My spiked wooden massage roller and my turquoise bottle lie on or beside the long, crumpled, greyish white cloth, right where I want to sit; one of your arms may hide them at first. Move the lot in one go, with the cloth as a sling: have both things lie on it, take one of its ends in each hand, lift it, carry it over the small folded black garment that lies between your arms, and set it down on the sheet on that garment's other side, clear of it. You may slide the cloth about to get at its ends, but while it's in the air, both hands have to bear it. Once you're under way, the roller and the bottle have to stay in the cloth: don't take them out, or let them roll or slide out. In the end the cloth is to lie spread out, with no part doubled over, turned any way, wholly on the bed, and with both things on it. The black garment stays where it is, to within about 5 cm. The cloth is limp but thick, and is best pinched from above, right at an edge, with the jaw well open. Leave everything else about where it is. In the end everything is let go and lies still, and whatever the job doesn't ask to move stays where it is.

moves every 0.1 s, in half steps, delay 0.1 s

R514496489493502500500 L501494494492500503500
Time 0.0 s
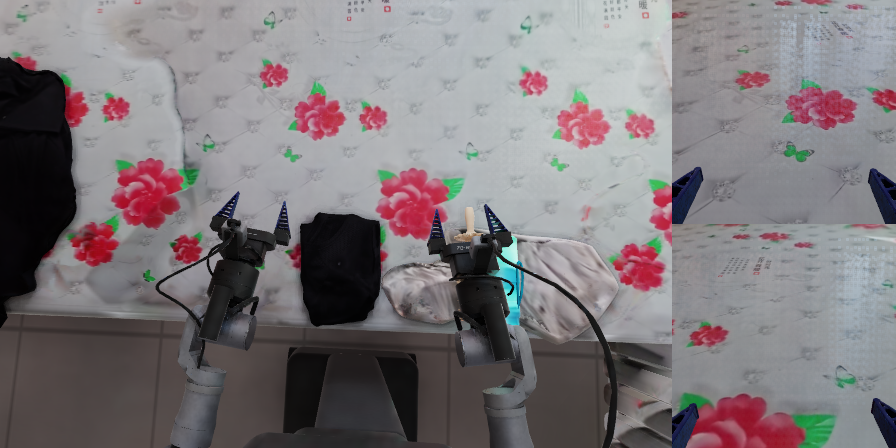C583 R565715285491526596600499510104e576677152 L457716292520526594598499479104e432679162

R526490478484502502500 L502490489484500505500
R542480469480504503500 L502478486476500508500
R548476464477504502500 L502476483473500510500
R551476462474506502500 L506468485474502509500e476500525
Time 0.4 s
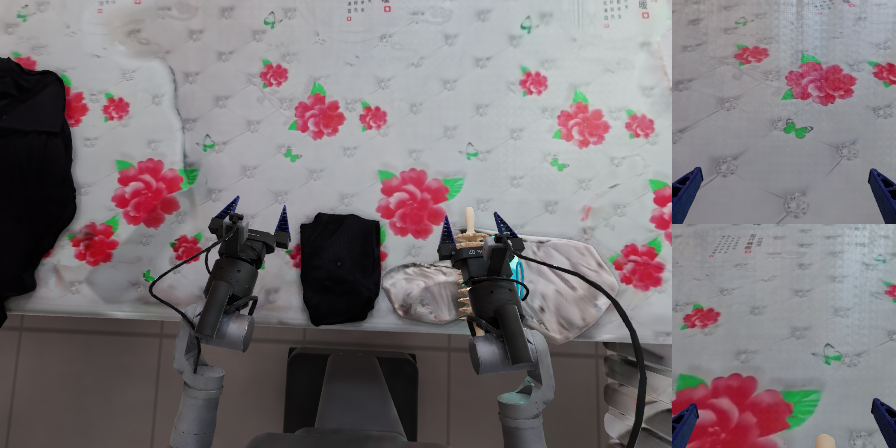C583 R571713280492538592600502507104e581674150 L457715289519541589598501479104e432679162

R551476462474506502500 L506470485472502509500e464498542
R551474462476506501500e559470499 L506468485473504510500
R554476462476506501500 L506468485473502510500
R551476462476506501500 L504472485473502510500
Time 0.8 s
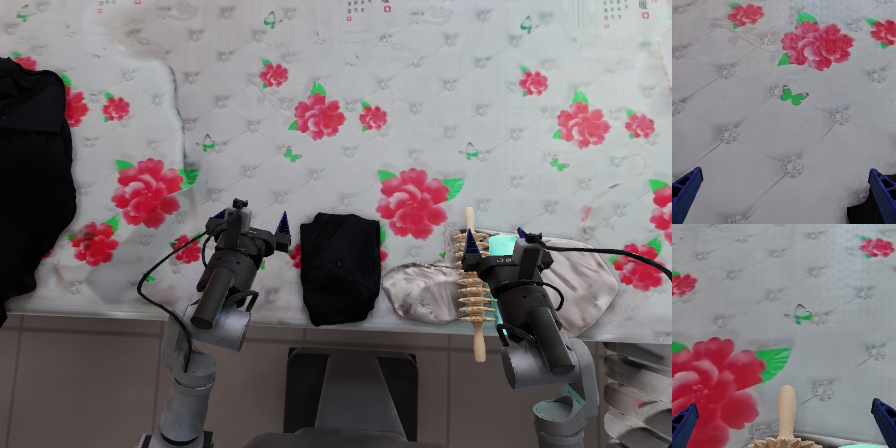C583 R582710271495556583600505502104e592669149 L458710285516561578597503478104e428679171

R553476463476506501500 L506470488474504509500e478492581
R551474465476506501500 L505470486473502510500e478488588
R554474465474508499500 L505470486473502510500
R551474465474508499500 L508472487472504509500
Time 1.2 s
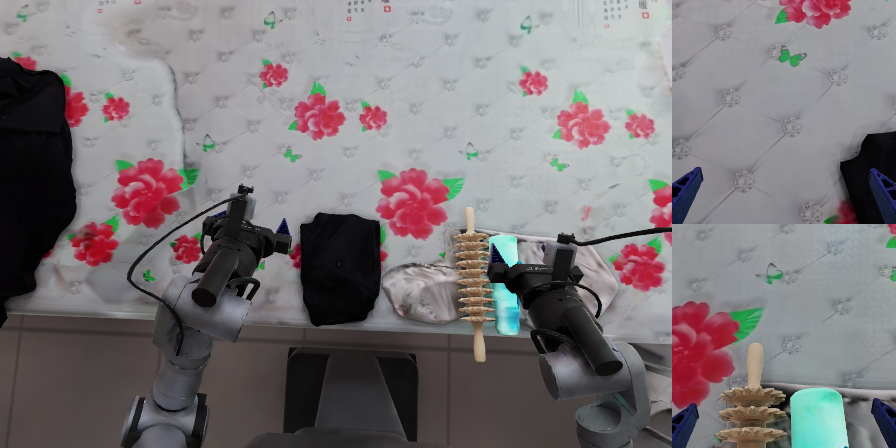C583 R592706263498571571600507496104e604661152 L459706280512578562597505476104e425677187

R552474466476508498500 L502474486472504509500
R554474465476508498500 L502474486473502510500
R553476463476510498500 L502474486472502509500e410400610
R551478467479510498500 L498478487473504510500
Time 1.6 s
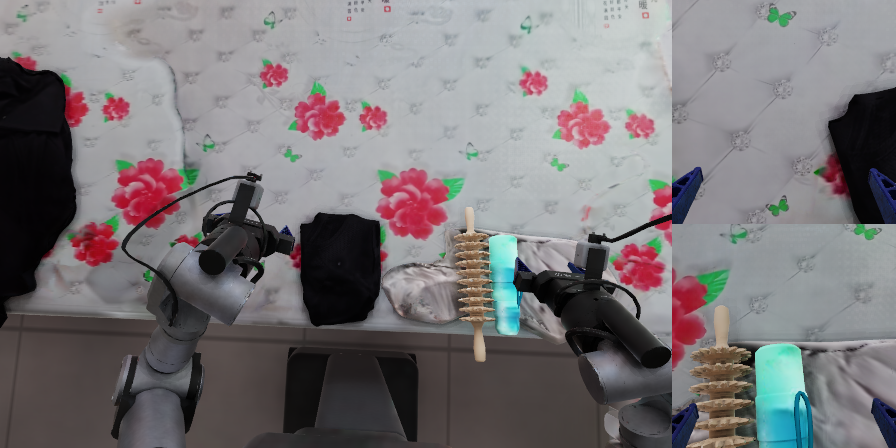C583 R602701254502583556599505489104e612654156 L461701276509590543596503473104e422670205

R543482473482508499500 L491482492480504513500
R536486478484506499500 L500486490482502509500e475432554
R519492488492504499500 L498492497491500504500e479450533
R516492491493504498500 L497494500492500503500
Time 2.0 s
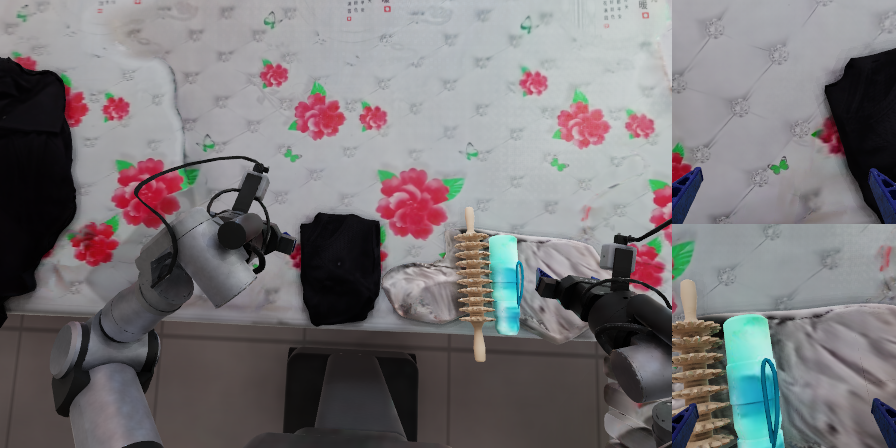C583 R610698249505589545599503484104e617648160 L460697273504596529595505470104e412654220

R516492488492502499500 L498494494490502503500
R517492490493502500500 L500492497492502503500e494466522
R516494491494502499500 L500496497492500503500e490462520
R514494492494502499500e517470502 L499494498492500503500
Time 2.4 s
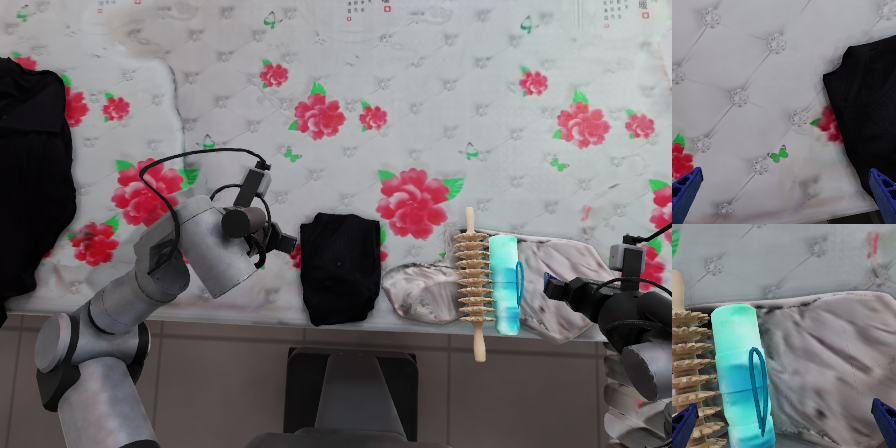C583 R613697246506592540598502482104e619646161 L460696272503597523595504469104e410648224

R512494493494502499500e518466504 L500494497494500502500
R513498490493504498500 L498496497494500502500e494468515
R510500490494502499500 L501498494494500502500e489460516
R504500495 L496496501
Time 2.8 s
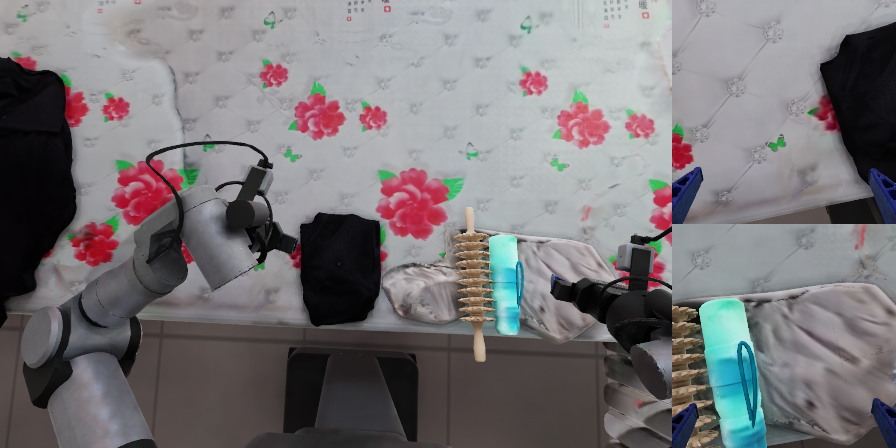C583 R615696245507593536598500480104e622641162 L461695271502598518595504468104e410643227

Re504488499
Re504488499
hold
hold
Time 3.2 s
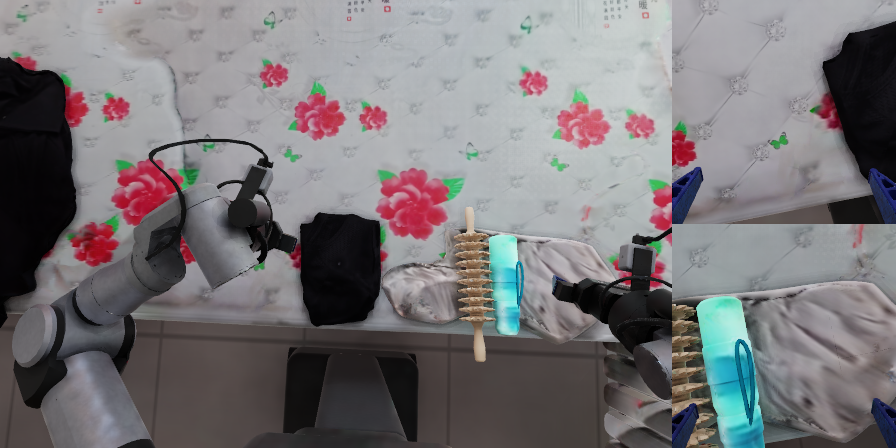C583 R615696245508593536598500480104e622640161 L460695271501598518595504468104e409640228

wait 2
R512508496498504501500 L503500500502498506496
R525514494498506501500 L506498498503496510500
R542522489498508501490 L512496493505496516490e521474529
R552526489501510502490 L514494492507494520492e526466535
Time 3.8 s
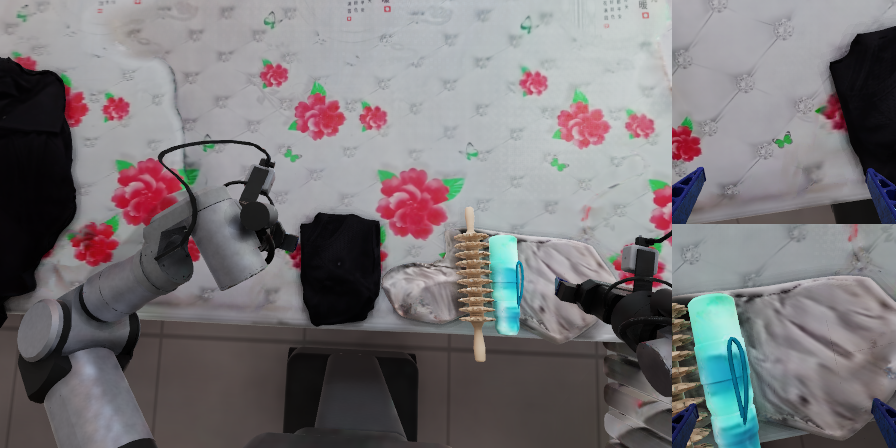C583 R618698244508594534597500478102e622640160 L461695271495598519595510472099e412639230

R553528488501512502487 L512492493507496522488
R553528488498512501492 L514494492507496522491
R552526489498512501489 L512494493507496520488
R543522491500510500493 L509496496506496518492
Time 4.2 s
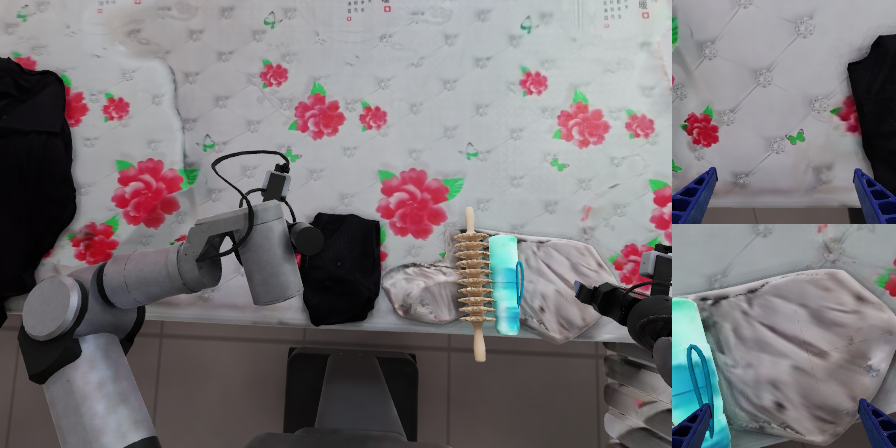C583 R629704241509594534596501471087e621641157 L464693270480595523594525478084e418632237

R534518492500508500500 L508496497505496514500
R519508496 L503496498503498508500
R518506497500504500493 L503498498502500506492e514470512
R518508497500504500493 L505498496503498508492e518466514
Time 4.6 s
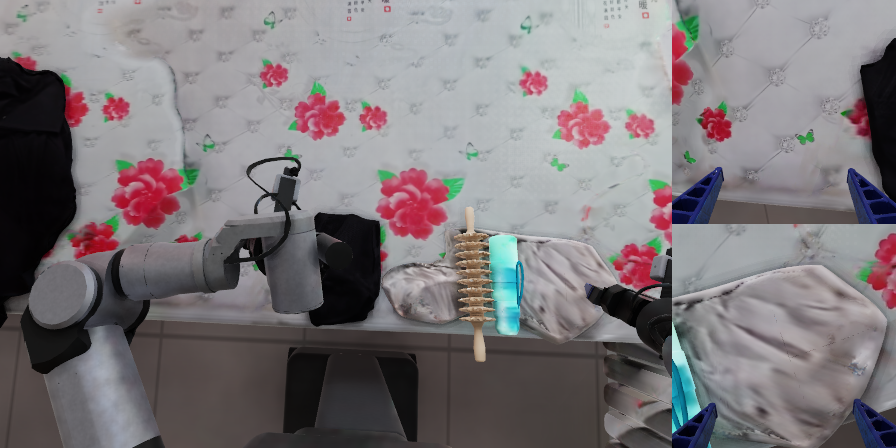C583 R634707240510594533594501466080e620642157 L465693269472593525592533481076e423626241

R518508497 L503496500503498508500
R516508498500502500500 L504498499502500506500
R515508496501504502500 L503498498502500506500
R513506498 L503498498502500506500e517466510
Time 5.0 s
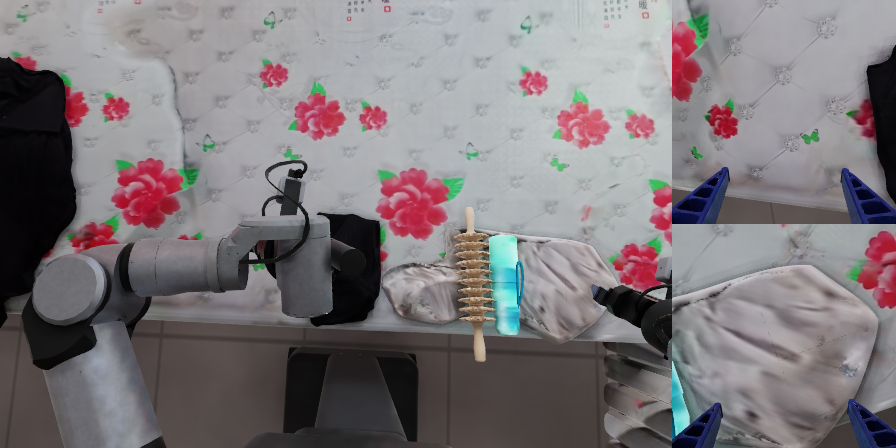C583 R637709239511594532593501465076e620642157 L465692268467591526591538483070e427622243

R513506498 L503500498502498506500e520456510
R510504500502502499500 L500496503
R504502499
hold
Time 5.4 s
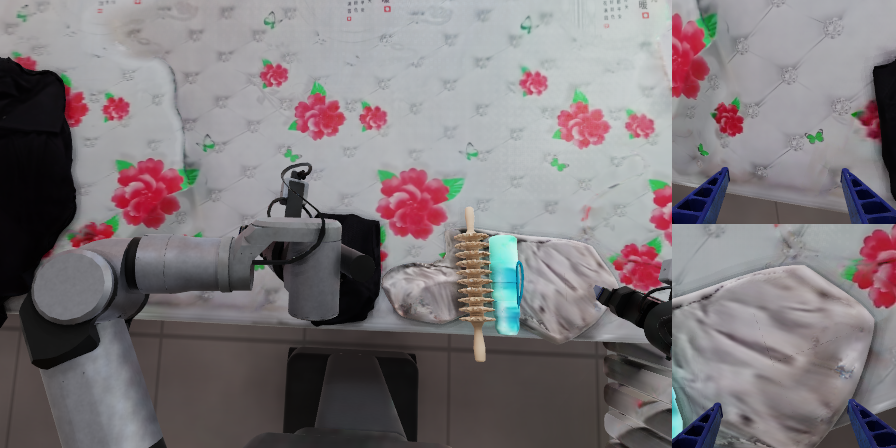C583 R639710239511594533593502463076e620643156 L466692268464589527590541485070e430617244

hold
hold
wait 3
R507508500500502500463 L513512498498504497468
R513516498500504500463 L527524493495510494468
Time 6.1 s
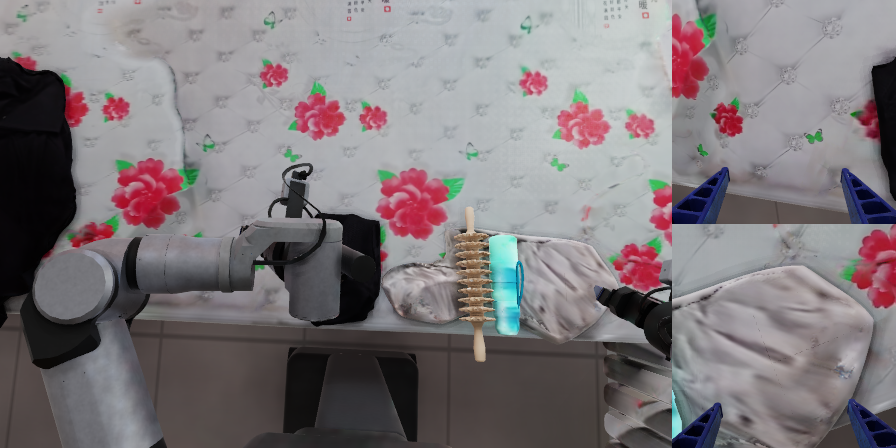C583 R640710239511594533593502463069e619643156 L467692268465590527590540484064e430617245

R518524494498504501477 L540536487493514490481
R521526494498504501495 L546540485490518490500e519490506
R524524495498506501500 L551540485490520487500e519486506
R524520495 L549534489493522488500
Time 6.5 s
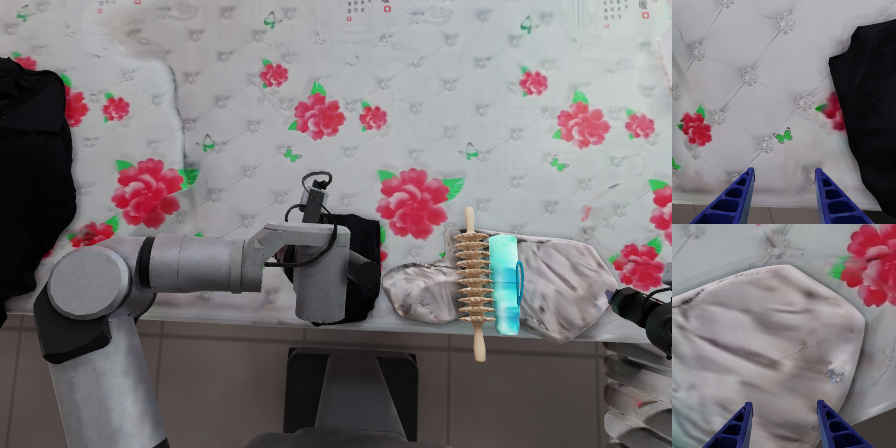C583 R644714238512594532592502460040e619644156 L475700265474593525590532472039e432619245

R525516496500506500500 L551536485492524486500
R524514495501508502500 L554536482491526484500
R524512495501508502500 L552534483491528484500
R525510494500508500500 L552532483492528483500
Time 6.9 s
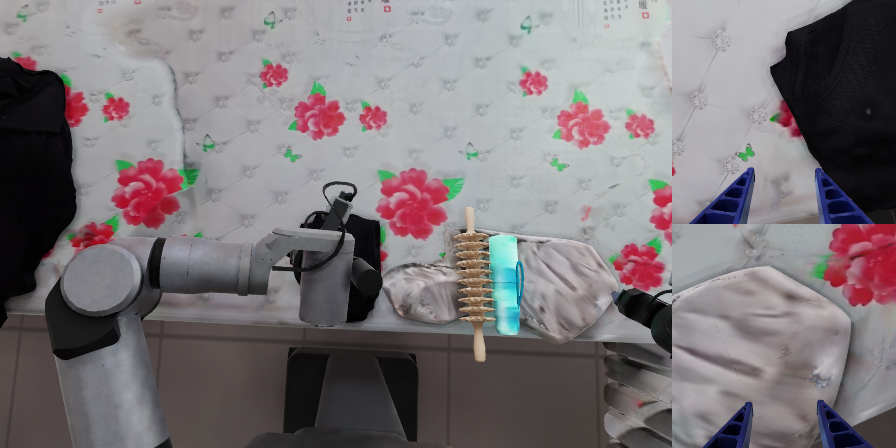C583 R649717237513594532590502456040e619645157 L487707263489597523586521454039e434621245

R525508496500506500500 L552532483494526482500
R525508496500506500500 L554532482494528482500
R525508496501508502500 L554534482497528482500
R526508495501506502500 L554534485498526481500
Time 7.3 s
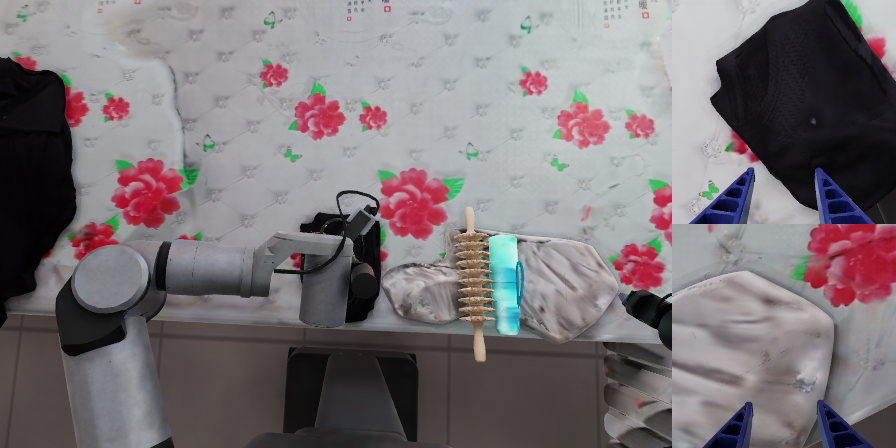C583 R654719235515594531587502451040e619645158 L498713259507598520577508436039e434625245

R526510495500506500500 L553536481498524484500
R525512496500506500500 L551538482498522484500
R525516496498506501500 L550540483499520486500
R524520495 L546542485500516490500
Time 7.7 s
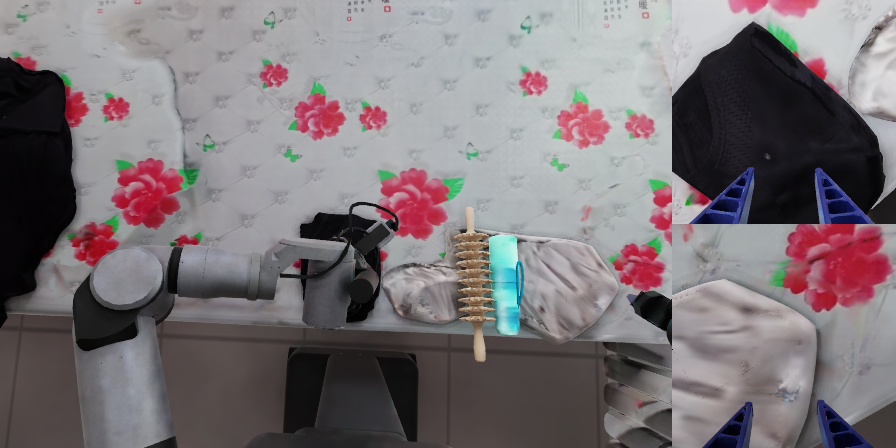C583 R660721234516594531585503447040e619646160 L510720256522596517565498424039e435631244

R522526496500504500500 L545544484501514492500
R520532497 L545546487501512492500e522548486
R516544495 L542550486500510493500e524548485
R519548496500502503500 L542550486500508493500
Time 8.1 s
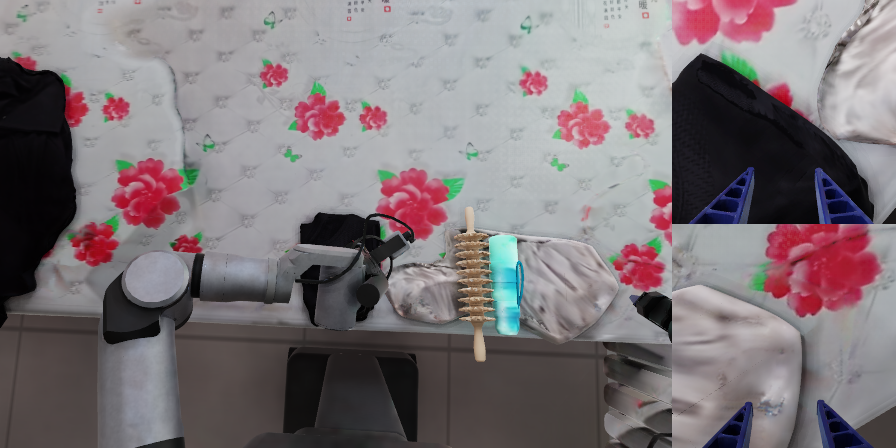C583 R664727234517594530584503446040e618647162 L520729253530594515556495417039e440639242

R515550494 L534548489501508494500
R513544498500504500500 L527542490500506497500
R509538498 L521534494500504497500
R504522499 L512520496
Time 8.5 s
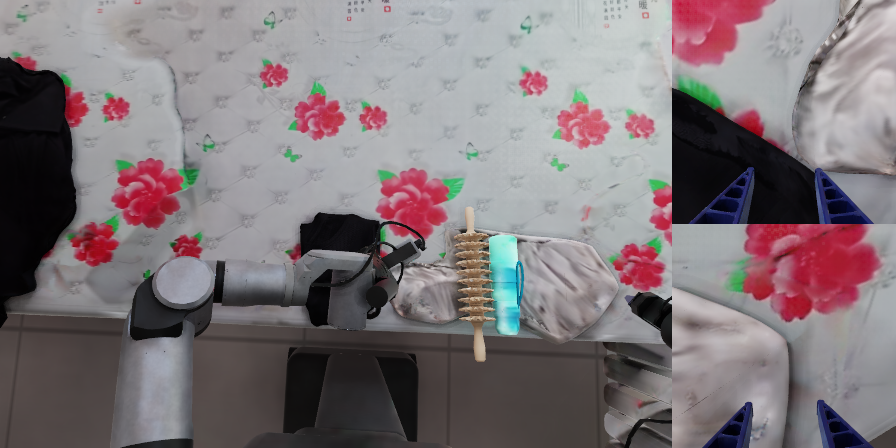C583 R668736233517594530583503444040e617650166 L527738251534593513552493415039e445645240

R504518499 L508518497
R504520499 L512518496
R503520498 L509518496
R502518499 L508516497502502499500
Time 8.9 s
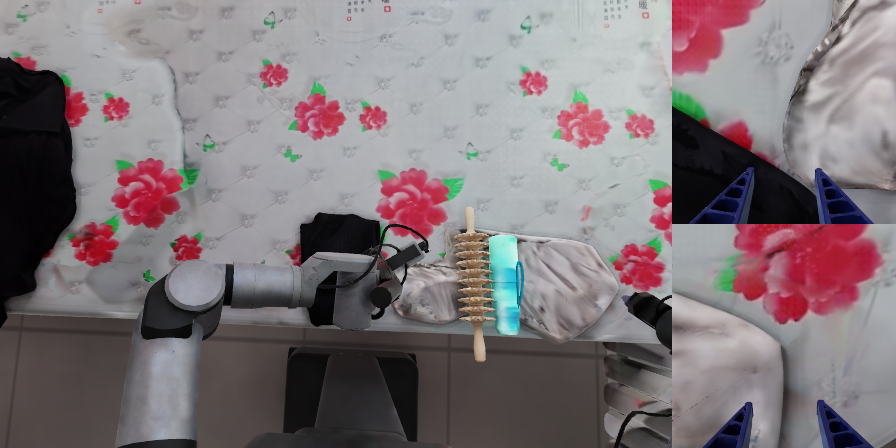C583 R669740232517594530583503444040e616652169 L529741250535593513551493414039e447648238

R503516500 L508514497
R503516500 L506514495
R503514500 L508512497
R500512500 L506512498
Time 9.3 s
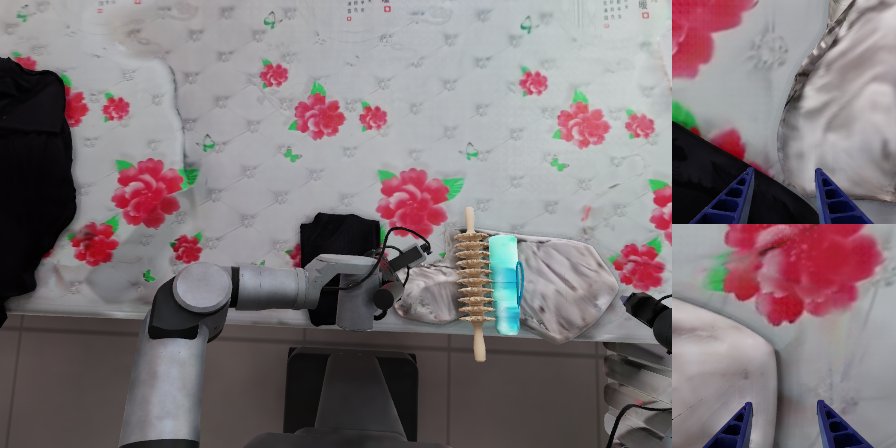C583 R670743232517594530583503444040e616653171 L531744250535593514551493414039e449649238

R498508501 L504506499
R497504502
hold
hold
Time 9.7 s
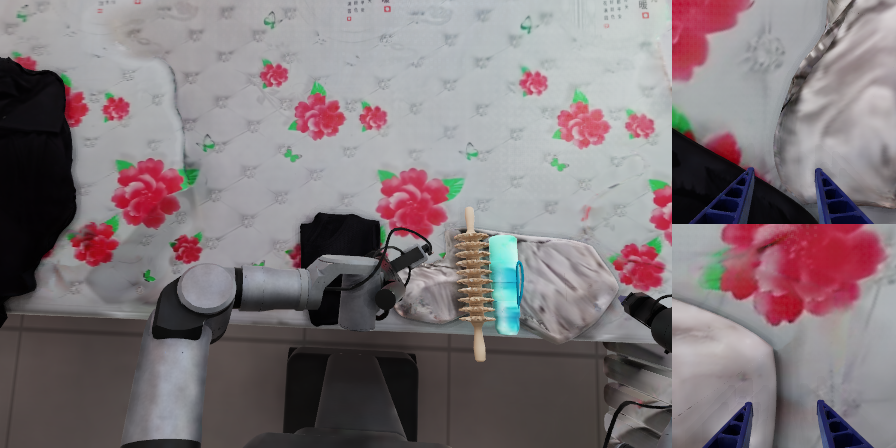C583 R670745232517594530583503444040e616653172 L532745250535593514551493414039e450650237

hold
R497506502 L498506501499502498494
R497510502 L496512505499502498494
R497512502 L493512508
R498512501 L496514505
R498514501 L498514501
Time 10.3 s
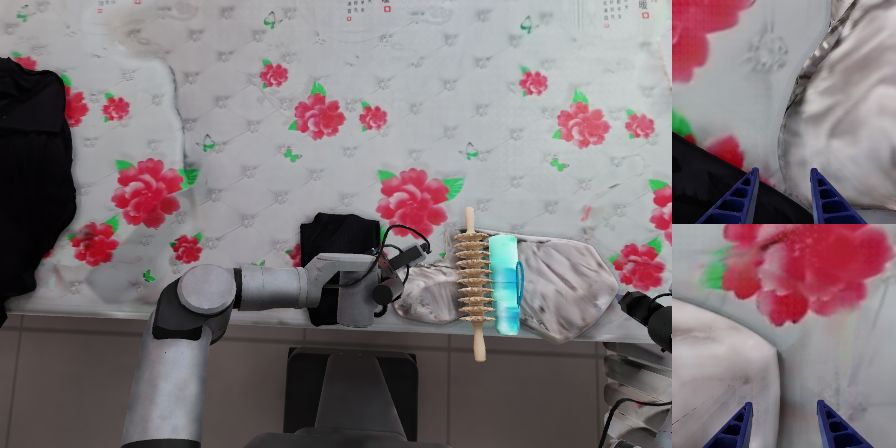C583 R669746233517594530583503444040e615654173 L531747251536592513550493414034e450651237

R499512498 L499512498
R500512500 L500512500
R500514500 L500514500
R500512500 L499512498
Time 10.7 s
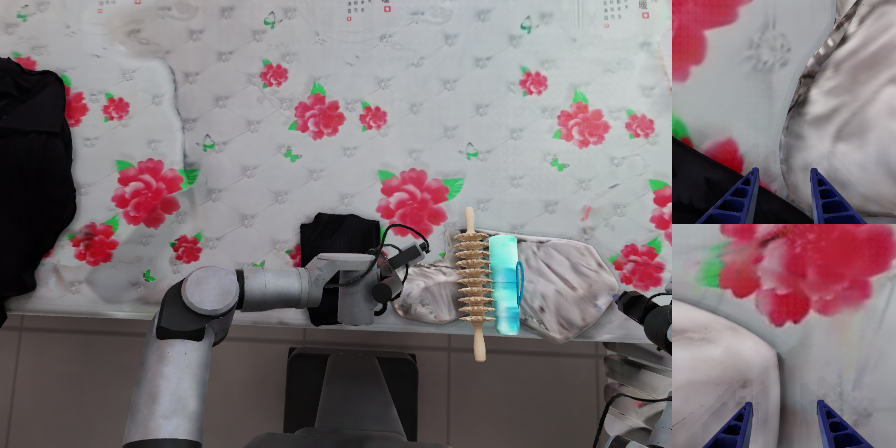C583 R669749233517594530583503444040e615655174 L531749251536592513550493414034e451652236

R499512498 L499510498
R500512500 L500512500
R499512498 L500512500
R499512498 L500512500
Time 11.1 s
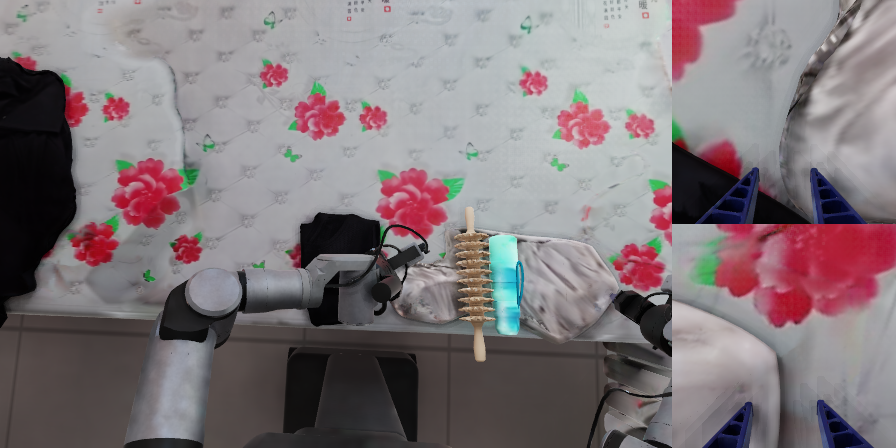C583 R669751233517594530583503444040e614655176 L531751251536592513550493414034e451653235

R500500500 L500500500
R500500500 L500500500
hold
hold
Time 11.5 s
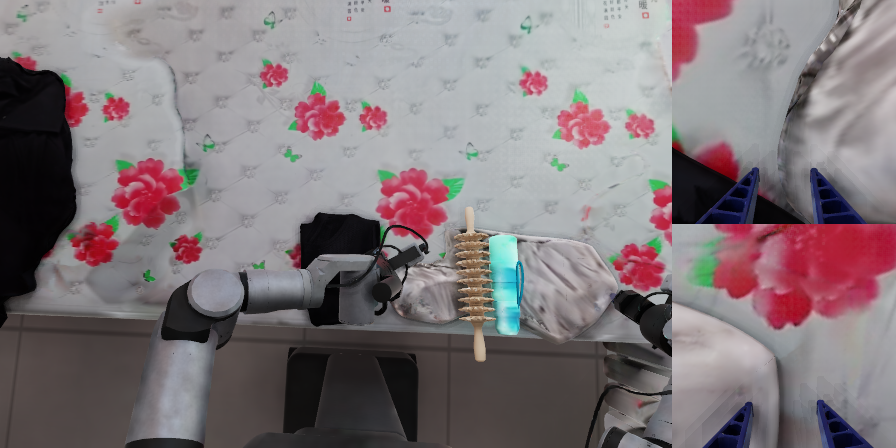C583 R670752233517594530583503444039e614655177 L532752251536592513550493413034e452653235

hold
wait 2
L498506501
L498512501
L497512500
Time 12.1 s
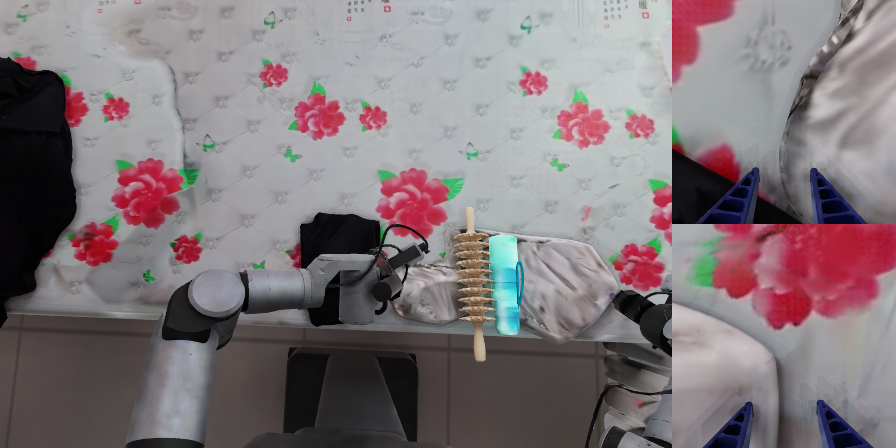C583 R670752233517594530583503444039e614655177 L532753251536592513550493414033e452654235

L500500500
L500500500
hold
hold
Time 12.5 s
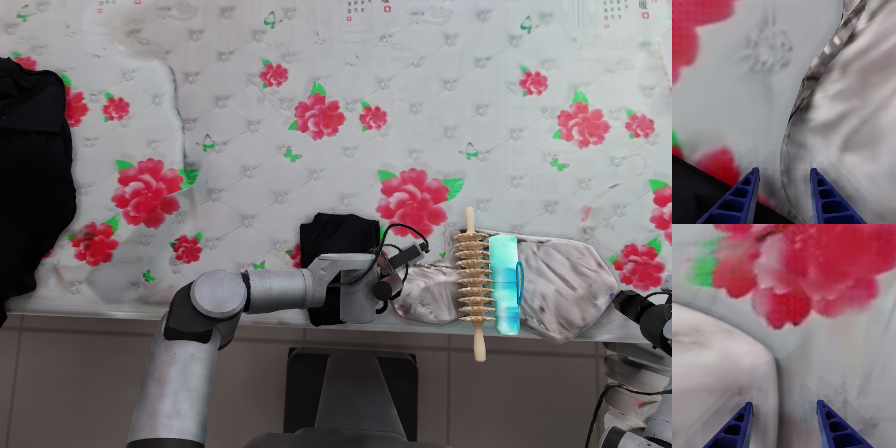C583 R670752233517594530583503444039e614655177 L532753251536592513550493414033e453654235

hold
hold
hold
R495502504502500499485 L502502496500500500488
R490504507502500499485 L504504492500500500488
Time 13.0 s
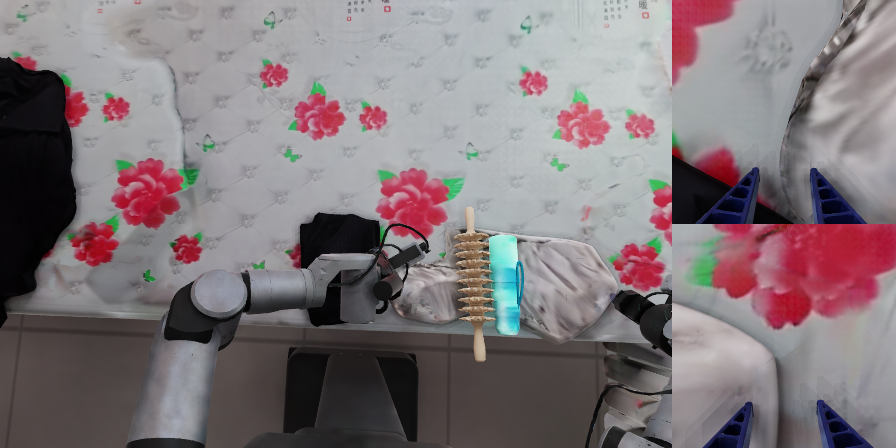C583 R670752233517594530583503444036e614655177 L532753251536592513550493414031e453654235

R492504503500500500491 L502504493500500500493
R492502503500500500474 L502504493500500500478
R489502506500500500475 L503502490500500500478
R496502501499500498488 L501502492500500500491
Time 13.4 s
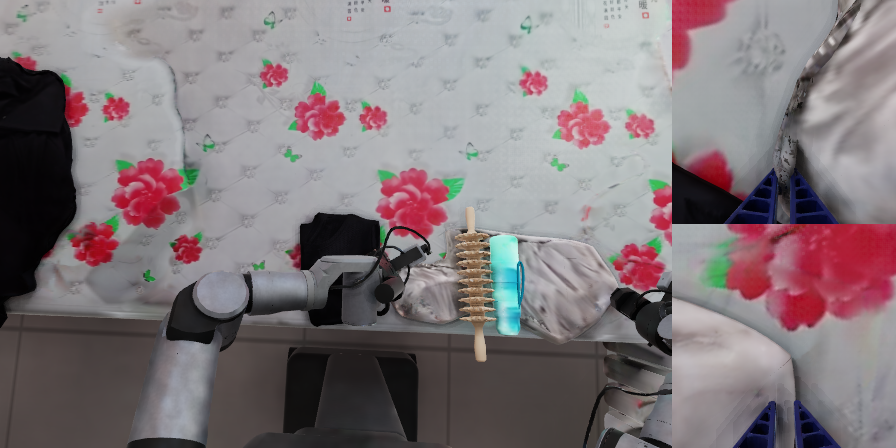C583 R668752235517594531583503444011e613656176 L533753250536592513550493414009e453654234

R497502500500500500492 L501502492500500500491
R497502500500500500492 L500502493499500498492
R497502500500500500492 L500502493
L501502494
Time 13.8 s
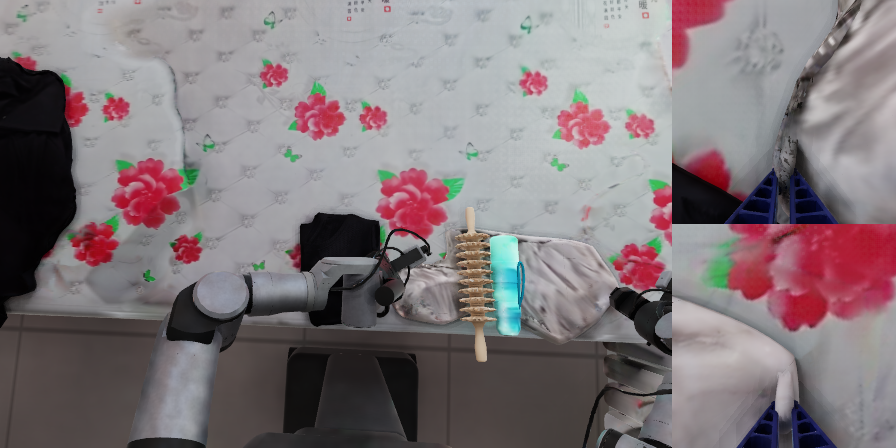C583 R668752235518594531583503444009e613656176 L533754250536592514550493414009e453655234

L501500494
L501500494
L502500496
hold
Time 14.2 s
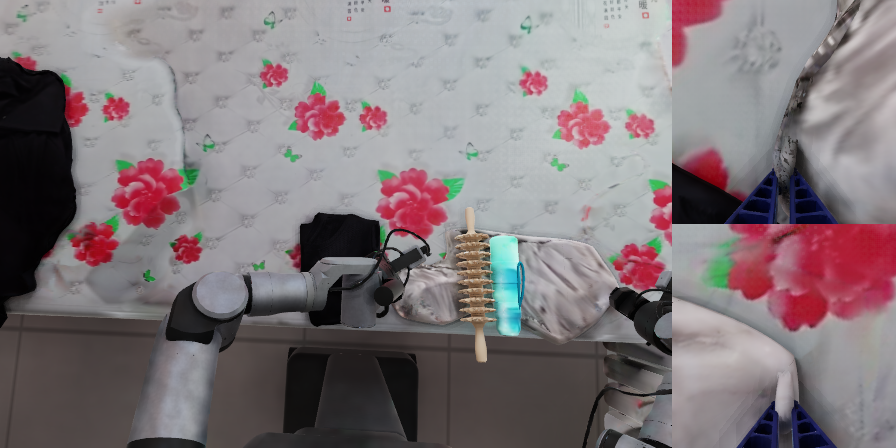C583 R668752235518594531583503444009e613656176 L533754250537592513550493414009e453655234

hold
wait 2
R489480498 L504480499
R480460500 L509458498
R469436505 L517432502
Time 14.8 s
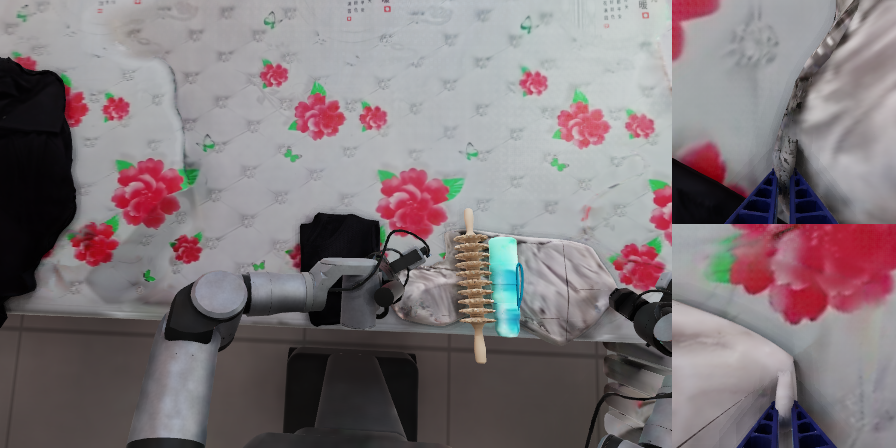C583 R666750234518594530582503443009e614656173 L533752249536593513550492414009e452654235

R469420508 L519418506
R464414512 L518416507
R462412513 L515418506
R460412513 L506424511
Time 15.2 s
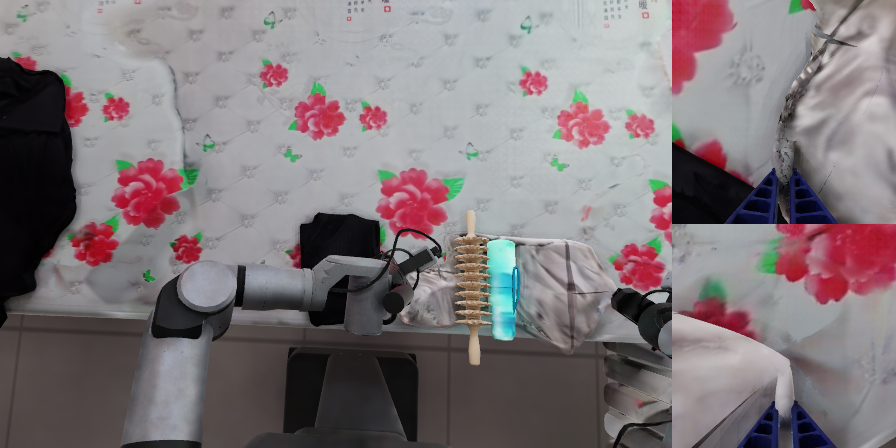C583 R658735235517594530582503443009e615652163 L536737248537592512550491414009e451647239

R459412515 L502428513
R453412517 L499434516e490478510
R450414520 L499438518e489480508
R448414521 L497440520
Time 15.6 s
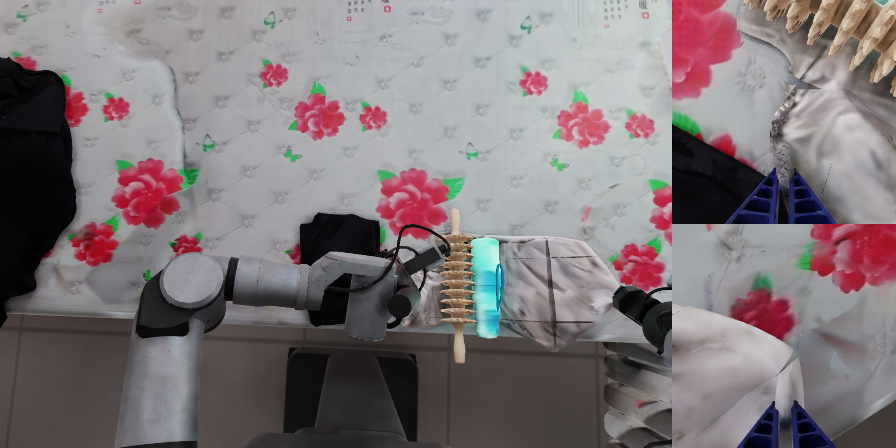C583 R647719237517594530582503443009e618647158 L536724248537592512550491414008e449641242

R448414524 L495438524
R447412527 L492432526
R448410531 L490428527
R453408537503496498492 L478420534
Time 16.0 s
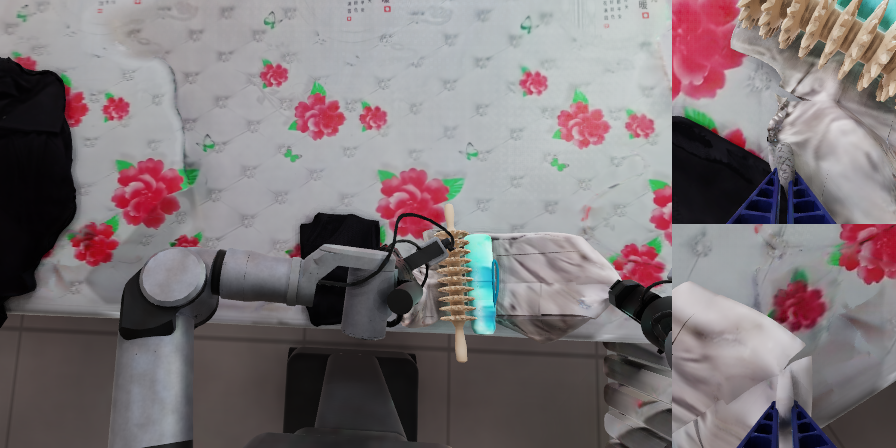C583 R635703240516594529582503443009e620643160 L535712250537592511549491414007e446635244

R455406543504496499492 L467416539
R457406547504496499492e531430545 L456410548506496501493e456458505
R457408547504496499492e533414545 L449408548e451460501
R470428537 L457424542
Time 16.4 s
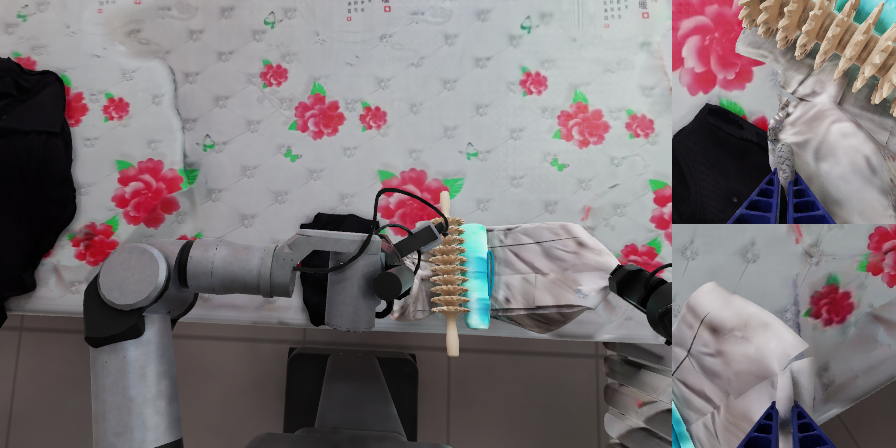C583 R624686247514594530583506444009e625634168 L527696256536592512550491414007e440627245

R480446530 L466440535
R492470519e508462511 L481466522
R503486510e506474498 L492484516
R507496502 L497494510
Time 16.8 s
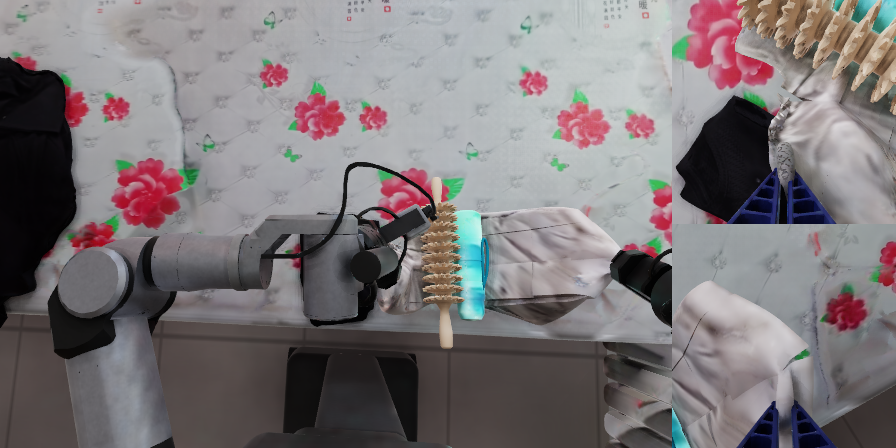C583 R620677252514594531584506446009e628625174 L522688260537592512550492414007e434622245

R505494504 L497494510
R505494504 L497494510
R505494504 L498496507
R505494504 L498498504
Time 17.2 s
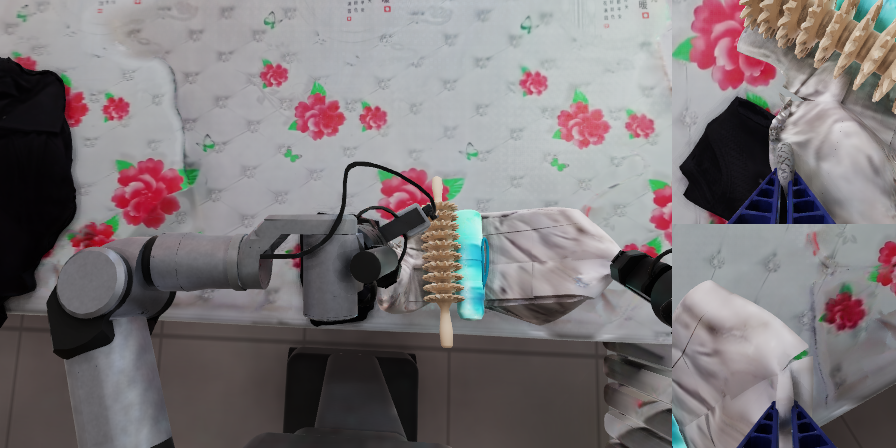C583 R620677251514594531584505446009e628624173 L522687260536592513551492414007e434622245

R504496505 L500500503
R502496503
hold
hold
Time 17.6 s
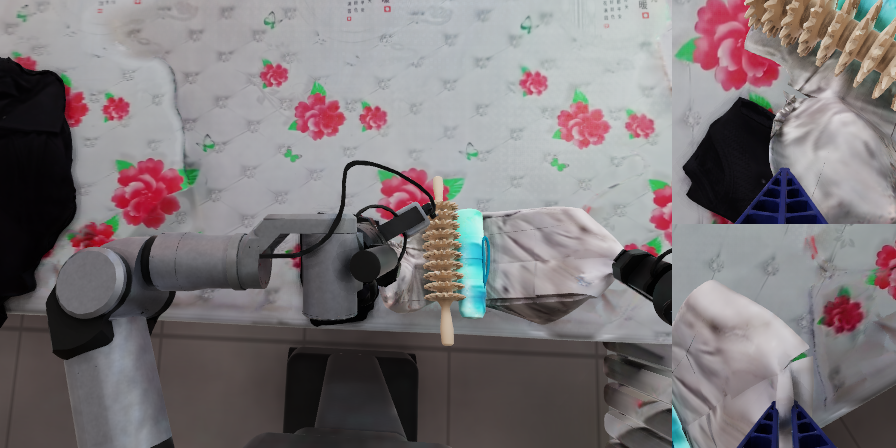C583 R621677252515594531584505445009e628624173 L522687261536592514551493414000e434622245

hold
hold
hold
hold
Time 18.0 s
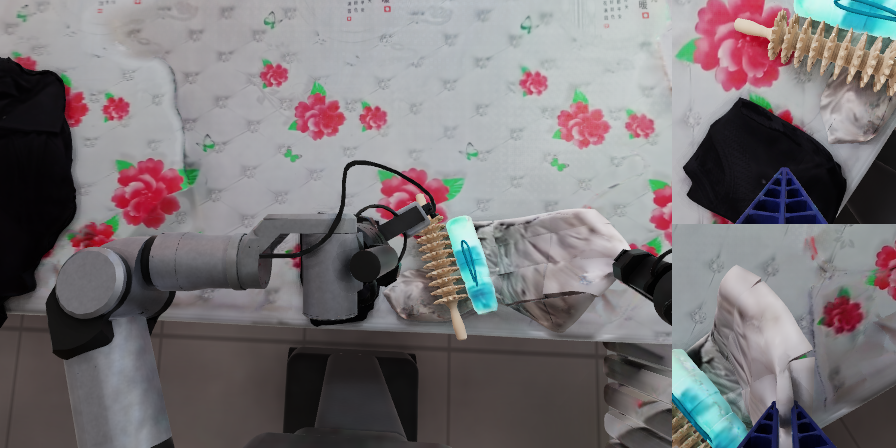C583 R621677252515594531584505445009e628624173 L522687261536592514551493414000e434622245

hold
hold
hold
R505512494 L489502498500500500514
R512524489 L477504500500500500507
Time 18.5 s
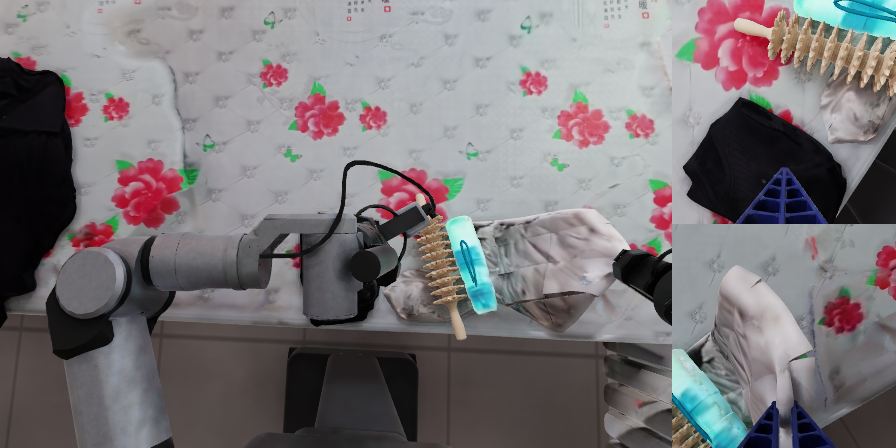C583 R621677252515594531584505445009e628624173 L521687261536592514551493414002e433622245

R520540480 L464508499500500500506
R525548474502502499492e496508458 L459508498
R529552471e495506456 L456508498500500500506
R531552472 L459508498
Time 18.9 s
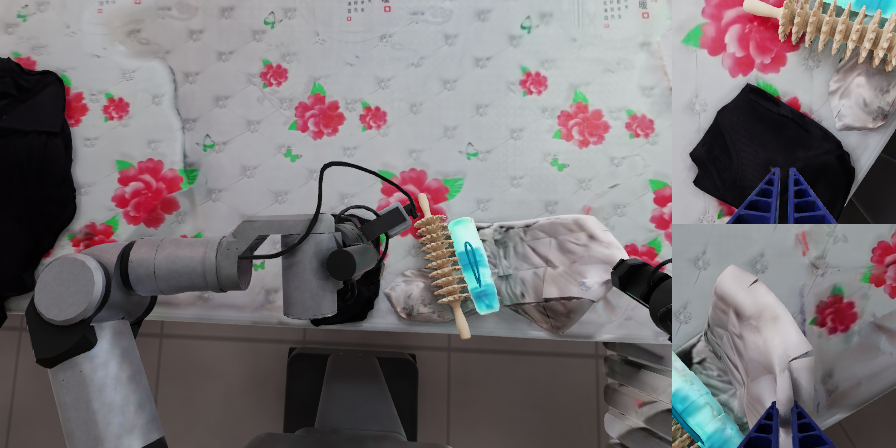C583 R625685248515593532584505445009e627627167 L514689261536592514551493414009e427622243

R531554475499502498492 L459508498499500498507
R529554476 L456508498499500498505
R529556476 L456508498500500500508
R529556476 L458506497500500500506
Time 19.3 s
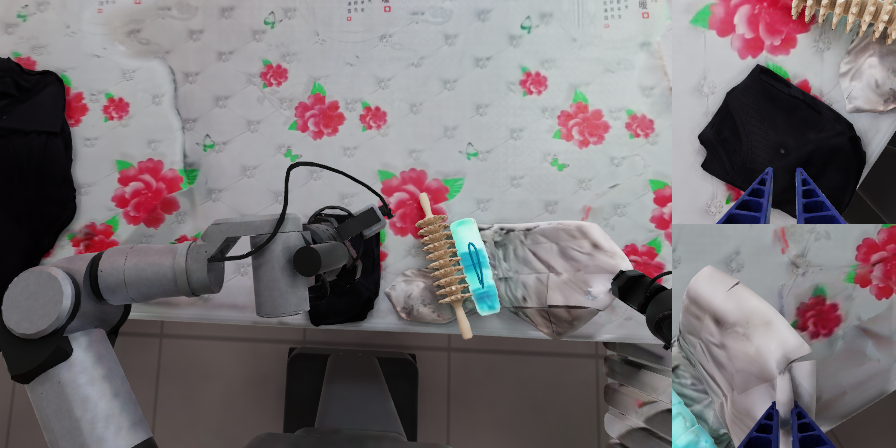C583 R632694244517593533583504445009e625631161 L505690261536592514551492414018e418622239

R528558477 L458506497500500500508
R524560479 L457508499500500500506
R535552484 L457508499500500500508
R535550484 L456508498500500500506
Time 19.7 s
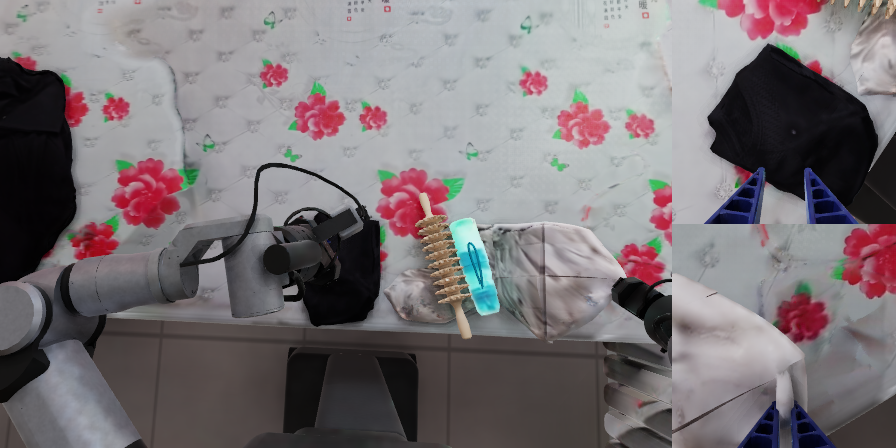C583 R639705241517593532584504445009e623634157 L496692261536592514551493414028e410621235

R535550484 L458508497500500500508e464504472
R535550484497504500493 L456508498500500500505e466504471
R535548487 L462506499500500500506
R532548489 L470504500
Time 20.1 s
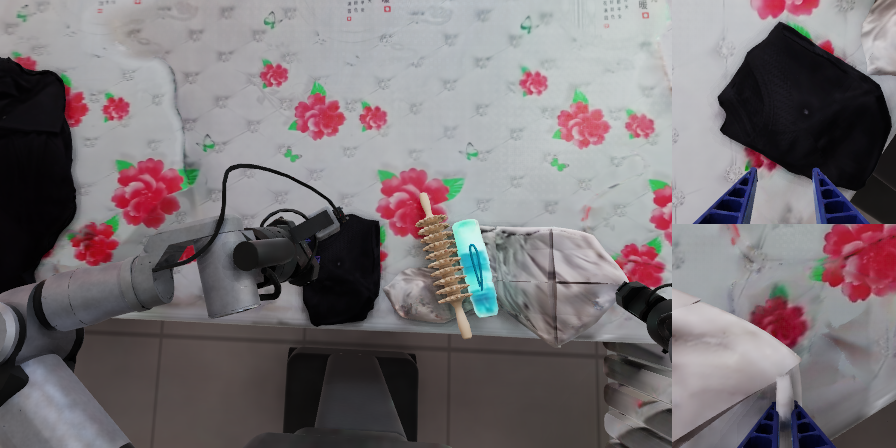C583 R647714239518593532583503444009e622637157 L487694261536592514551493414037e404621230

R532548489 L484502499
R530550490 L494500499
R527550490
R526550491
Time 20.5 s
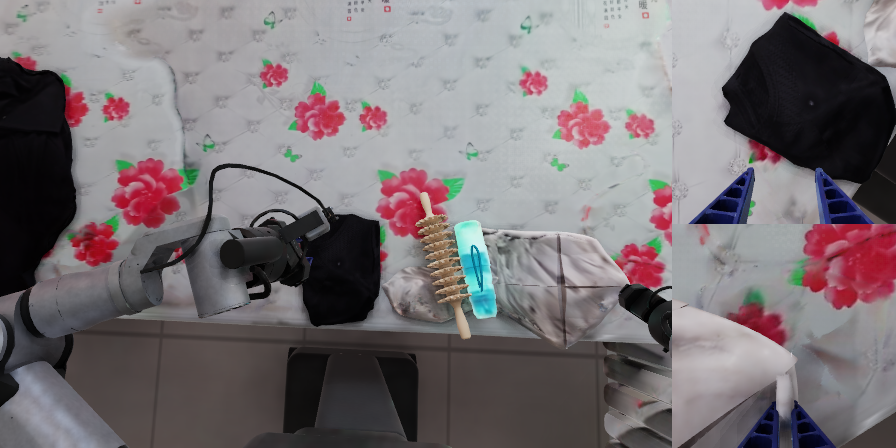C583 R654723238518593531583503444009e621641159 L484695261536592513551492415039e401621227

R526550491
R522550493
R522550493
R520550493
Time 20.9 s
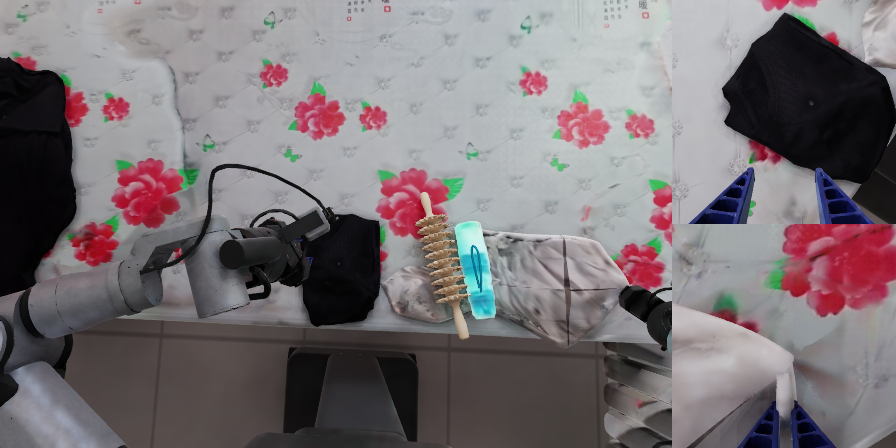C583 R660732236518593531583503444009e620645162 L484694261536592514551493414039e401621227

R520550493
R518550494
R516548495
R518548494
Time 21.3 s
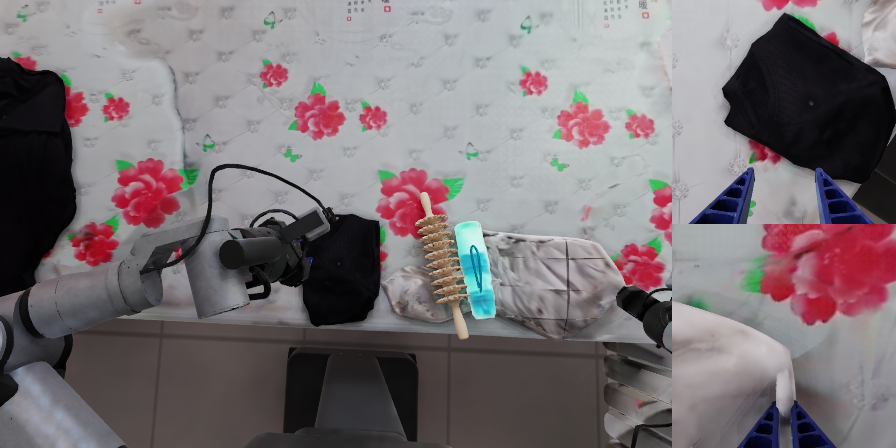C583 R664742236518593531583503444009e618649168 L484694261536592514551493414039e401621227

R516542495
R514536495
R508522494500500500520
R502510493500500500520
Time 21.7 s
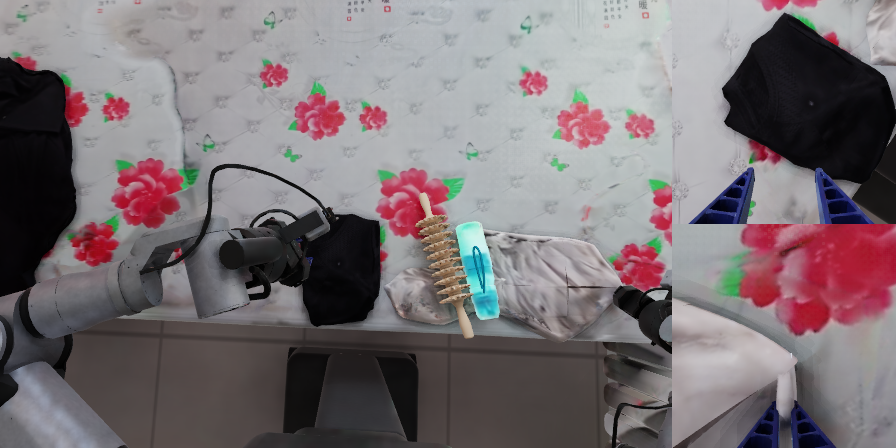C583 R667749236517593532583504444011e616652174 L484694261536592514551493414039e401621227

R499504496498500501515
R498502497
hold
hold
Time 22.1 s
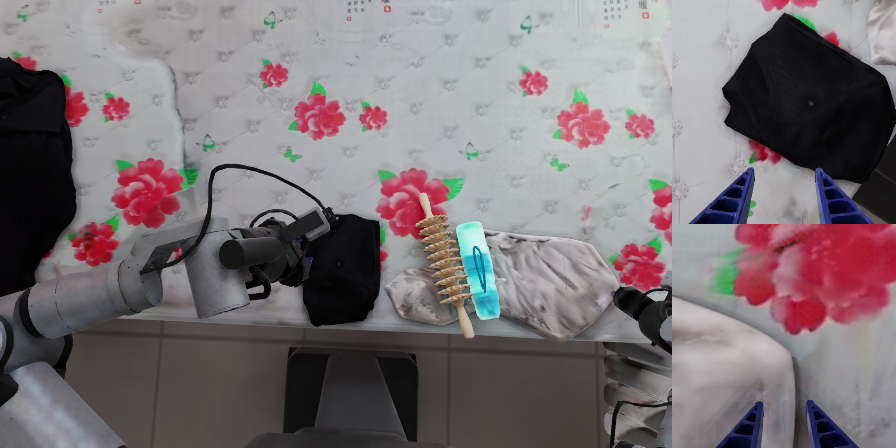C583 R668749235517593531583504444028e616652174 L484694261536592514551493414039e401621227

hold
R499472498
R496442498
R501452502
R491454502
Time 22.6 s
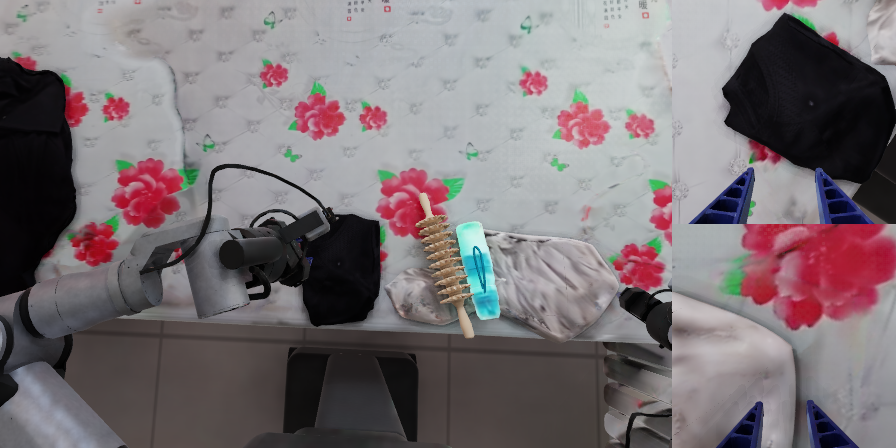C583 R667743235517594531583503444028e618649170 L484694261536592514551493414039e401621227

R483442500500498500500
R485426506
R490456503
R476460505500492500511
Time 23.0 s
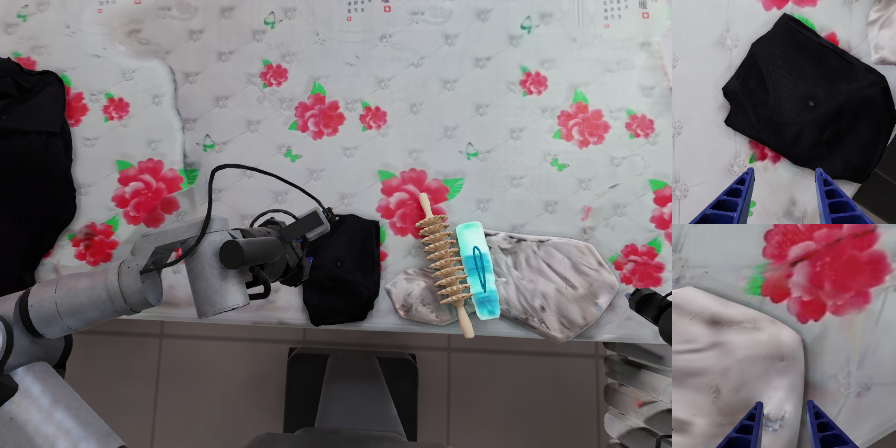C583 R665732235517593531583503445028e621644164 L484694261536592514551493414039e401621227

R459454505498488501511
R457442512500486497506
R451448511499484498509
R446452511499482498508
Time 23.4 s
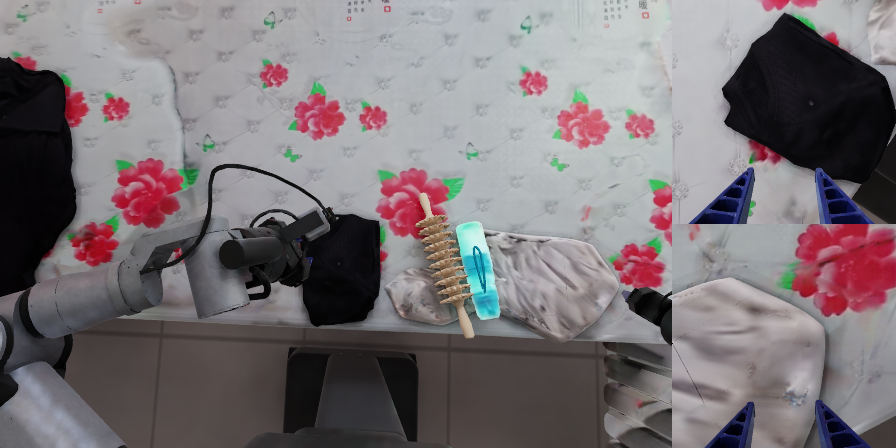C583 R657722237514594532587503451039e622639160 L484694261536592514551493414039e401621227

R463466510500488500505
R462470509500488500508
R450466510500484500508
R441462514502482499512
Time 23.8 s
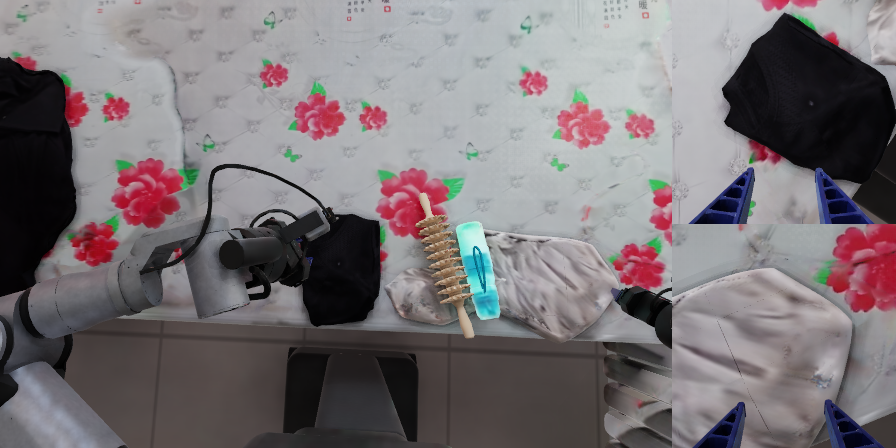C583 R647715238511594532592503460050e623635158 L484694261536592514551493414039e401621227

R441464511500482497508
R441466511499482498512
R440466513500482500508e501498502
R440466513502482499512e500500503
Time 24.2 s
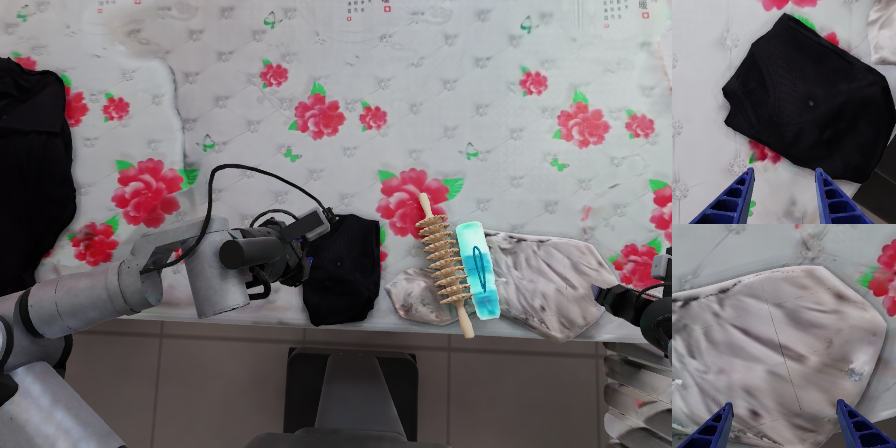C583 R635708240508594533596502472064e624632157 L484694261536592514551493414039e401621227

R438466517502482499508
R439468515502482499512
R436470515502482499508
R435474513502482499512
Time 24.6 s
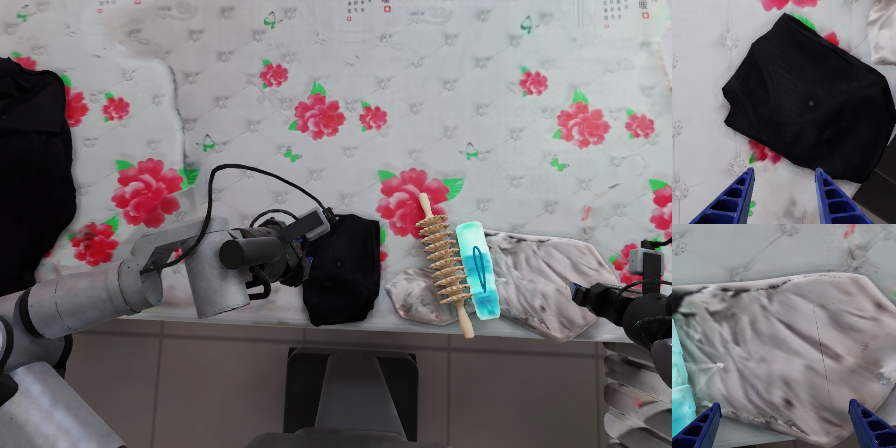C583 R622702243504594534599502484079e625631158 L484694261536592514551493414039e401621227

R434476515502482499508
R460486507502488499505
R466490508502490499508
R460490507500490500508
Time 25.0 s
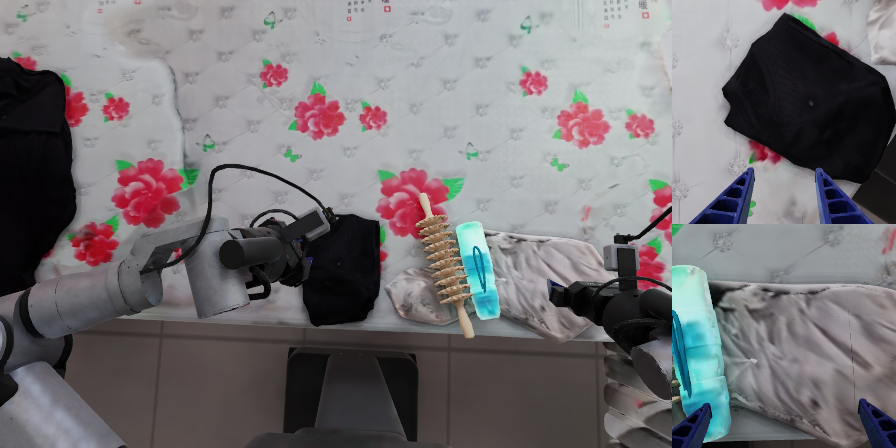C583 R611698245501593536600501495090e626630161 L484694261536592514551493414039e401621227

R457488509502488499505
R476492505502492499500
R481496504500494500508
R479496506500494500508
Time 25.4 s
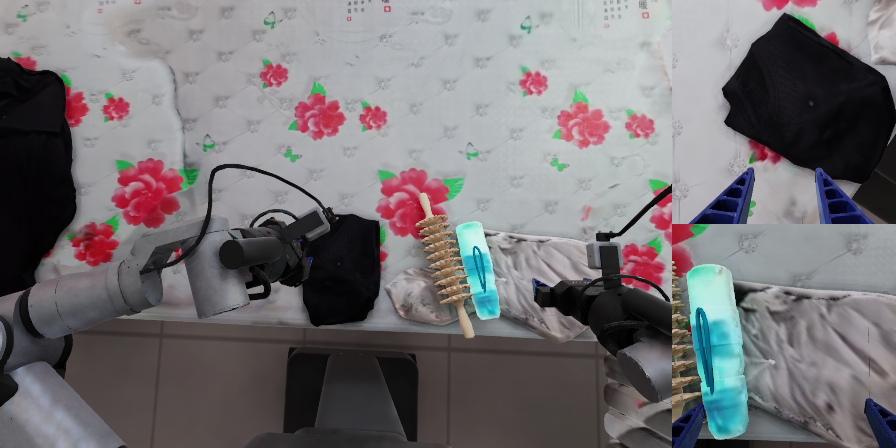C583 R605697246499593536600501501097e626630163 L484694261536592514551493414039e401621227

R479496506502494499505
R482498503
R485498504500496500500
R485498504500494500500
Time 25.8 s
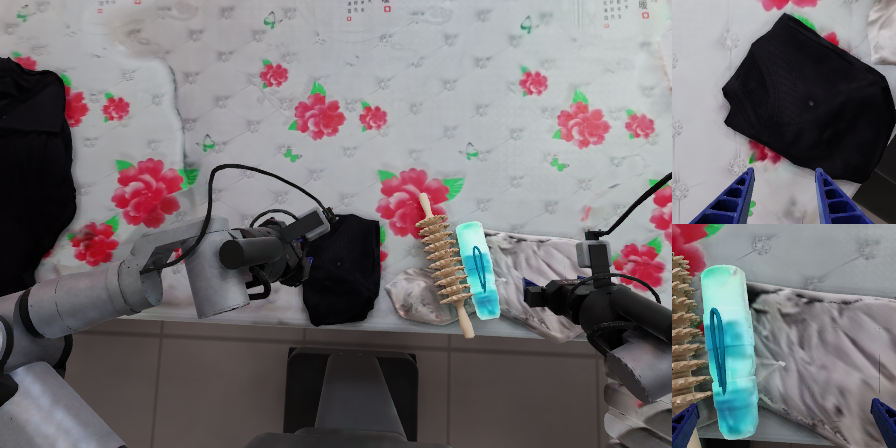C583 R601696247498593536600501504103e626630165 L484694261536592514551493414039e401621227

R488498504
R487498502502496499500
R492498503
R497498502
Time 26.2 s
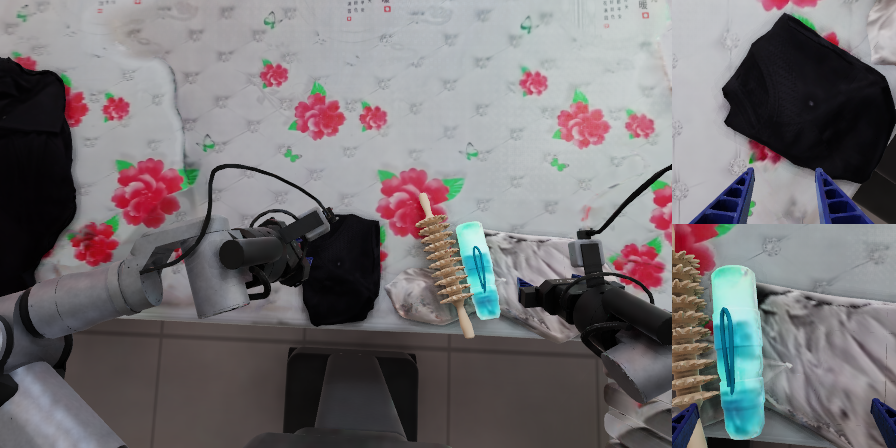C583 R598696247497593537600501507103e626630167 L484694261536592514551493414039e401621227

hold
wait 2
R494514505496498498500
R483532508493498498500
R474548509490496500492
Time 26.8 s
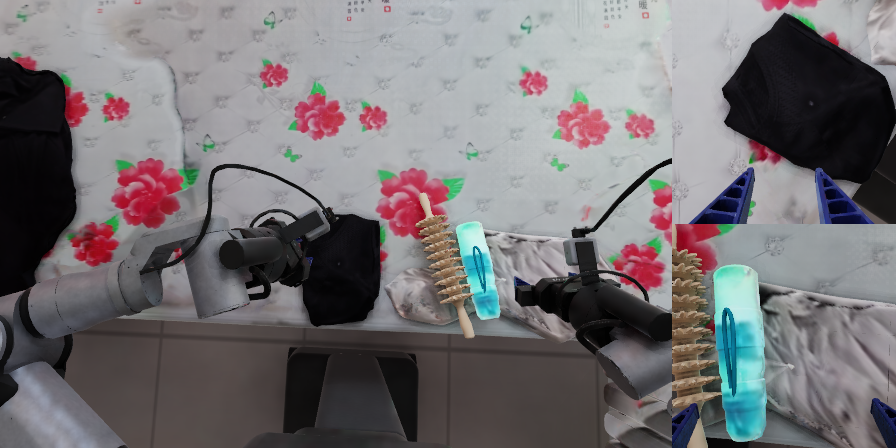C583 R597698248497594535600500508103e626631169 L484694261536592514551493414039e401621227

R469556508487496500492
R467560509488496497490
R466560511489496498494
R468556511490496500491
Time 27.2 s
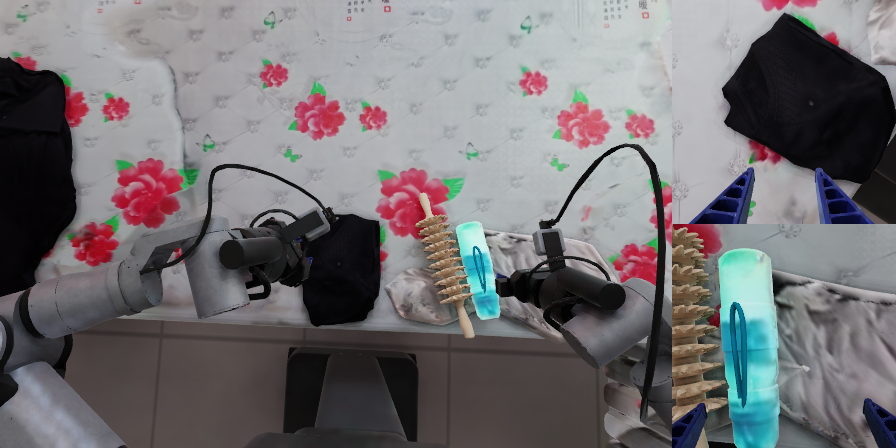C583 R591709250498596528599499510093e624637179 L484694261536592514551493414039e401621227

R474546509490496500493
R479536506492496499500
R488520504
R491518504497500500494
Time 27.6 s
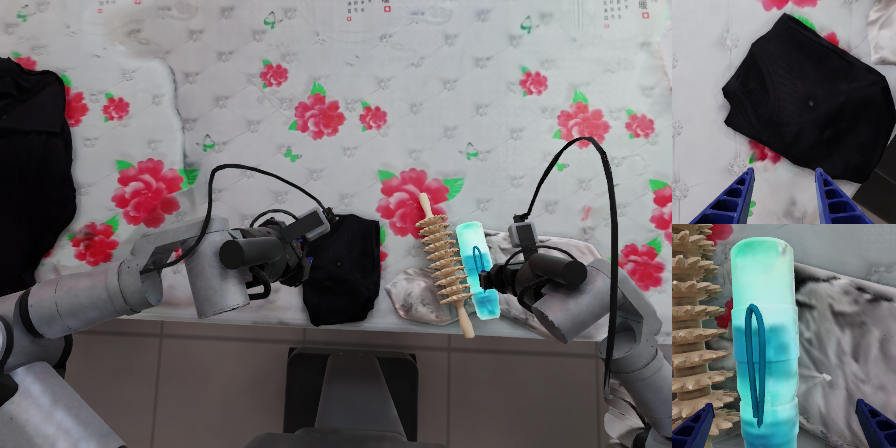C583 R586718251498598522599499513085e620644185 L484694261536592514551493414039e401621227

R491520504496500501494
R490520503
R492514503497498500500
R492514503
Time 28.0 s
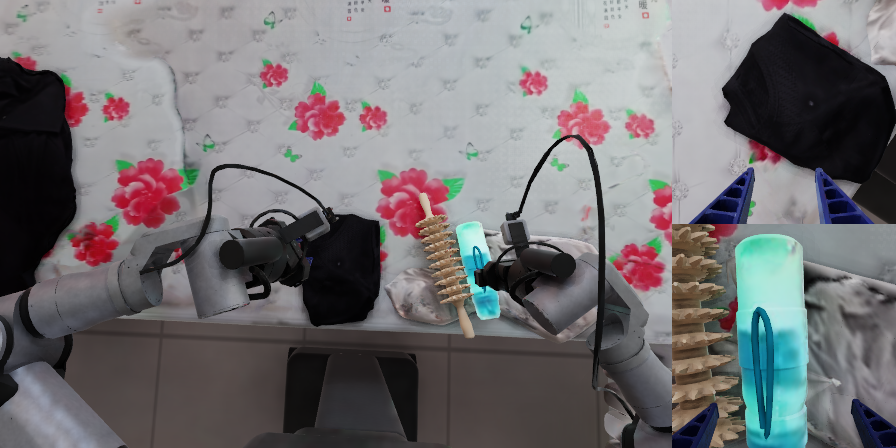C583 R584721252497598519599500513080e618647187 L484694261536592514551493414039e401621227

R492514503497498500500
R491514502
R492512503497500500500
R496508501
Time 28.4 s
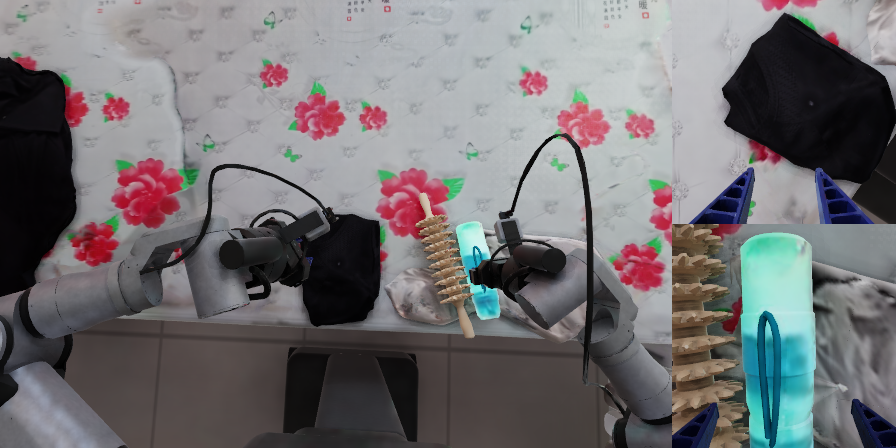C583 R583724253498598518599500514080e616648189 L484694261536592514551493414039e401621227

hold
hold
hold
R502518503
R504534505
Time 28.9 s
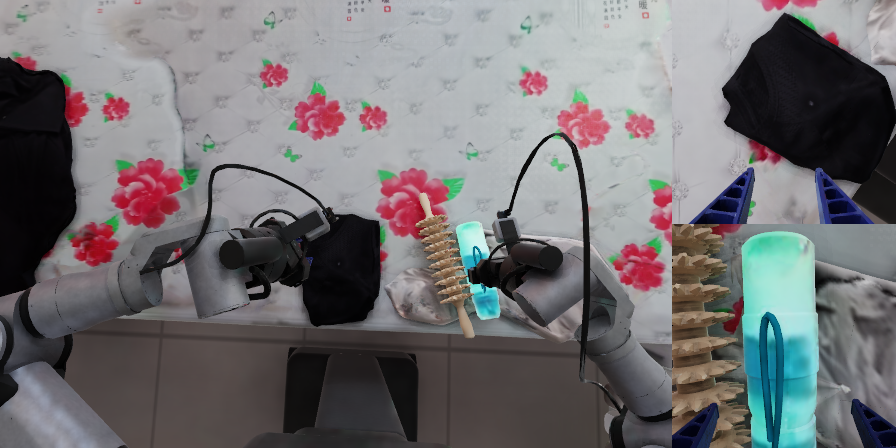C583 R583725253498598517599500514080e616649190 L484694261536592514551493414039e401621227

R502550503
R502556503
R502540499
R500532497
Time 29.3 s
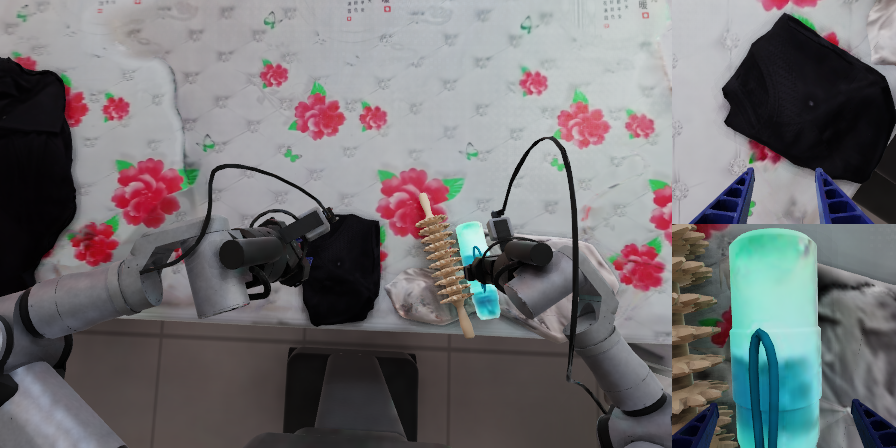C583 R583734254498598517599500514080e613653190 L484694261536592514551493414039e401621227

R499532498
R499532496
R499524496
R498520497
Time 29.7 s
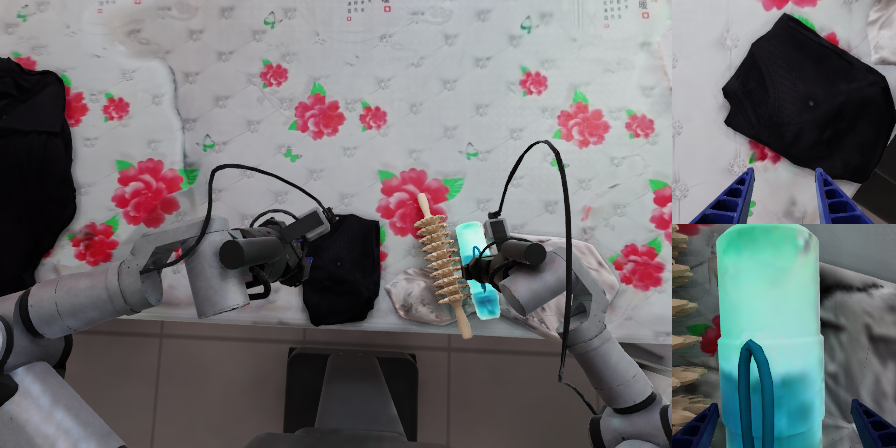C583 R584740255498598518599499514079e612655189 L484694261536592514551493414039e401621227

R496520495
R496520495
R496518495
R496518495
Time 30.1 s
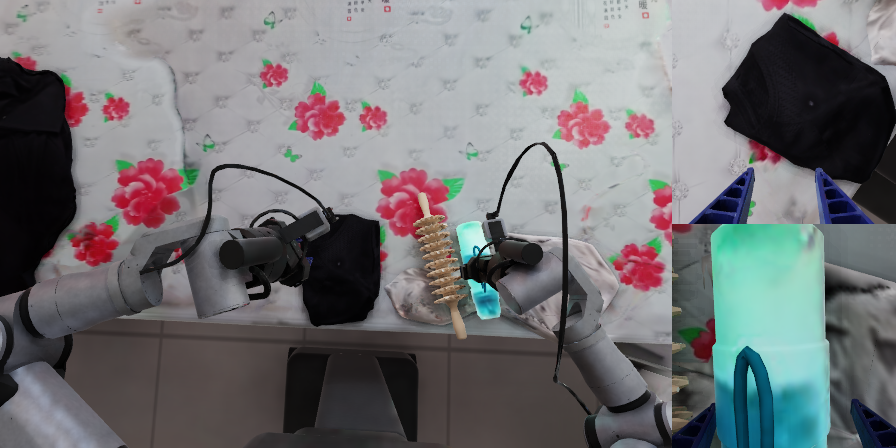C583 R584743255498598518599499514079e610656189 L484694261536592514551493414039e401621227

R496518495
R495512494
R495506494
R496504495498500501460
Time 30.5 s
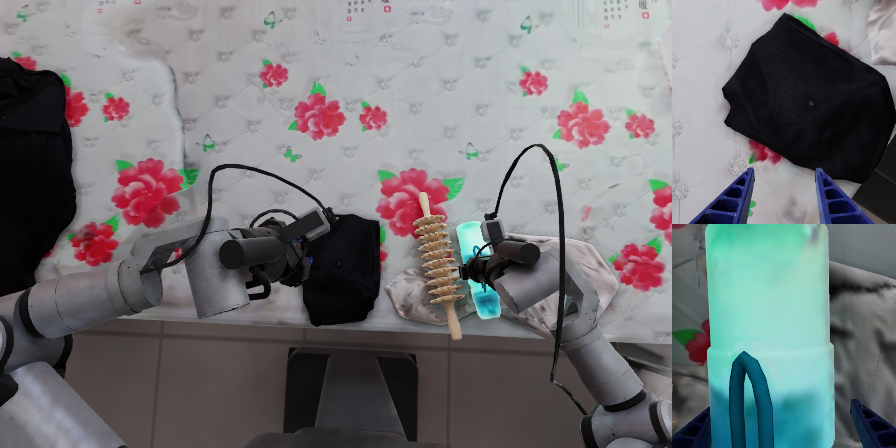C583 R584745255498598518599499514079e610657189 L484694261536592514551493414039e401621227

R496504495498500501460
R500502497500500500460
R502502499500500500460
R502502499500500500460
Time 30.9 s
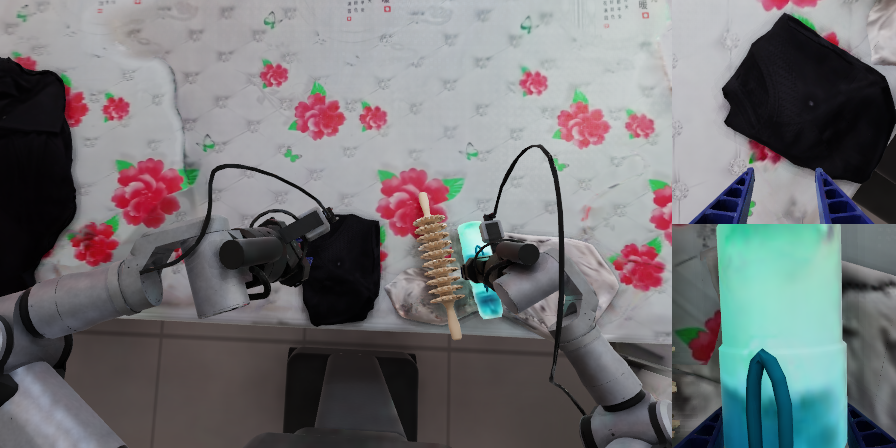C583 R583745254498598517599500514065e610657189 L484694261536592514551493414039e401621227

R502500499500500500460
R502500499
R502500499
R502500499
R500500500
R514486492500504500490
R529472486500506500490
R542470486502508499490
R543474491503510500490
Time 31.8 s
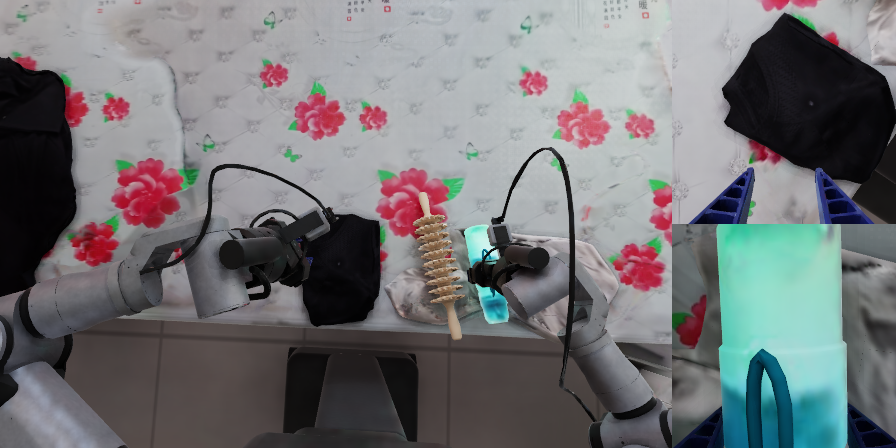C583 R587743251498599517599500511065e612655186 L484694261536592514551493414039e401621227

R543482488503510500490
R546484488503510500490
R546488485503510500490
R548490487504508499490
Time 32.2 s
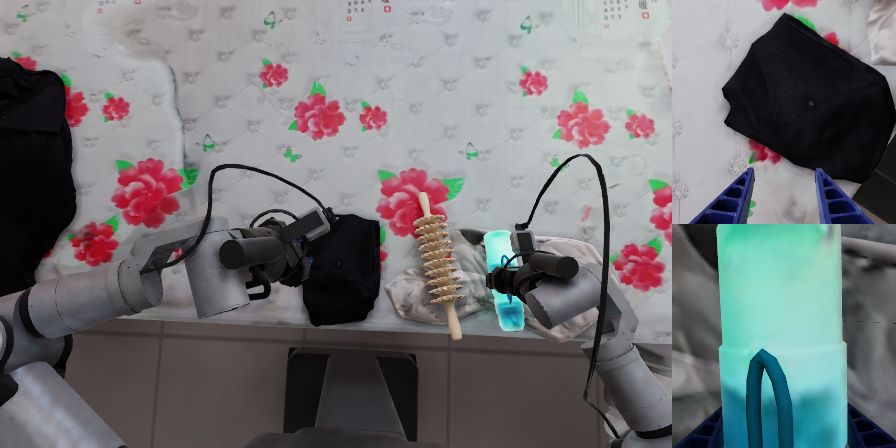C583 R596740248499599517600500504065e617651181 L484694261536592514551493414039e401621227

R545494487503508500490
R548496487503510500490
R531496495503508500490
R526496495502506499490
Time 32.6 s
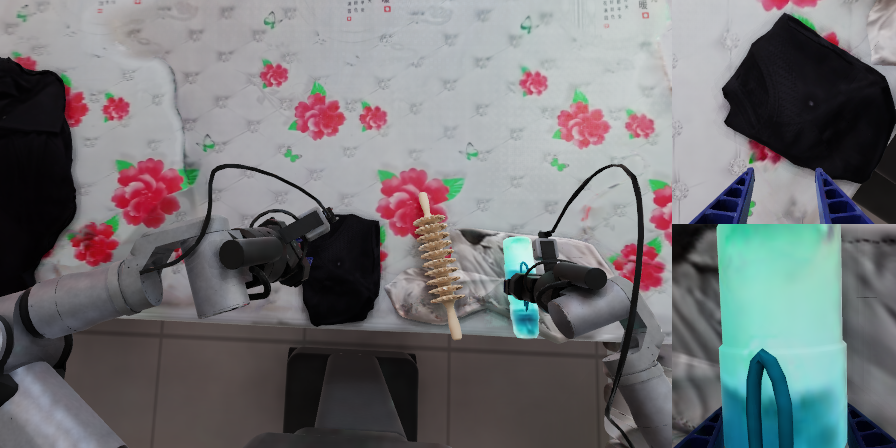C583 R605740244500598518600500498065e620647176 L484694261536592514551493414039e401621227

R526494495503506500490
R532496493503506500490
R519496498
R516496501502502499490
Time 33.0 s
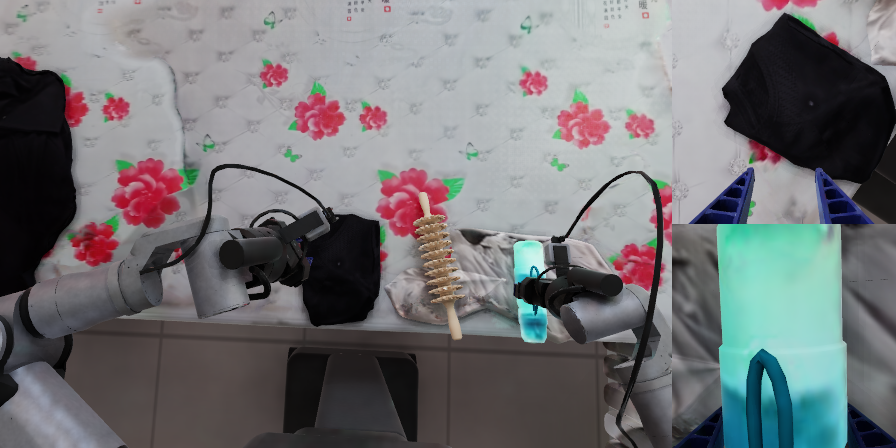C583 R610740242501598519600500494065e621645173 L484694261536592514551493414039e401621227

R516496501502502499490
R517496500502504499490
R516496501
R514496502503504500490
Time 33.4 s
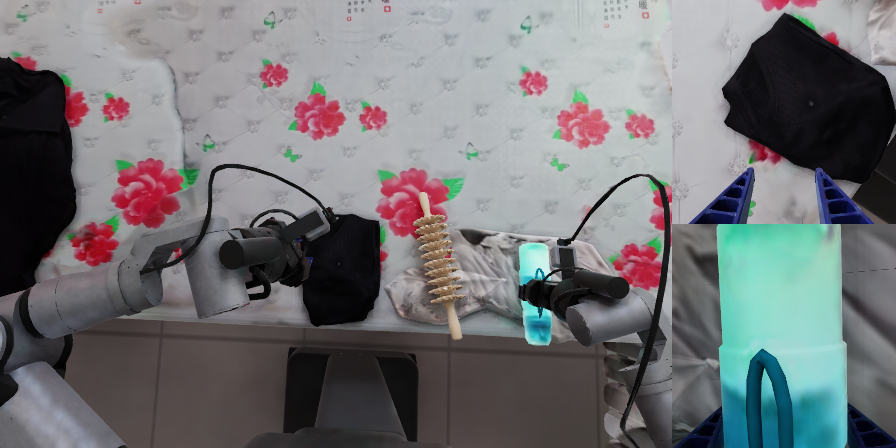C583 R613740240502598519600500492065e621644172 L484694261536592514551493414039e401621227

R516496501
R514494502
R508494504
R503496508
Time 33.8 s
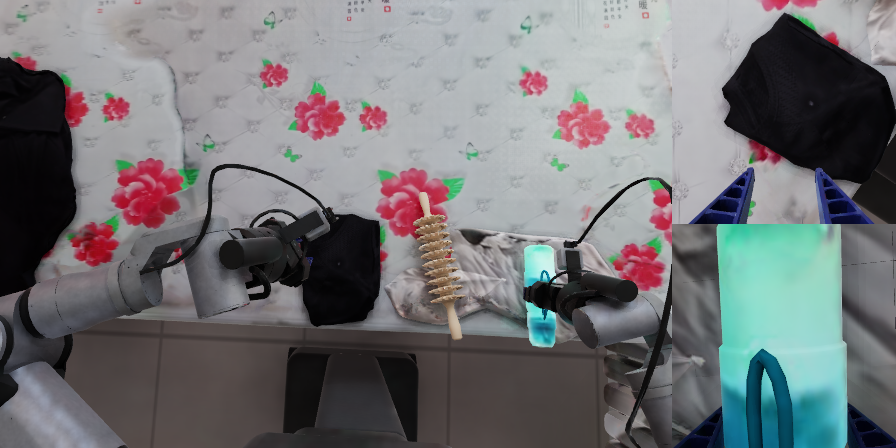C583 R616740239502598519600500491065e621643171 L484694261536592514551493414039e401621227

R500496507
R500496507
R499496508
R499496508
R500496507
R499496506
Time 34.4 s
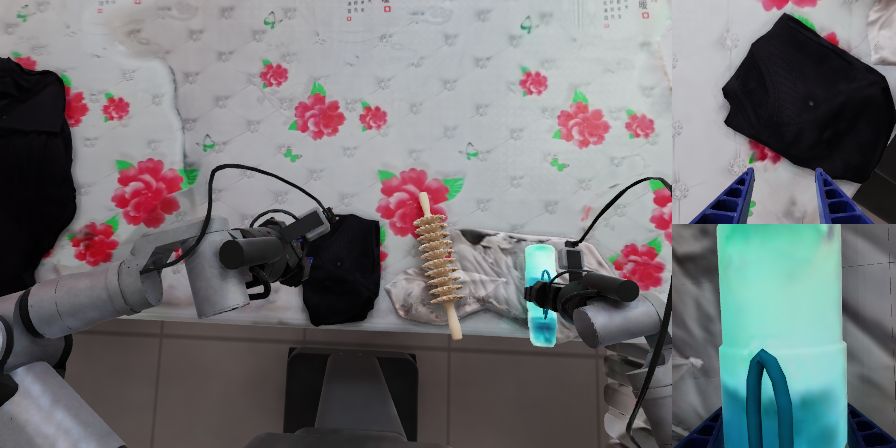C583 R616739240502598519600500491065e622643171 L484694261536592514551493414039e401621227

hold
hold
hold
hold
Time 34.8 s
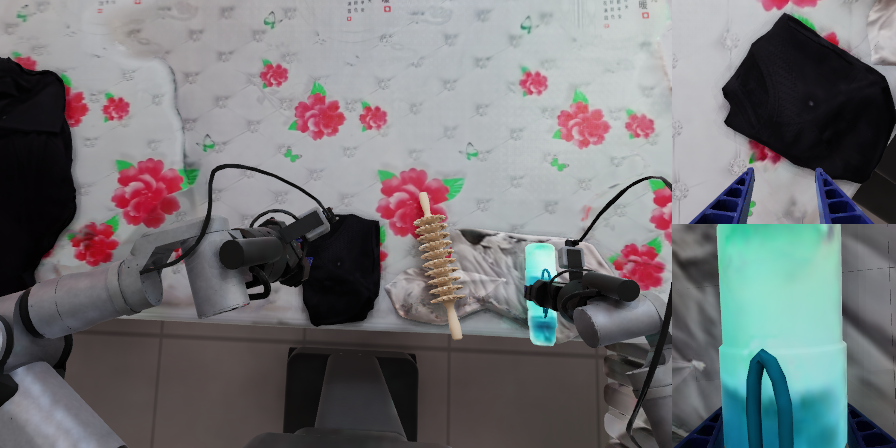C583 R616739240502598520600500491065e621643171 L484694261536592514551493414039e401621227

R500506500
R500512500
R500510497
R500512497
R500514497
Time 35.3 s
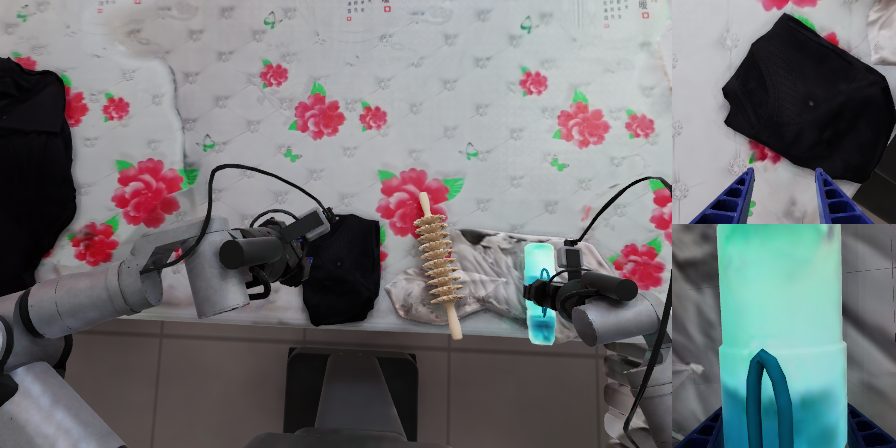C583 R616740241502598520600500491065e621644171 L484694261536592514551493414039e401621227

R500512497
R499512498
R499514498
R500512497
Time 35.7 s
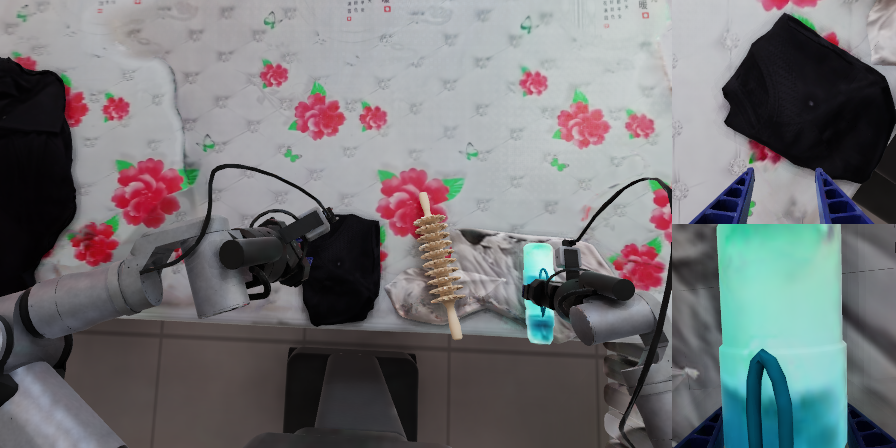C583 R616742241502598520600500491065e620645171 L484694261536592514551493414039e401621227

R500500500
R500500500
hold
R500502497
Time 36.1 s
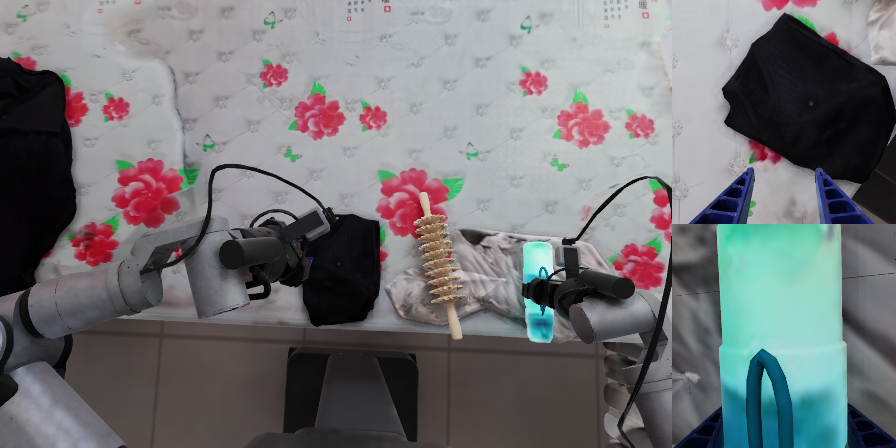C583 R616742242502598520600500491065e620646172 L484694261536592514551493414039e401621227

R499504496500500500520
R499504496500500500520
R499502496500500500517
hold
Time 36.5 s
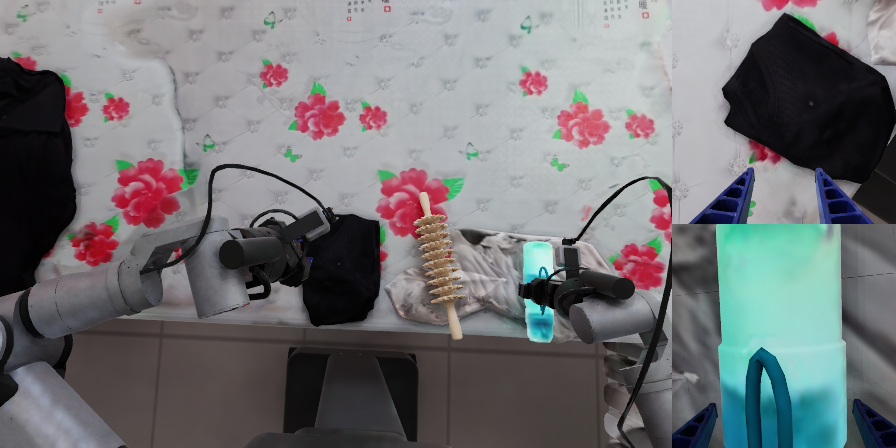C583 R616742241502598520600500491082e620646172 L484694261536592514551493414039e401621227

hold
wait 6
R501470502
R501440502
R492414506
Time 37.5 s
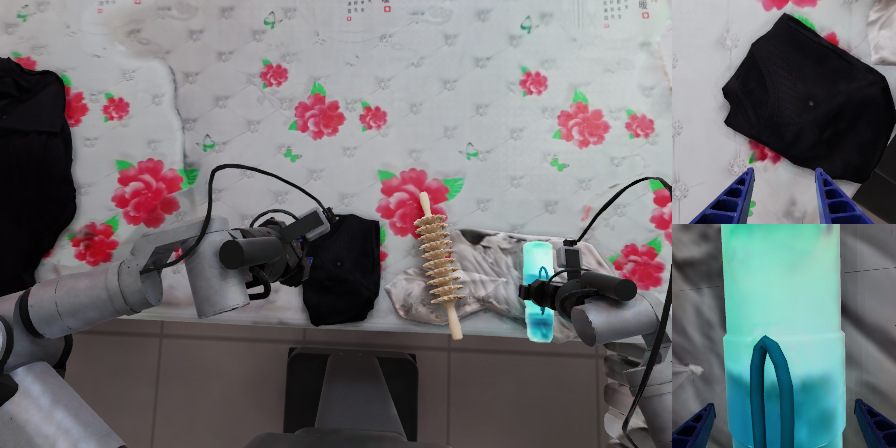C583 R616739241502598520600500491084e621643171 L484694261536592514551493414039e401621227

R480406507500496500500
R461428514500490500500
R449458518500490500500
R437474519500490500506
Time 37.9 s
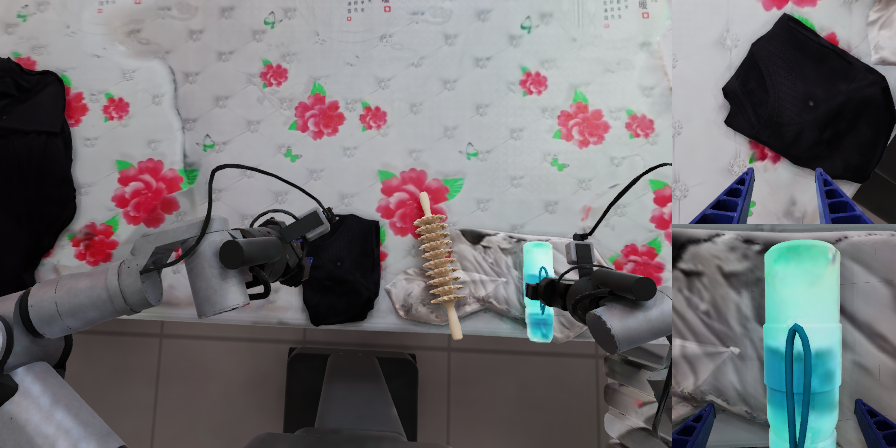C583 R611723243501598520600500494084e625636172 L484694261536592514551493414039e401621227

R434480519500488500506
R433484520498488501506
R433488520498488501500
R431490521500488500500
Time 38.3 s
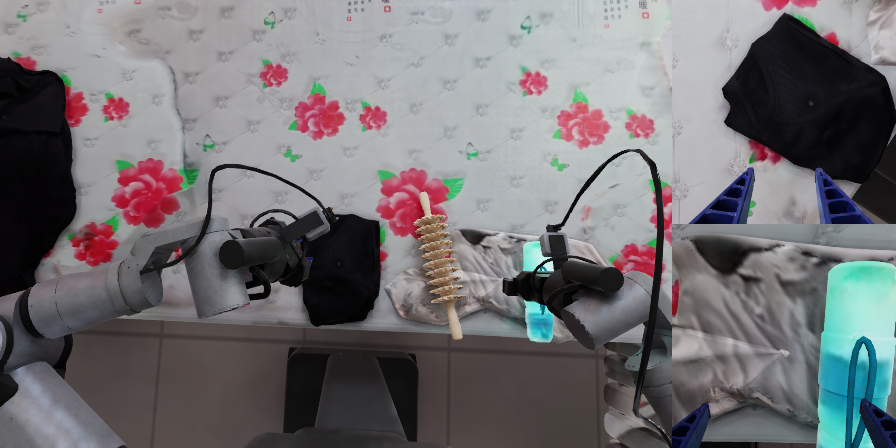C583 R598720246500598519600500501091e623640179 L484694261536592514551493414039e401621227

R433494520500488500500
R433496520500488500505
R433498520498488501505
R430500520498488501506
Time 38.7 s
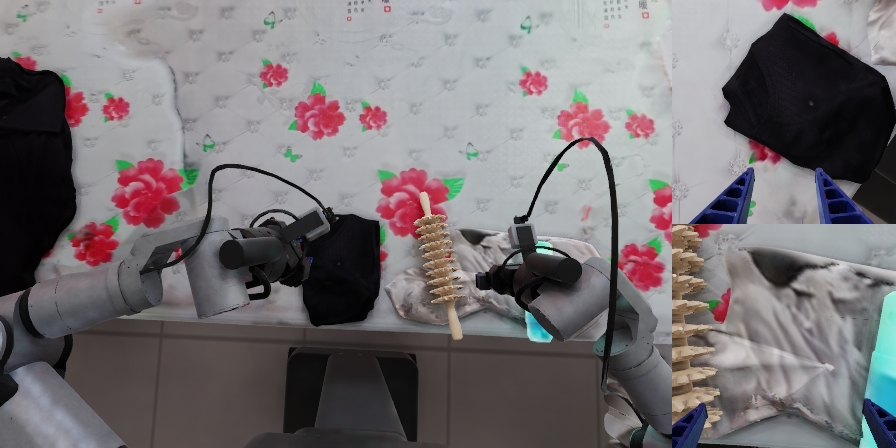C583 R584719250499598519600500509094e619645187 L484694261536592514551493414039e401621227

R433502520499488498500
R461502511499492498500
R468504511500494500500
R464506512500494500500e487498532
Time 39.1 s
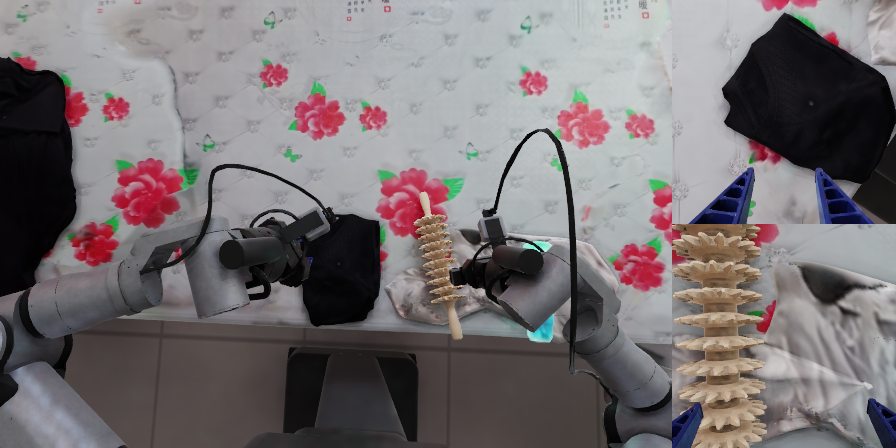C583 R574719253498598518599499516098e614650195 L484694261536592514551493414039e401621227

R456504511498494501500e486496535
R479502508
R482502506500496500505
R481504504500496500505
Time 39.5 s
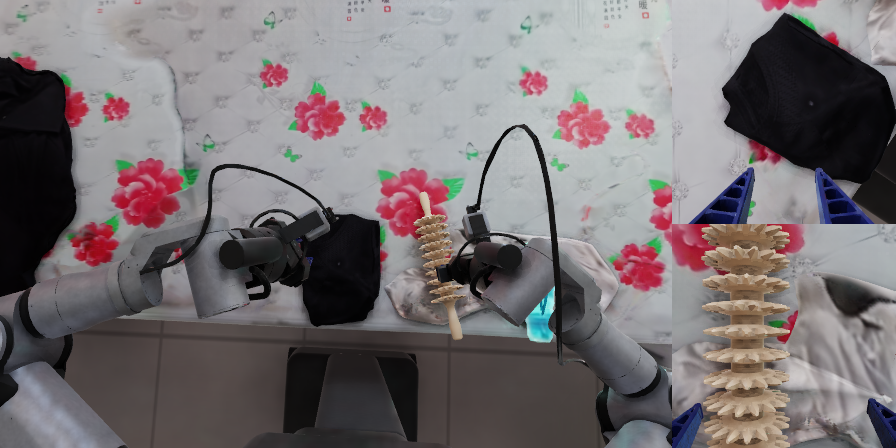C583 R567720255497598518598500519099e611650200 L484694261536592514551493414039e401621227

R479504506
R486504505499498498500e494492519
R486504505499496498500e497490520
R486502505
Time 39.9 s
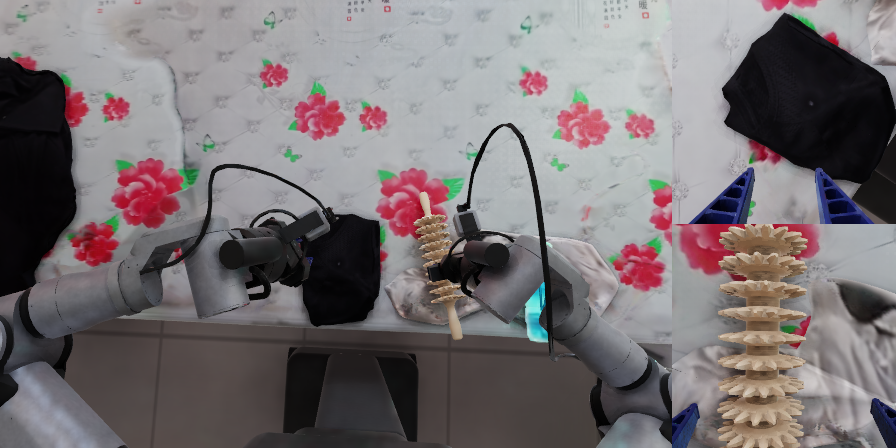C583 R564721256497598517598500521103e610650202 L484694261536592514551493414039e401621227

R485502504
R488502504498498501500
R494502502
hold
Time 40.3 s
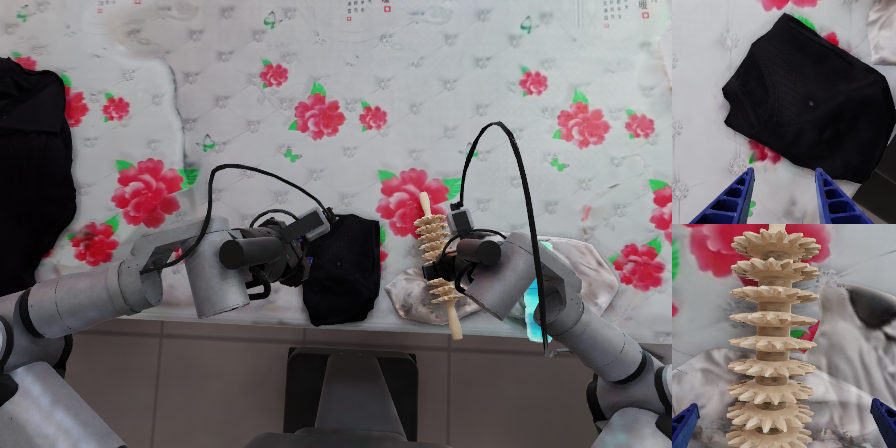C583 R561721257496599517597500523103e608650204 L484694261536592514551493414039e401621227

hold
hold
R493514500500504500500
R489526498499510498500
R486542495497512500500
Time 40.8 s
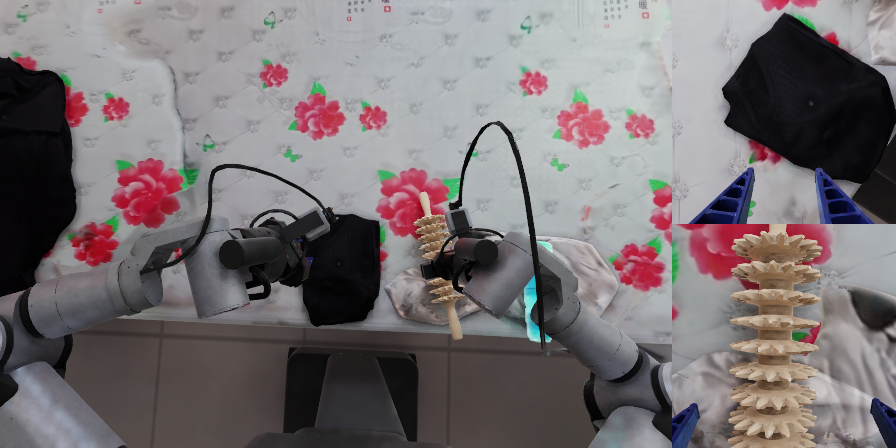C583 R560723257497599517598500521103e607651204 L484694261536592514551493414039e401621227

R486552495497512500500
R494556495497506500500
R496552495
R502534496
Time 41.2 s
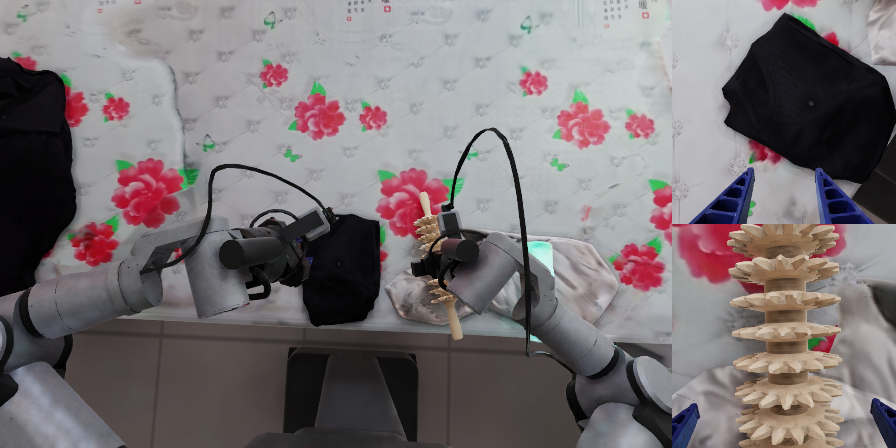C583 R558733257498599516599500515103e604656204 L484694261536592514551493414039e401621227

R500528497
R503530500
R500530497
R500518497
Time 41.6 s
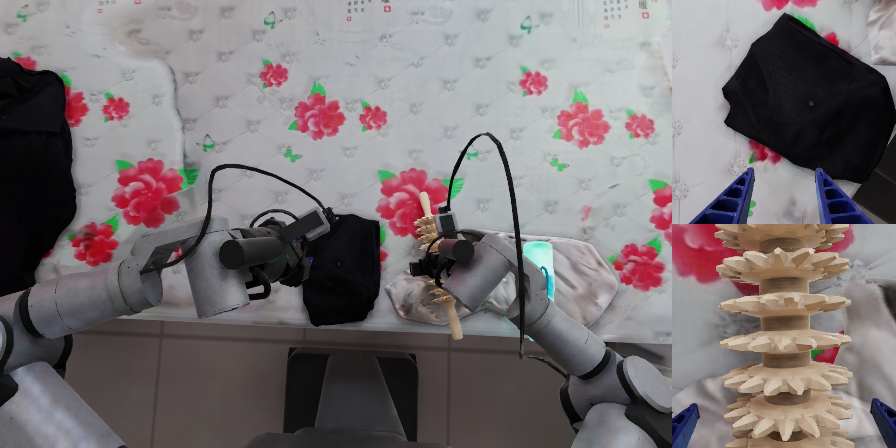C583 R558739257498599516599500515103e602658203 L484694261536592514551493414039e401621227

R500516497
R502516499
R500518497
R500516500
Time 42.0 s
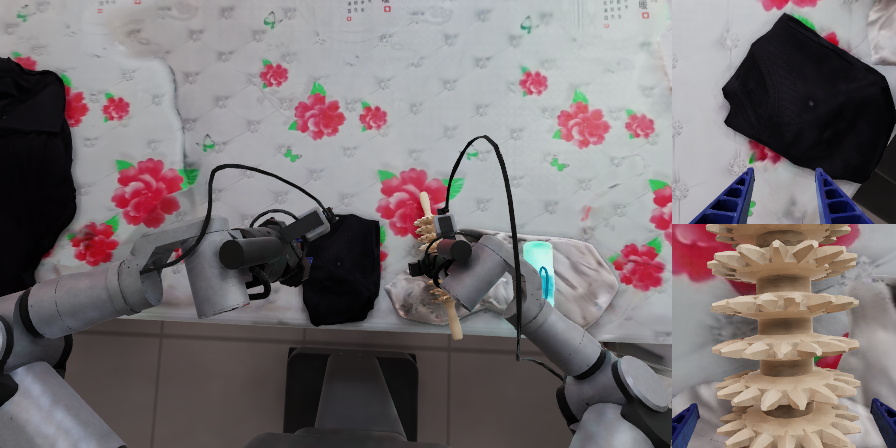C583 R558742256498599516599500515103e601659203 L484694261536592514551493414039e401621227

R500516497
R500514497
R500510497
R500504500
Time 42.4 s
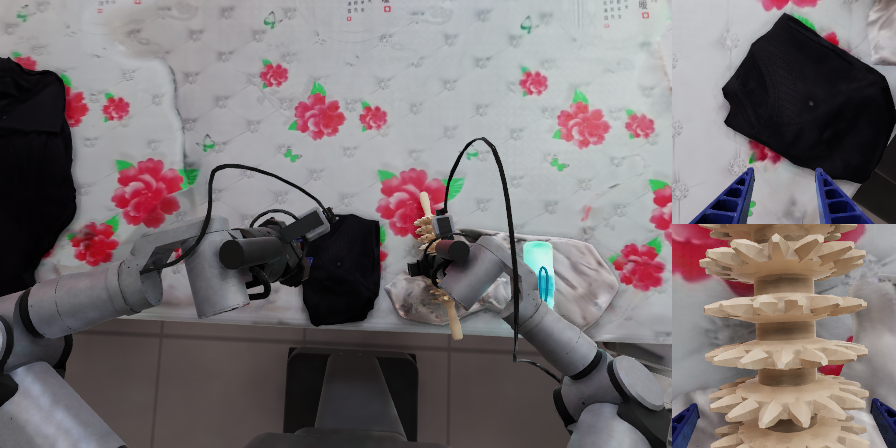C583 R558745256498599516599500515103e600660202 L484694261536592514551493414039e401621227

R500502500500502500460
R500500500500502500460
R500500500500500500460
R499500498500500500460
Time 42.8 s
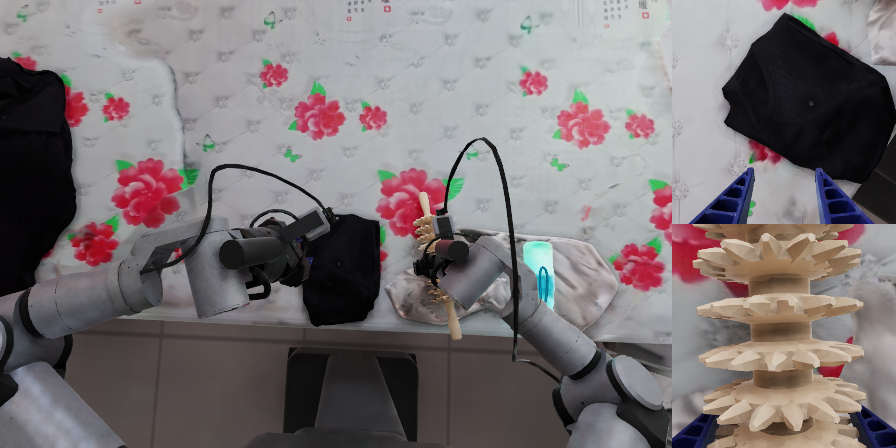C583 R558745256498599516599500514077e600660202 L484694261536592514551493414039e401621227

R499500498500500500460
R500500500500500500460
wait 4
R514488492501502502490
R528474487503506500490
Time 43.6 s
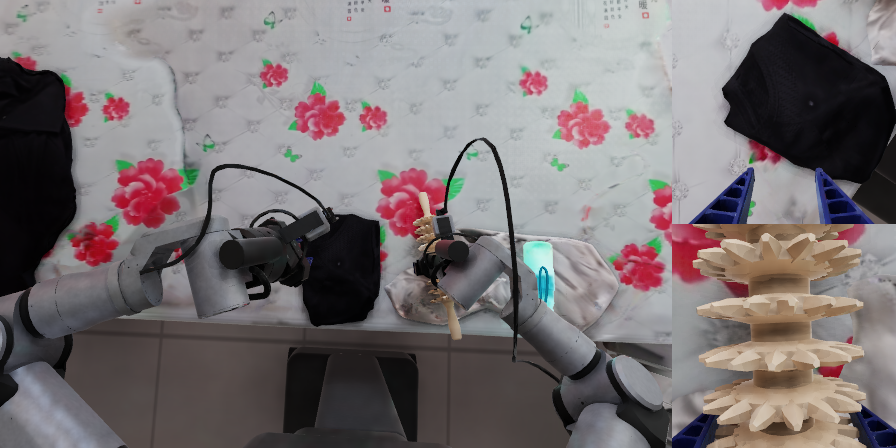C583 R558745256498599516599500514077e601660202 L484694261536592514551493414039e401621227

R542472486504510499490
R542478486503508500490
R546486485503510500490
R548486487504510499490
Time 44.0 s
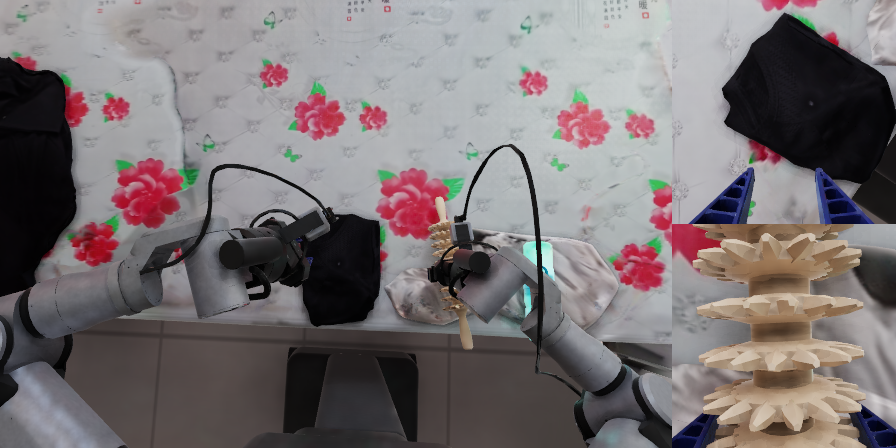C583 R567741252499599517600500508077e608656196 L484694261536592514551493414039e401621227

R548490484504510499490
R548492484506510501490
R548496484504510502490
R548496484503510500490
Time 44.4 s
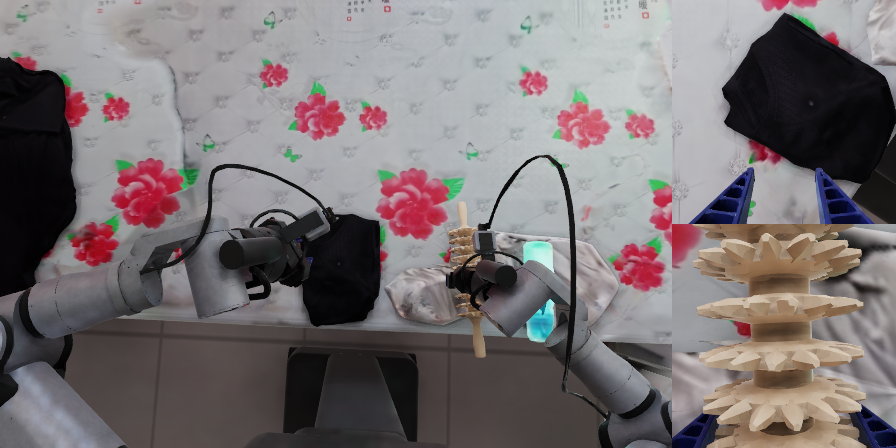C583 R576740248500598519600500501077e614652189 L484694261536592514551493414039e401621227

R545496487504510499490
R536498488504508499490
R531498492503506500490
R519496498
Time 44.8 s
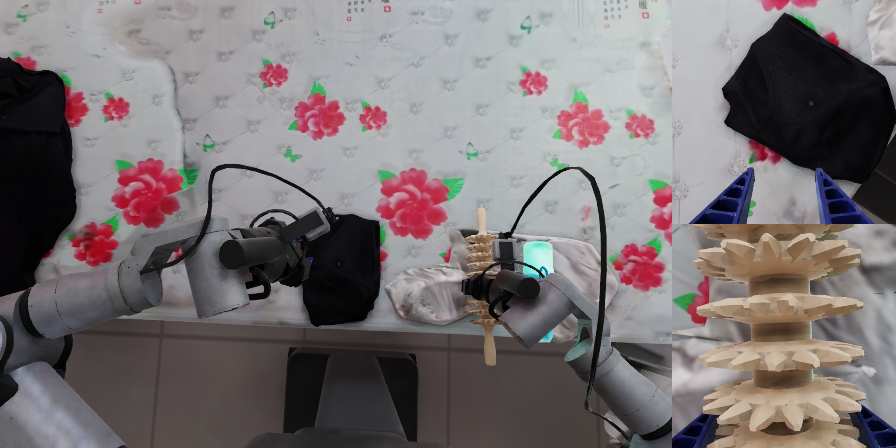C583 R584740244501598520600500495077e618648183 L484694261536592514551493414039e401621227

R517496500503502500490
R514498499503502500490
R519498498502504499490
R514496499
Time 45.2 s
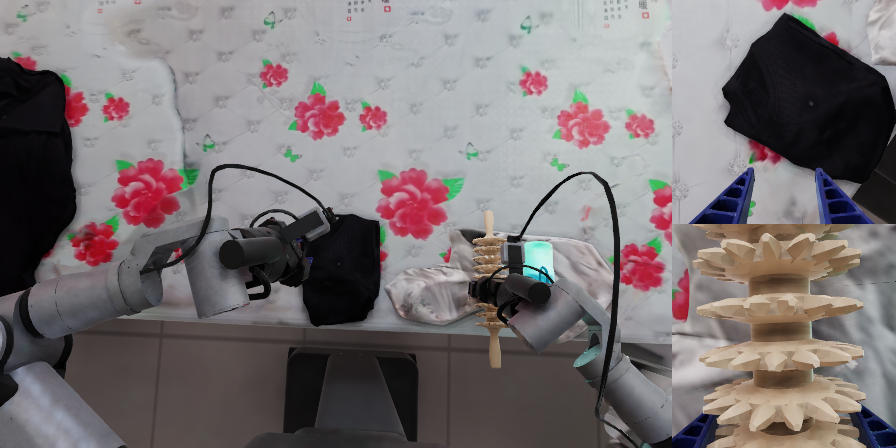C583 R588740243501598521600500493077e619646181 L484694261536592514551493414039e401621227

R516496501504504499490
R514498499e504498485
R513498500
R508496504
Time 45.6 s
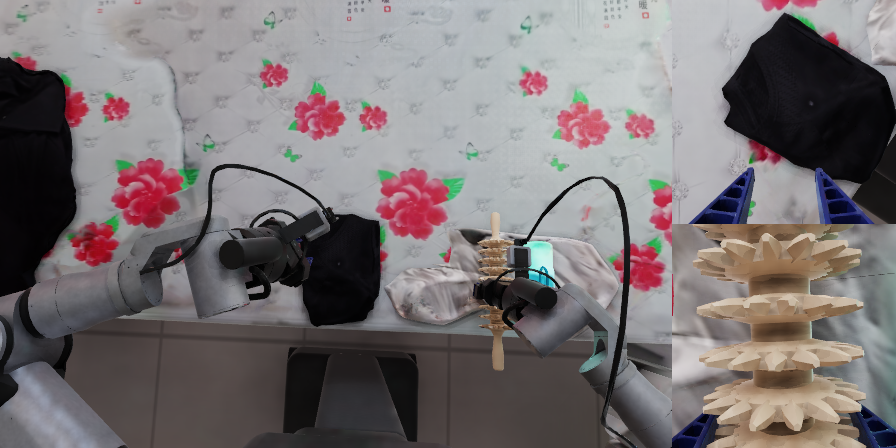C583 R590740242502598522600500491077e620645179 L484694261536592514551493414039e401621227

R504496505
R504496505
R502496506
R502496506
R502496506
R502498506
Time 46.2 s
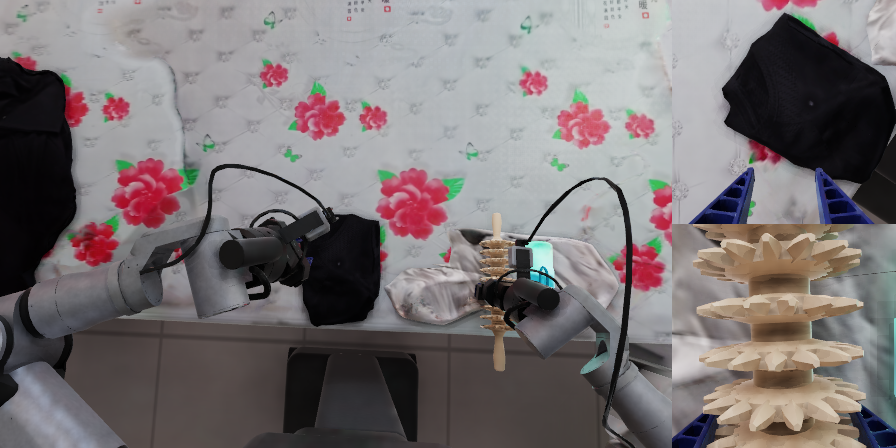C583 R591740242502597522600500491077e620645178 L484694261536592514551493414039e401621227

R501498504
hold
hold
hold
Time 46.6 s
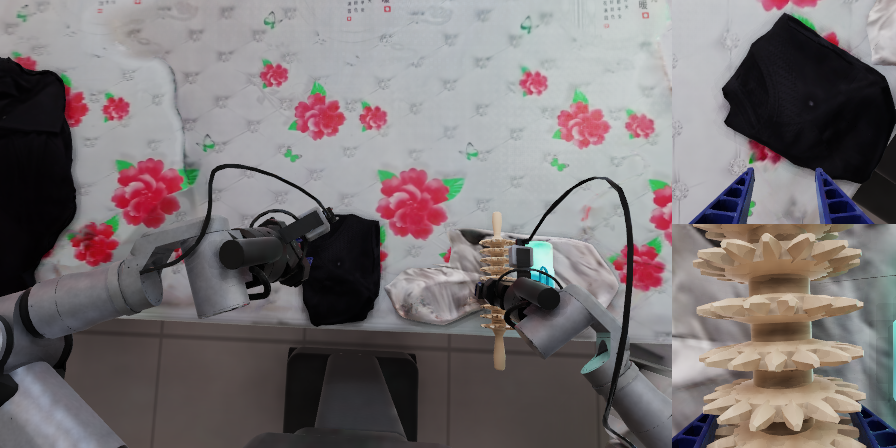C583 R591739242502597523600500491077e620645178 L484694261536592514551493414039e401621227

hold
R500506500
R500512500
R499516498
R498518497
R498518497
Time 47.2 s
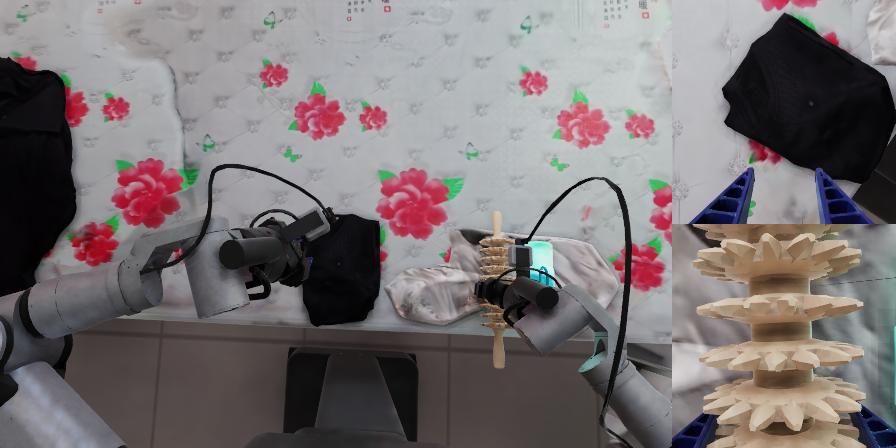C583 R591741242502597523600500491077e620646178 L484694261536592514551493414039e401621227

R498518497
R498516497
R498516497
R498518497
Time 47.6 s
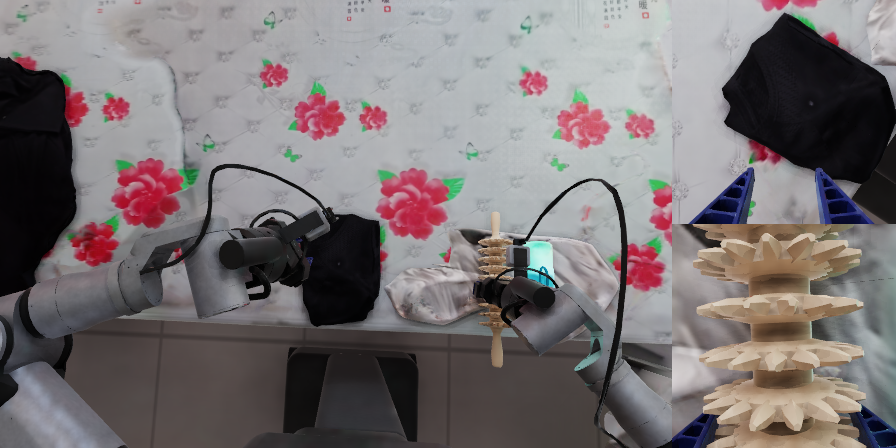C583 R591744243502597523600500491077e619648178 L484694261536592514551493414039e401621227

R500500500
R500500500500500500490
hold
R498504497
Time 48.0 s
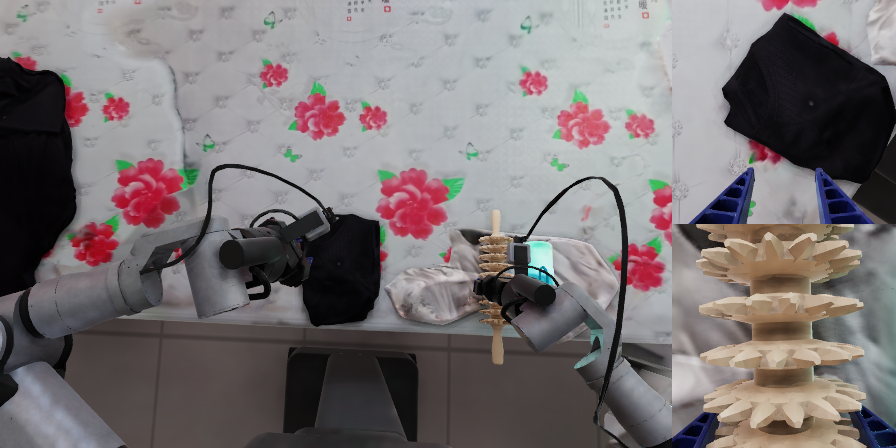C583 R592744244502597524600500491077e619648179 L484694261536592514551493414039e401621227

R495504494498500501518
R495504494498500501518
R498504494498500501515
R499504496
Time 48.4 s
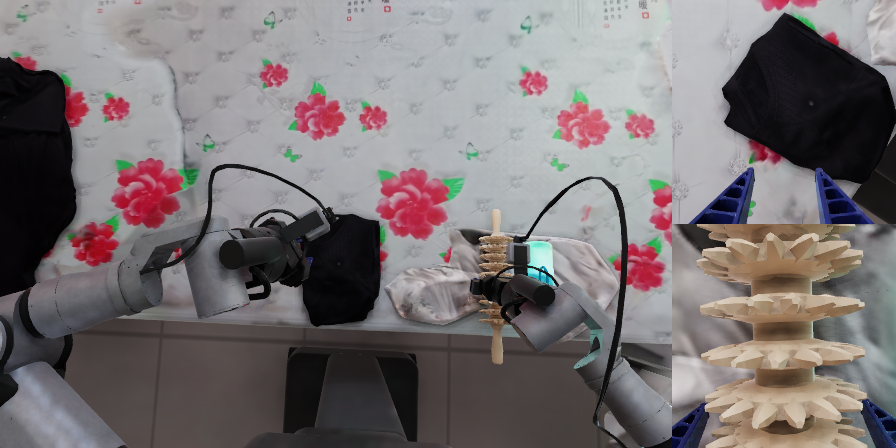C583 R592744244502597524600500491092e619648179 L484694261536592514551493414039e401621227

hold
hold
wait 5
R500470500 L509508498
R500440500 L515514496
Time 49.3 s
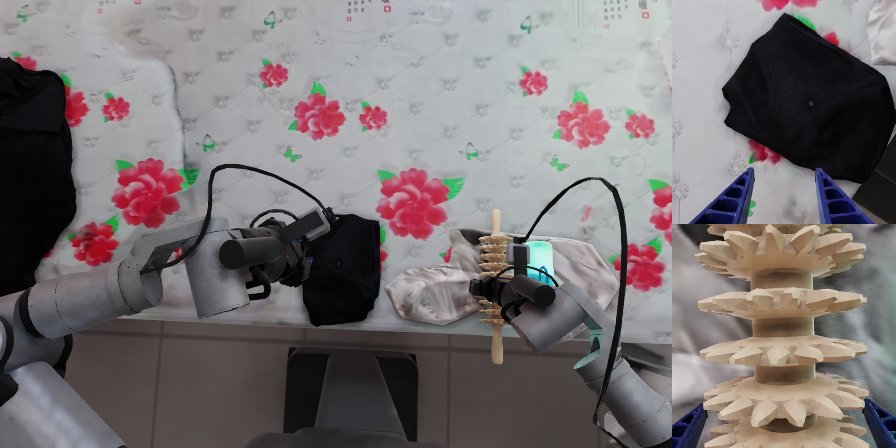C583 R591744243502597523600500491093e619647179 L484694261536592514551493414039e401621228

R502450506 L511512494
R501450504 L514516495
R500436500 L524524495499498498500
R502434506 L526526491
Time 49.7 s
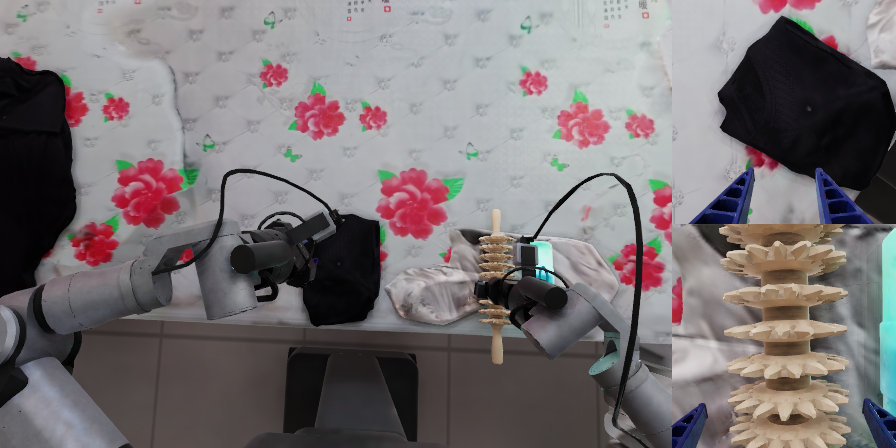C583 R591733243502597523600501491093e622642178 L487697260536592514551493415039e404623229

R517454502502504499500 L534532489
R532466499502510499500 L546542488499500496500
R552474496502518499492 L549546486
R561478495502522499492 L545544487499498498500
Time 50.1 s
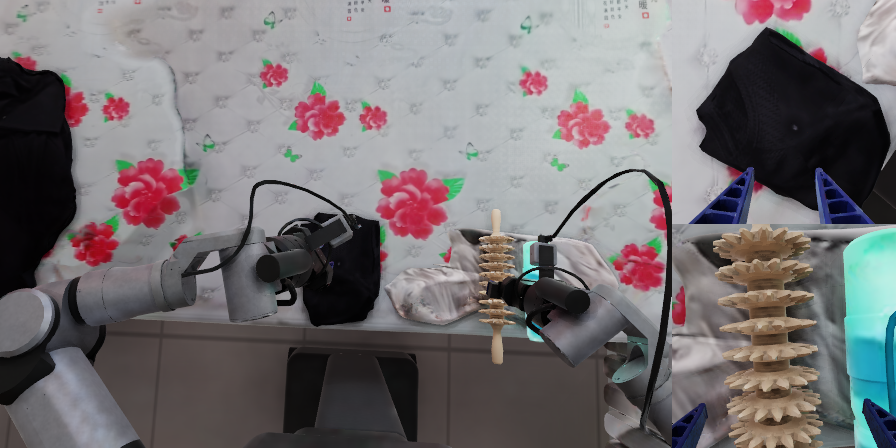C583 R595724243503597523599501486092e625634177 L495704258538591514552492415039e409630232

R571484492502524499489 L545538487
R571486492502524499493 L540536487499498498500
R574490492500522497490e506476478 L536534488
R571490495502522499493e504480479 L536534488498498497500
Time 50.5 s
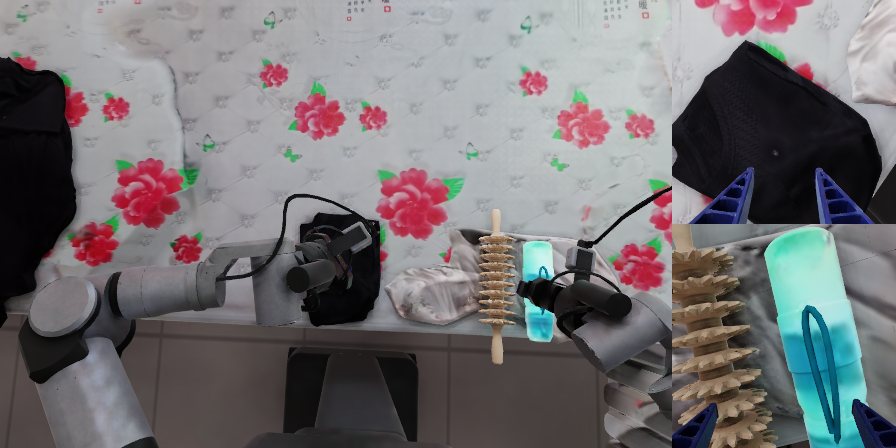C583 R609721241507597523595500470079e627626173 L504712256539591515553491415039e416637234

R572492493502522499490 L537534490
R574492492502520496493 L533534491
R571494492503518498491 L534534489
R571494492502516499494 L537534490499498498500e531538495
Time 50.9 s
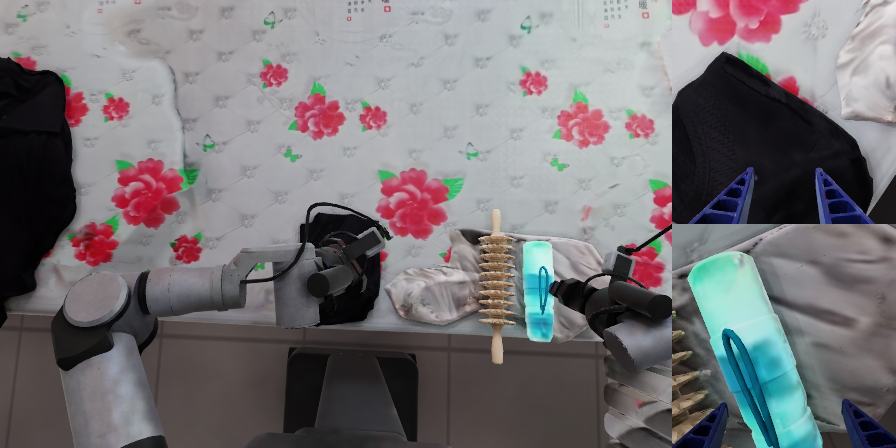C583 R623720239511597523590500456067e628622169 L511719254540591514553490416039e422643234

R574496492500512497491 L537538490e531540492
R572498493502510496494 L537540490498498497500
R571508492503508498492 L537540490
R570514493503508498495 L534542489
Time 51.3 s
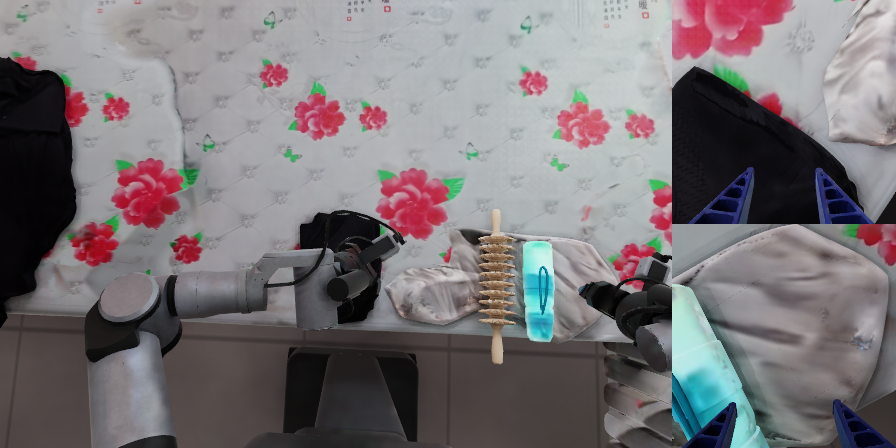C583 R637721237514596523586500449057e628620167 L519726253541590514554489416039e428650233

R567524493503510498493 L534540489499498498500
R562528493504508499495 L533538491
R558534491504506499494 L530536490
R558538494504506499500 L528534491499498498500
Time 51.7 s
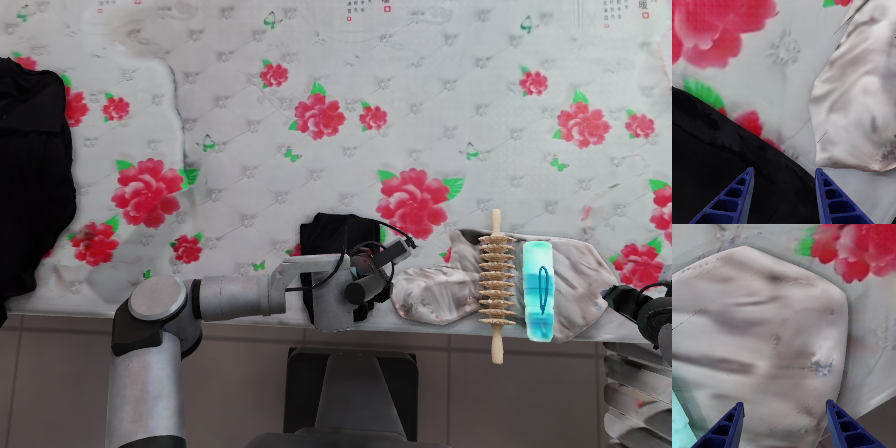C583 R650726235516596525584500445049e627624166 L526734251542590514554488417039e435655232

R554542495504504499494 L527534493
R554542495504504499500 L524534492
R530524497 L514520495
R527522500503504500500 L512516496
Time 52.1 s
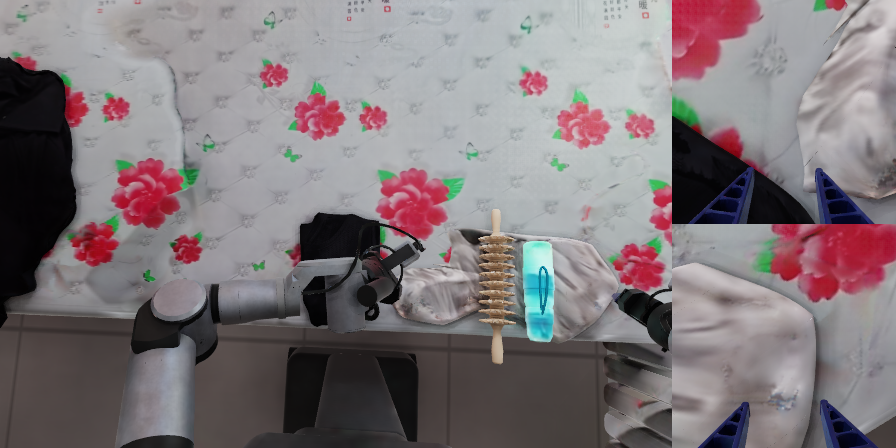C583 R660734233516595526582502443043e626632167 L531740250543589514555487417039e441659230

R530528503 L515516496499498498500
R529530496503502498500 L515518494
R517514502 L508512497
R513512500502502499495 L508508497
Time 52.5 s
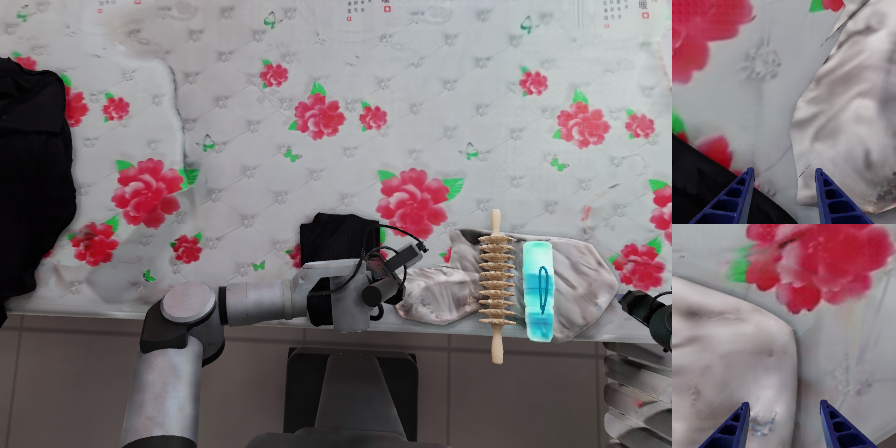C583 R665739233517594528582502442043e624637169 L533743249543589514556486418039e443660229

R514514502503500500495 L508510497
R513516500 L508510497
R514510502 L506508498
R511508504 L506506498
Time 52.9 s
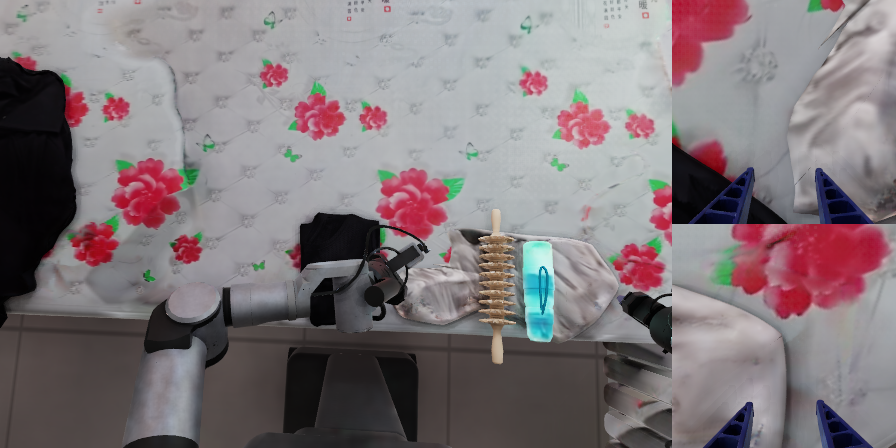C583 R668743232517594529582503443039e623640170 L534744249543589514556486418039e444661229

R510510503 L505506496
R508510501 L505506496
R508508501 L506506495
R504504502 L505504496
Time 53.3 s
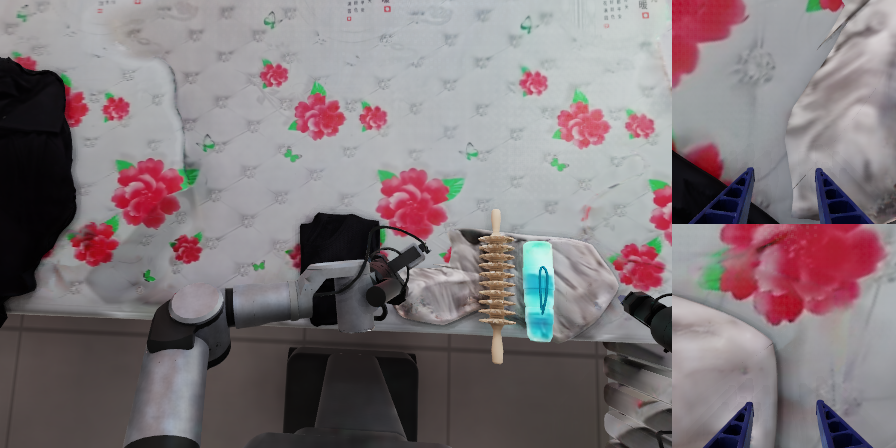C583 R670745232517594529582503442039e622642173 L535745249543589514556486418039e445661228

L503502498
hold
hold
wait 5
Re487526492
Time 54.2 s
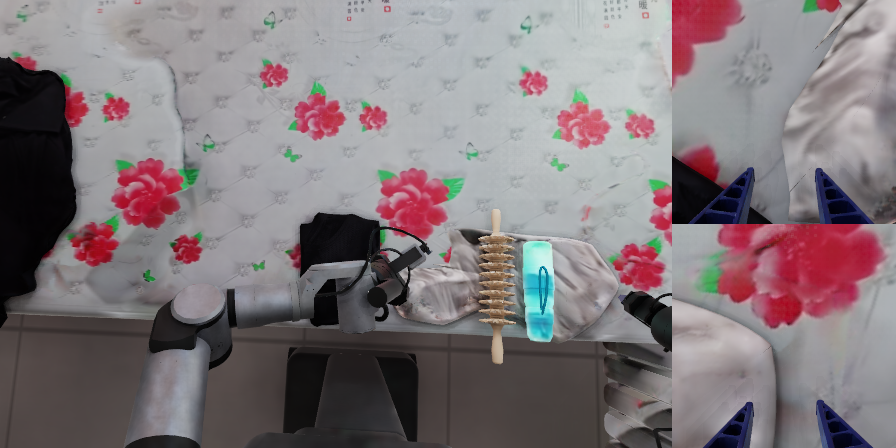C583 R670745232517594529582503442039e621644173 L535746248543589514556486418039e446661228

Re470552490
Re464560495
R504496502e464552502
R491508494
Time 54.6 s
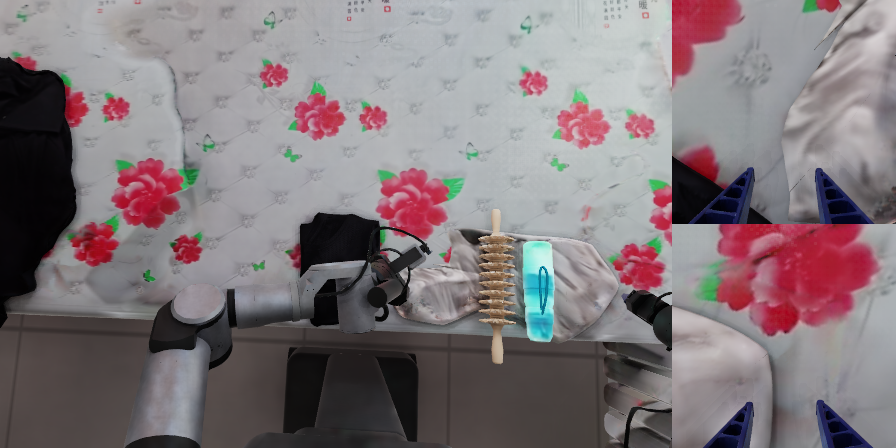C583 R672743234519593531582502443039e618650173 L536746248543589514556486418039e446661228

R479522478498502507500
R484520475495500504500
R492512483
R500504493
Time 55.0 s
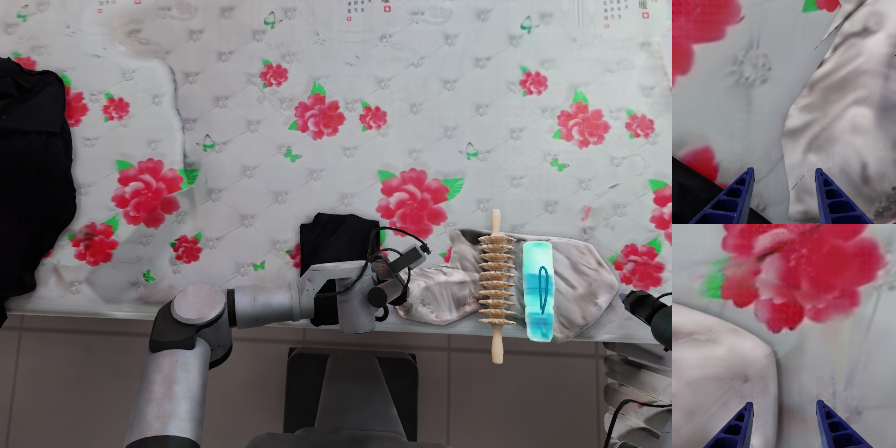C583 R670745233518594530582503443039e616653173 L536746248543589514556486418039e446661228

hold
hold
hold
hold
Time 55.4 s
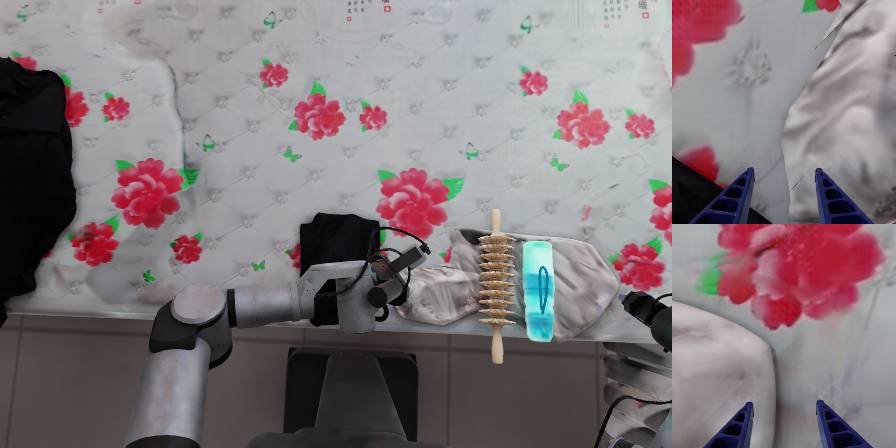C583 R670745233518594530582503442039e615654173 L536746248543589514556486418039e446661228

hold
hold
R498504501500502503500 L498506504502498499500
R498508504 L498510507502494499500
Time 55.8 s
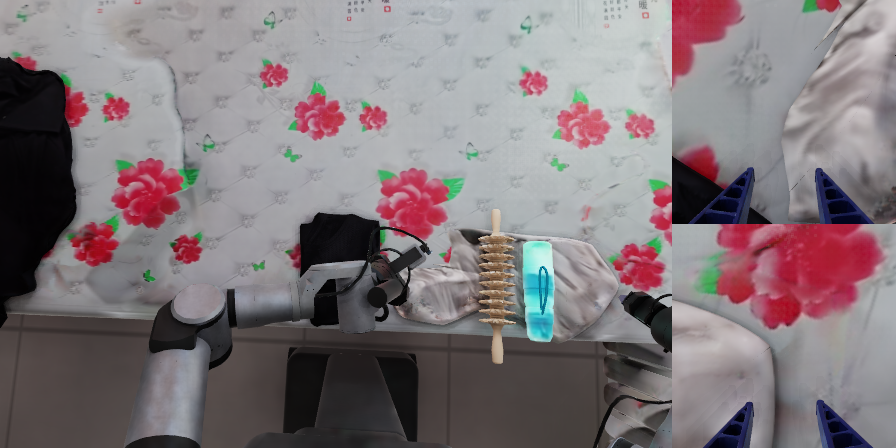C583 R670745232517594530582503442039e615654173 L536746249543589515556486418039e446662228

R498512504 L495514506499492498500
R497510502 L499508506
R497510500 L500508503
R500512500 L501510502
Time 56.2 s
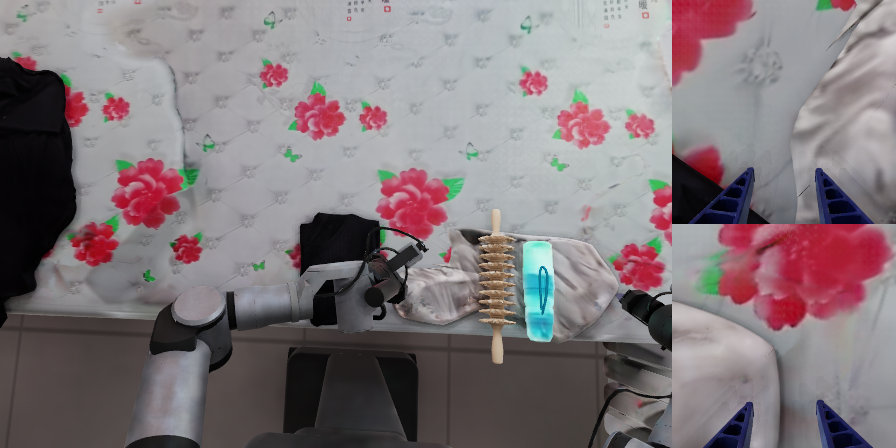C583 R670747233517594530581504442039e614655175 L535748250543589516558486420039e446663227

R499514498 L500512500
R500512497 L498514501
R502514499 L500514500
R500512500 L498512501
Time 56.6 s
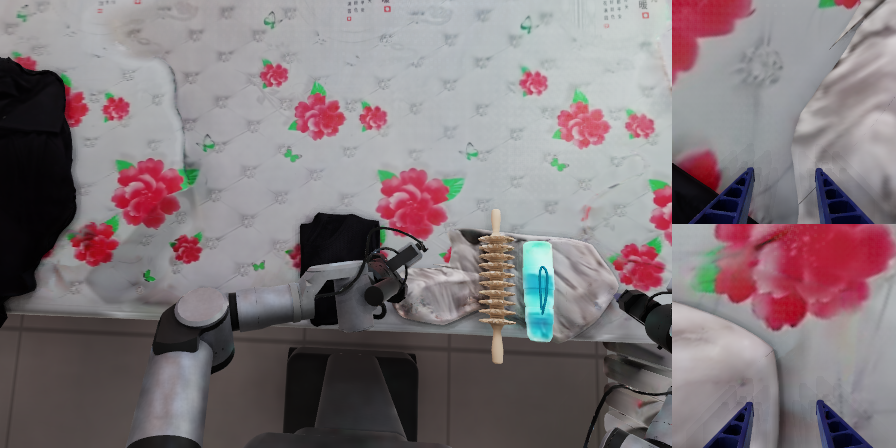C583 R670749233517594530581504442039e614655176 L535751250544588516558486420040e447663226

R497514500 L500512500
R500514500 L500514500
R499514498 L499514498
R500512500 L497514500
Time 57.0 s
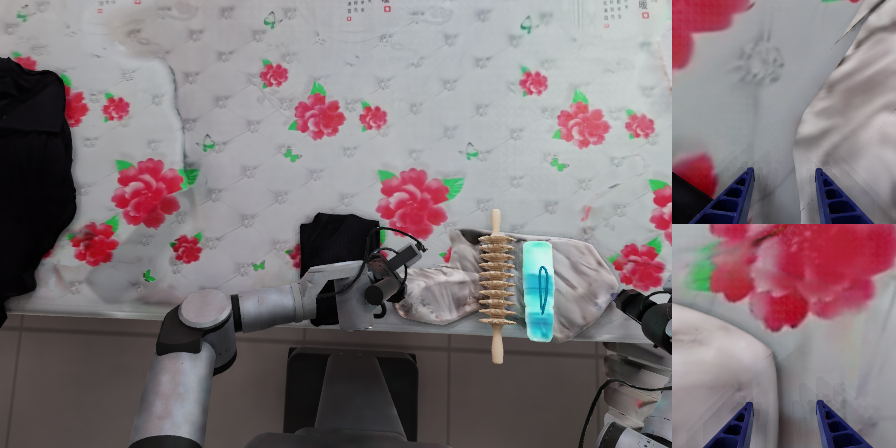C583 R670751233517594530581504442039e613656178 L536753250544588516558486420040e448664225

R500500500 L500500500
R500500500 L500500500500500500500
L499500498
hold
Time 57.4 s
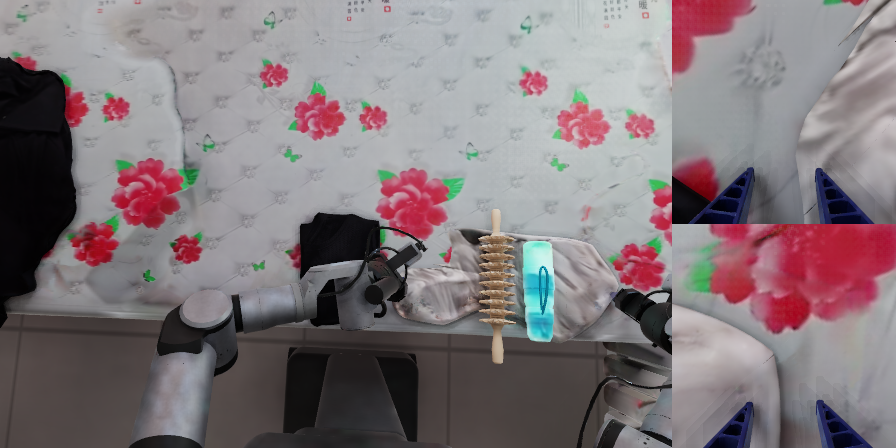C583 R670752234517594530581504442039e613656179 L536753250544588516558486420040e448664225

hold
hold
R500506497
R502512496
R500514497499498498500
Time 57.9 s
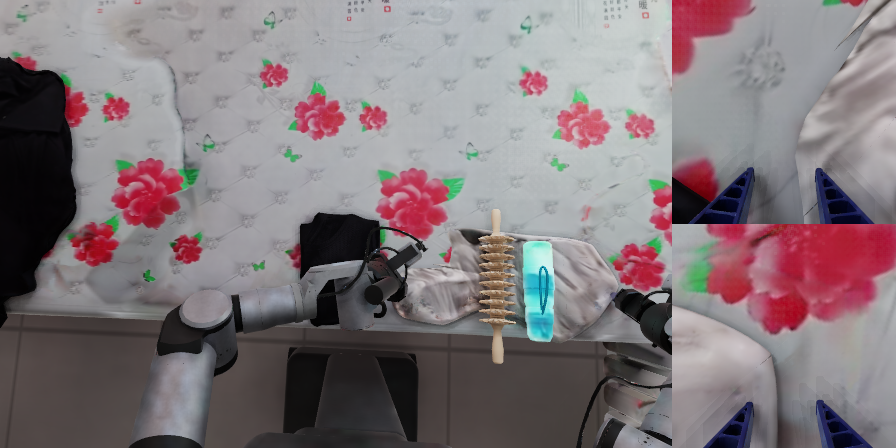C583 R670753233517594530581504442039e613656179 L536753250544588517558486420040e448664225

R500500500500500500500
R500500500
R499500498
R499498498
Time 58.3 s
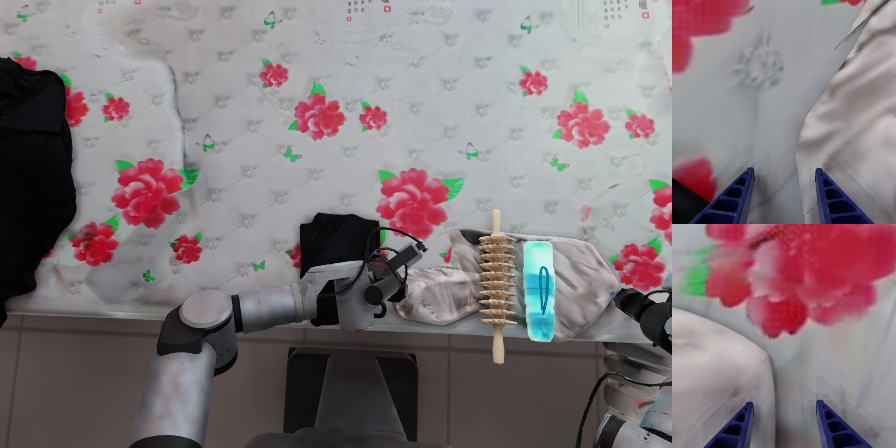C583 R671753234517594530582504442039e613656180 L536753250544588516558486420040e448664225

R499496496
R500498497
R500498497
hold
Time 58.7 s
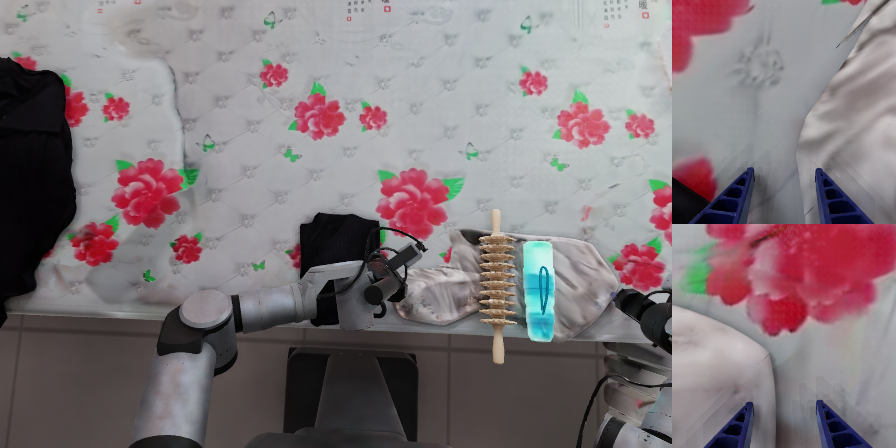C583 R671752234517594530582504442039e613656180 L536753250544588516558486420040e448664225

hold
hold
R497502502500500500485 L503502498500500500485
R492504506500500500485 L507502492500500500485
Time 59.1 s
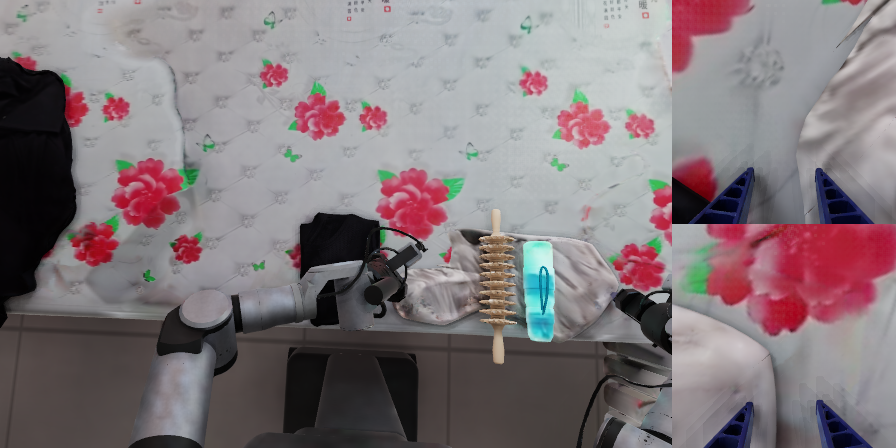C583 R670752234517594530581504442036e613656180 L536753250544588516558486420037e448664225

R490502507499500498468 L509502488500500500466
R489502506499498498475 L510498487500500500474
R493502500500498500488 L509498486500502500487
R496504498500500500492 L508498491499502498489
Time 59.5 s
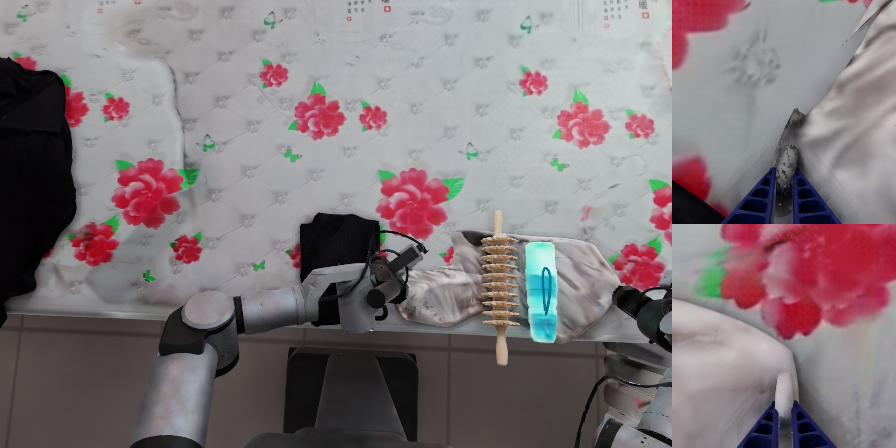C583 R669752235517594530582504442009e613656179 L536754249544588517559486420012e448665225

R496504498500500500492 L510498493499502498489
R496504498498500501492 L508498494499502498489
R496504498 L508498494
R496504498 L509498496
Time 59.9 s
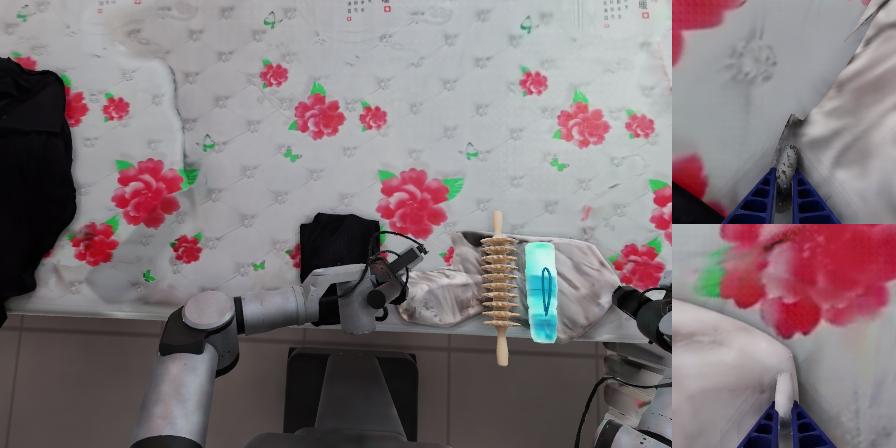C583 R669752235518594530581503442009e613656179 L536754249543589517559486420012e448665225

R496502498 L509498496
R496502498 L509496496
R496502498 L509496496
R496502498 L509496496
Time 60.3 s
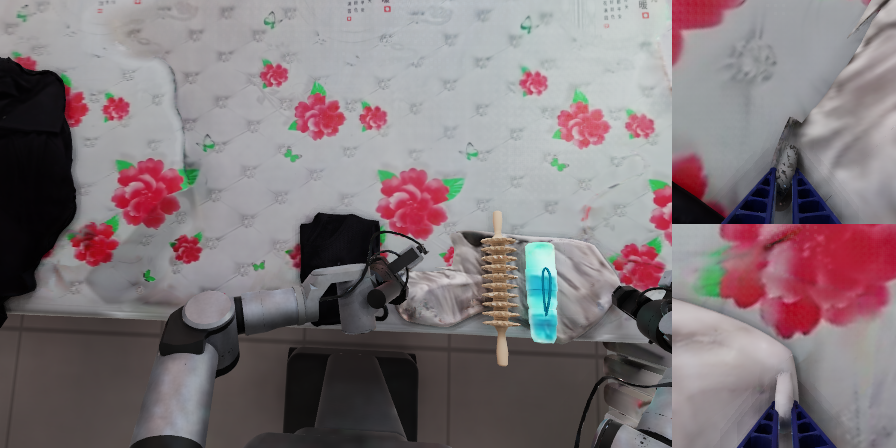C583 R669752235518594530581503442009e613656179 L536754249543589516559486420012e448665225

R496494498 L509486496500504497490
R496486498 L509478496500508497490
R497476500 L510464497502514499490
R498468501 L512456499502516499490
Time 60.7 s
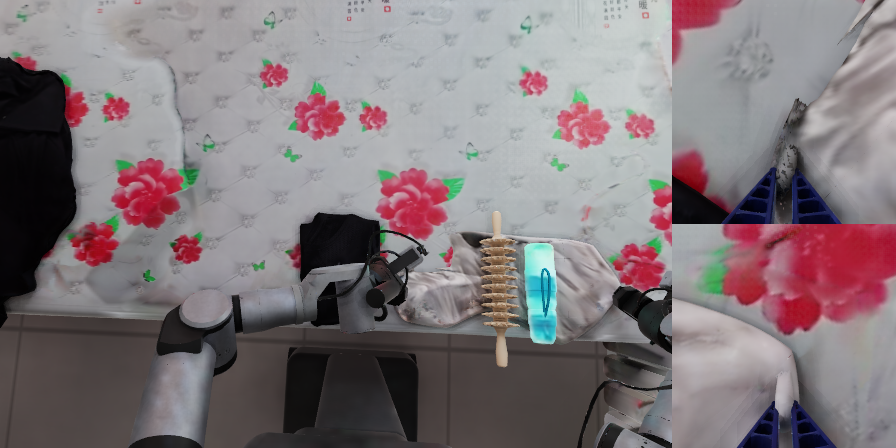C583 R669750235517594530581503442009e613656177 L536752248543589515556486418012e447664226

R500466503 L512454499500516497490
R500466503 L513454500502516496490
R501470502 L514458502502514496490
R504472502 L513464500500512497490
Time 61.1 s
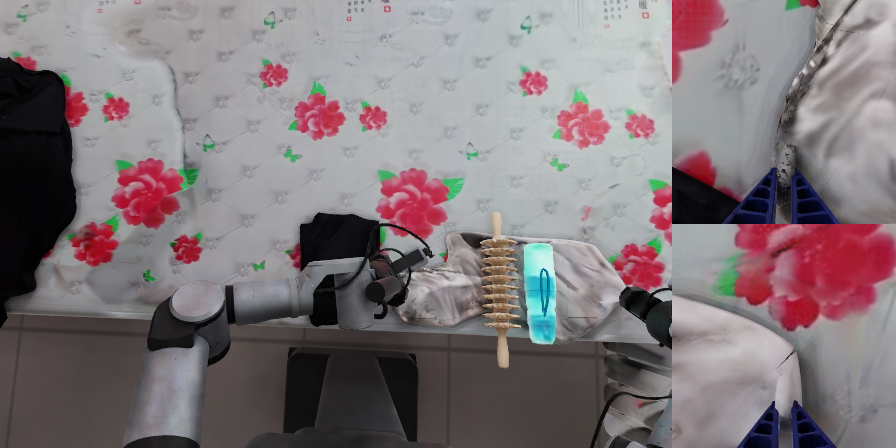C583 R668744235517594529582503442009e614655173 L536745248545589510547486413011e446660230

R504484502 L511478502500506497490
R506492501 L510488503
R506496501 L507492502
R506496501 L508492501
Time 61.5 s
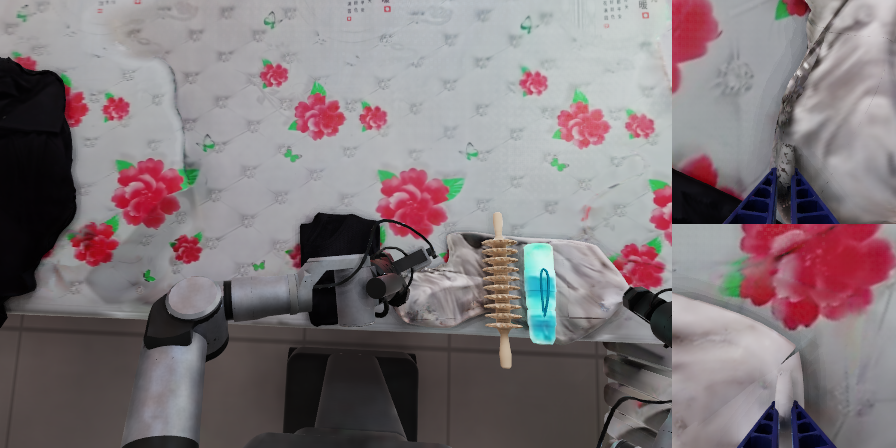C583 R668742235517594530582504442009e615654172 L536742248545589508544486411010e445658231

R504496502 L508494501
R504496502 L507494502
R504496502 L506496501
R504498502 L506496501
hold
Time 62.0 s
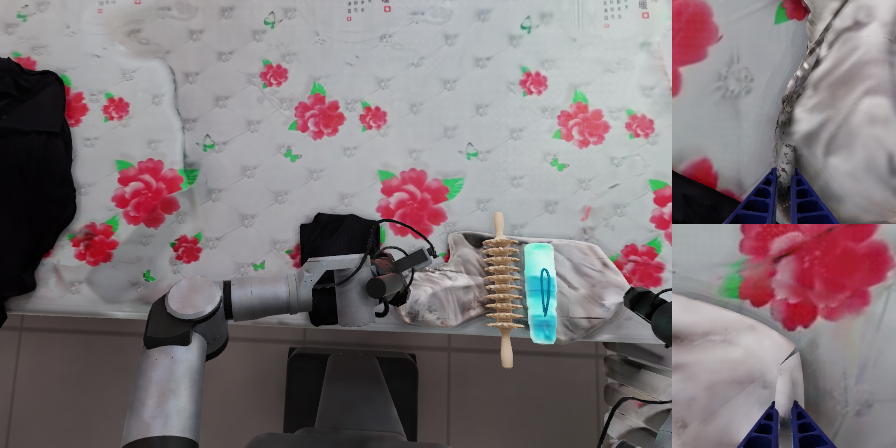C583 R668742235517594530582504442009e615654172 L537741248546588508544486411010e445658231

hold
hold
hold
hold
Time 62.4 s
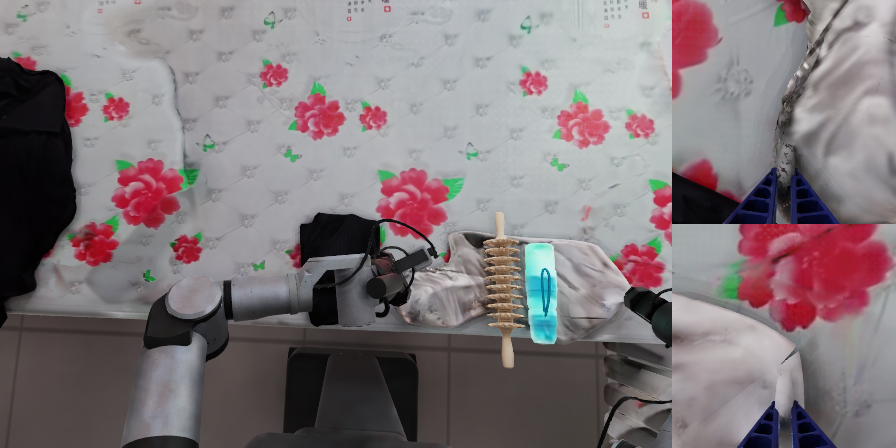C583 R668742235517594530582503442009e615654172 L537741248546588508544486411010e445658231

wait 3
R502496499 L494498499
R502492499 L490494500
R504490499 L487492502
R506490498 L482496503
R500500500 L500500500500500500491
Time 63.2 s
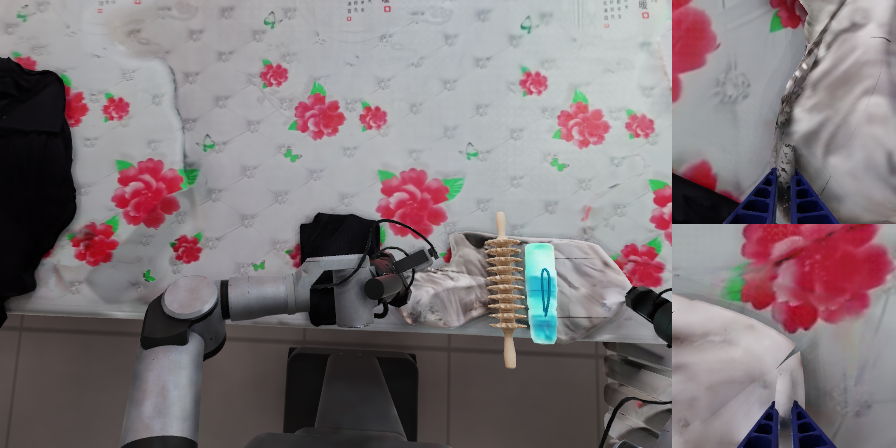C583 R668741235516594530582504442009e615653172 L537739247548588508543485411010e444657232

R500500500 L500500500
hold
L496500501
L493502500
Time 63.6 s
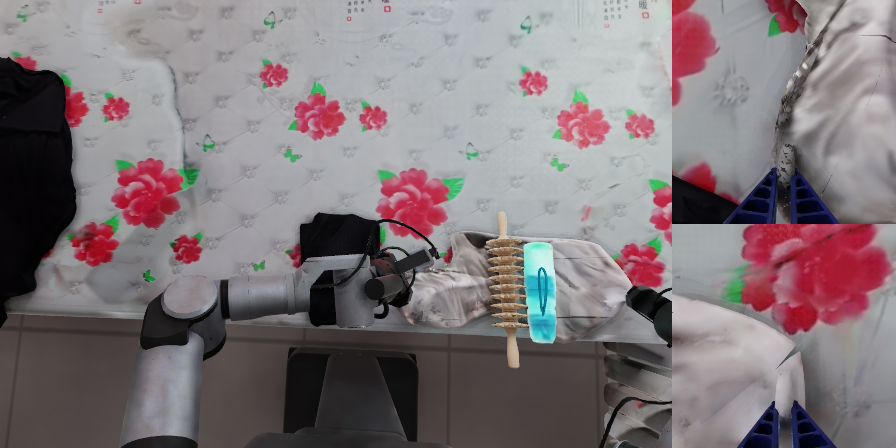C583 R668740236517594530582504442009e615653172 L538738247548587508542485411010e444657232

L493502500
L494504502
L494504502
L496504501
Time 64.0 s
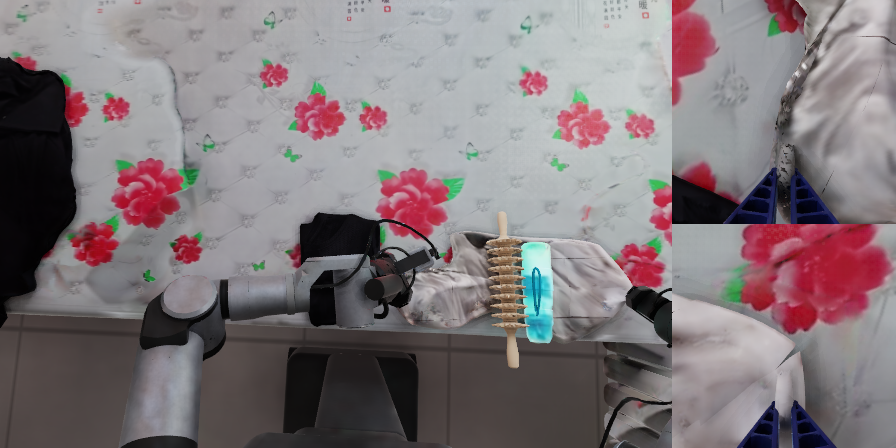C583 R668740235517594530582504442009e615653172 L538738247548587508542485411010e444657232

L496502501
L496502501
hold
hold
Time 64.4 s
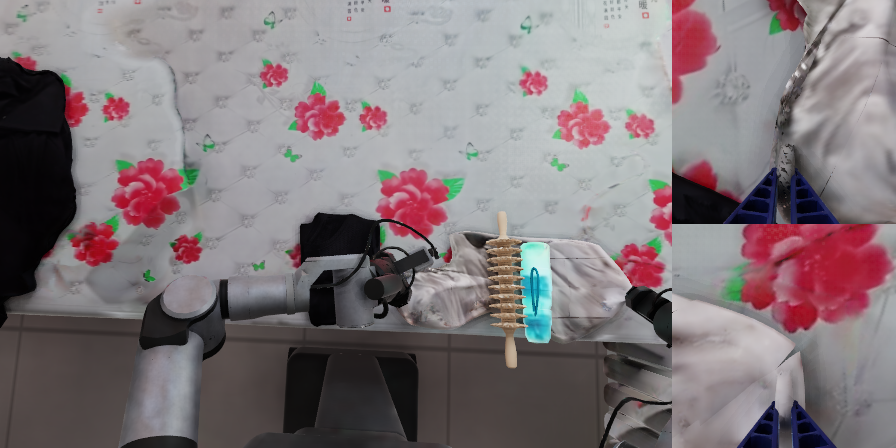C583 R668741235517594530582504442009e615653172 L538738247548587508543485411010e444657232

hold
hold
hold
hold
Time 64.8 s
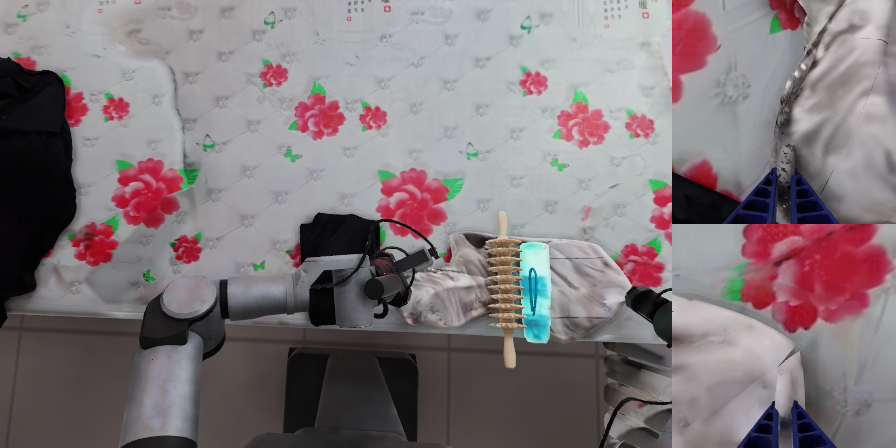C583 R668741235517594530582504442009e615653171 L538738247548588508543485411010e444657232

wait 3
R493488500503500498492 L502492499496498505491
R483476500506498495492 L503484500493496510491
R472460503510498490492 L510468503492496516491
R462450506513498488492 L510460503490494520491
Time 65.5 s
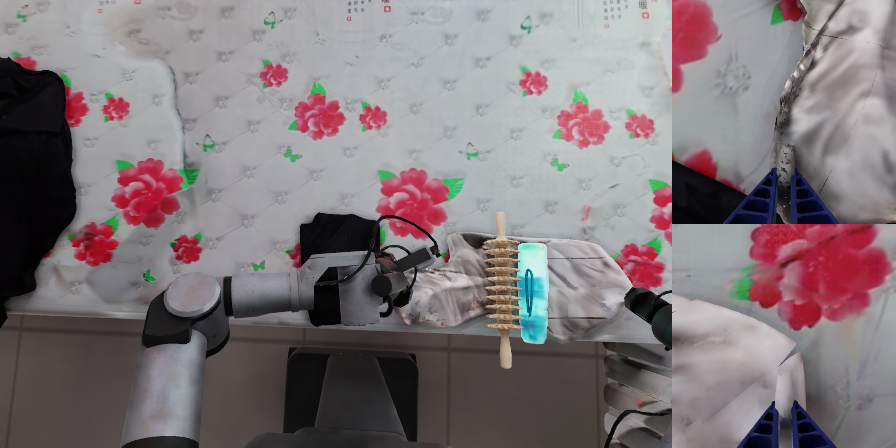C583 R666737235520593533582503442009e615654166 L537737247542591506546484412010e447655234

R452442509515494486492 L510452503488494521491
R444438509514494489492 L510450503487494520491
R440438513513494490492 L508448504490496513491
R441440514511494492492 L505450504490496510491
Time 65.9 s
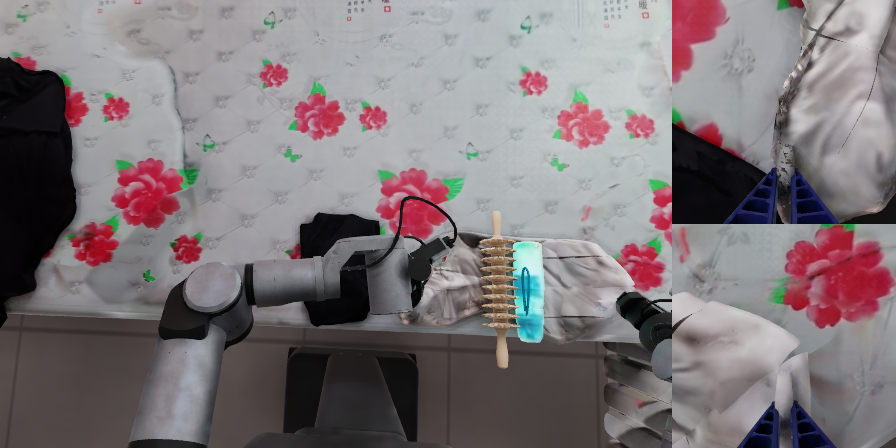C583 R657726236527587541583501445009e611654152 L536728247527596499552484416010e457648238

R439444515510494493492 L498454504492496509491
R442444516507494492492 L496454505492498506491
R442444519508494494492 L492452509492498506491
R443442520508494494492 L488450514495498506491
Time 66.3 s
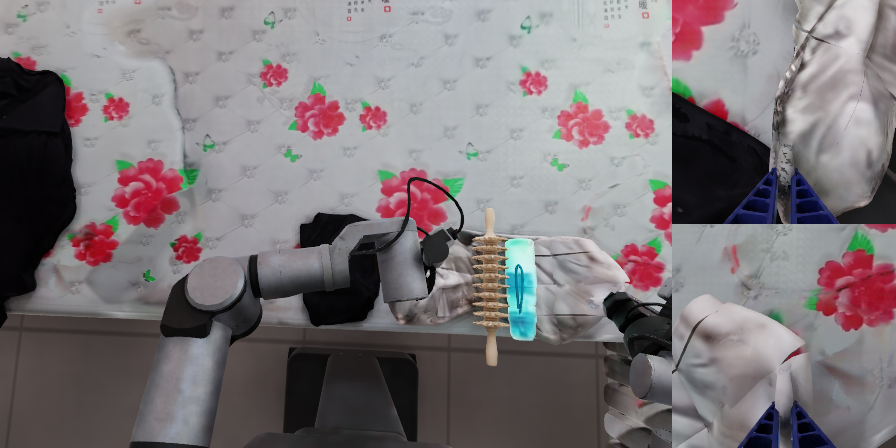C583 R645714239530583547585499448009e609654146 L534719248520598493556483419010e460643240

R442438523508494497492 L485444516498500507491
R445432526508494497492 L482440516499500508491
R448424531508496497492 L472432523502502509491e499444518
R449420538508496497492 L466428528503502510491e496438521
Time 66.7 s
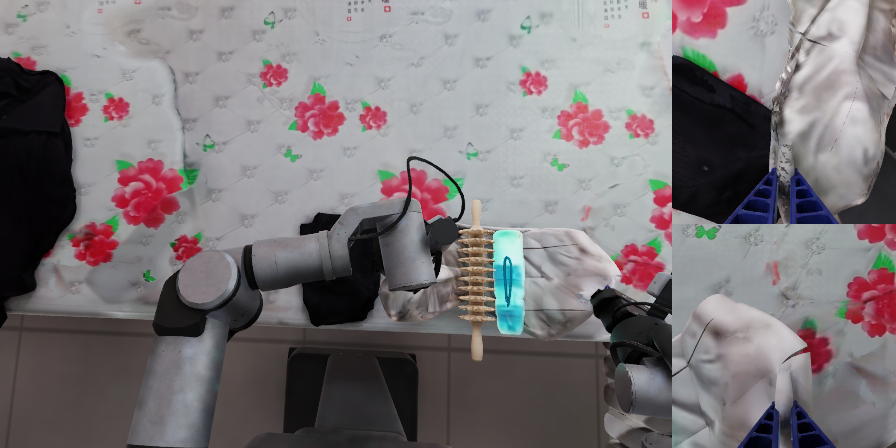C583 R633703243530581551587499451009e609653146 L529708251513599490557484420010e460636243

R449420543507496500492 L458424534505504514491
R449420545506494501492 L457422532505504514491
R463434537506496501492 L467436529504504509491
R474450529 L477452522505504506491
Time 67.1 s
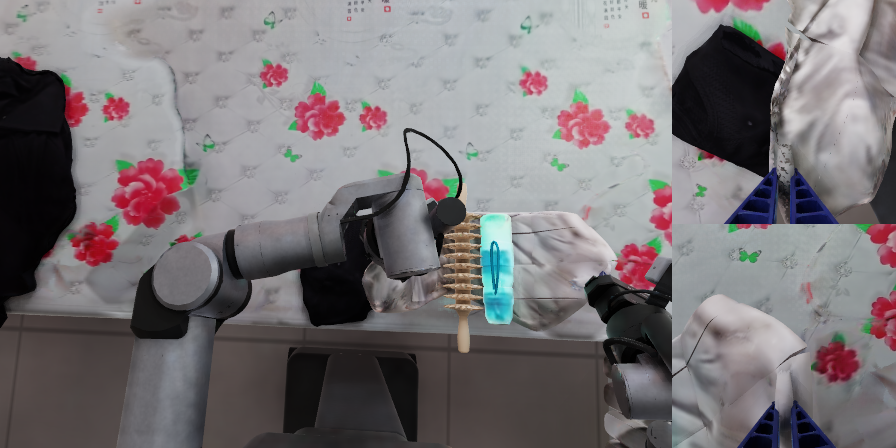C583 R622688250528579554588501453009e614652155 L520694258503600493557493418010e459625246

R489474516 L492476509e496466505
R497488510e511486502 L501490502e497476502
Re508488494 L504498499
L503498498
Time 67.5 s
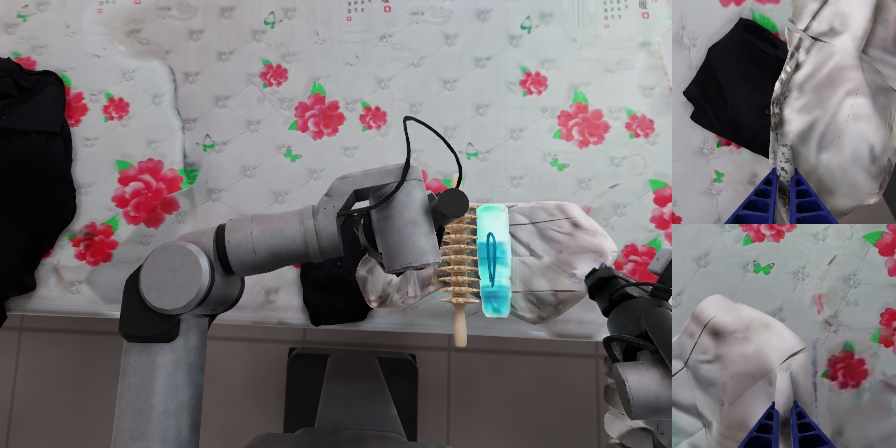C583 R620683253528578556588502453009e616650160 L517689260501600495557495418010e458620247

L503498498
L506498498
L504498499
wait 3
R489498506503498500492 L494496502
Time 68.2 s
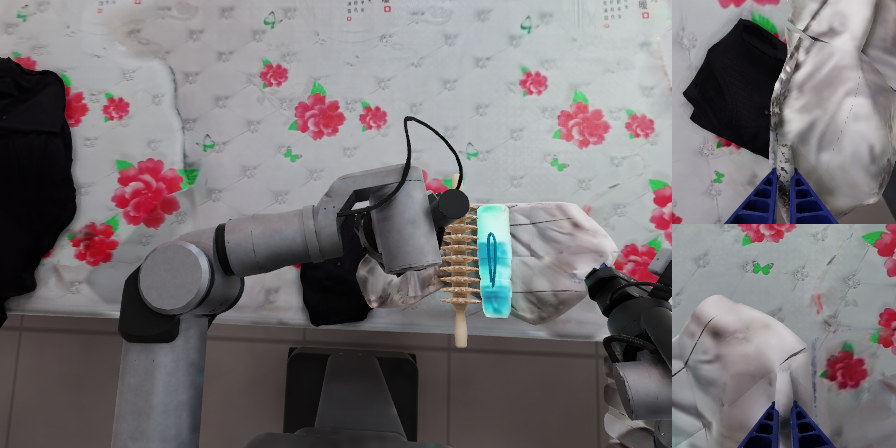C583 R620683253528578555588502453009e617650160 L517689260501600495556495418010e458619247

R476496511 L486494505500502497491
R454494519 L462492513
R442492523502496503492e519480536 L446494515500500500491e448478504
R435490526504494505492e521472539 L436494518e444472502
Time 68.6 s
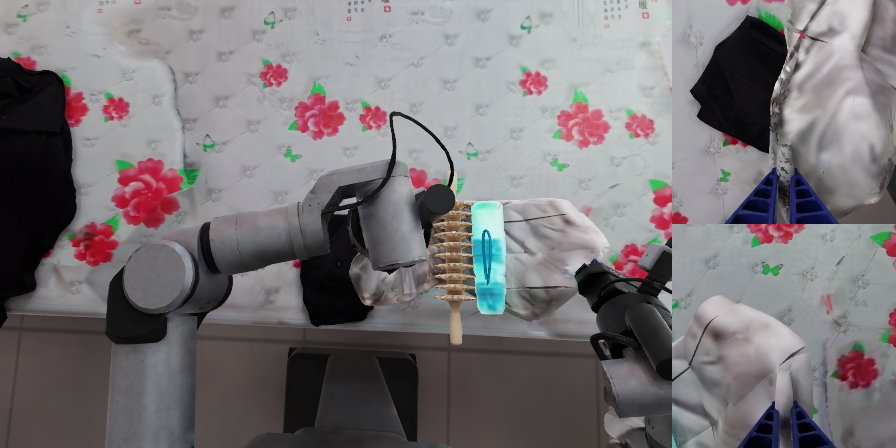C583 R614683255527578557588503453009e617650164 L513688262502600495556495417010e453618247

R434492522501494504492 L434492522504500502491
R432492523501496504492 L434494519
R432494523501496504492 L435496516
R430494523501494504492e515470556 L433494517501500502491
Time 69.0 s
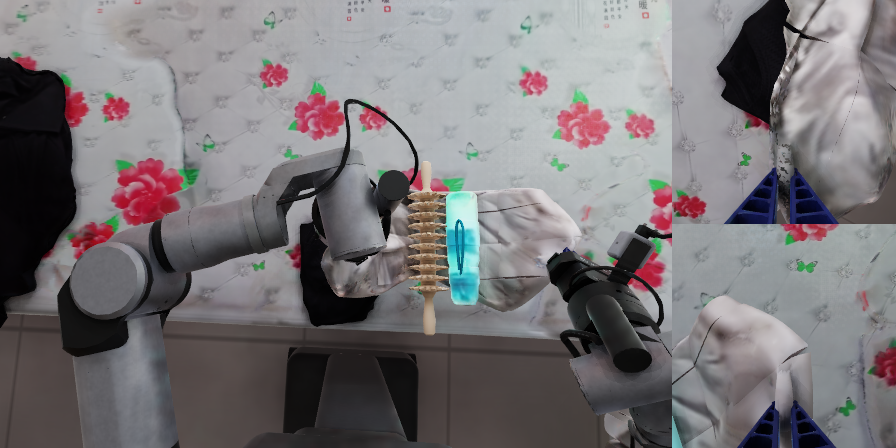C583 R601681260523578558589508455009e620647173 L499686266501600496556496417010e441614247

R431494521501494504492e516460558 L433494517
R434494519501494502492 L434496515501498502491e448478487
R430496517501496504492 L432496513e446476485
R428496517502496506492e491486562 L431494514504500502491
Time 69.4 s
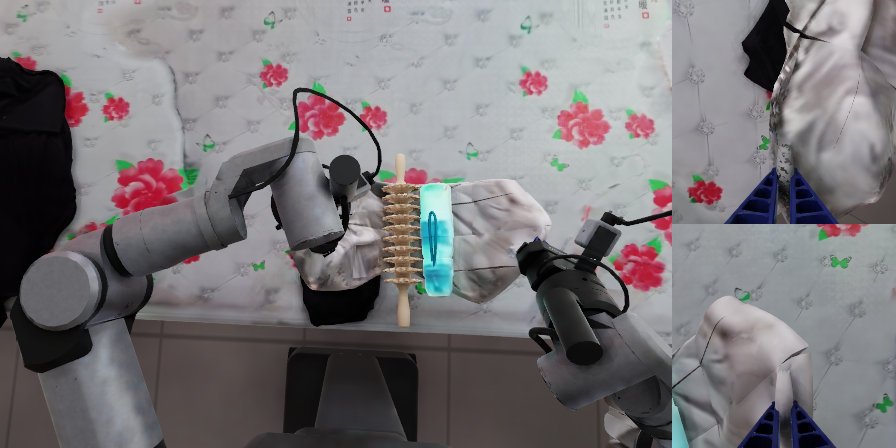C583 R587680265519578560590511458009e620643186 L486685269501600497556497417010e430612245

R429496515501494504492e493478560 L431496514
R432498513500494503492 L430498510
R431500511499496506492 L432498509501498502491
R430500510499496506492e476492558 L432498509
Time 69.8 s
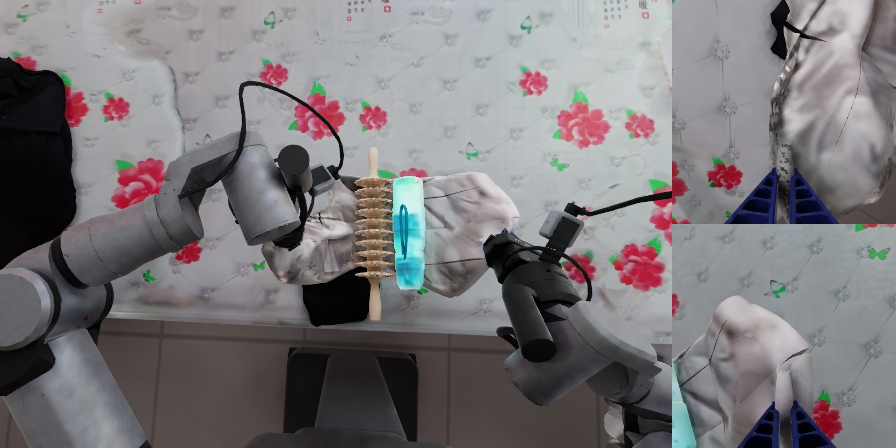C583 R573679268514578561590515460009e616642199 L472684272500600499556499417010e420609241

R430500507499496506492e479482556 L432500509
R432500506501494504492 L429500505501498502491
R432500503501494504492 L430500503
R432502499498496504492e465492551 L430500503504498502491
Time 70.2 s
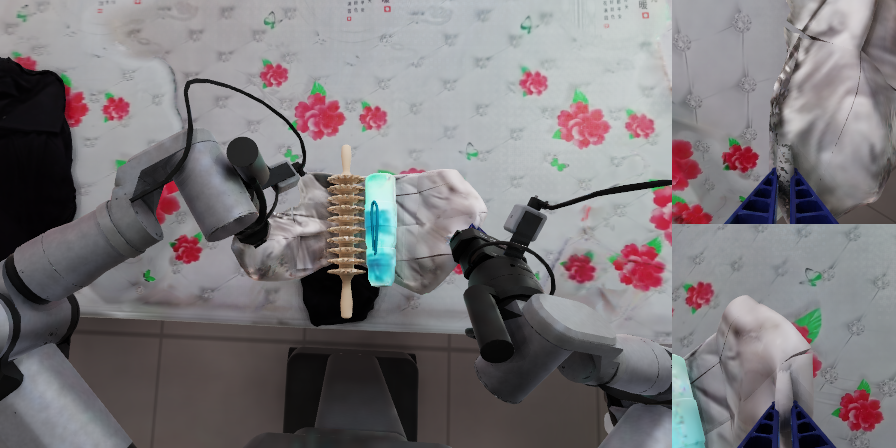C583 R558678270508578562591520463009e610642210 L457684273499600499557500418010e411608235

R432502499498496504492e467482549 L431500501
R432502499500494503492 L430500500
R432504496499494506492 L430500500
R431506494499494506492e460490540 L430502500501498502491
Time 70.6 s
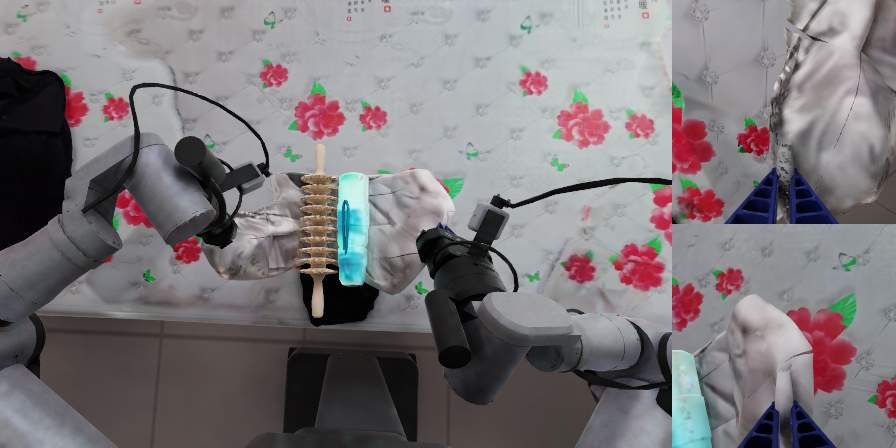C583 R544678271503578563591524465009e602641219 L443684273498600500557502418010e403606229

R432506496498496504492e461480541 L430502500
R432506496500494503492 L430502500502498503491
R432506496500494503493 L429502498
R434508495498496504492e455484533 L429504498
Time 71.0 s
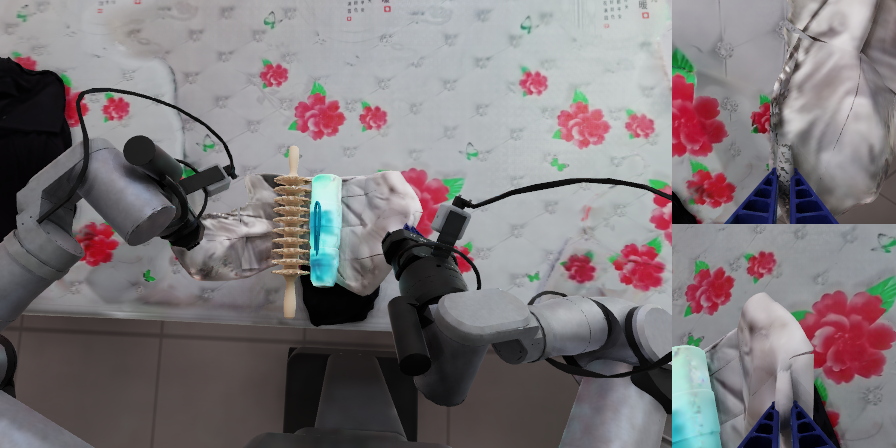C583 R529678270498578563591528468009e593640227 L429684272497600501557503418010e397604222

R434506495499496506492e458474534 L428506497501496502491
R433506497500494503492 L428504497
R432508496500494503492 L426504495
R432508493499496506492 L426506495502496503491
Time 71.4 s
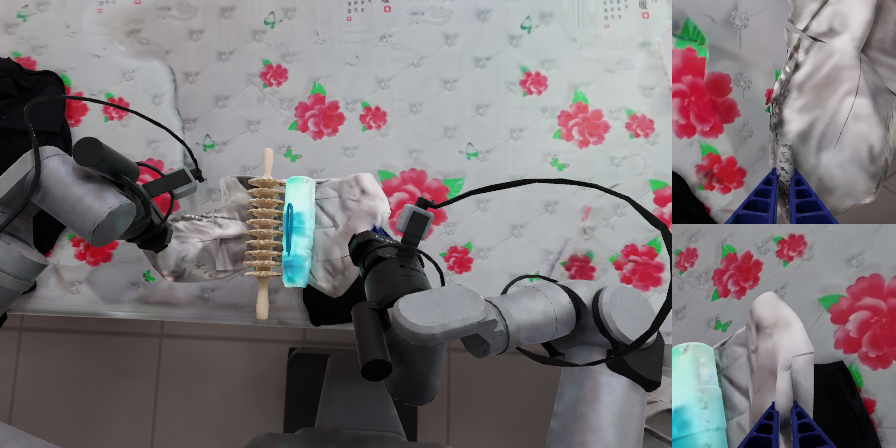C583 R515679270493577563590532471009e583638233 L416685272496600502557503418010e392602216

R432510493499496506492e458476524 L426506495502496503491
R434510495499494506492e461466524 L426506495
R435508496500494503492 L426506495502496503491
R435512493501496504492 L425506493502494503491
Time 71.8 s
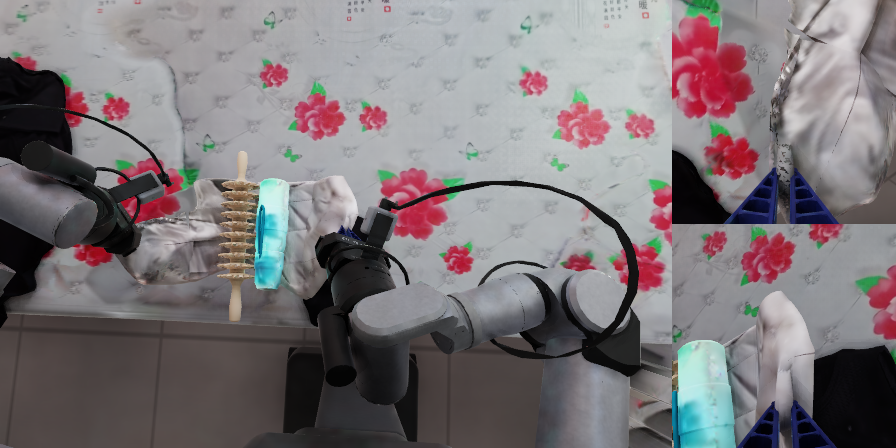C583 R500680270487577563589537474009e574635237 L402687270495600502558505419010e389601210

R435512493499494506492 L425506493
R438514494499494506492e461482511 L424508492502496503491
R438512494499496506492e461476511 L424508492505496504491
R440518493499496506492 L427512489505496504491
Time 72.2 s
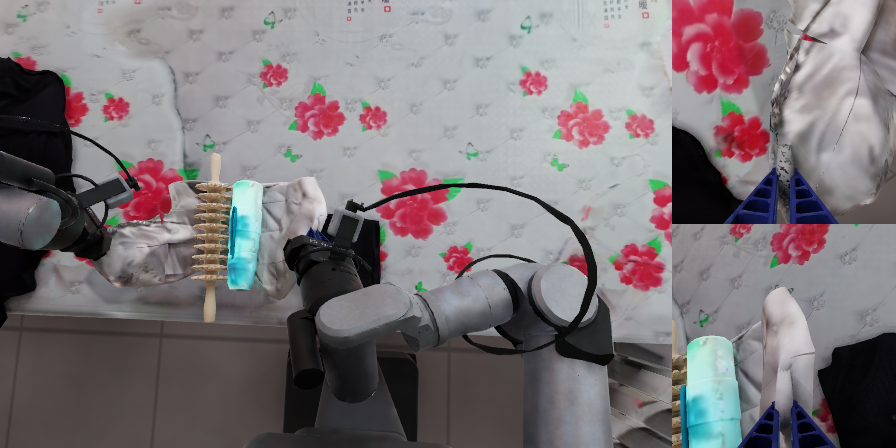C583 R486681269480576563588542477009e565634238 L388688269494600504559507419010e387600206

R440522490499496508492 L426516488504496505491
R445534486499496508492 L434526485
R448544481498496507492 L440532483505496504491
R453552477496496505492e470514493 L446538481505496504491
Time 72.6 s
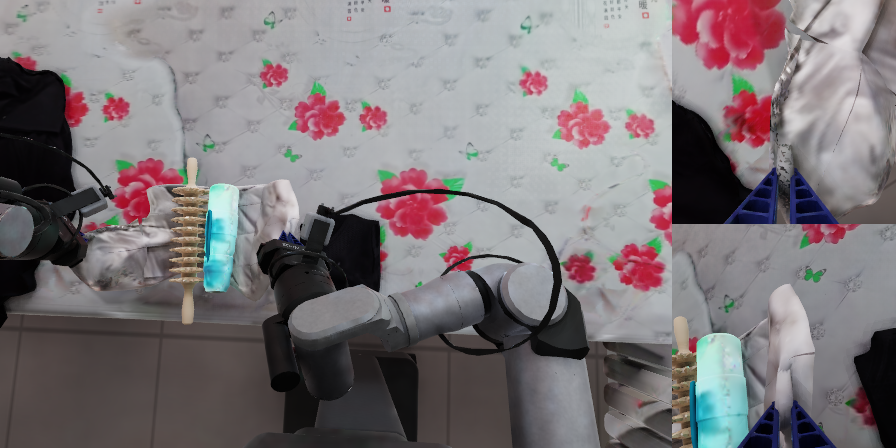C583 R474686268474574562585548480009e557636238 L375693266492599506560510420010e386600203

R453554477498496507492e472514493 L447542479505498504491
R460556480499496506492 L450546480505496504491
R464560479496498505492 L448546481506496505491
R472564479495498504492 L448550484506496505491
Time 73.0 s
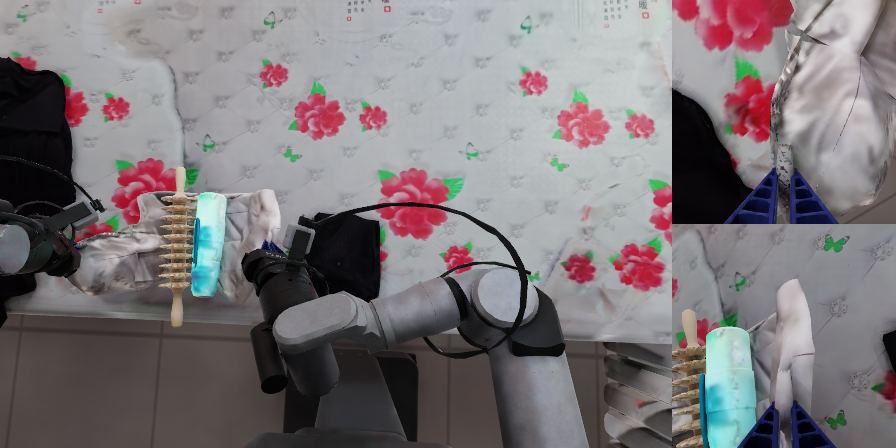C583 R464695264468572561583553482009e552640236 L366702263490599510561514422010e385601201

R476566481497498502492 L449552485506496505491
R488568487497498502492 L448552491508496507491
R496568491 L448550494509496506491e495536496
R504568495496502501492 L448550497512494506491e495540496
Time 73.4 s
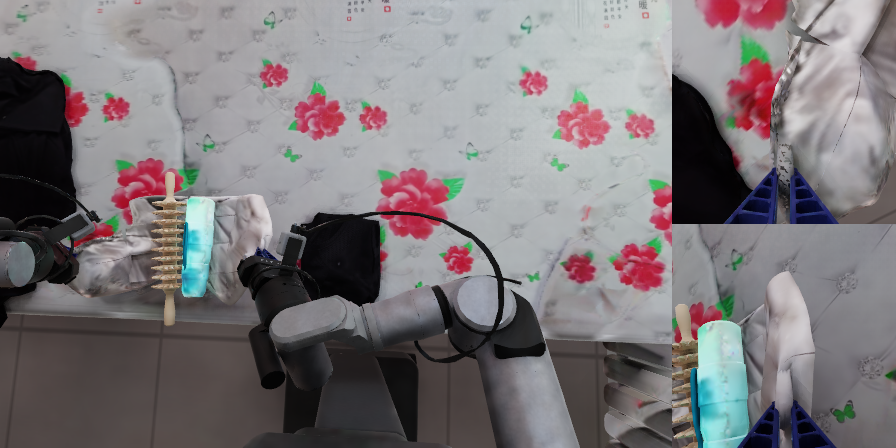C583 R459707262465572560581555482009e550646232 L357713261487598515561520424010e385605201

R503568490 L447550499512490506491
R507568492497504502492 L450550500515488506491
R504568489495504504492 L452550499515486506491
R504570489494502502492 L454554489512486506490
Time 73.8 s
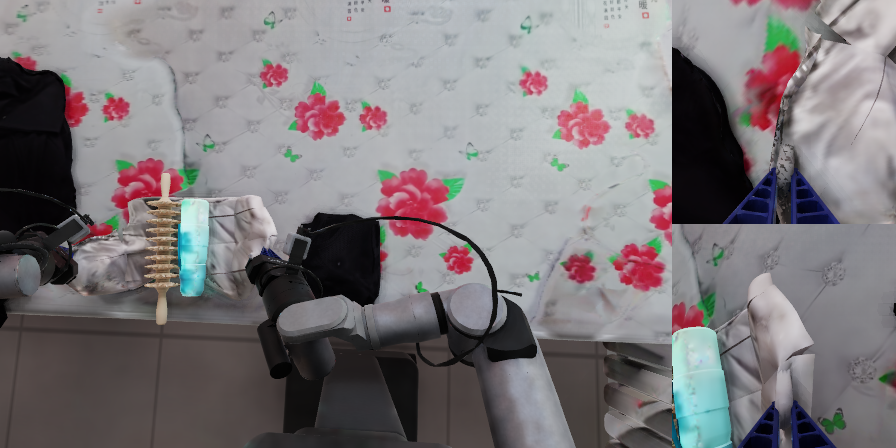C583 R459719263464571560580557480009e550652229 L347723262482595524565530430011e384613201

R502568489494502502492 L458554491512486506490
R502568489494500502492 L462556489510486507490
R500566487495498504492 L466556491509486508490
R502542489e502524479 L480536490504492505490
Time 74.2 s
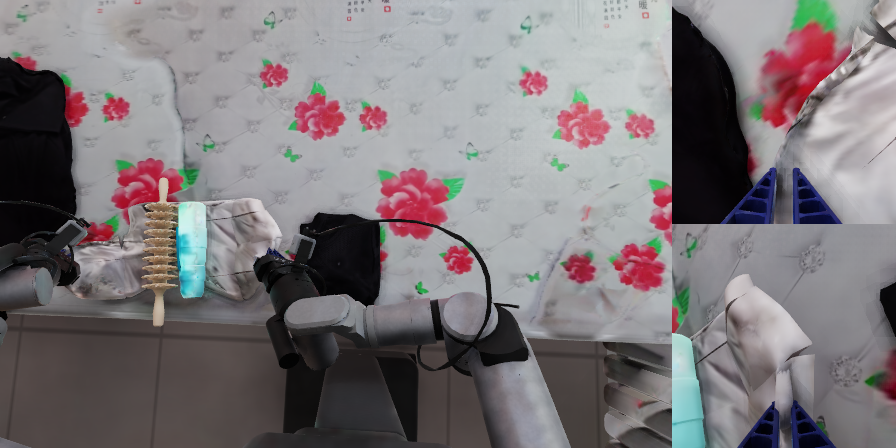C583 R460732263463572559578558478009e550657225 L339733262474592531570540440013e385622202

R499538486494500502492e500522480 L484530492504492505490
R495538486494500505492 L482536493505490506490
R496540485495498504492 L485536494505492506490
R494526482 L495524496
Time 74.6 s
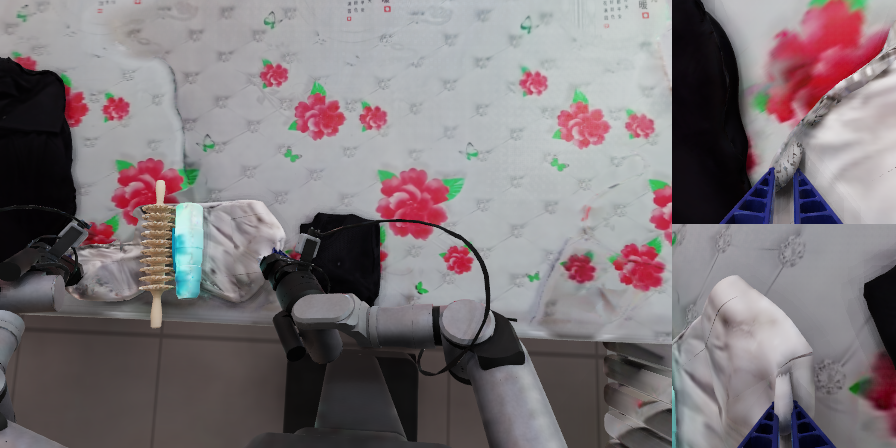C583 R461739264463572559578559477009e550660222 L334739261468589533571546447013e387628203

R491522482494496502492 L498522497501496502490
R490522483494496502492 L498522497502496503490
R491522482495496504492 L500522497502496503490
R490520480495496504492 L502520499
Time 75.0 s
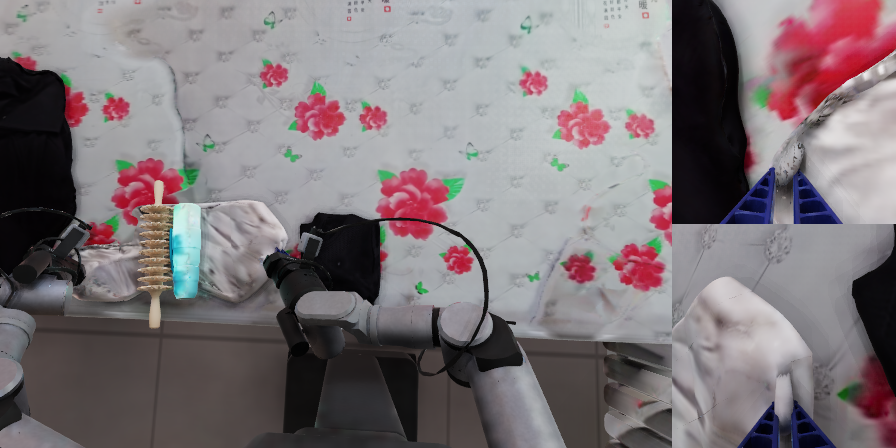C583 R462743264462572558577559477009e550661221 L332742261464587533572549450013e388632204

R490520480495496504492 L501520502503498500490
R490520480 L501520502504496502490
R487518480 L502520499
R487512480 L506514501
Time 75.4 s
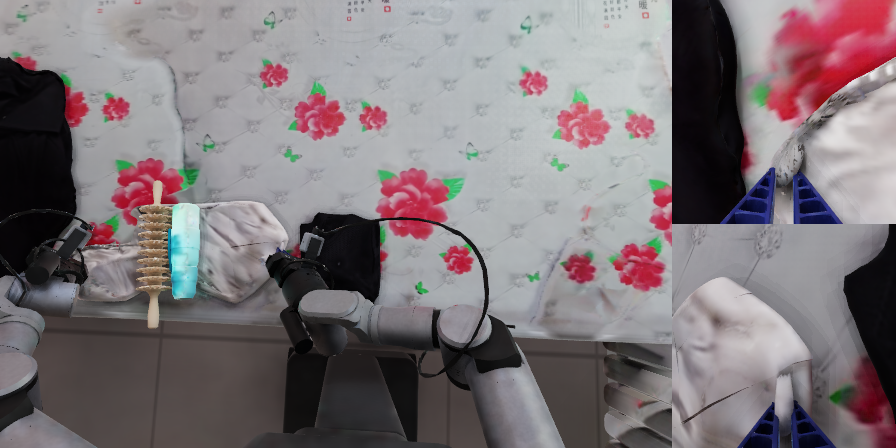C583 R462746264461572557577560476009e550663220 L330745261461586534572551453013e390636205

R487506480 L506508501
R487504480 L508506501
R487502480 L508506501
R488502481 L508506501
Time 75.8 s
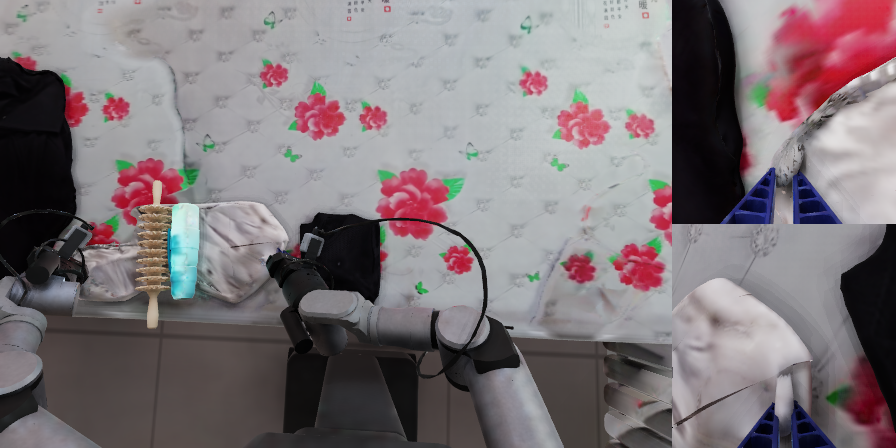C583 R462747264461573557577560476009e549663219 L330746261461586534572552453013e390637205

R488502481 L508506501
R488502481 L507506500
R488502481 L507506500
R488502481497496502521 L503504500503500500490
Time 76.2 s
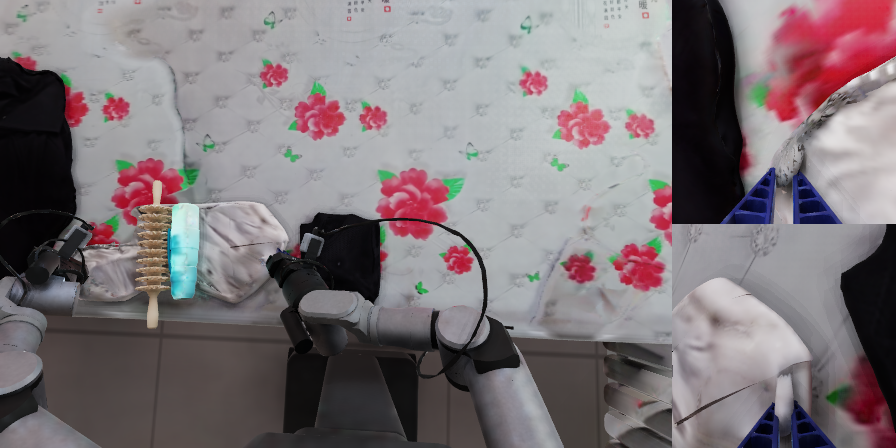C583 R462747264461573557577560476009e550663219 L330746261461586534572551453013e390637205

R488502481497496502521 L497502500
R492480486498498501515 L493502498501500502490
R502460496 L486500498501498504490
R502438503 L482498496
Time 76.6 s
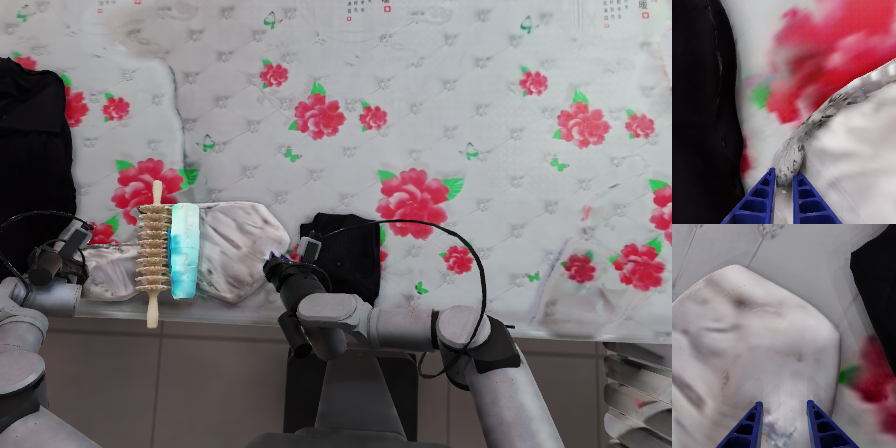C583 R460745261460573555577560477028e550662220 L330746261460585535571553454013e391638205

R505428504 L479494496502500503490
R504436502 L479494496
R517440502498500501508 L484496495501500504490
R531440502498500501508e542488513 L486496495
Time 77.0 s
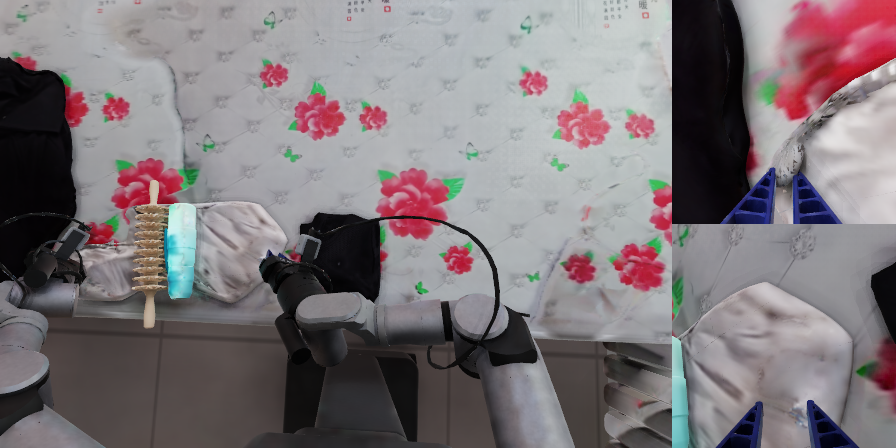C583 R461732261460573555577560477029e555658225 L327746261459584536571554454013e391639205

R531444505500500500505e540492507 L489496496
R535452497498502501511 L490496497501500502516
R548452497500502500510 L492496496501498502516
R540464500500500500506 L494496495500498503513
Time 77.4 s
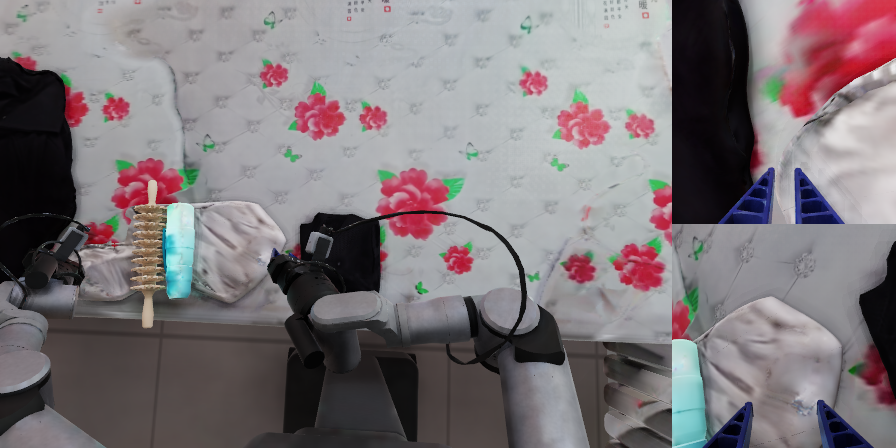C583 R469721261460573555577560476042e563655227 L326746261458583537570555455020e391638205

R527472500500500500506 L495470496
R530476500500500500506 L497442500
R521486502 L501428502
R508496501 L512432499
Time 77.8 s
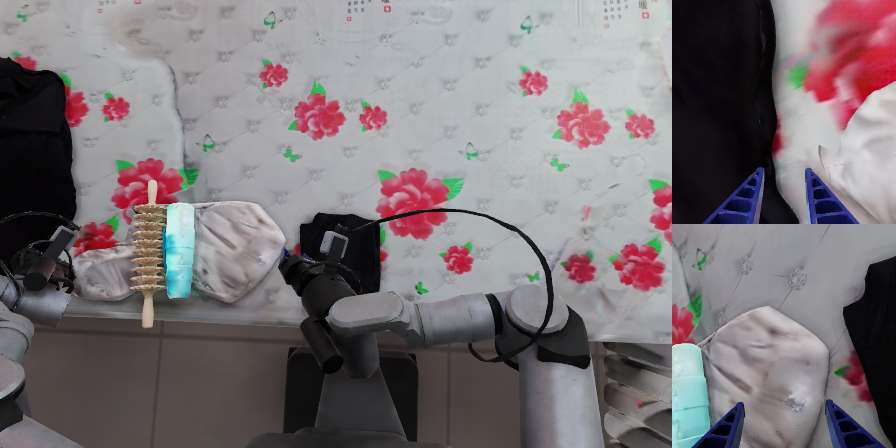C583 R475715261459573555576560477050e570652229 L325738260457583536570556455027e387631203

L510434497
L522438499500502500514
L529446499500502500514
L529454499500500500508
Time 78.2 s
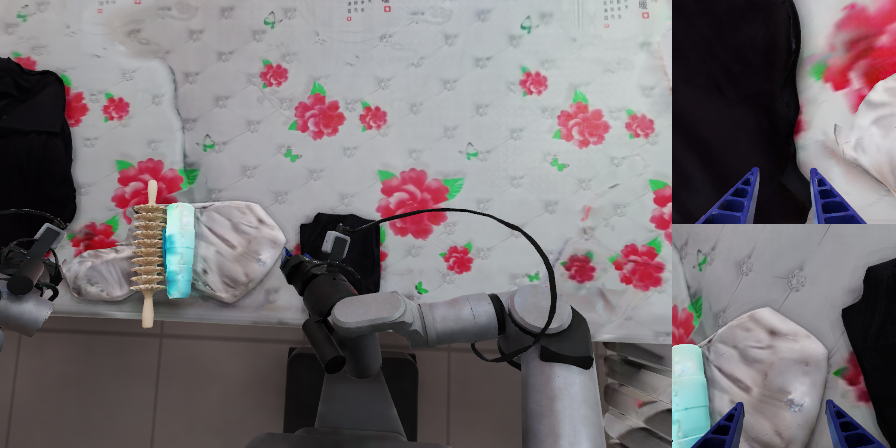C583 R475715261459573555576560477050e571652229 L328724260457583536570556455037e384617199

L523464498
L514478499
L513482500501502502509
L510480500501500502509
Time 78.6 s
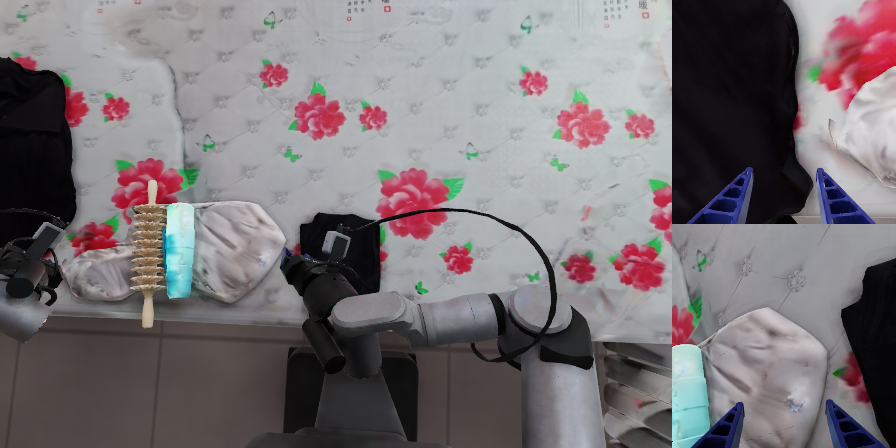C583 R475715261459573555576560477050e571652229 L333718260458583536570555455043e383610196

L510482500500500500505
L510484500
L508484501
L507484502
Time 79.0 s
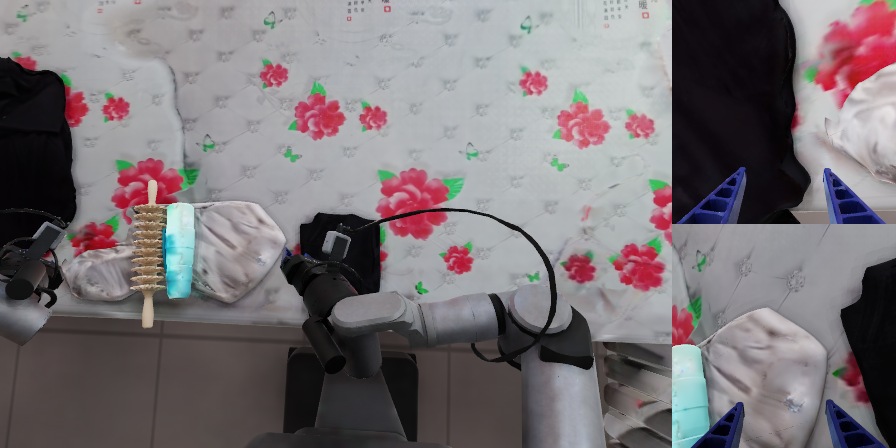C583 R476715261460573555577560477050e571652229 L335716259458584535570555454049e383607195

L507484502
L505486504
L501492502
L497494502
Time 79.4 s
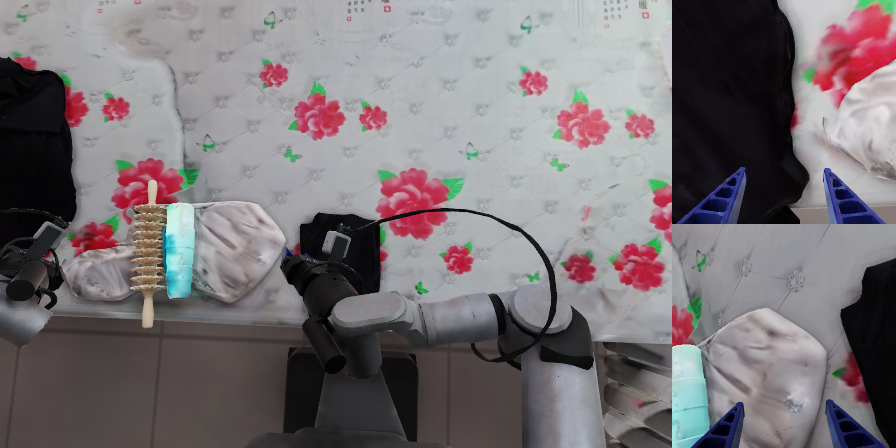C583 R476715261460573555577560477050e571652229 L337714259458584535570554454049e383605195

L497496502
L497496502
L497496502
L498496501
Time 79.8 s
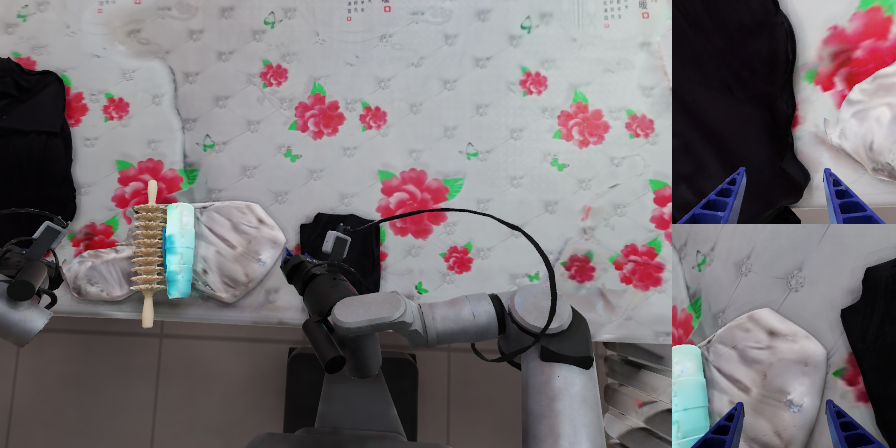C583 R476715261460573555577560477050e571652229 L337713259458583536570555454049e383605195

hold
hold
hold
hold
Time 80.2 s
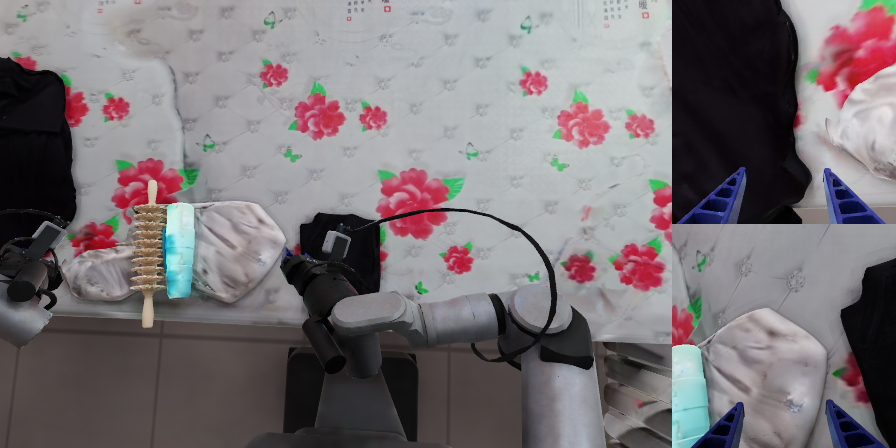C583 R476715261460573555576560477050e571652229 L337713259458583536570555455049e383605195

hold
hold
hold
hold
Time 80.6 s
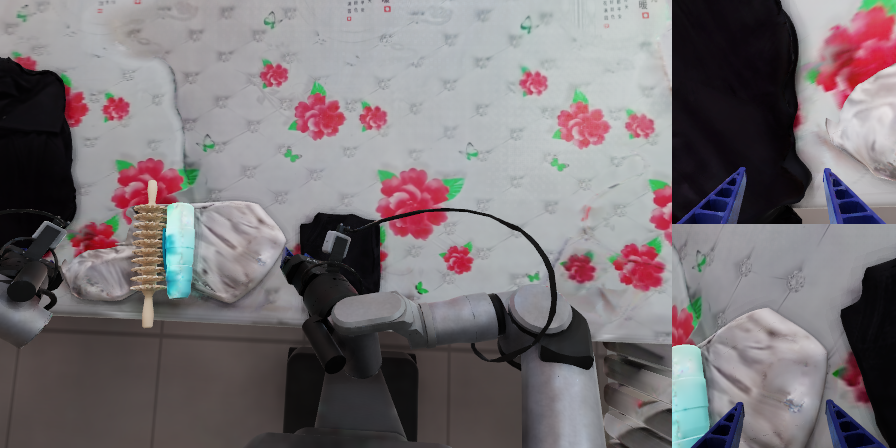C583 R476715261460573555576560477050e571652229 L337713259458583536570555455049e383605195

hold
hold
hold
hold
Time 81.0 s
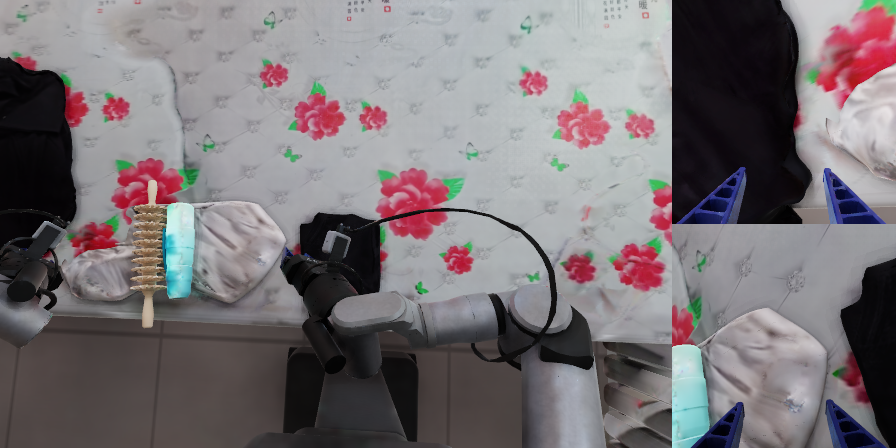C583 R476715261460573555576560477050e571652229 L337713259458583536570555455049e383605195

hold
hold
hold
hold
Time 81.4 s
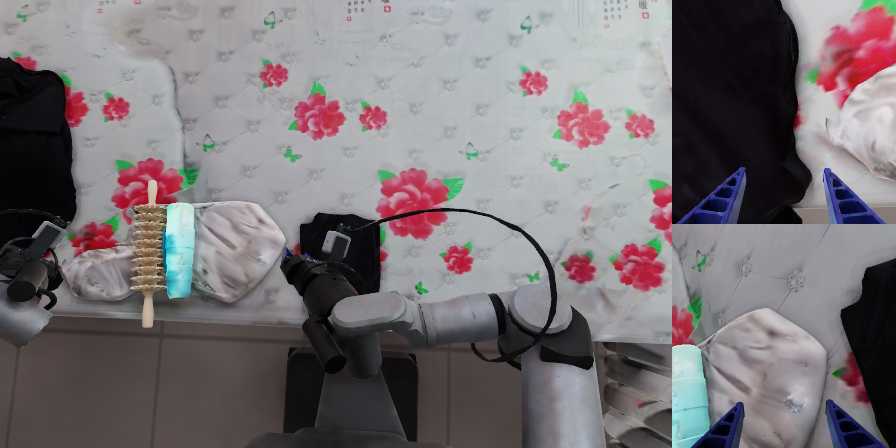C583 R476715261460573555576560477050e571652229 L337713259458583536570555455049e383605195

done
